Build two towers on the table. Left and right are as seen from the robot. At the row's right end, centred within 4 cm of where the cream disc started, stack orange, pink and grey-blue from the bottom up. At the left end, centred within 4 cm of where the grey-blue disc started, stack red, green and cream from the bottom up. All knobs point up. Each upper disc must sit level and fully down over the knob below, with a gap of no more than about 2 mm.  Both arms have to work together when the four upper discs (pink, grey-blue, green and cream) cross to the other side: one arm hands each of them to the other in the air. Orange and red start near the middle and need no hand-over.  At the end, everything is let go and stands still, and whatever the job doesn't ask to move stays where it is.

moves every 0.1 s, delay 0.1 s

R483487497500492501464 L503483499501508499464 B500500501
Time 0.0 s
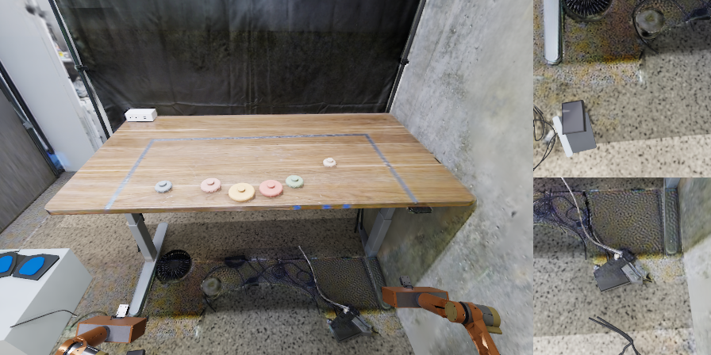C537 R609717365500579561600500501083e614656235 L386728344501581559600501497084e376653219 E500538

R467472495501484501464 L506465501502516499464
R462467494502481501482 L505459501502518499483
R463468493502481501500 L505460500501518499500
R463468493502481501500 L506459501502518498500
R462468494502481502500 L505459501502518498500
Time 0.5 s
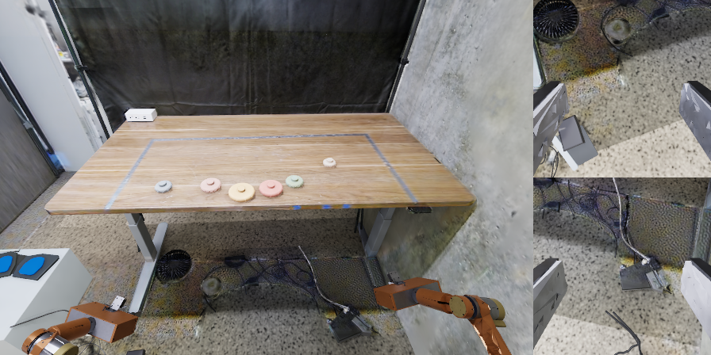C537 R592704361480578559595501530049e620655235 L391711344521579557595499468050e358648220 E500538

R462467494502481502500 L505459501502518499500
R462467494502481501500 L505458501502518499500
R462467494502481501500 L505459501502518498500
R462467494502481501500 L505458502502518498500
R462467494502481501500 L505458502502518499500
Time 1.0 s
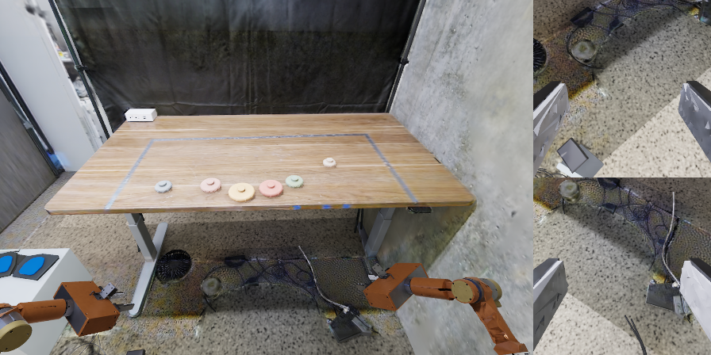C537 R571688356459576549579503561049e626654243 L394691342542577548578497437049e333635229 E500538

R461467494502481502500 L505458502502518499500
R461466495502481502500 L505458502502518498500
R462466494502481502500 L506457502502518498500
R462465495502481502500 L505457502503518499500
R463464495502481501500 L505457503503518498500
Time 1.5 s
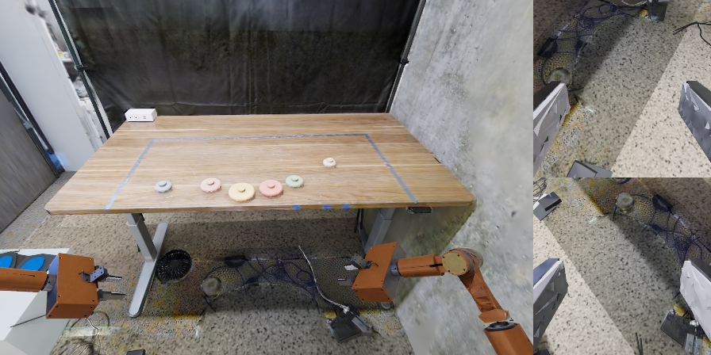C537 R551671352441574533552503585049e626651258 L397670340558575532551496414049e317621243 E500538

R466460497502481501500 L504458503502518498500
R469458498502481502500 L504457504502517498500
R473455500502481502500 L504456504502518498500
R476453501502481502500 L504457504502518498500
R478451501502481502500 L503457504502518498500
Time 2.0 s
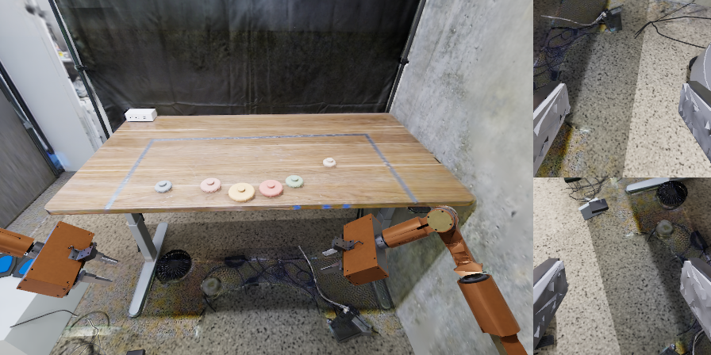C537 R534651349431572512519502598049e620646280 L400649340569572511518497402049e313612258 E500538

R478452501502481501500 L503457504503518498500
R487471502501489501500 L502473504502509499500
R496489503 L501490504
L501499502
L501499503
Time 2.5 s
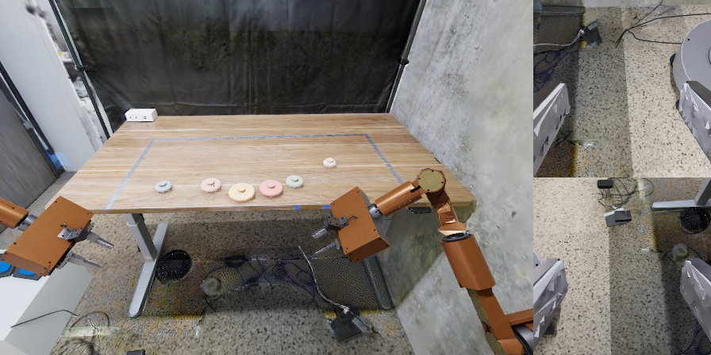C537 R528636350429571499499501600049e615638296 L401636341571570499499499400049e313608269 E500538

L500498503
L500499502
L501500501
B505500500
B510500500
B515500501
B518500500
B519500500
B519500500
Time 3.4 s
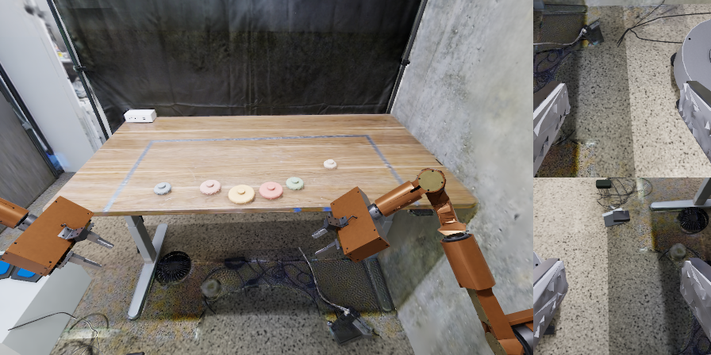C538 R532632349429571499499500600049e618633295 L404632340571570499499499400049e317604269 E500538

B519500500
B519500500
B519500500
B519500500
B519500500
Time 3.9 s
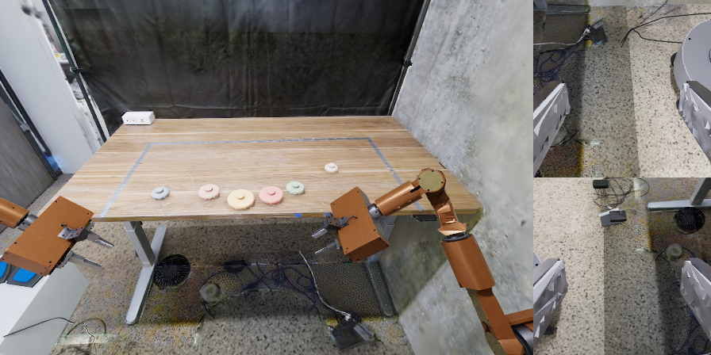C538 R531634350429571499499500600049e617636296 L403635342571570499499499400049e316606271 E500538

B519500500
B519500500
B519500500
B519500500
B519500500
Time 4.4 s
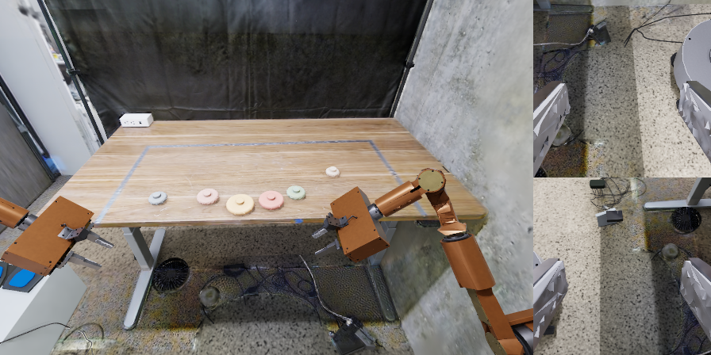C538 R531634347429571499499500600049e617635293 L403634338571570499499499400049e316606267 E500538

B519500500
B519500500
B519500500
B519500500
B519500500
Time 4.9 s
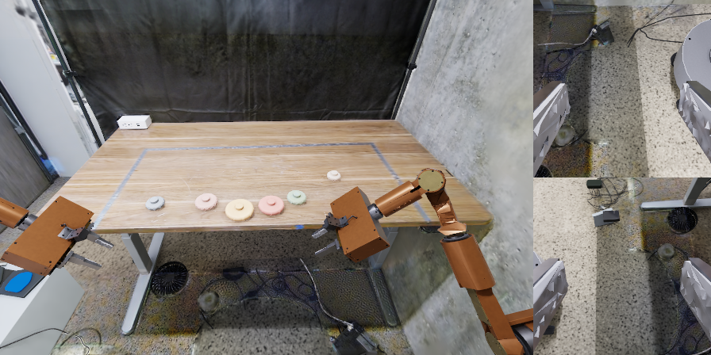C538 R531631349429571499499500600049e617633294 L403631341571570499499499400049e315603270 E500538

B519500500
B519500500
B519500500
B519500500
B519500500
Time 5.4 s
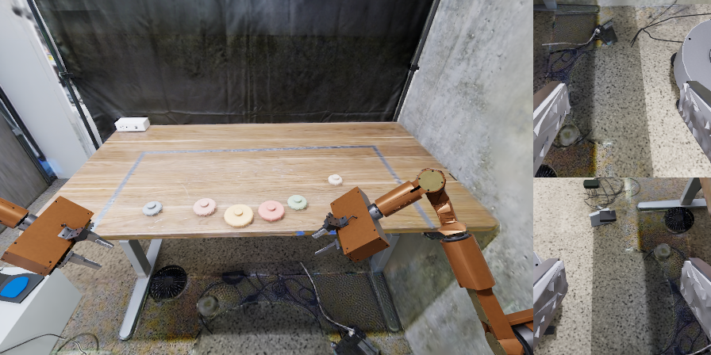C538 R530631350429571499499500600048e616633296 L402631342571570499499499400049e315603271 E500538

B519500500
B519500500
B519500500
B519500500
B519500500
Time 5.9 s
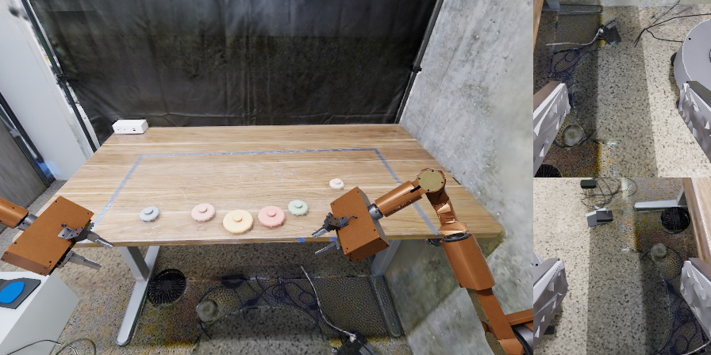C538 R529632351429571499499500600048e615634297 L401633343571570499499499400049e314605272 E500538

B519500500
B519500500
B519500500
B519500500
B519500500
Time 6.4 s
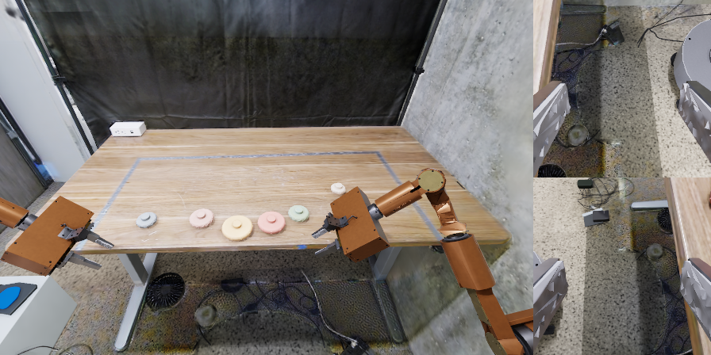C538 R530633349429571499498500600048e616634295 L402633340571570499500499400049e315605268 E500538

B519500500
B519500500
B519500500
B519500500
B519500500
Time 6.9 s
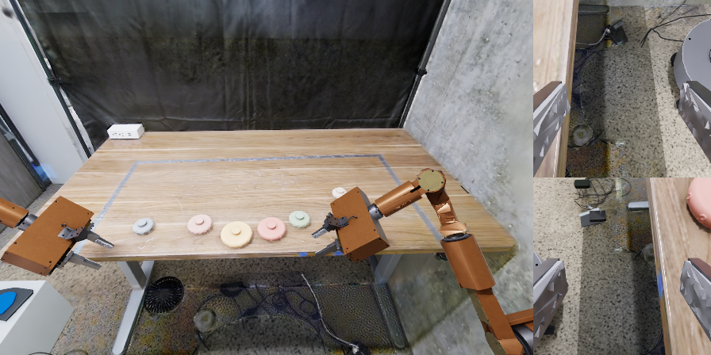C538 R535634350429571499499500600048e621635295 L407634342571570499499499400049e320606271 E500538

B519500500
B519500500
B519500500
B519500500
B519500500
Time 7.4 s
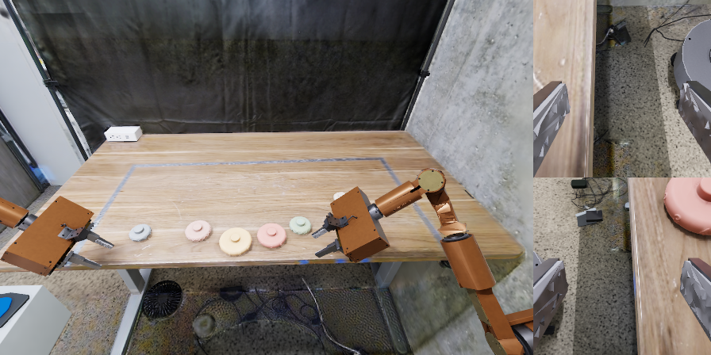C538 R532633350429571498498500600048e619635298 L404634341571570500500499400049e318606268 E500538

B519500500
B519500500
B519500500
B519500500
B519500500
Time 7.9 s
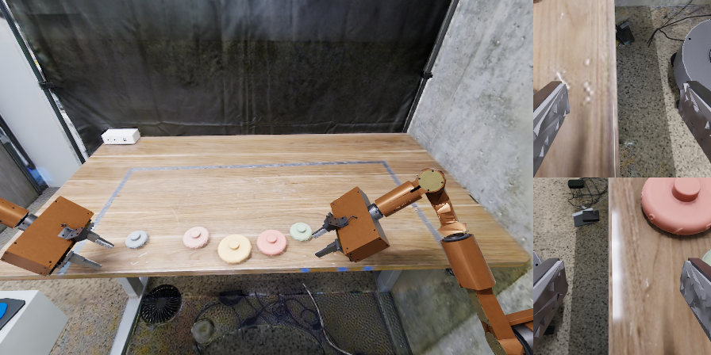C538 R529627351429571499499500600048e615629298 L401628343571570499500499400049e314600271 E500538

B519500500
B519500500
B519500500
B519500500
B519500500
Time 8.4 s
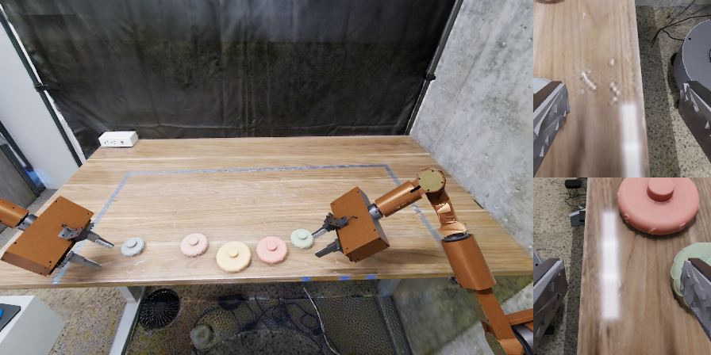C538 R530633352429571498498500600048e617634300 L403633342571570500501499400049e316605270 E500538

B519500500
B519500500
B519500500
B519500500
B519500500
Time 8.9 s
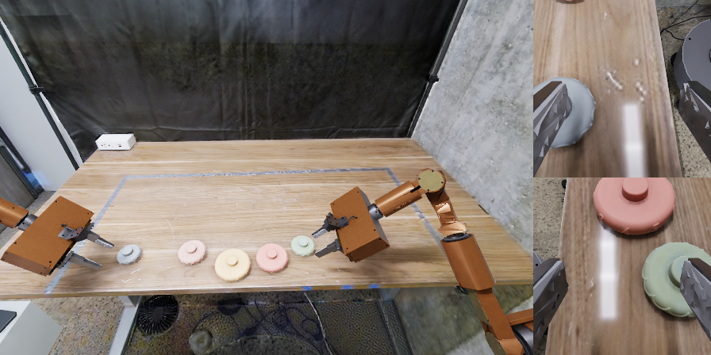C538 R530633350429571499499500600048e616635296 L402634342571570499499499400049e314606271 E500538

B519500500
B519500500
B519500500
B519500500
B519500500
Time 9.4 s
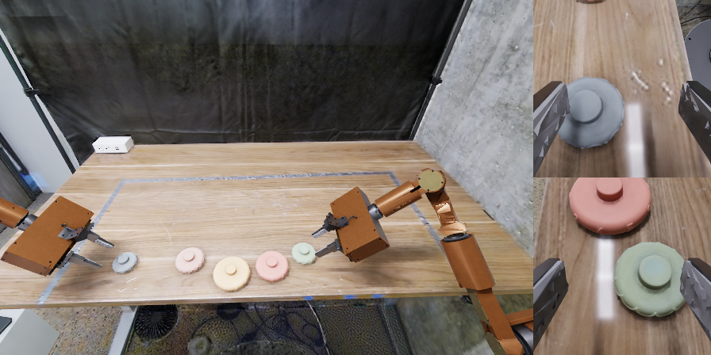C538 R525630352429571499499500600048e612631298 L398630344571570499499499400049e310602272 E500538

B519500500
B519500500
B519500500
B519500500
B514500500
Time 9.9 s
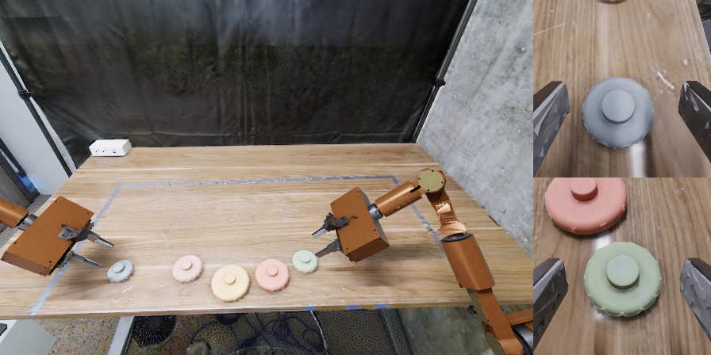C538 R531629349429571498498500600048e617630295 L403629339571570500500499400049e316601267 E500538

B509500500
hold
hold
hold
hold
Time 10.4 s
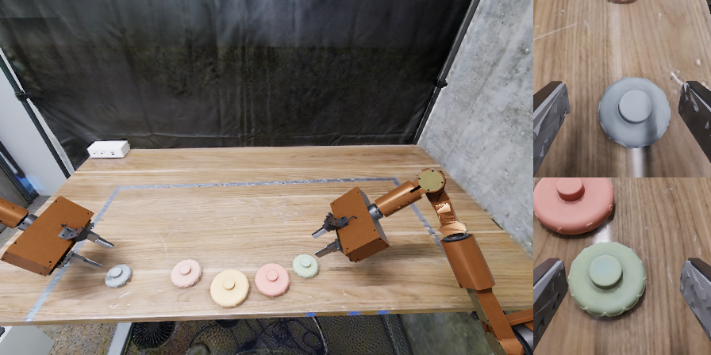C537 R528630350429571499500500600048e614631295 L400630343571570499498499400049e312602272 E500538

L501506499
L503511498
L504513497
L505514496
L505514497
L504514497
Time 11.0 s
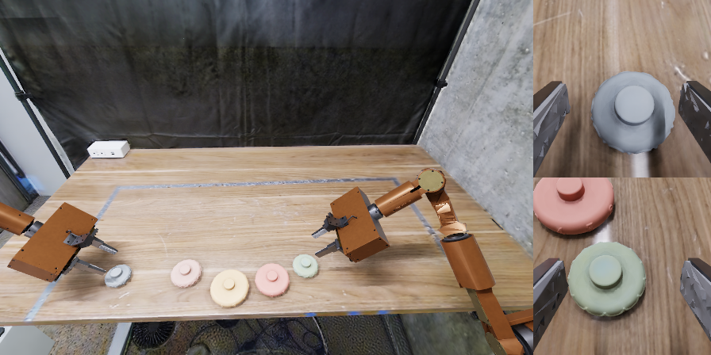C537 R528630350429571499500500600048e614631295 L401636342571571499499499400049e313605270 E500538

L504513497
L504513497
L503508498
L501508499
L500511500500501500500
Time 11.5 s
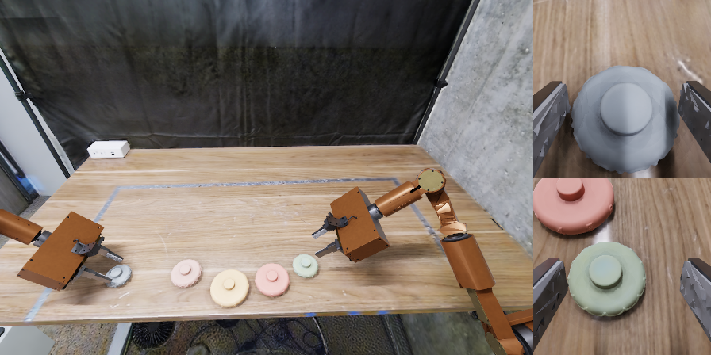C537 R528630350429571499500500600048e614631296 L403641341571571499499499400049e314607269 E500538

L500507499500501500460
L501502500500500500460
L500501500500500500477
L500501500500500500488
L500500500500500500488
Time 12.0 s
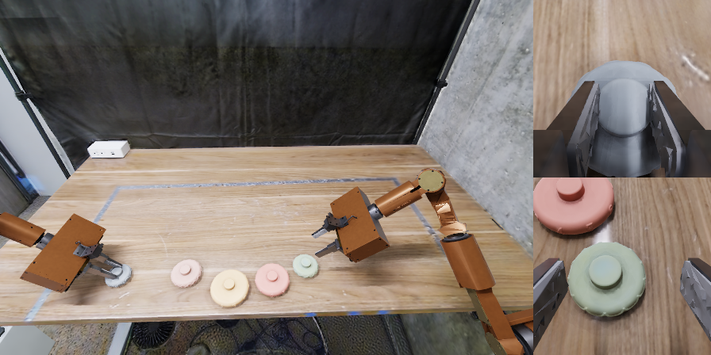C537 R528630350429571499500500600048e614631296 L403643341571570498498500400020e315608269 E500538

L500500500500500500488
L500493500
L500486501
L507480506
L515476511
L520476515
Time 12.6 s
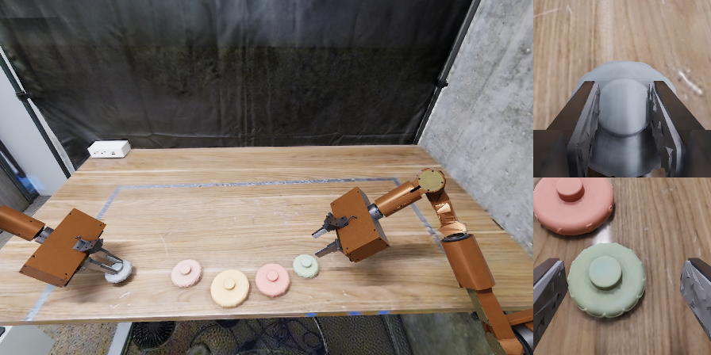C537 R528630350429571499500500600048e614631295 L405637342571571498498499400020e316607272 E500538

L522478516
L523478516
L523479516
L513488510
L504496503
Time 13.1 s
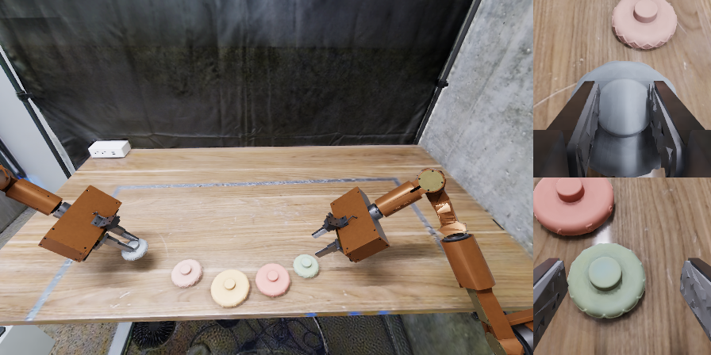C537 R528630350429571500500500600048e614631295 L416626350571570498498500400020e322606285 E500538

hold
hold
hold
L504504503
L508508506
L509509506
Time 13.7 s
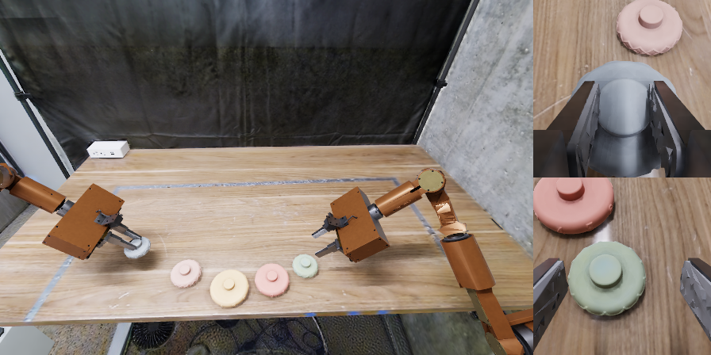C537 R528630350429571499500500600048e614631295 L417627351571571498498499400020e324607287 E500538

L509508506
L509509506
L510509506
L510509506
L508507505
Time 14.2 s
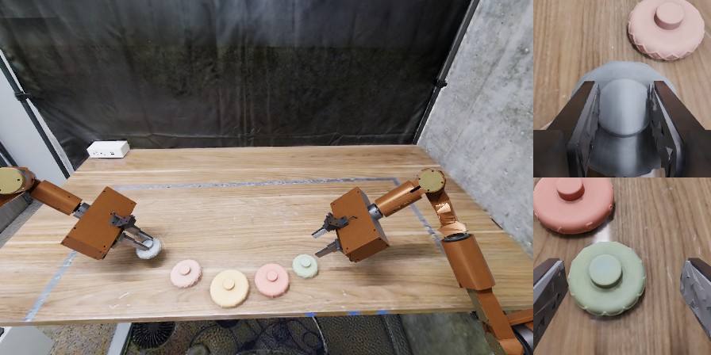C537 R528630350429571499500500600048e614631295 L422632354571571498498499400020e328609289 E500538

L507508505
L508509506
L508510505
L508510505
L508511505
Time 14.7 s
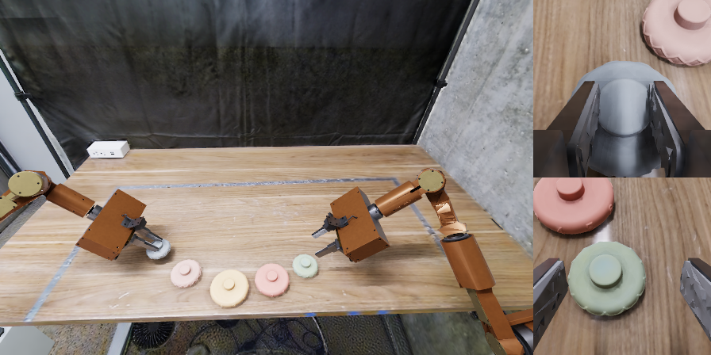C537 R528630350429571499500500600048e614631295 L426637357571571498498499400020e332612291 E500538

L508511506
L508511506
L506507504
L503507501
L501510500
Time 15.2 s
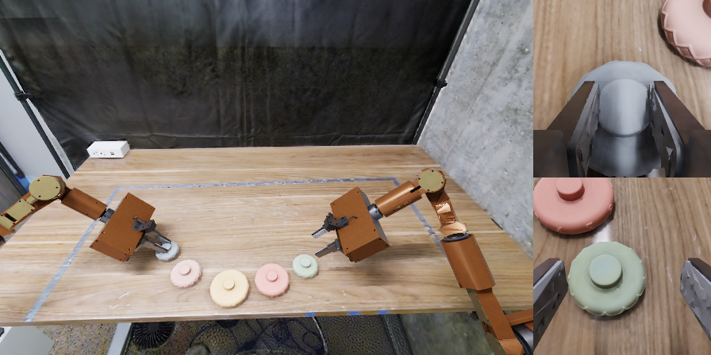C537 R528630350429571499500500600048e613631295 L429642359571571498498499400020e335614292 E500538

L500507500500500500527
L500501500500500500527
L500501500500500501513
hold
hold
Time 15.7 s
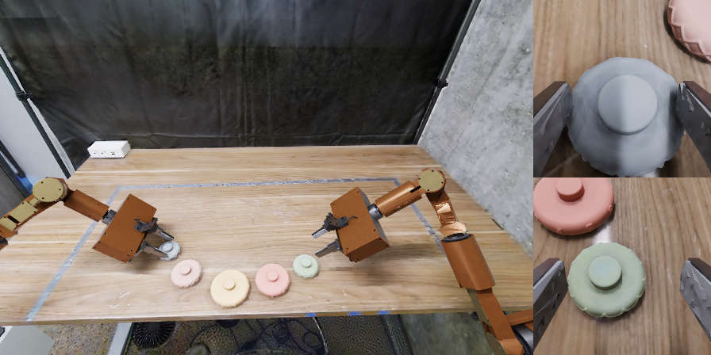C537 R528630350429571499500500600048e614631295 L430643360571571499498500400046e336615292 E500538

hold
L500492499
L500485500
L516473496
L532463491
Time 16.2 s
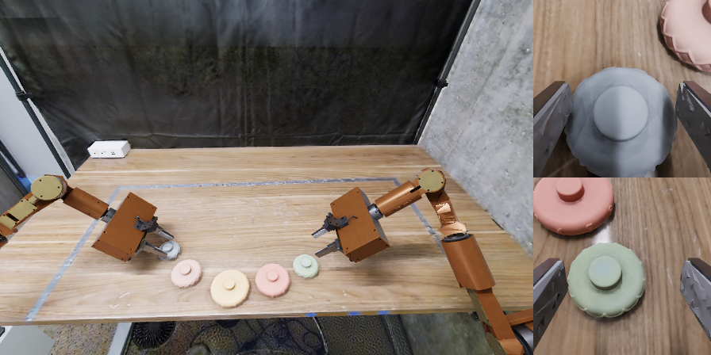C537 R528630350429571499500500600048e613631295 L431640359570571498498499400046e337614293 E500538

L533467491
L528475492
L515487496
L504496499
hold
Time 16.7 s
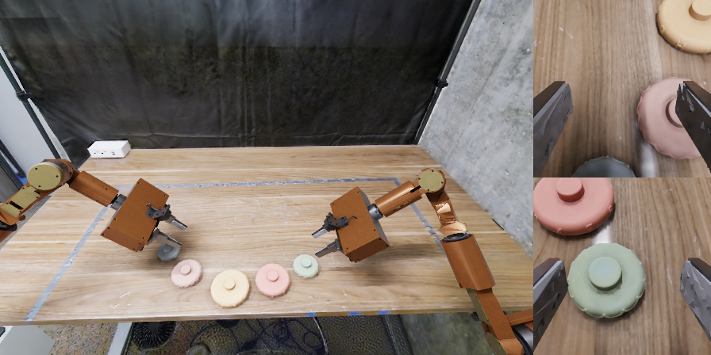C537 R528630350429571499500500600048e613631296 L444626355571571498498500400046e343613301 E500538

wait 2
L515505498e510505503
L554516490499500501500e538517510
L597522476498500501500e569526516
L622514461e586527515
L615502457502501498500e584520510
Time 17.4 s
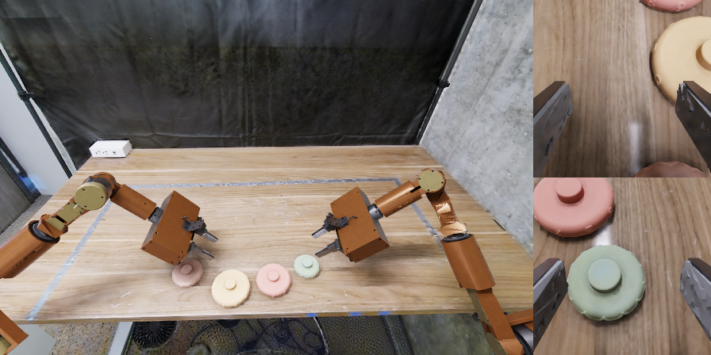C537 R528630350429571499500500600048e614631295 L470634348569573498499498400046e359619304 E500538

L579495466503502497500e558511504
L534495483e526504501
L506499498
hold
hold
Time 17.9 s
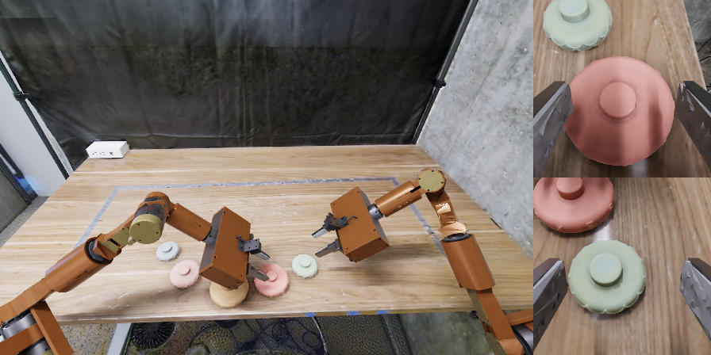C537 R528630350429571499500500600048e613631295 L497633337571570498497500400046e381624305 E500538

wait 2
L503505501
L505510501
L506513501
L507513501
L507513501
L506513500
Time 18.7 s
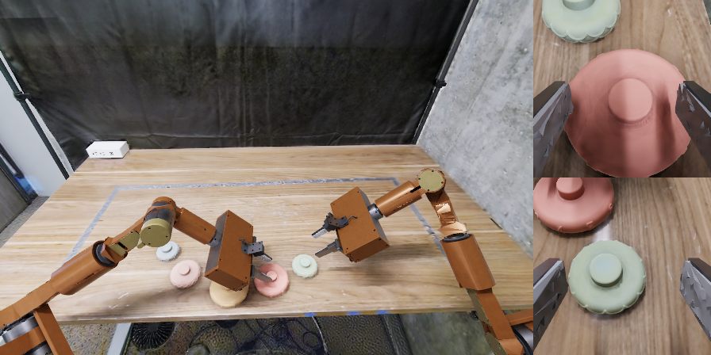C537 R528630350429571499500500600048e613631295 L499638338571571499498500400046e382626304 E500538

L503508500
L501507500
L501510500
L501508500500500501461
L500503500500500501461
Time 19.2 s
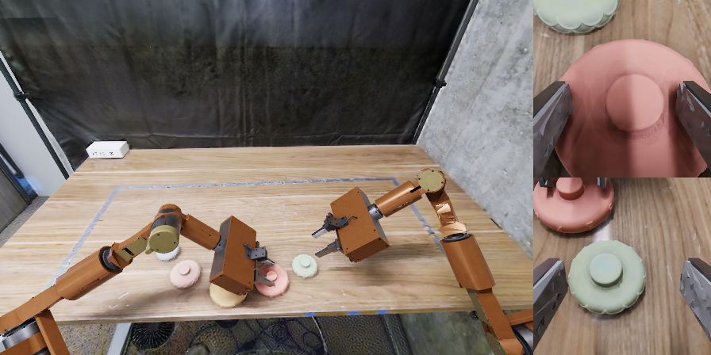C537 R528630350429571499500500600048e613631295 L501643338571570499498500400037e383627303 E500538

L499500499499500500479
L500500500499500500487
L500501500500500500487
L500500500500500500487
L499493500
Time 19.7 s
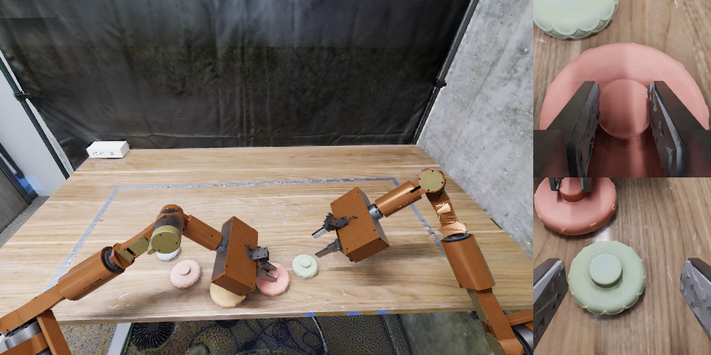C537 R528630350429571499500500600048e613631295 L501643338571570498498500400020e383627303 E500538

L499485500
L488479500
L479474501
L467472501
L459471501
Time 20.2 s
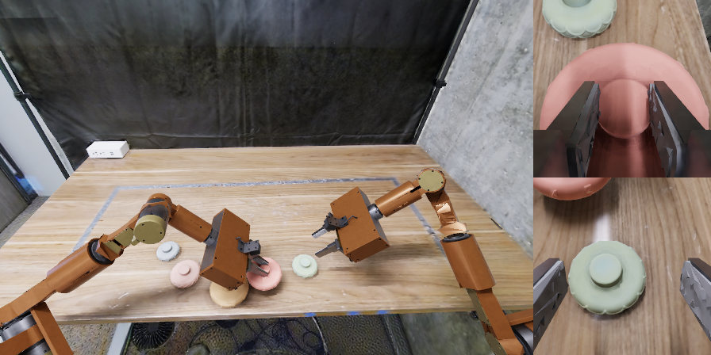C537 R528630350429571499500500600048e613631295 L495634338570571498497500400020e379624305 E500538

L456471502
L456471502
L457471502
L457471502
L463475501
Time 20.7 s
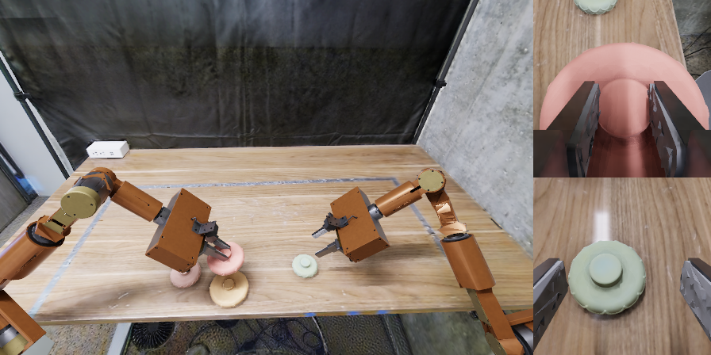C537 R528630350429571499500500600048e613631295 L472620339570571498497499400020e364619307 E500538

L470479501
L484489501
L495496501
hold
hold
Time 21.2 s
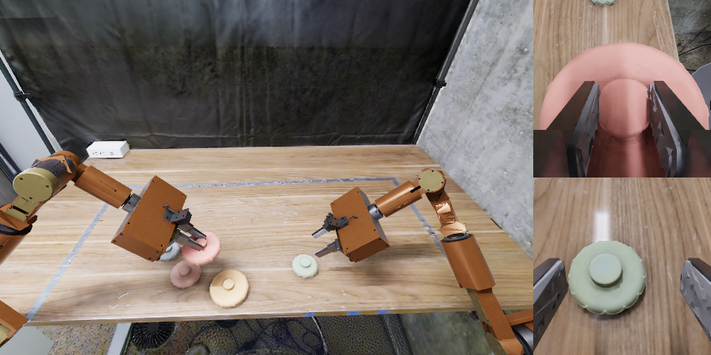C537 R528630350429571499500500600048e614631295 L461613340570571498498500400020e355615307 E500538

hold
L495503501e496502496
L479513505e486507484
L457525509499499500490e474512470
L438535510498499500490e463514457
L425540506e457512449
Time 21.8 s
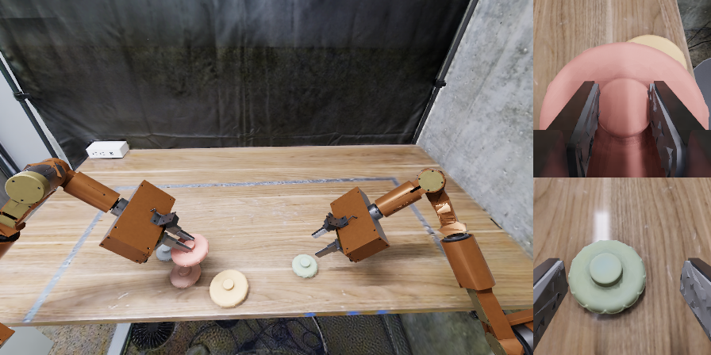C537 R528630350429571499500500600048e613631295 L450619342571570498497500400020e349618299 E500538

L417540501e456507444
L417537495e458502445
L425530492e464498450
L440522491500499500490e472495460
L463512493e483496475
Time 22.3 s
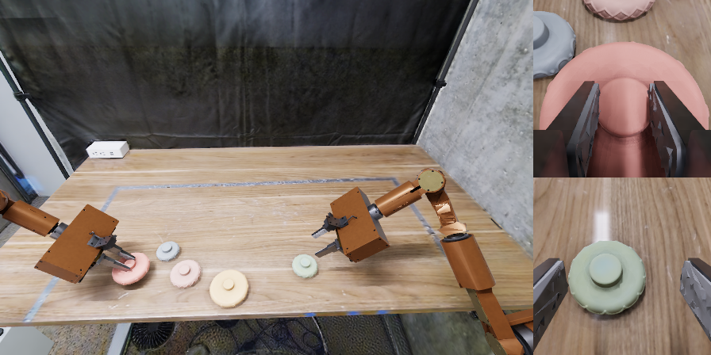C537 R528630350429571499500500600048e613631296 L410637342571571497497499400020e329620275 E500538

L486505496e494498490
L498501500
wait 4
L500501500
L500503500
L500504500
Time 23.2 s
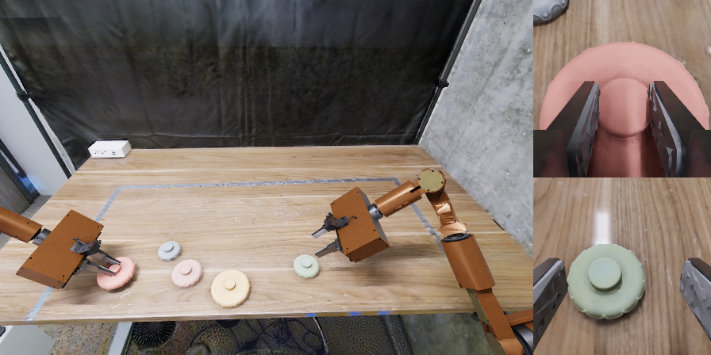C537 R528630350429571499500500600048e614631295 L403639341571571498498499400020e325619269 E500538

L500504499
L500504499
L500504500
L500504500
L500504500
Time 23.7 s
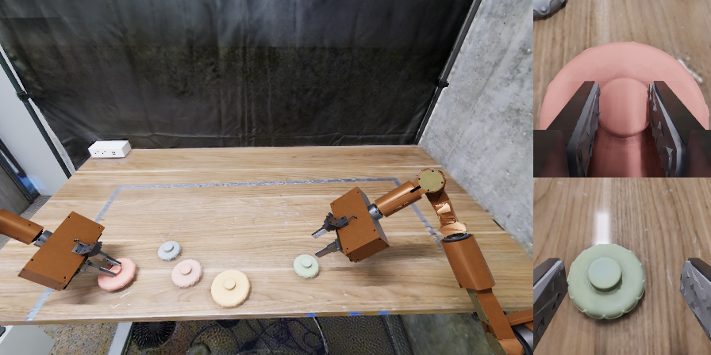C537 R528630350429571499500500600048e614631295 L403641341571571499498500400020e325619269 E500538

L500504500
L500504500
L500504500
L500504500
L500504500
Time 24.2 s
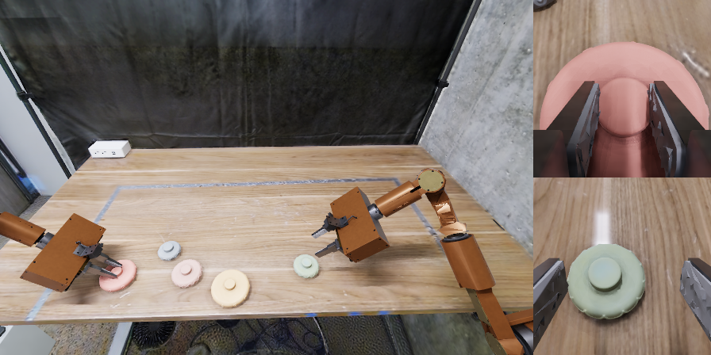C537 R528630350429571499500500600048e613631295 L403643341571571499498500400020e325620268 E500538

L500500500
L500500500
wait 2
R498506498
R495511496
R493513496
R493512496
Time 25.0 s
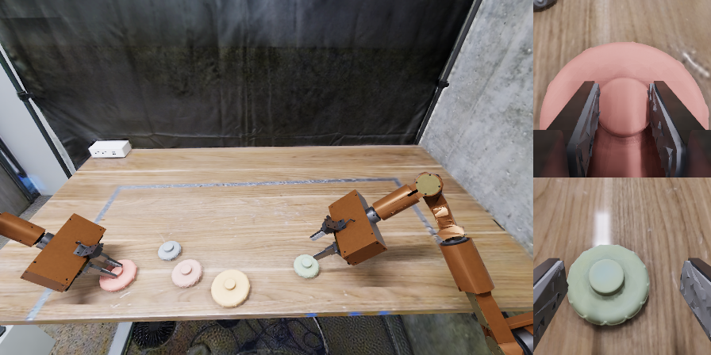C537 R526632349429571500500500600048e613633294 L403643341571570499498500400020e325620268 E500538

R495509496
R496510497
R495512497
R495513496e493508488
R495513496e493508488
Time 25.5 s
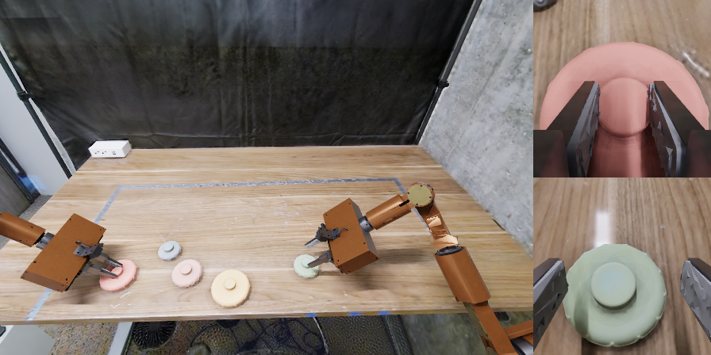C537 R523638348429571500499500600048e612635290 L403643341571570499498500400020e325620268 E500538

R495510497
R498510498500501500500
R500511499
R500507499500501500460 L500501500500500500525
R500502500500500500460 L500501500500500500525
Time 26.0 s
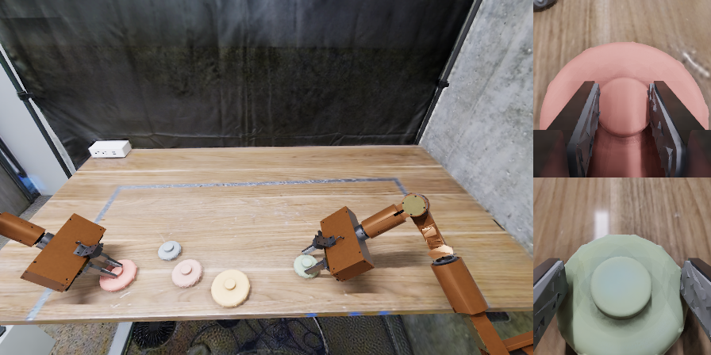C537 R522643347429570501501500600039e610637286 L403643341571570498498500400026e325620268 E500538

R500501500500500500477 L500501500500500500512
R500501500500500500488
R501501500500500499488
R501501500500500499488
R500494500 L501492500
R500486500 L501485500
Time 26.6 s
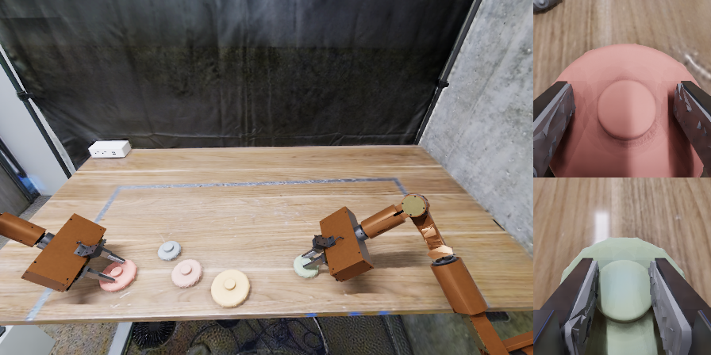C537 R522643347429571500500500600020e610637287 L403643341571570499498500400044e326620269 E500538

R493479502 L511480500
R485475504 L522475503
R480475506 L530475504501500500539
R477476506 L534476505501500500539
R476477505e472490514 L536476505501501500520
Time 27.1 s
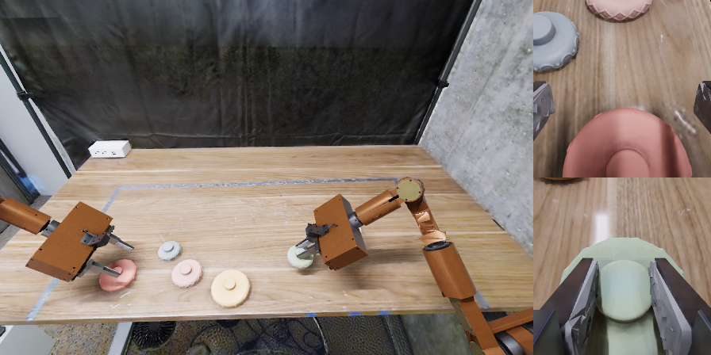C537 R515631349430571500501500600020e603633295 L415631342571571499499499400083e329618278 E500538

R476477505e470490512 L536476505
R478478505 L532479504
R480480505 L529480503
R489489503 L517488502
R497496501 L505496501
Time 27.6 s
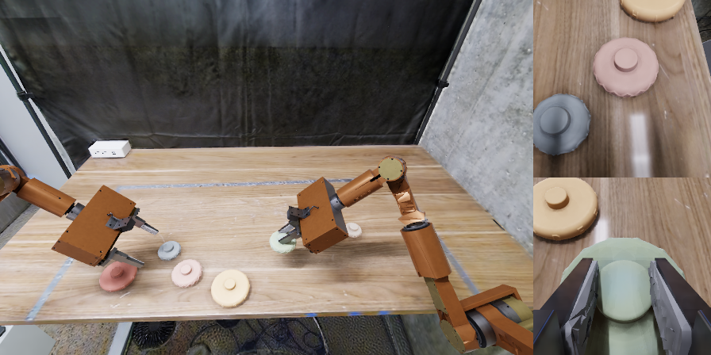C537 R505621351430571500500499600020e593628301 L430621344571570499498500400083e337618290 E500538

hold
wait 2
L514502505499499500500e511503508
L551506517498498498500e540510525
L596507525497499497500e574512543
L630501522e600506553
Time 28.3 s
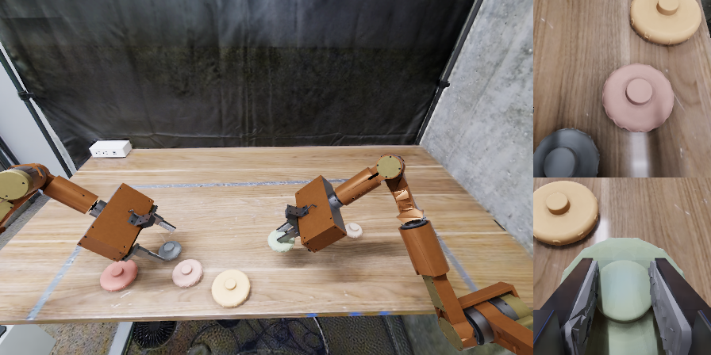C537 R505622351430571500500500600020e592627302 L444624348571570499500498400083e348619296 E500538

L641491511501502501500e609494550
L625485499504503502500e598486538
L583486494504503501500e564487521
L534492496e526494508
L506498500
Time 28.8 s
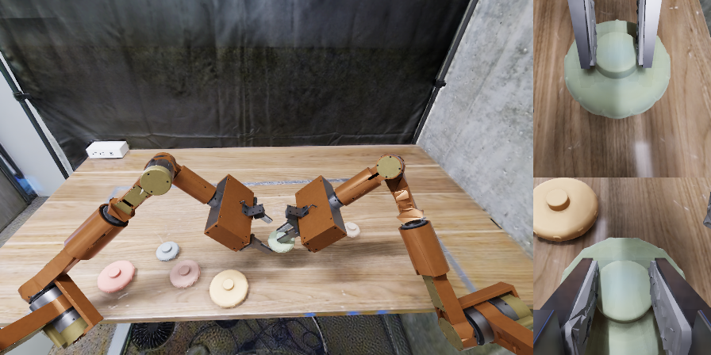C537 R505622351430571500500500600020e592627302 L500620350571571498497500400083e391617314 E500538

hold
hold
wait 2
R492494499
R484488498
R483487498
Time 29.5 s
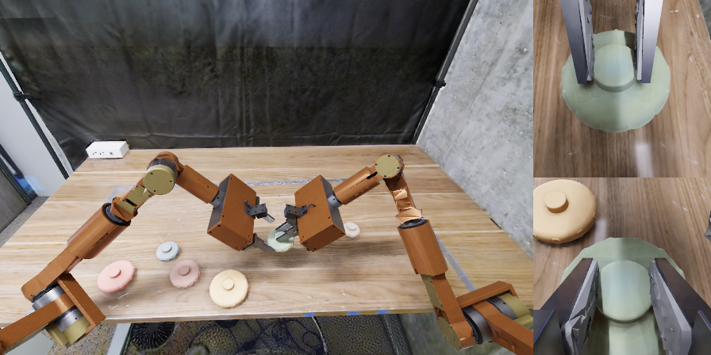C537 R503621351430571500501500600020e590627302 L500620350571571498497500400083e392617314 E500538

R486489498
R490492499e482498498
R492494499e482500496
R495497499
hold
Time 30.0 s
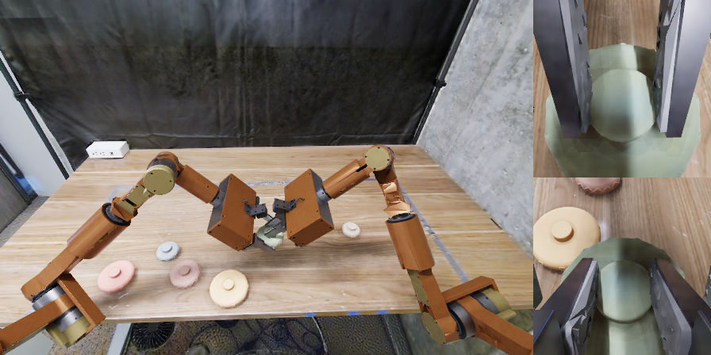C537 R497616350430571500501500600020e583624303 L500620350571571498497500400083e392617314 E500538

hold
hold
L500500500500500500466
L500500500500500500466
L500500500500500500484
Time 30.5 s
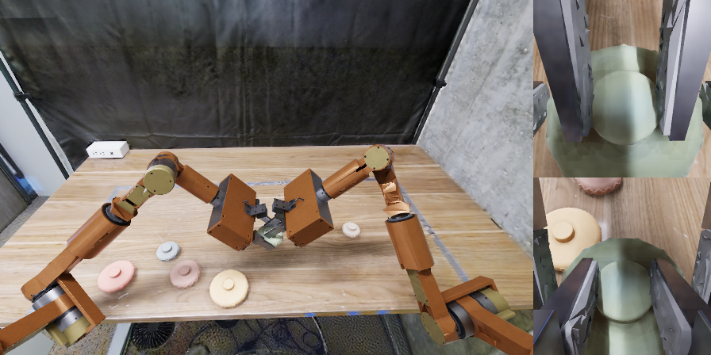C537 R497616350430571500501500600020e583624303 L500620350571571498497500400065e392617314 E500538

L500500500500500500485
L499500500500500500485
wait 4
R500500499500500501517
R500500500500500501517
R500500500500500500507
hold
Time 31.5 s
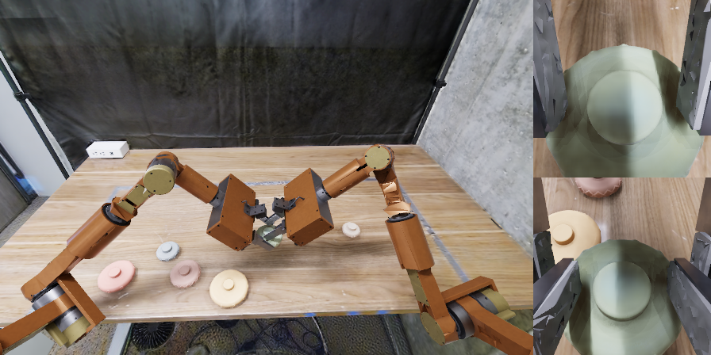C537 R497615351429571500501500600036e583624303 L500620350570571498497500400065e392617314 E500538

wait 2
R505496500
R510491500
R511488500
R512487501
R509490500500500500511e494498501
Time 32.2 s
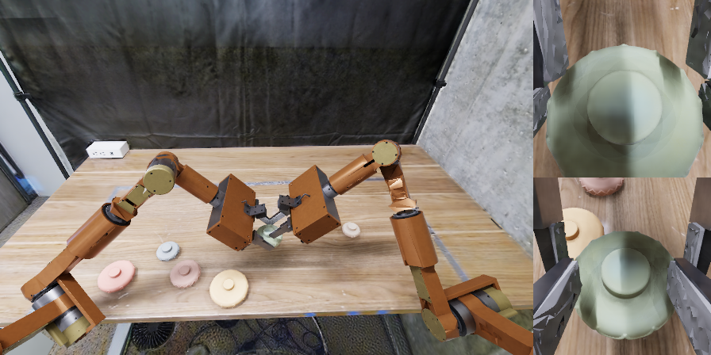C537 R501613350429571500500501600036e583624304 L500620350570571498497500400065e392617314 E500538

R505494500500500500511e491499498
R501498499
R500499500
hold
hold
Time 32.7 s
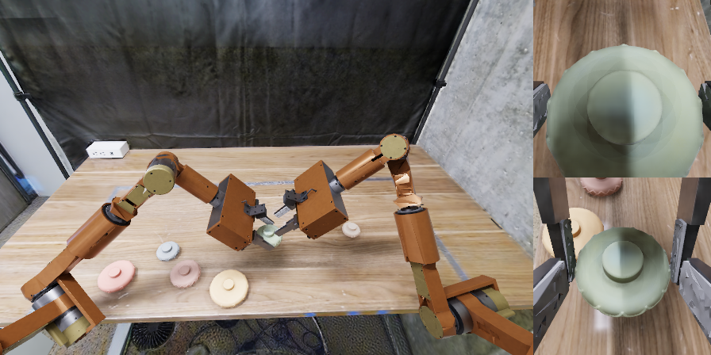C537 R503610350429571500501501600047e582623305 L500620350570571498497500400065e389618313 E500538

L487506502499499500490e490505495
L451520506497499499490e463515483
L405536507495499498490e430523465
L367543501495497498490e405523446
L347539489497497499490e393513431
L347526476500498501490e395497425
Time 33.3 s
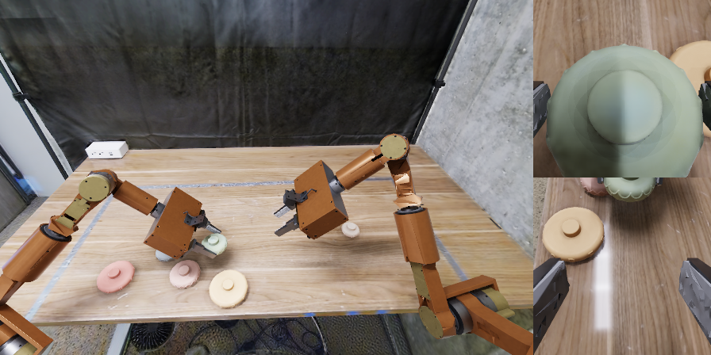C537 R503610350429571500501501600047e582623305 L457633352573568496499495400065e362624298 E500538

L364511468503500503490e408483428
L396500468504501503490e430477441
L438496478503501502487e458482463
L476499490501500501487e484492486
L495501498500500501487
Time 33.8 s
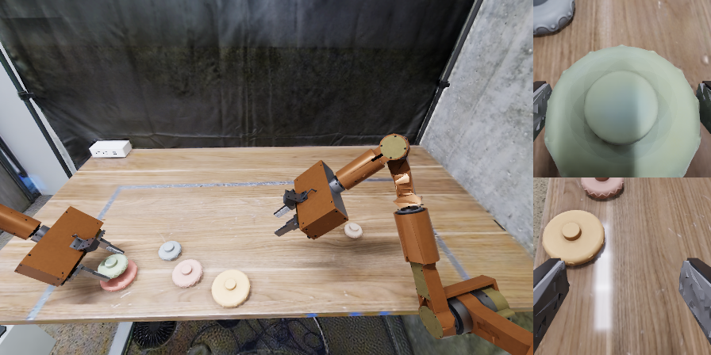C537 R503610350429571500501501600047e582623305 L403637341571571499499500400063e324618270 E500538

L500500500
hold
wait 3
L501501500
L502503501
L502504501
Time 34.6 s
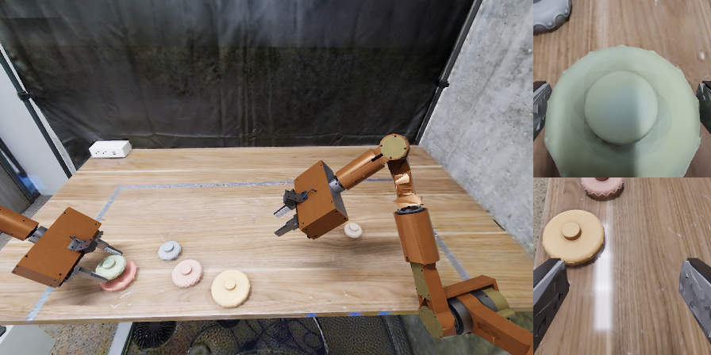C537 R503610350429571500501501600047e582623305 L403637340570571499498500400063e324618270 E500538

L502503501
L502503501
L501503501
L501503500
L501504500
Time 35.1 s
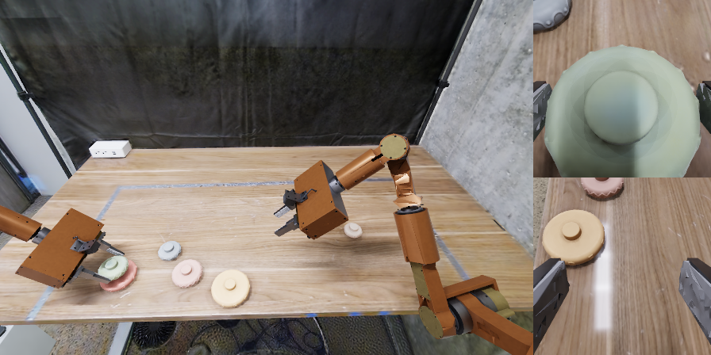C537 R503610350429571500501501600047e582623305 L404638341570571499498500400063e324618270 E500538

L500504500
L500504501
L500504501
L501504500
L501504500
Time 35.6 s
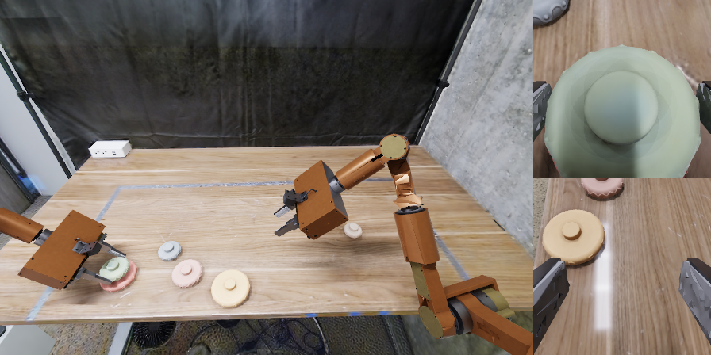C537 R503610350429571500501501600047e582623305 L404640341570571499498500400063e325619269 E500538

L500504500
L500504500
L500504500
L500504500
L501504500
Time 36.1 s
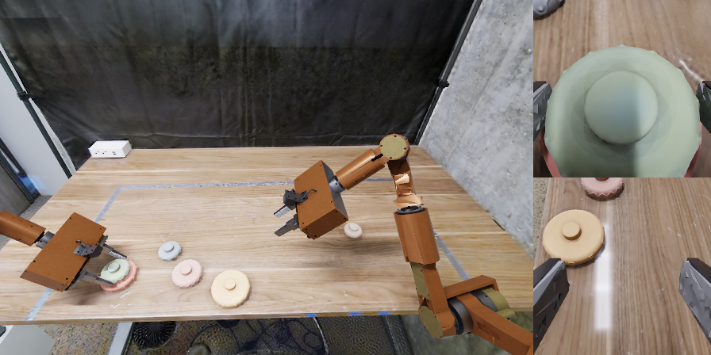C537 R503610350429571500501501600047e582623305 L404642341570571499498500400063e325620268 E500538

L501504501
L500504501
L500500500
L500500500
hold
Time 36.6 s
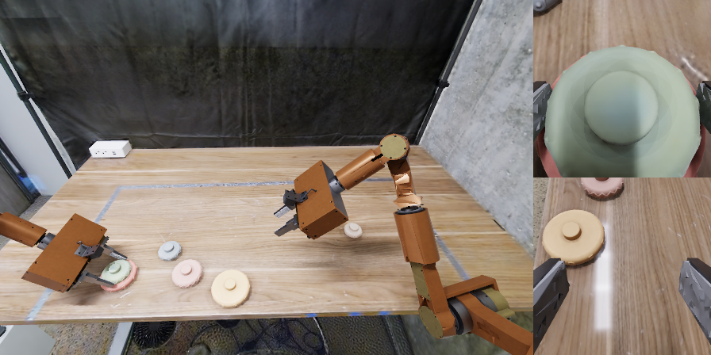C537 R503610350429571500501501600047e585623305 L404642341571571499498500400063e325620268 E500538

hold
R508505505e506501500
R528516519499500499500e521503502
R554528534e538504503
R577537543499500498500e553504502
R592539544e561502501
R597536539e563499498
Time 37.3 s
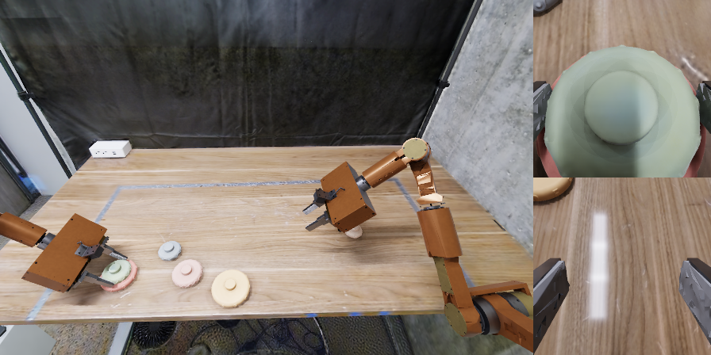C537 R528622364430572499499501600047e598624305 L404642341571571499498501400063e325620268 E500538

R593529531500501501500e558497495
R577520521e547496494
R548511511500502501500e529497495
R519504504e512499497
R504501501
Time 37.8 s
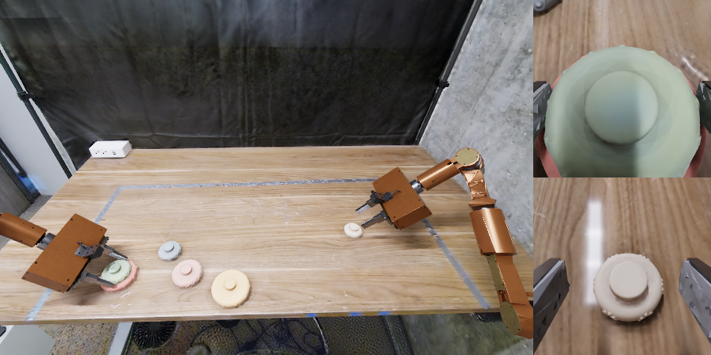C537 R565634376429571500501501600047e622623303 L404643341571571499498500400063e325620268 E500538

hold
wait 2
R498505500
R495511501
R494513501
R494513501
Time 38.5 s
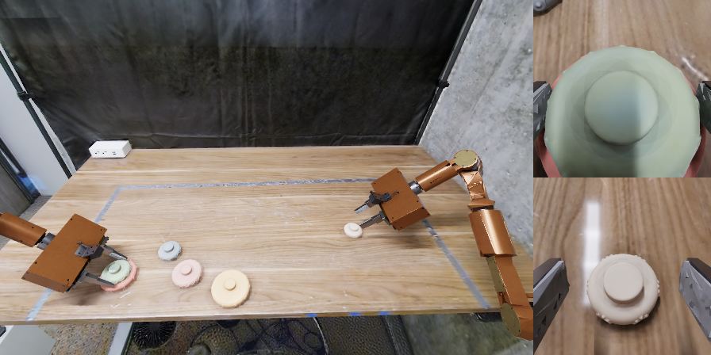C537 R563635377429571500501500600047e622624303 L404643341571571499498500400063e325620268 E500538

R494513501
R495512500
R497511500
R499512500
R500507500500500500460 L500500500500500500521
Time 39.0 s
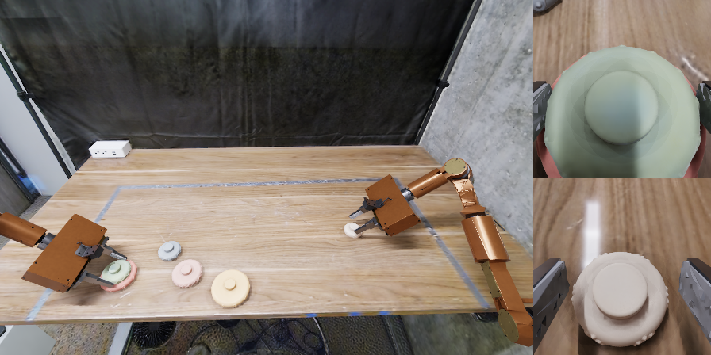C537 R561641377429571500501500600047e620625301 L404643341571571499498500400063e325620268 E500538

R500502499500500500460 L500500500500500500521
R500500500500500500478 L500501500500500500508
R500501500500500500488
R500500500500500500488
R500500500500500500488
R500493499 L501492500
R500486499 L501485501
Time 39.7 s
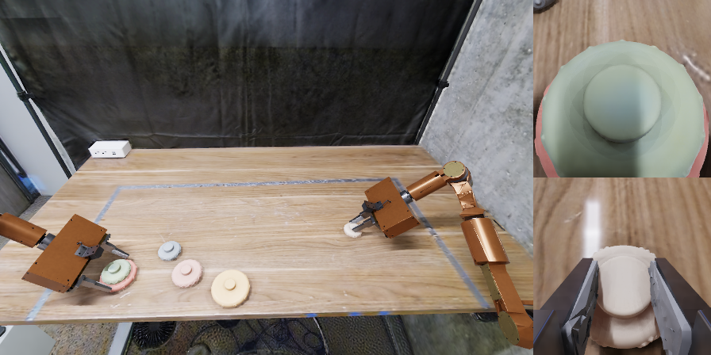C537 R561643377429571500500500600020e620626300 L404643341571571499498500400083e326620269 E500538

R492479493 L512479502
R484474487 L522475503
R476473479 L534473504500500500486
R470473475 L541472505500500500486
R468473473 L544472505501501500494
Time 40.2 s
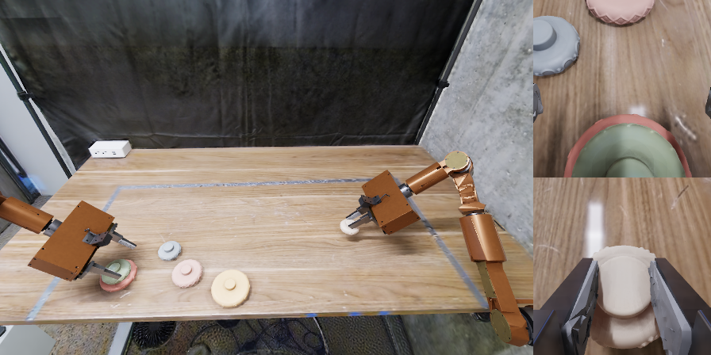C537 R553631370430571500501501600020e616626301 L415631342570571499499499400073e329618278 E500538

R469473473 L543471506
R468473473 L543471506
R468472474 L543471506
R473476478 L537475504
R477480481 L531479504
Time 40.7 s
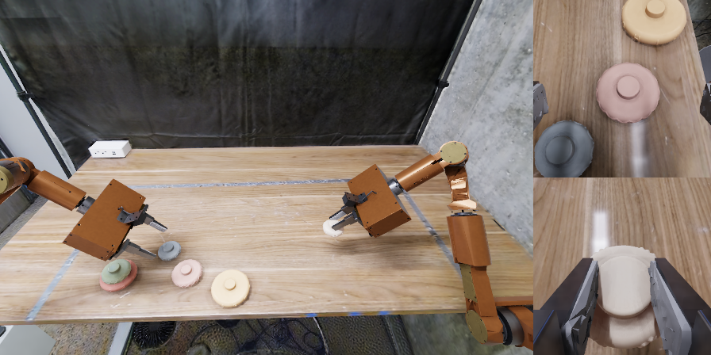C537 R537617357429571500501501600020e605627302 L437617344570571499499500400069e341616295 E500538

R488489490 L517489502
R497497497 L505497501
hold
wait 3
L510500504499500499500e508502504
L539502516497499497500e532504517
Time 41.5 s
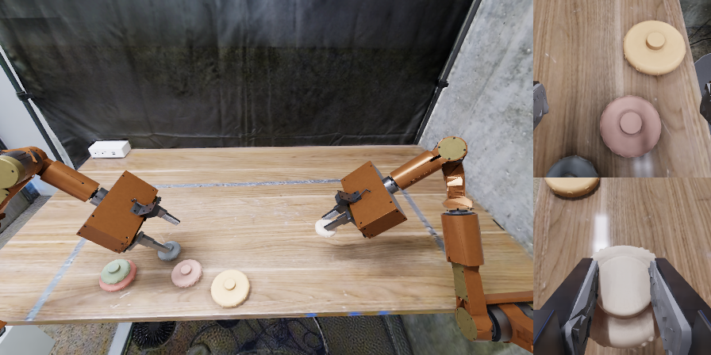C537 R532613353429571500500500600020e601626303 L444613345571571499498500400069e350615303 E500538

L577503526496499496500e561504531
L610501528497499497500e586499540
L630497520e602489540
L635493507501502500500e606480533
L625490496503503502500e599473523
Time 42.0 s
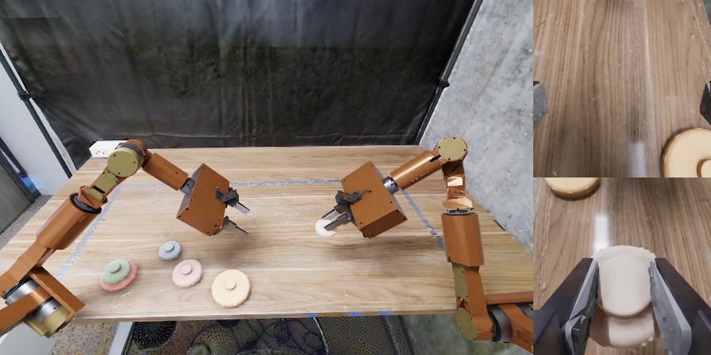C537 R532613353429571500500500600020e601626303 L492615356573569497501495400069e383614316 E500538

L600489489504503503500e580473513
L561491490504502502500e549481505
L525495494e520492501
L505499499
hold
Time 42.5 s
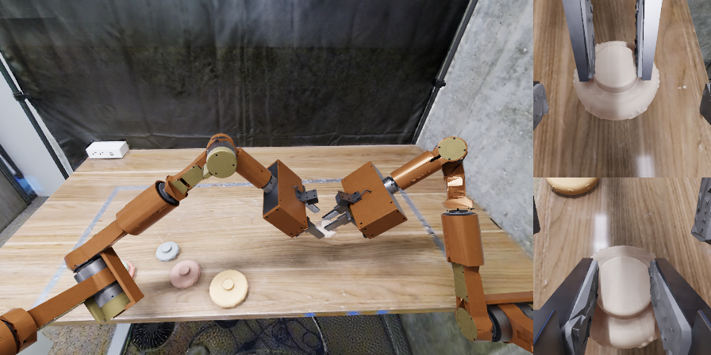C537 R532613353429571500500500600020e600626303 L528611352571570498497500400069e413605321 E500538

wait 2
R492494500
R486489499
R485487498
R487489498
R490492499
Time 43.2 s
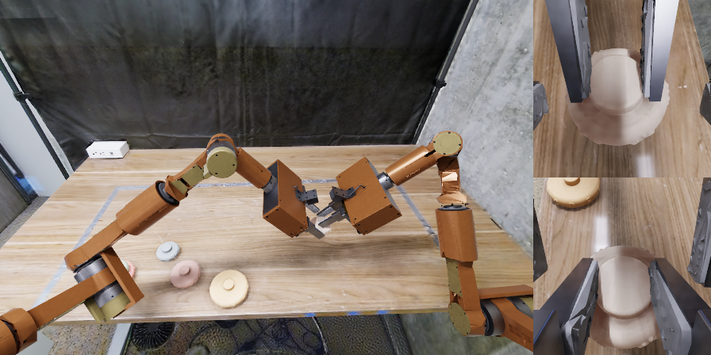C537 R528609353429571500500501600020e597624305 L528611352571570498497500400069e413605322 E500538

R493495499
R497498500
hold
hold
hold
L499500500500500500466
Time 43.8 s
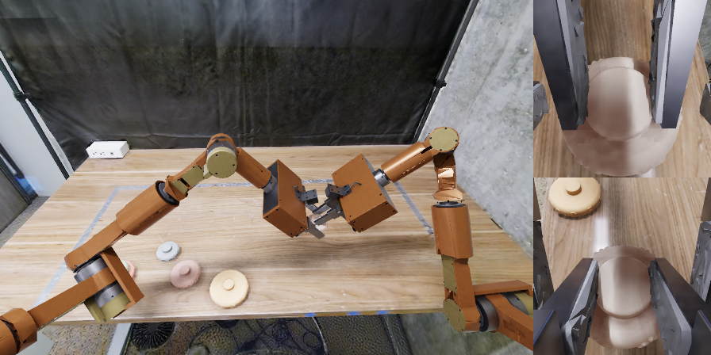C537 R526607352429571500500501600020e595623306 L528611352571570498497500400069e413605322 E500538

L499500500500500500466
L500500500500500500485
L500500500500500500490
L500500500500500500490
L500500500500500500490
L500500500
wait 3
R500500500500500500514
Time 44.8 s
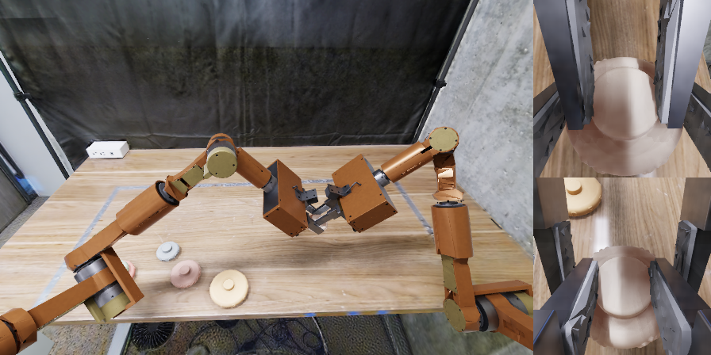C537 R526607352429571500500500600020e595623306 L528611352571570499498500400046e413605322 E500538

R500500500500500500506
hold
hold
hold
hold
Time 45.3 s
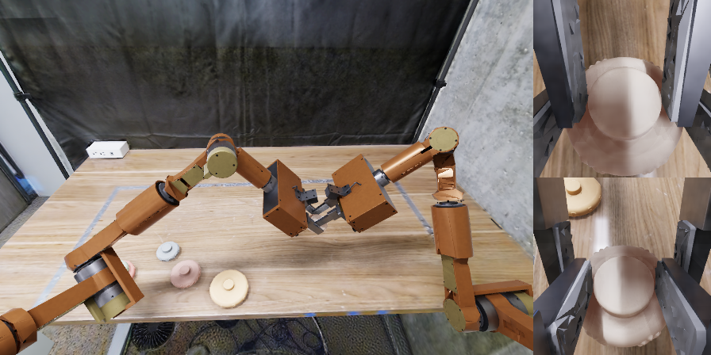C537 R526607352429571500500501600026e595623307 L528611352571571499498500400046e413605322 E500538

hold
R504495500
R509490500
R512488500
R513487500
R509491500500500500522
R505494501500500500522
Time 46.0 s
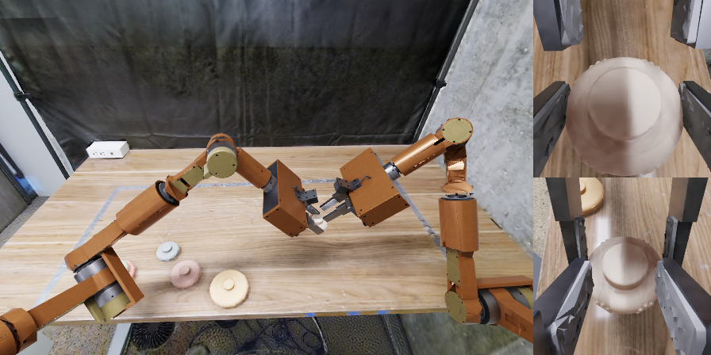C537 R530603352429571500500501600034e596621309 L528611352571571498498500400046e413605322 E500538

R502497500500500500506
hold
hold
hold
L490504503499500500490e492504499
L463515509496499499490e472516494
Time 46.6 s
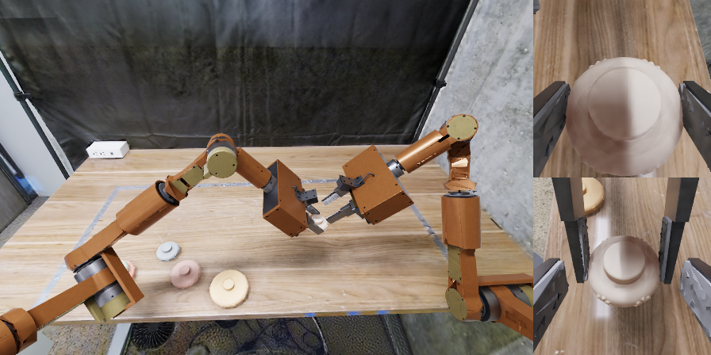C537 R531601352429571500500501600048e597620309 L527611352571570498498500400046e410606321 E500538

L428529516494498497490e445531485
L394541517493497496490e420539473
L368545510494497497490e402539459
L351542498496497498490e393532445
L346534484499497499490e390520434
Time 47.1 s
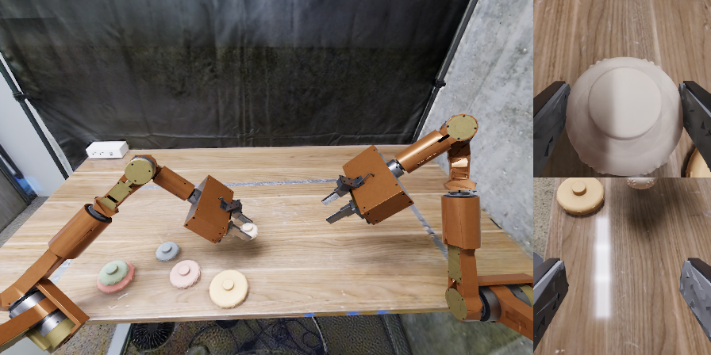C537 R531601352429571500500501600048e597620310 L478627359575566494500491400046e377620308 E500538

L351523471503498501490e395505428
L367510463505500504490e407491429
L392500461505502505490e425481439
L422495466504502505490e445479454
L454496478503501504490e468484472
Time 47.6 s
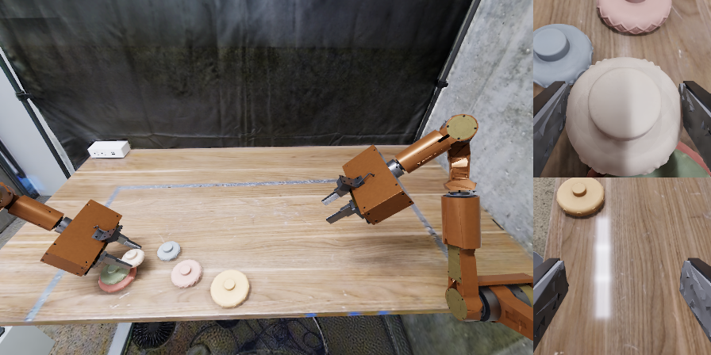C537 R531601352429571499500501600048e597620310 L411634344572569498500498400046e331620278 E500538

L482498492e488493489
L497500499
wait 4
L501501500
L501502501
L502503501
L502504501
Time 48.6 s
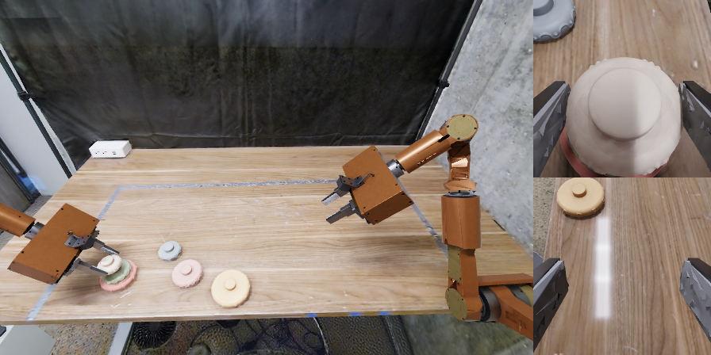C537 R531601352429571500500501600048e597620310 L404633340570571499499500400046e323617271 E500538

L502504501
L502503501
L501503501
L500504500
L500504500
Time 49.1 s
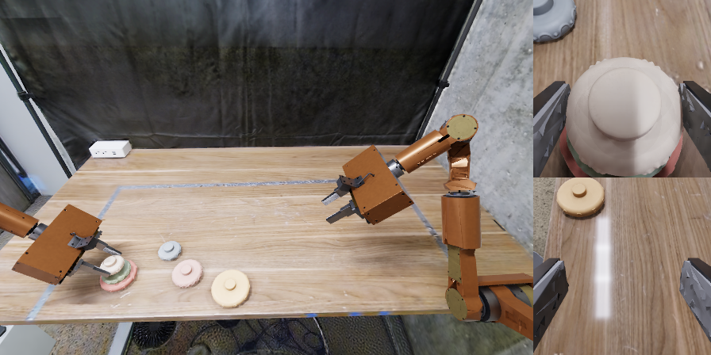C537 R531601352429571500500501600048e597620310 L404635341571571499498500400046e324617271 E500538

L501504500
L501504500
L500504500
L500504500
L501504500
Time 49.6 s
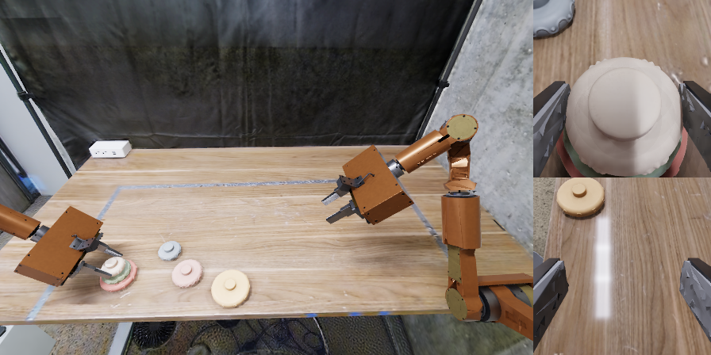C537 R531601352429571500500501600048e597620310 L404636341571571499498500400046e324618270 E500538

L500504500
L500504500
L500505500
L500505500
L500504500
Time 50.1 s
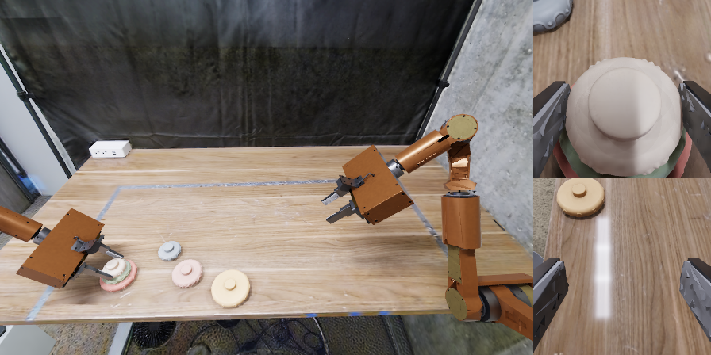C537 R531601352429571500500501600048e597620310 L404638341571571499498500400046e325619270 E500538

L501504500
L500500500
L500500500
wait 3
R488508499e495504495
R457529493498501500500e480515483
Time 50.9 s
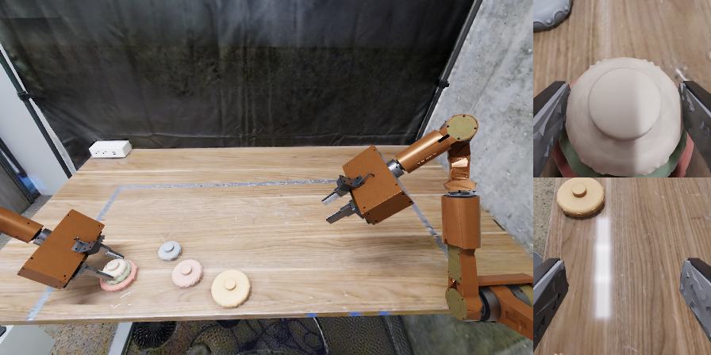C537 R530602352429571500500500600048e595621308 L404639341571570499499501400046e325619269 E500538

R422552481497501499500e464526467
R400565467e454531454
R398562455500499500500e453528449
R413549453502498501500e461522452
R444529466e475512468
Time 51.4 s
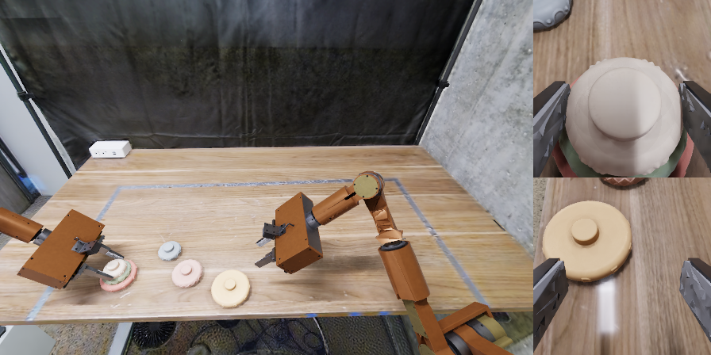C537 R488628339430571499501502600048e579632292 L404639341571570499499501400046e325619269 E500538

R478510485e490504487
R496501497
hold
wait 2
R498506500
R495511500
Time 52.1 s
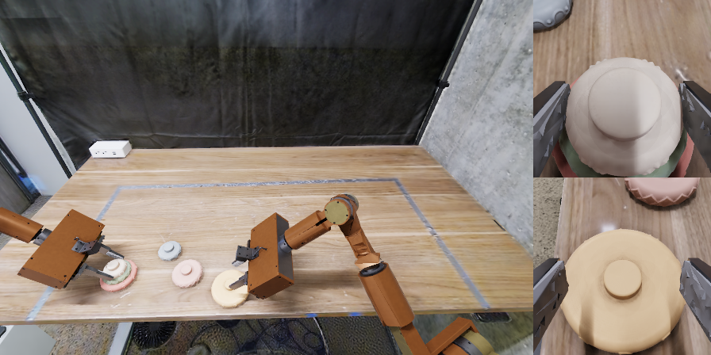C537 R477633333429570500500500600048e573635284 L404639341571570499499501400046e325619269 E500538

R494512500
R495513499
R495513499
R495512500e507502501
R497512499e509502502
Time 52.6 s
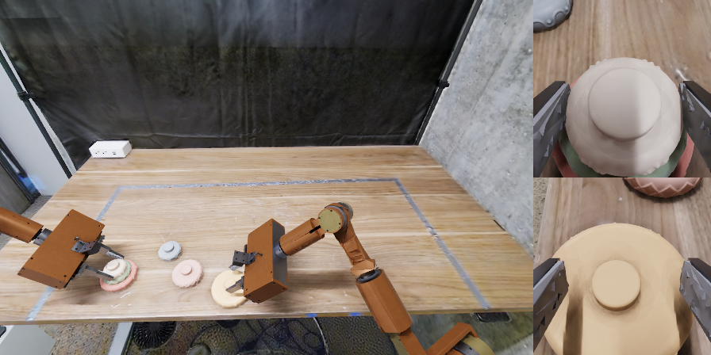C537 R475639333429571500500500600048e573636282 L404639341571570499499501400046e325619269 E500538

R500512500
R500507500500500500460 L500501500500500500523
R500502500500500500460 L500501500500500500523
R500501500500500500478 L500501500500500500510
R501501500500500500488
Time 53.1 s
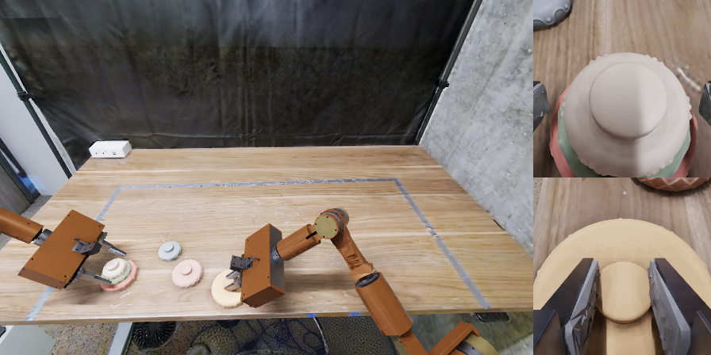C537 R474642332429570500500501600020e575637282 L404639341571571500499501400068e325619269 E500538

R501500500500500500488
R500500500500500500488
R501493500 L501493500
R501485501 L501485500
R510479505 L511479501
R519475510 L522475502
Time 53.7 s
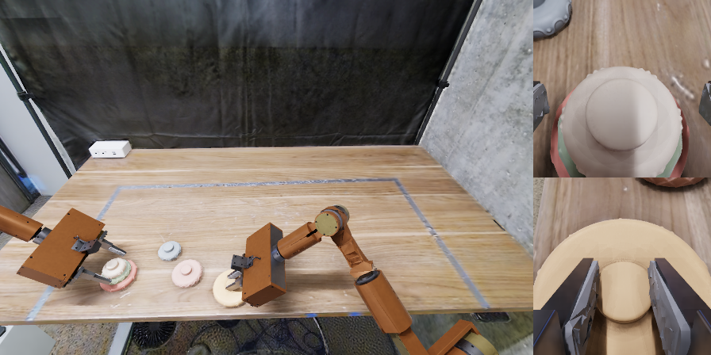C537 R475640333430571499500501600020e575636284 L406636341571571499499500400068e325618271 E500538

R529472516 L535472503500501500479
R535471520 L543471503500501500479
R538470522 L546470504501501500493
R539470521 L546469504
R532474517 L539474503
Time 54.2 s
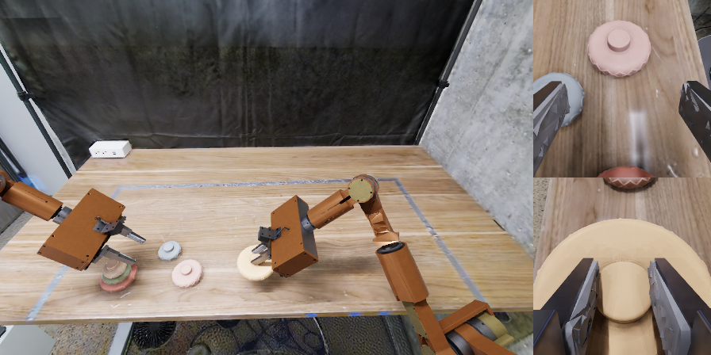C537 R491626341430571499500501600020e581631293 L425621342571571499498500400049e332617286 E500538

R526479514 L531479502
R514489508 L516489502
R504497503e496499499 L505496501
Re494501497
hold
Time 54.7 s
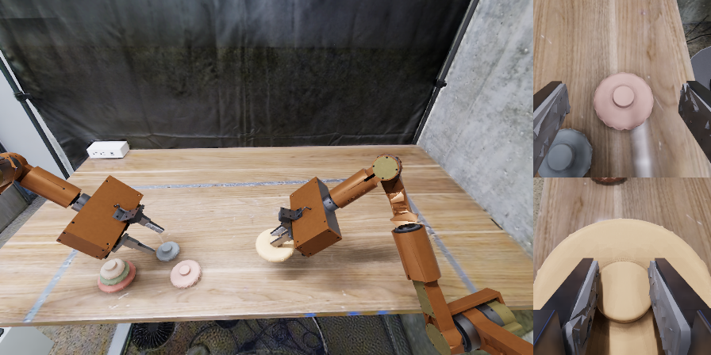C537 R501619346430571500501501600020e585628299 L435614342571571499498500400049e339615295 E500538

hold
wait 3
R507504505e505500501
R526514520500499499490e518500504
R551527538499499498490e535499507
R575534550e549498509
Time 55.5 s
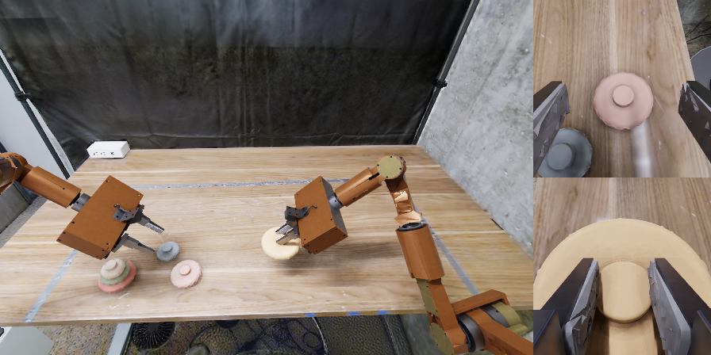C537 R507622351430571499498500600020e589628300 L435614342571571499498500400049e339615295 E500538

R590535552e557496507
R596531547e559493506
R591523539500502500490e555491504
R576515529501502501490e544491501
R548508516e527494500
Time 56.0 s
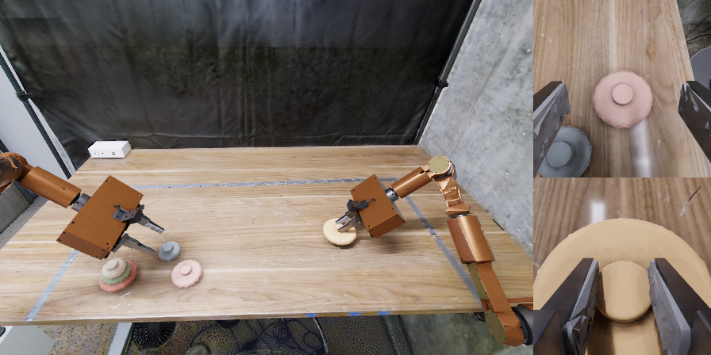C537 R552638374430572498499502600020e615626302 L435614342571571499498500400049e340615296 E500538

R519503506e511498500
R504500501
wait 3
R500502500
R500504500
R499504500
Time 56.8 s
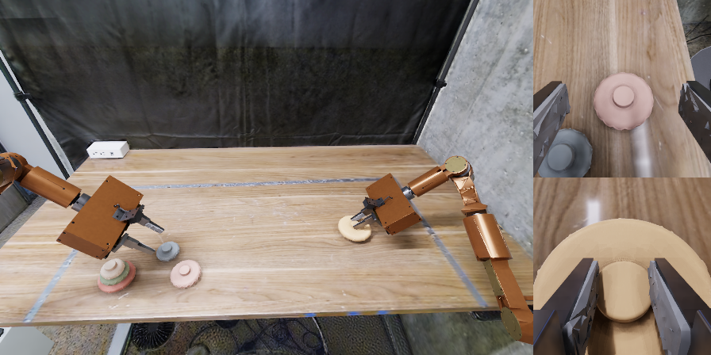C537 R561639377430571500500501600020e622624302 L435614342571571499498500400049e339615295 E500538

R500504500
R501504500
R500504500
R500504500
R500504500
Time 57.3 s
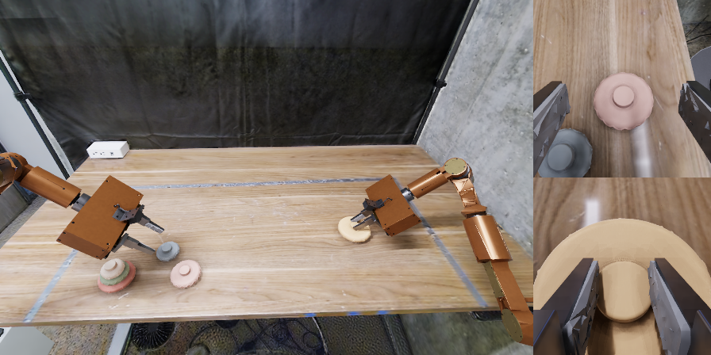C537 R561641377430571500500500600020e622625301 L435614342571571499498500400049e339615295 E500538

R499504500
R499505500
R500505500
R500504500
R500500500
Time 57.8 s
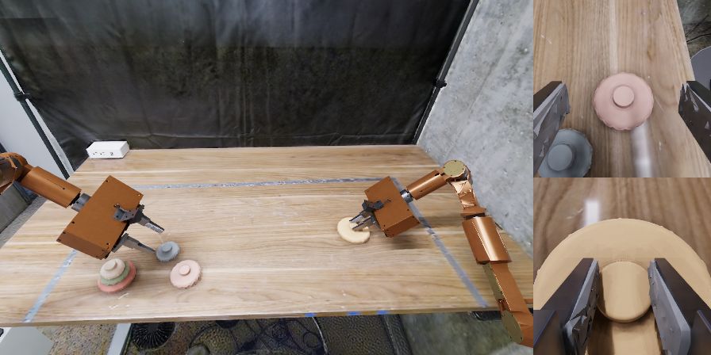C537 R561642377429571500500500600020e622625301 L435614342571571499498500400049e340617294 E500538

R500500500
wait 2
L506519501e504508493
L518554502e511524478
L520563498e512527474
L510535496e506514485
L502508498
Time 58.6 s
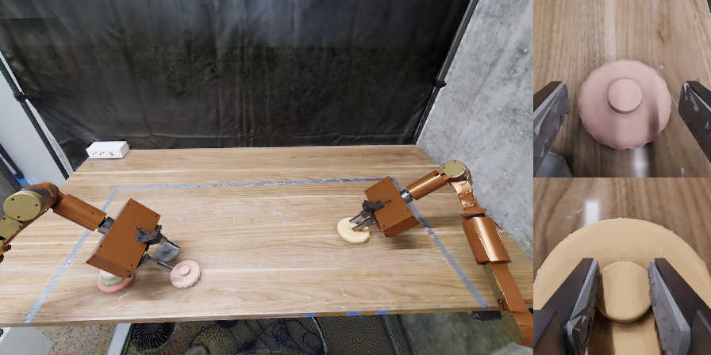C537 R561642377429571500500500600020e622625301 L441633342571571498497500400049e343623289 E500538

hold
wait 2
L503505500
L506510501
L507512501
L507513500
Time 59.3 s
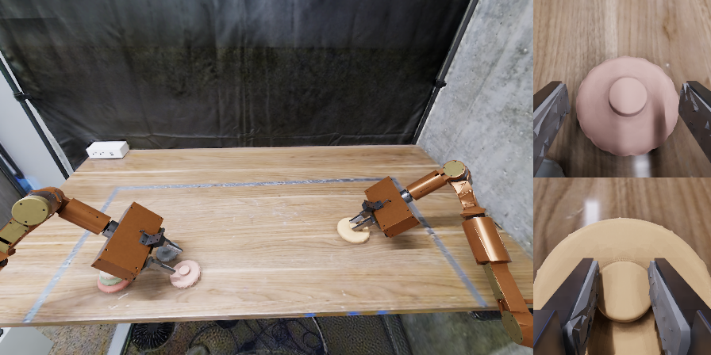C537 R561642377429571500500500600020e622625301 L442635343571571499498500400049e344624287 E500538

L507513500
L507513500
L505512500
L502512500
R500501500500500500525 L500507500499500500460
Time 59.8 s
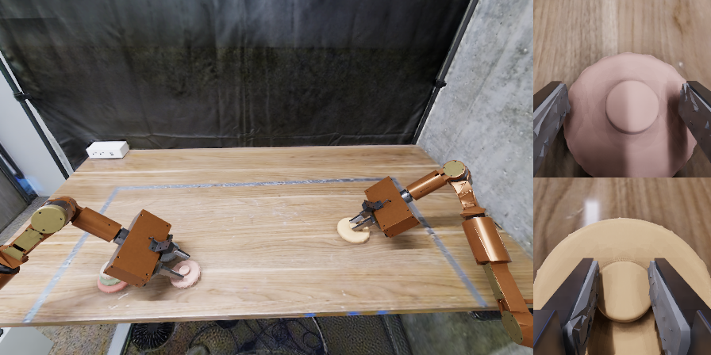C537 R561642377429571500500500600020e622625301 L445642343571571499498500400049e346626286 E500538

R500501500500500500525 L500503499499500500460
R499500500500500500512 L500501500500500500477
L499500501500500500488
L499500500500500500488
L499501500500500500488
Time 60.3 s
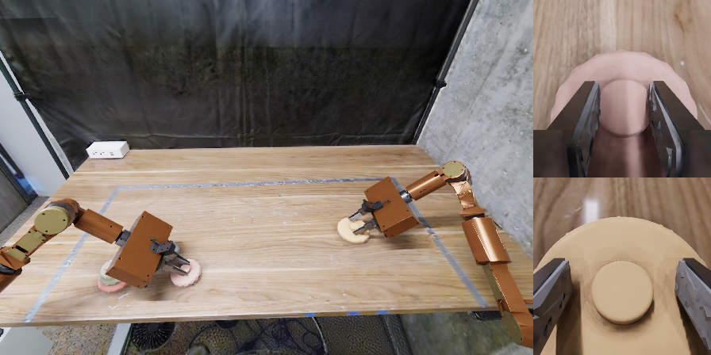C537 R561643377429571500500500600044e621625301 L446642343571570498498500400020e347626286 E500538

R500493500 L500493500
R499485500 L501485500
R489479496 L511479502
R479475494 L520475505
R469474490500500500540 L529473508
R463474488500500501540 L535473508
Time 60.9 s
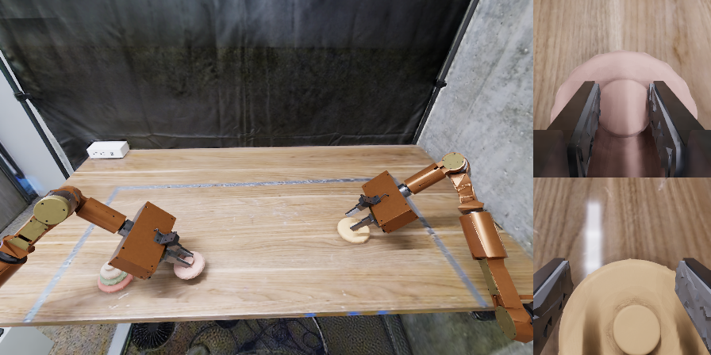C537 R553633374430571500501501600063e617624303 L452633345570571498498500400020e352624294 E500538

R461474487500499501521 L538473508
R462474487 L538473509
R466476489 L533476508
R471480490 L528479506
R484489495 L515489503
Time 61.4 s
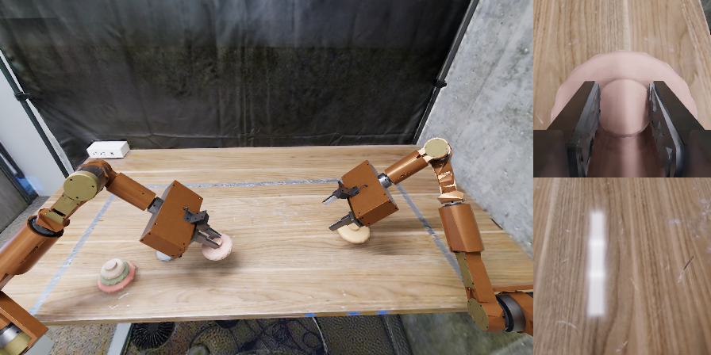C537 R535621368429571499500501600084e607623306 L470621348570571498498500400020e365620307 E500538

R495497499e492501500 L505496501
hold
hold
hold
hold
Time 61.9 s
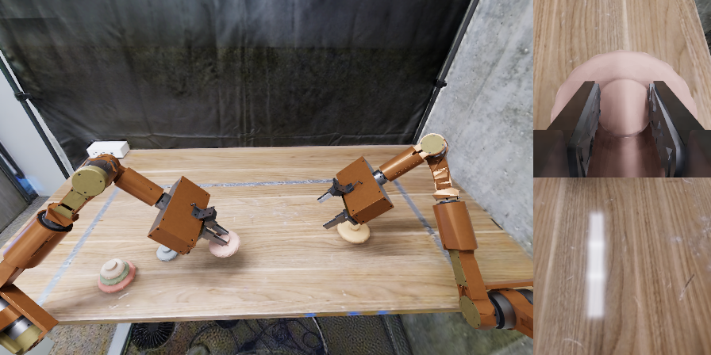C537 R534619368429571500500500600084e601623307 L472620348571571498497500400020e368619309 E500538

R487502498e490502498
R454505490e465504494
R416505478499500500500e436505488
R392500466e417502480
R389493458e415497474
R406489458501499500500e429494473
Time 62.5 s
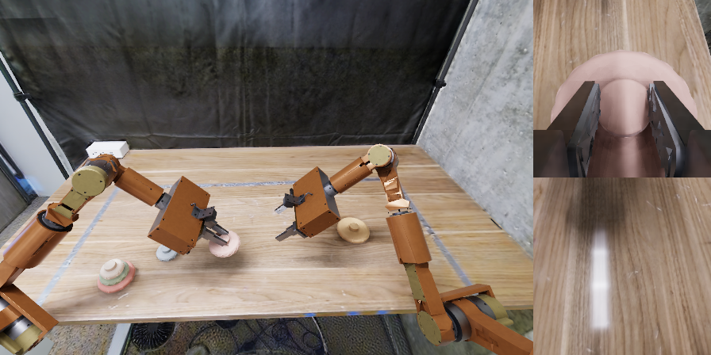C537 R498622359430571499501502600084e578624302 L472620348571571498497500400020e368619309 E500538

R439490469e455495480
R475495486e482498491
R496499498
hold
hold
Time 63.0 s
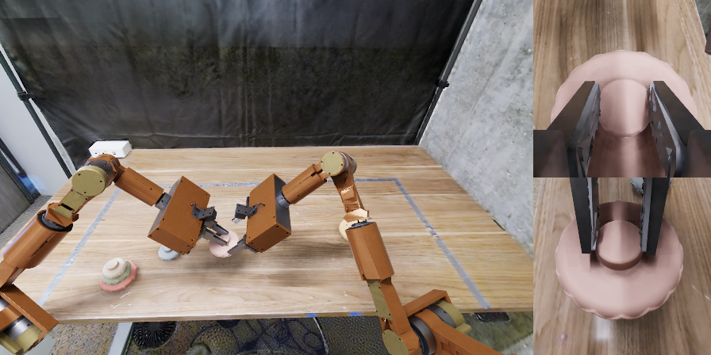C537 R477618349430571499499501600084e560622295 L472620348571571498497500400020e369618309 E500538

hold
L506495500
L513489501
L514488502
L512490501
L508493501
L506495501
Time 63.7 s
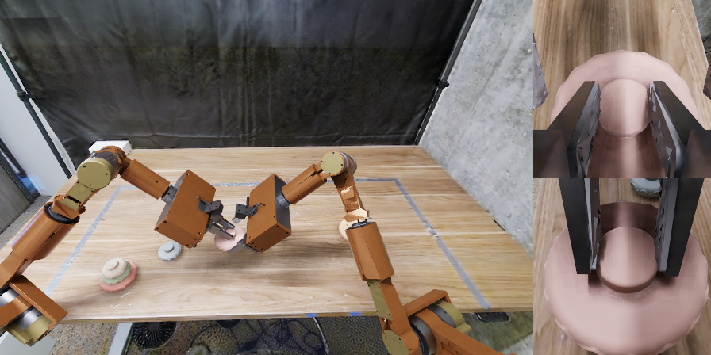C537 R477618349430571499499501600084e560622295 L477615349571571498498500400020e372616313 E500538

L503497501
hold
hold
hold
L502500499
L503500498
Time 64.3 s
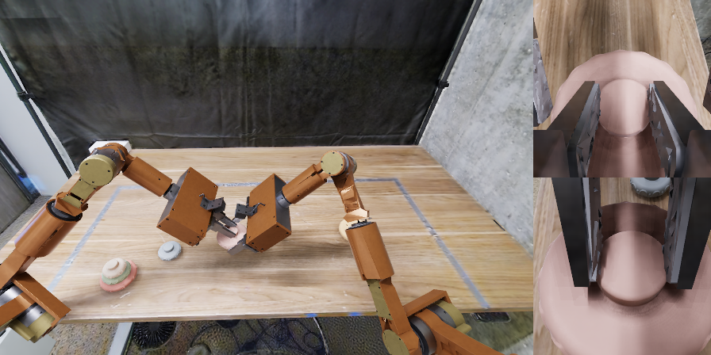C537 R477618349430571499499501600084e560622295 L478614349571571498498500400020e373615314 E500538

L503499498
L502500499
hold
hold
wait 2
R500500500500500501474
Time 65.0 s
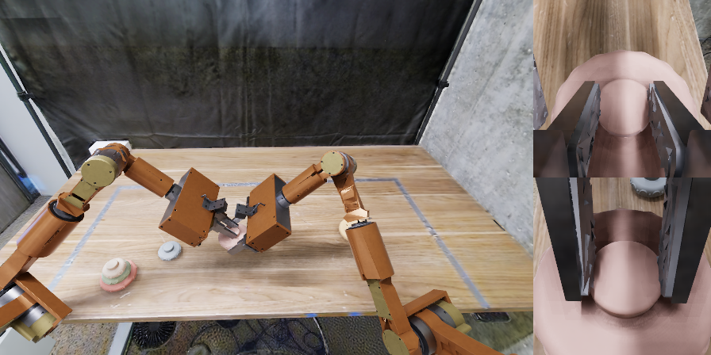C537 R477618349430571499499501600084e560622295 L479614349570571498498500400020e374615314 E500538

R500500500500500501474
R500500500500500500485
R500500500500501500487
R500500500500500500487
R500500500500500500487
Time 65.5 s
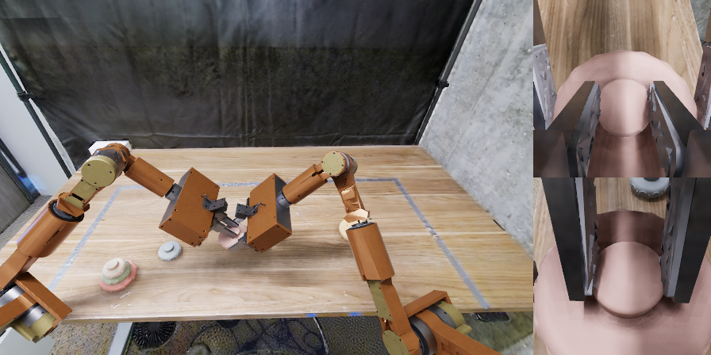C537 R477618349429571499499500600072e560622295 L479614349570571498498500400020e374615314 E500538

hold
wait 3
L500500500500499500517
L500500500500499500517
L500500500500500500507
hold
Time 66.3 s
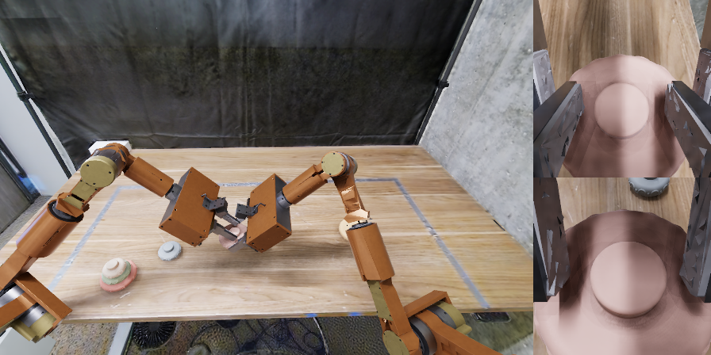C537 R477618349430571500500500600072e560622295 L479614349571571499498500400036e374615314 E500538

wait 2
L495495500
L490490500
L488488500
L488488500
L491491500500500500512
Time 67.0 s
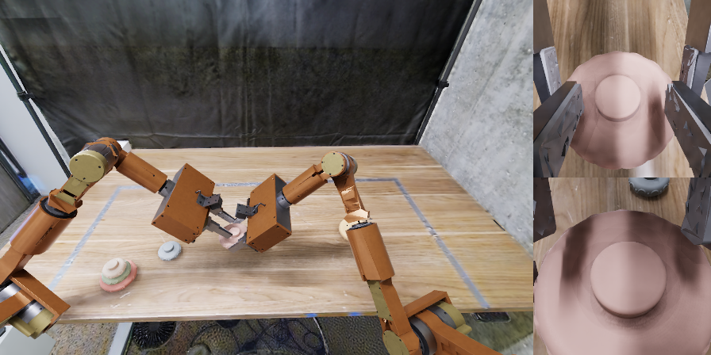C537 R477618349430571500500500600072e560622295 L476610348571571498498500400036e373614315 E500538

L494494501500500500512
L498498500
hold
hold
hold
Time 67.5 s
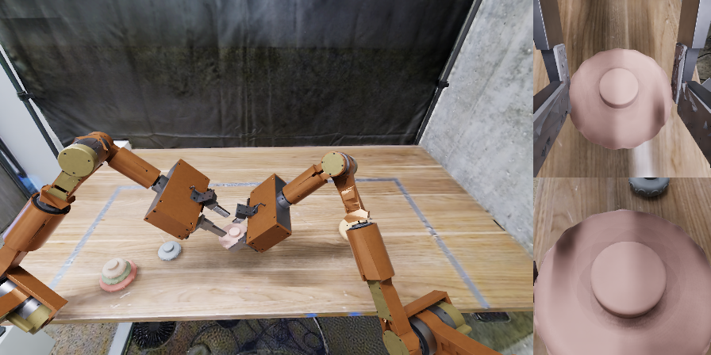C537 R477618349430571500500500600072e562623295 L474608349571570499498500400048e371613315 E500538

R508504505e506501503
R531515518499500499490e524505509
R562528534498499498490e547508516
R590535544e567510519
R610535546498501499490e582508517
R621529542e588504513
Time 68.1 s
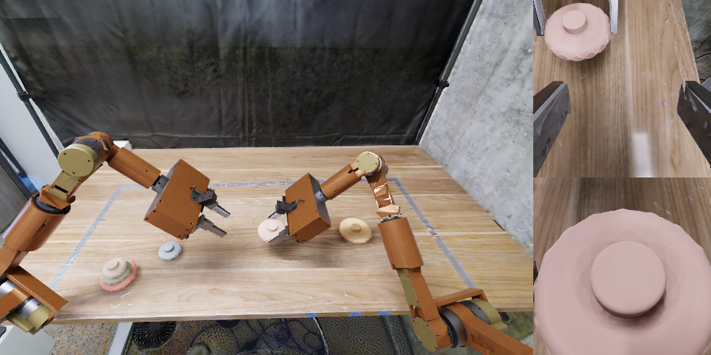C537 R506629363430572498498502600072e582625300 L474608349571570499498500400048e371613315 E500538

R621520534500501500490e587498507
R610510525502501501490e579495501
R588503516502502501490e562493497
R555501508e538495497
R522500503e515497499
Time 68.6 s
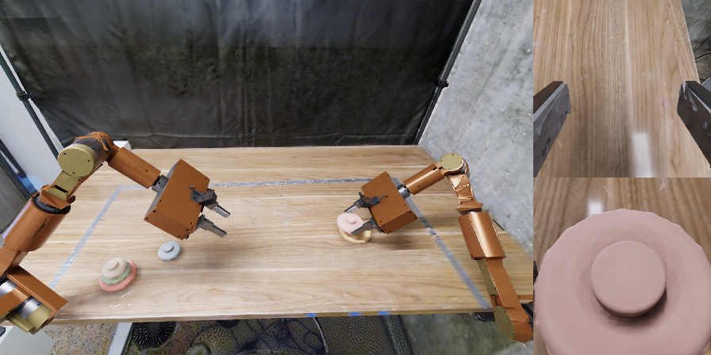C537 R560637376430571499501501600072e619624302 L474608349571570498498500400048e371613315 E500538

R504500501
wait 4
R499502500
R499503500
R498504500
R498504501
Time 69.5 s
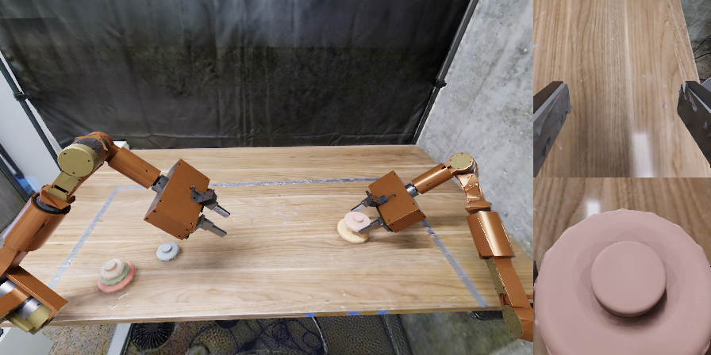C537 R562637376430571500501501600072e622624302 L474608349571570499498500400048e371613315 E500538

R498504501
R498503500
R499503500
R500504500
R500505500
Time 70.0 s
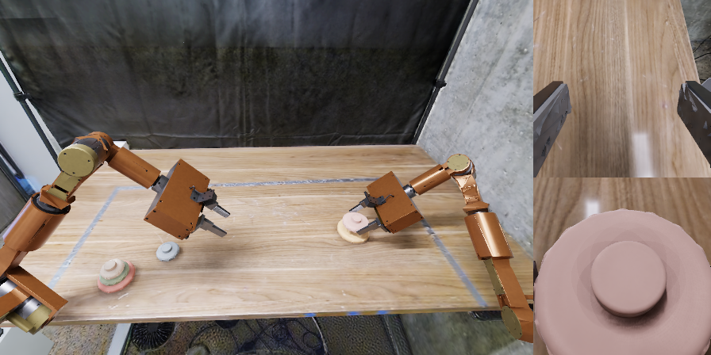C537 R561638377430571500500500600072e622624302 L474608349571570499498500400048e371613315 E500538

R499505500
R500504500
R500504500
R499505500
R500504500
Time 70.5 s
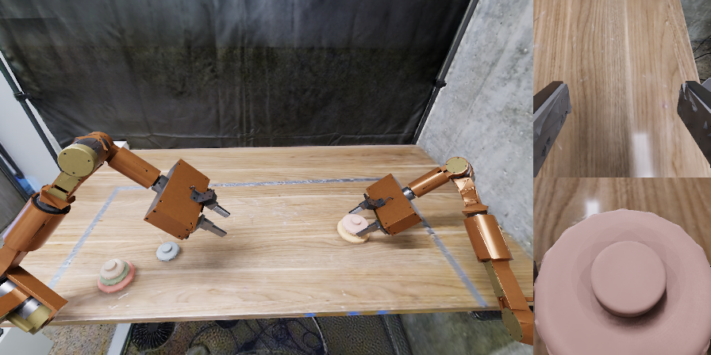C537 R561640377430571500500500600072e622625301 L474608349571570499498500400048e371613315 E500538

R500504500
R499505500
R499505500
R500504500
R500504500
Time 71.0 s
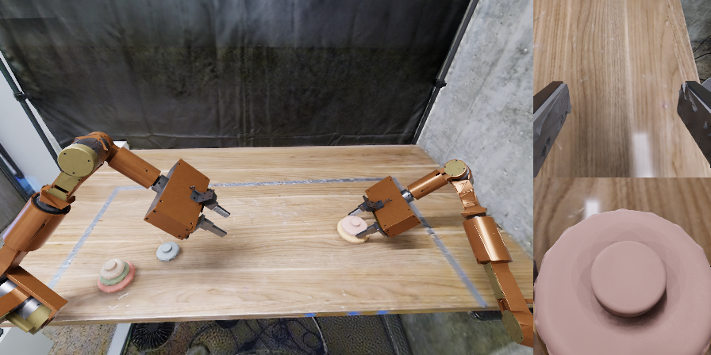C537 R561642377429571500500500600072e622625301 L474608349571570499498500400048e371613315 E500538

R499505499
R500505500
R500500500
R500500500
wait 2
L494504503e496501498
L477514509e485506490
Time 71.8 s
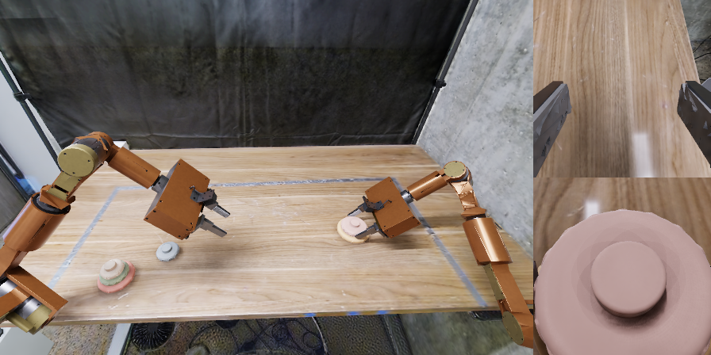C537 R561642377429570500500500600072e622625300 L474608349571570499498500400048e370613314 E500538

L456526516e471510480
L439537519498499501500e461512472
L428541517e456511466
L424540513e455509463
L428535508500500500500e459506465
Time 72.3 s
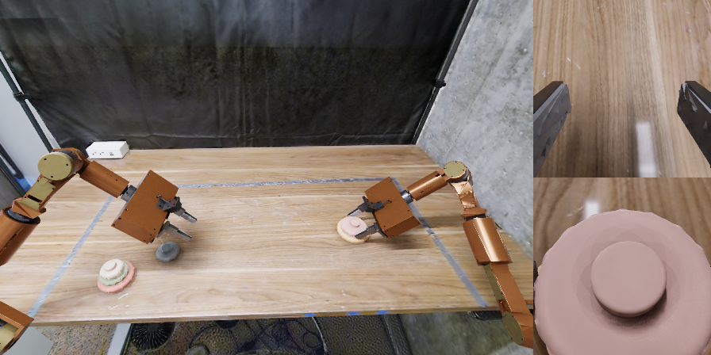C537 R561642377429570500500500600072e622625300 L446623357571571498498500400048e354618304 E500538

L441528504e467503470
L462517501e480501481
L484507500e492501491
L497501500
L500500500
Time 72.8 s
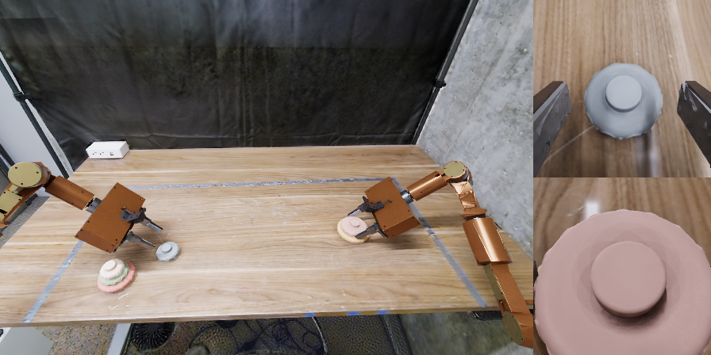C537 R561642377429570500500500600072e622625300 L424633359570571498498499400048e342619293 E500538

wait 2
L503505499
L506510499
L508512500
L508513500
L508513499
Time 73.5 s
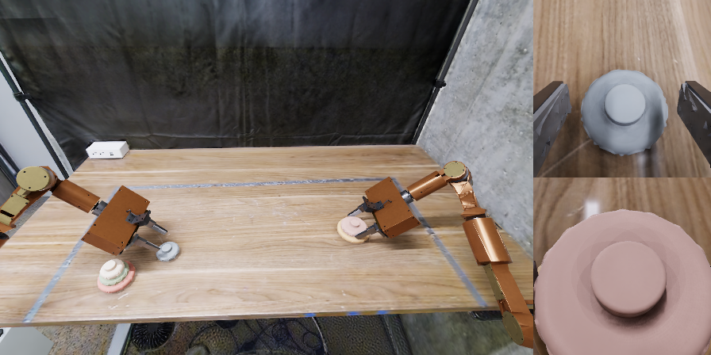C537 R561642377429570500500500600072e622625300 L428637359571571498498499400048e343621292 E500538

L508512499
L505509500
L502509500
L501511500
R500501500500500500514 L500508499501500500460
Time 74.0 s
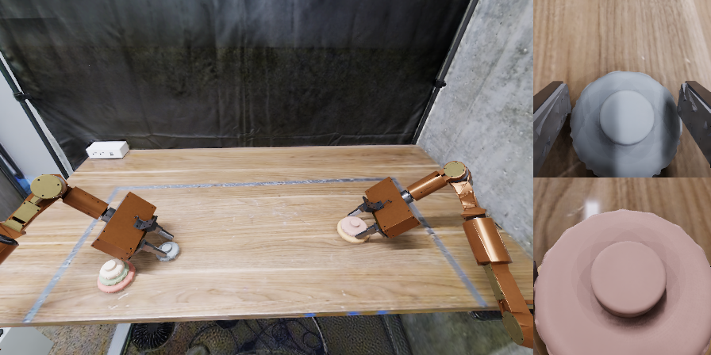C537 R561642377429570500500500600072e622625300 L430642359571571498498499400048e345622291 E500538

R500501500500500500513 L500503499501500500460
R500501500500500500505 L500500500500499500478
L499500500500499500488
L499501500500500500488
L499501500500500500488
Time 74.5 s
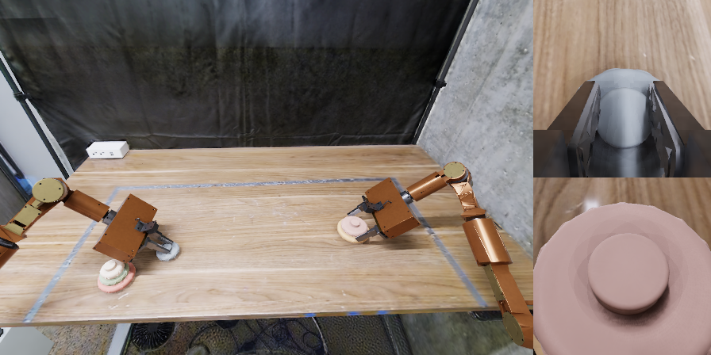C537 R561643377429571500500500600085e622626300 L430643359571570499498501400020e345623290 E500538

R499492500 L500493500
R499485500 L501485500
R489480496 L511479500
R479475492 L521475500
R472475489500500500493 L528475499
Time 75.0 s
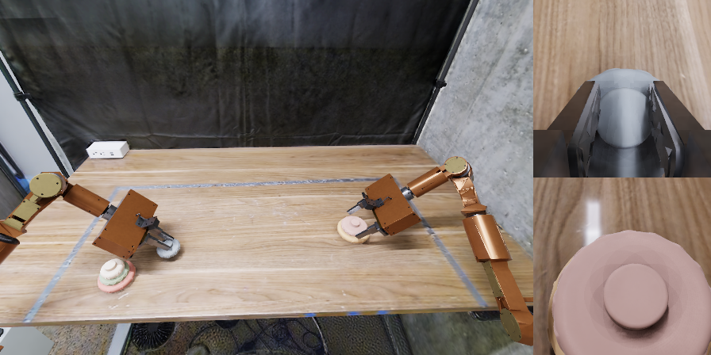C537 R559638376429571500501501600085e620625302 L433637359570571499499500400020e347622293 E500538

R469478489500500500493 L531477499
R467479489 L532478499
R467478488 L533478499
R468478488 L533477499
R468478488 L533477499
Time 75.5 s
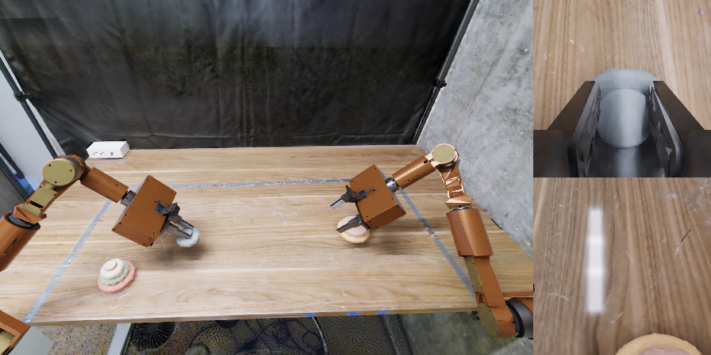C537 R543626370429571500501501600079e611624304 L449625358571571499499500400020e356619303 E500538

R470480489 L530479499
R472481490 L528481499
R484489494e483498503 L516489500
R495497498e491500500 L505496500
hold
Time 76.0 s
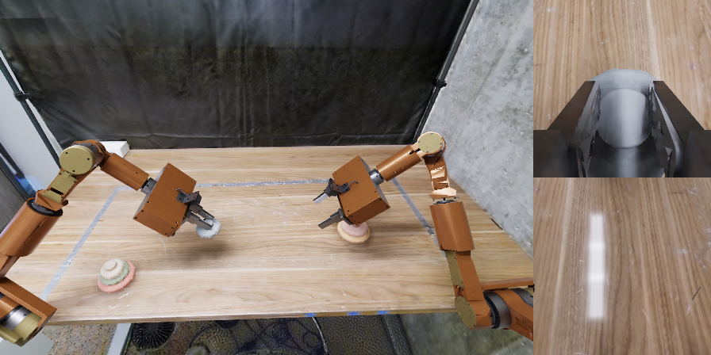C537 R530617366429571500501500600079e601622307 L463617357571571499498500400020e367616311 E500538

hold
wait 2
L523501502e517500506
L574502502499500500490e555498517
L613500496e584494522
L598496489e572492516
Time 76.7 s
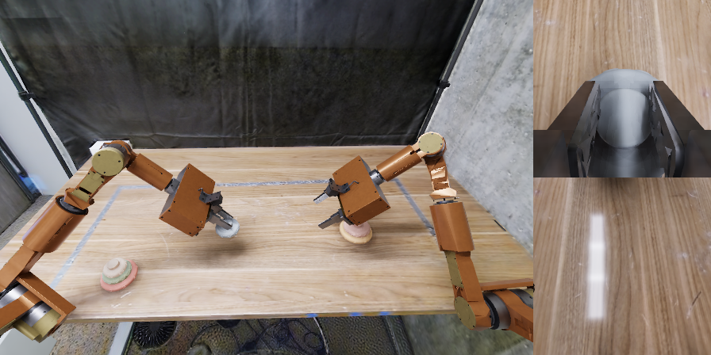C537 R530617365429571500501500600079e601623307 L481618358570571499500499400020e377616314 E500538

L546496493e533495507
L510499498
hold
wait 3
R473500491e480502498
R425496473e442504490
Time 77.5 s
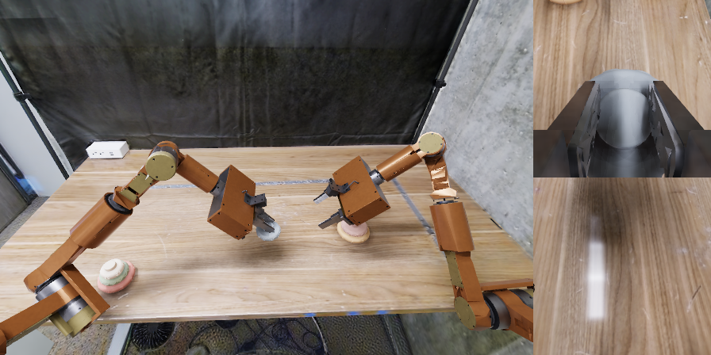C537 R529617365430571500501500600079e599623307 L500617355571571498498500400020e393614317 E500538

R414492465e433503486
R453492478e464500492
R489498495
hold
hold
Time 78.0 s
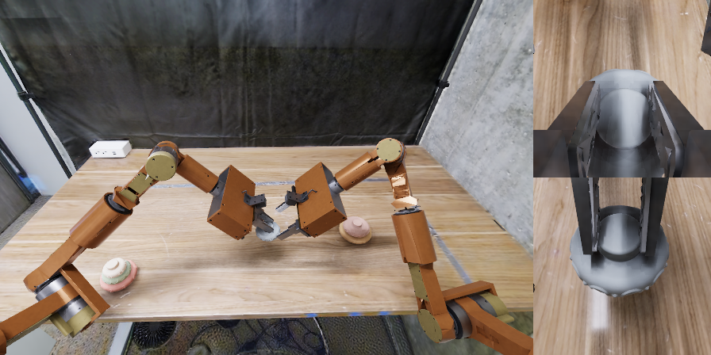C537 R504615356429571500500500600079e581624303 L500617355571571498498500400020e394614317 E500538

hold
L508494501
L516488502
L516486502
L515488501
L510492501
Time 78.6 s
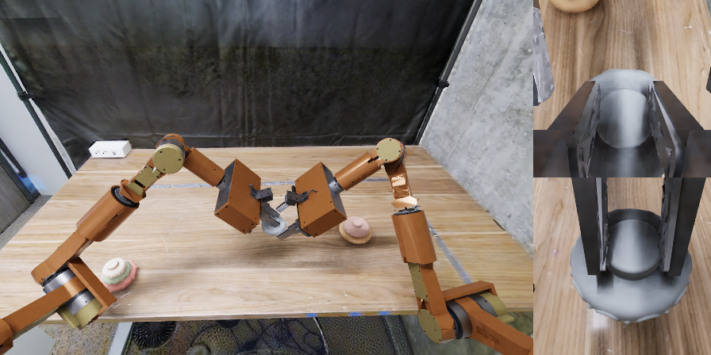C537 R504615356429571500500500600078e581624303 L504613357570571499499500400020e397611319 E500538

L507495500
L504497500
hold
hold
hold
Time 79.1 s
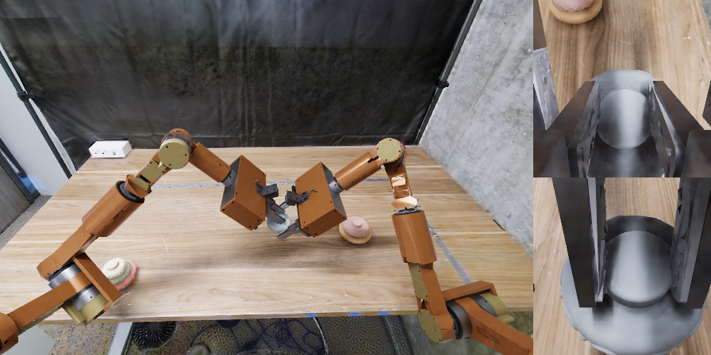C537 R504615356429571500500500600078e581624303 L507611357571571499498500400020e400609321 E500538

hold
R500500500500500500465
R501500500500500500465
R501500500500500500484
R500500500500500500486
R500500500500500500486
R500500500500500500486
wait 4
L500501500501500500517
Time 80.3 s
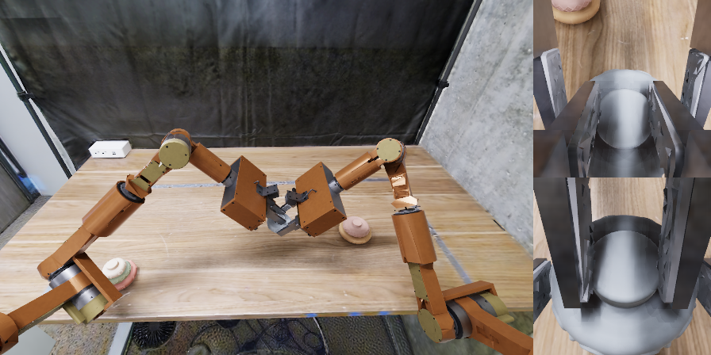C537 R505615356429571500500500600059e581624303 L507611356571571498498499400020e400609321 E500538

L500501500501500500517
L500500500500500500507
hold
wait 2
L495495500
L490491500
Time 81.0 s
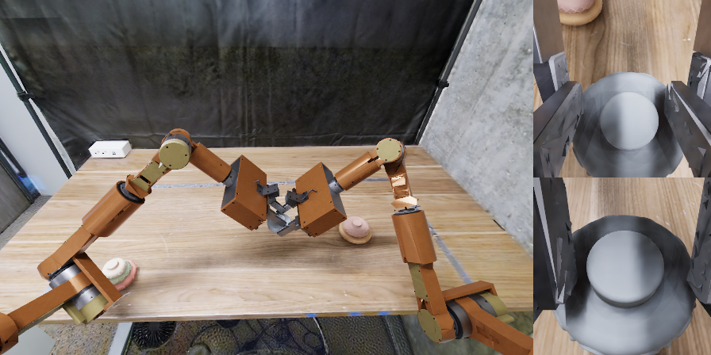C537 R505615356429571500500500600059e581624303 L507610356571571499498500400036e399609321 E500538

L489488499
L488487500
L491491500500500500512
L494495500500500500512
L497498500
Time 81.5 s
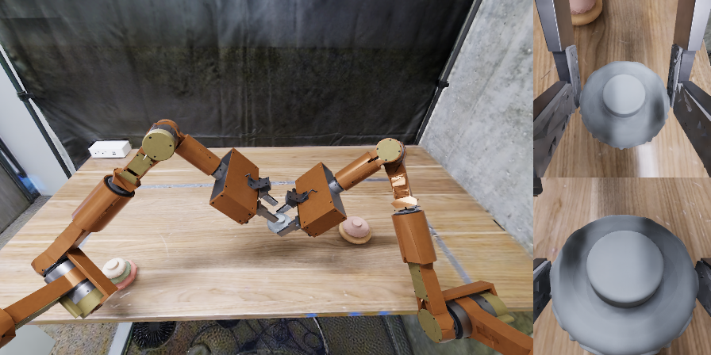C537 R505615356429571500500500600059e582624303 L502605356571571499498500400046e397608322 E500538

hold
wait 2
R516508508e512501502
R556525528499499499490e543503506
R603540546e576501508
R631541550e594497504
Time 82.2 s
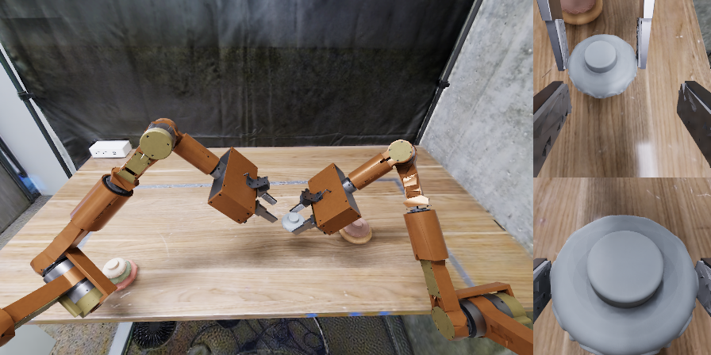C537 R526624366430571499498500600059e596624304 L502605356571571499498500400048e397607322 E500538

R627530539e588492499
R589515522500502501490e559492496
R538505508e525497496
R507501501
hold
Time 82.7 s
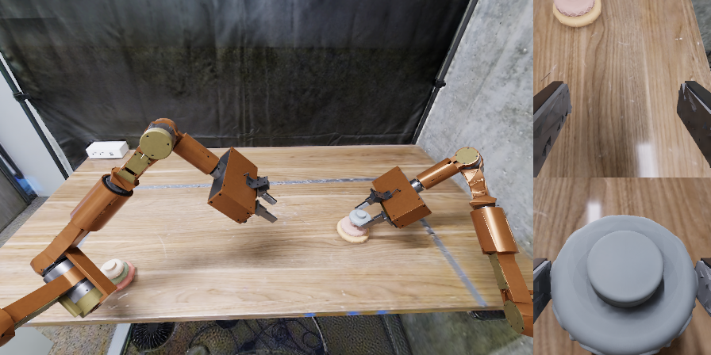C537 R564633376429571499501502600059e623622304 L502605356571571499498500400048e397607322 E500538

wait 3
R499502500
R498503501
R498504501
R498504500
R498504500
R498503501
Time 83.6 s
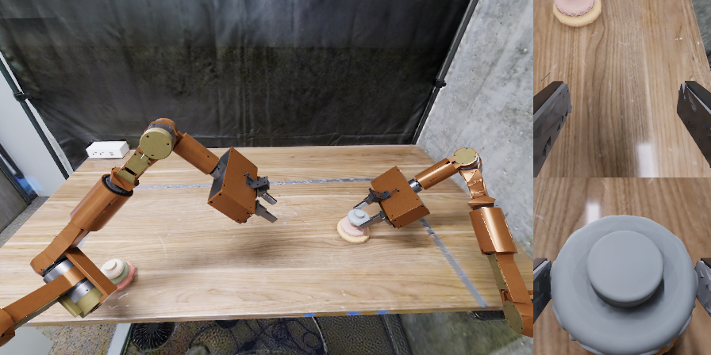C537 R563633377429570500500500600059e623622304 L502605356571571499498500400048e397607322 E500538

R499503501
R499504500
R499505500
R499505500
R500504500
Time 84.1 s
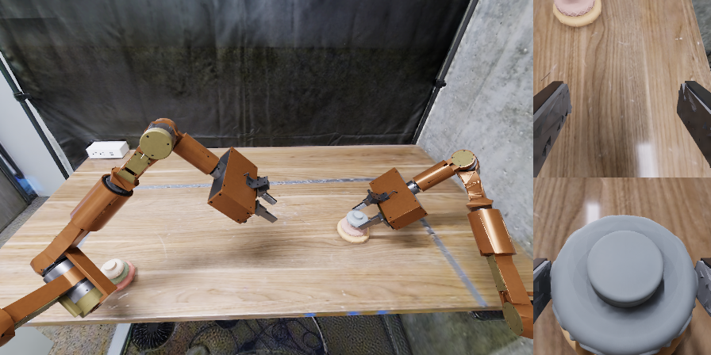C537 R563635377429570500500500600059e623623303 L502605356571571499498500400048e397607322 E500538

R500504500
R499505500
R499505500
R500504500
R500504500
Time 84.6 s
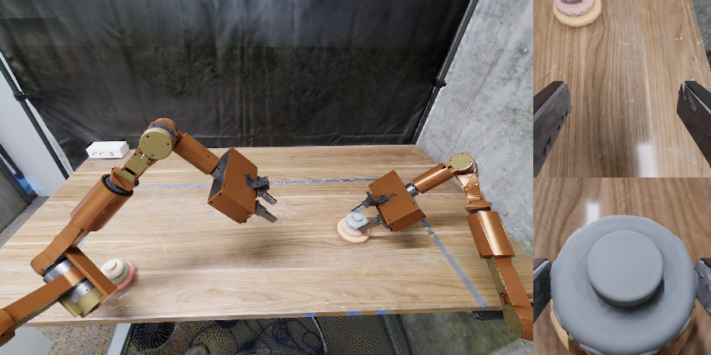C537 R563637377429570500500500600059e623624302 L502605356571571499498500400048e397607322 E500538

R499504500
R499505499
R500505499
R500504500
R500504500
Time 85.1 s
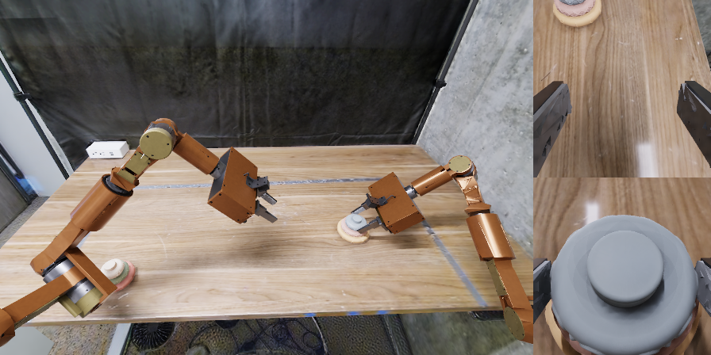C537 R562638377429570500500500600059e623624302 L502605356571571499498500400048e397607322 E500538

R500505500
R499505500
R499505500
R500500500
R500500500
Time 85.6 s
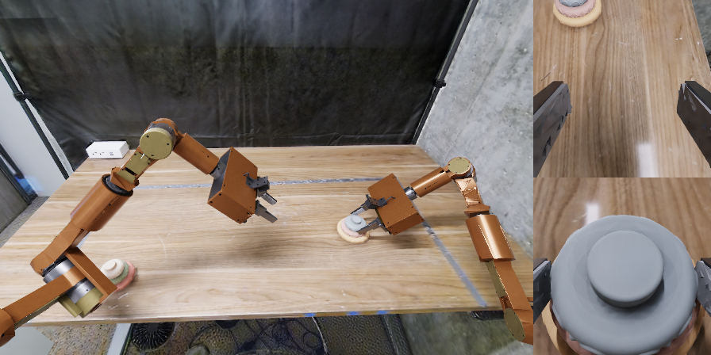C537 R562639377428570500500500600059e623624301 L502605356571571499498500400048e397607322 E500538

R500501500
hold
hold
R500502500500500500520
R500501500500500500520
R500502499500500500508
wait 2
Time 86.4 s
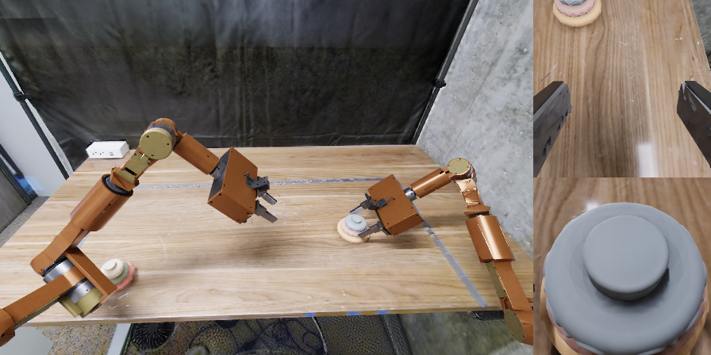C537 R563640377429570500500500600078e623624301 L502605356571571499498500400048e397607322 E500538

hold
R500492500
R500485500
R506476500
R511467501
R515466501
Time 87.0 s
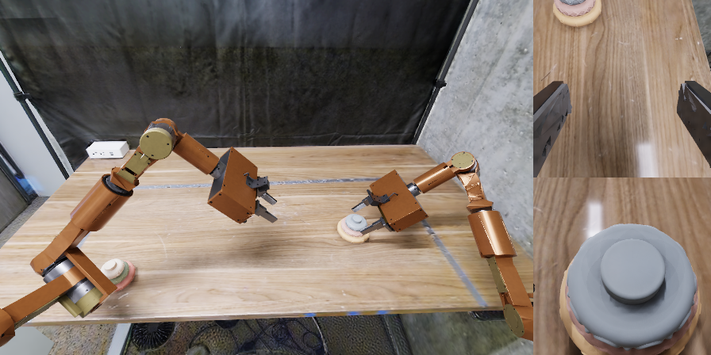C537 R564634376429570499500501600078e623623303 L502605356571571499498500400048e397607322 E500538

R515469501
R509483501
R503495501
hold
hold
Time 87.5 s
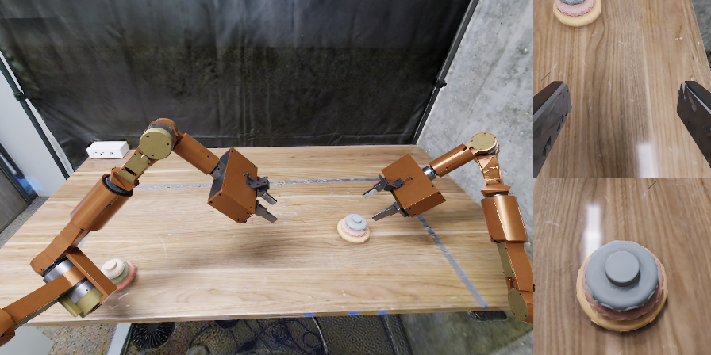C537 R568623377429570500500500600078e626618307 L502605356571571499498500400048e397607322 E500538

hold
hold
hold
hold
hold
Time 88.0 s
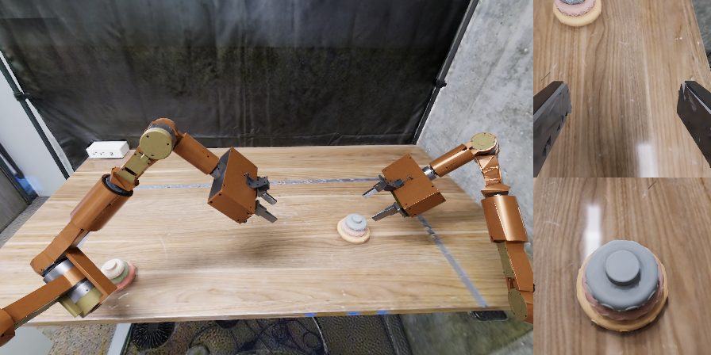C537 R568623377429570500500500600078e626618307 L502605356571571499498500400048e397607322 E500538

hold
hold
hold
hold
hold
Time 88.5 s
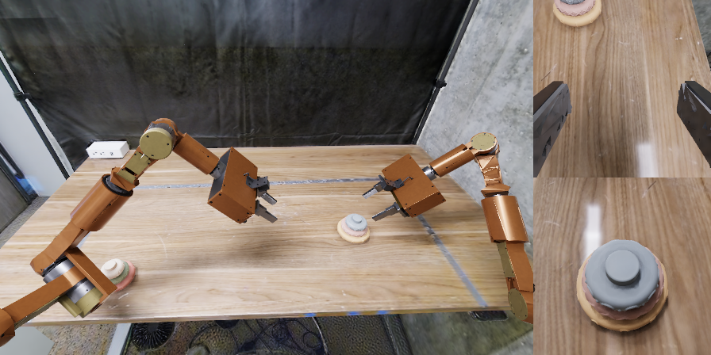C537 R568623377429570500500500600078e626618307 L502605356571571499498500400048e397607322 E500538

hold
hold
hold
hold
hold
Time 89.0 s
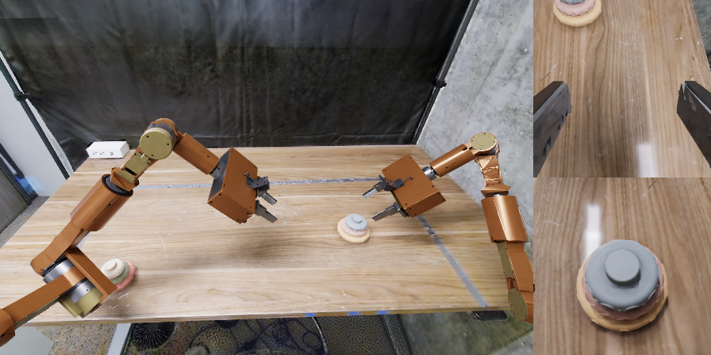C537 R568623377429570500500500600078e626618307 L502605356571571499498500400048e397607322 E500538

done
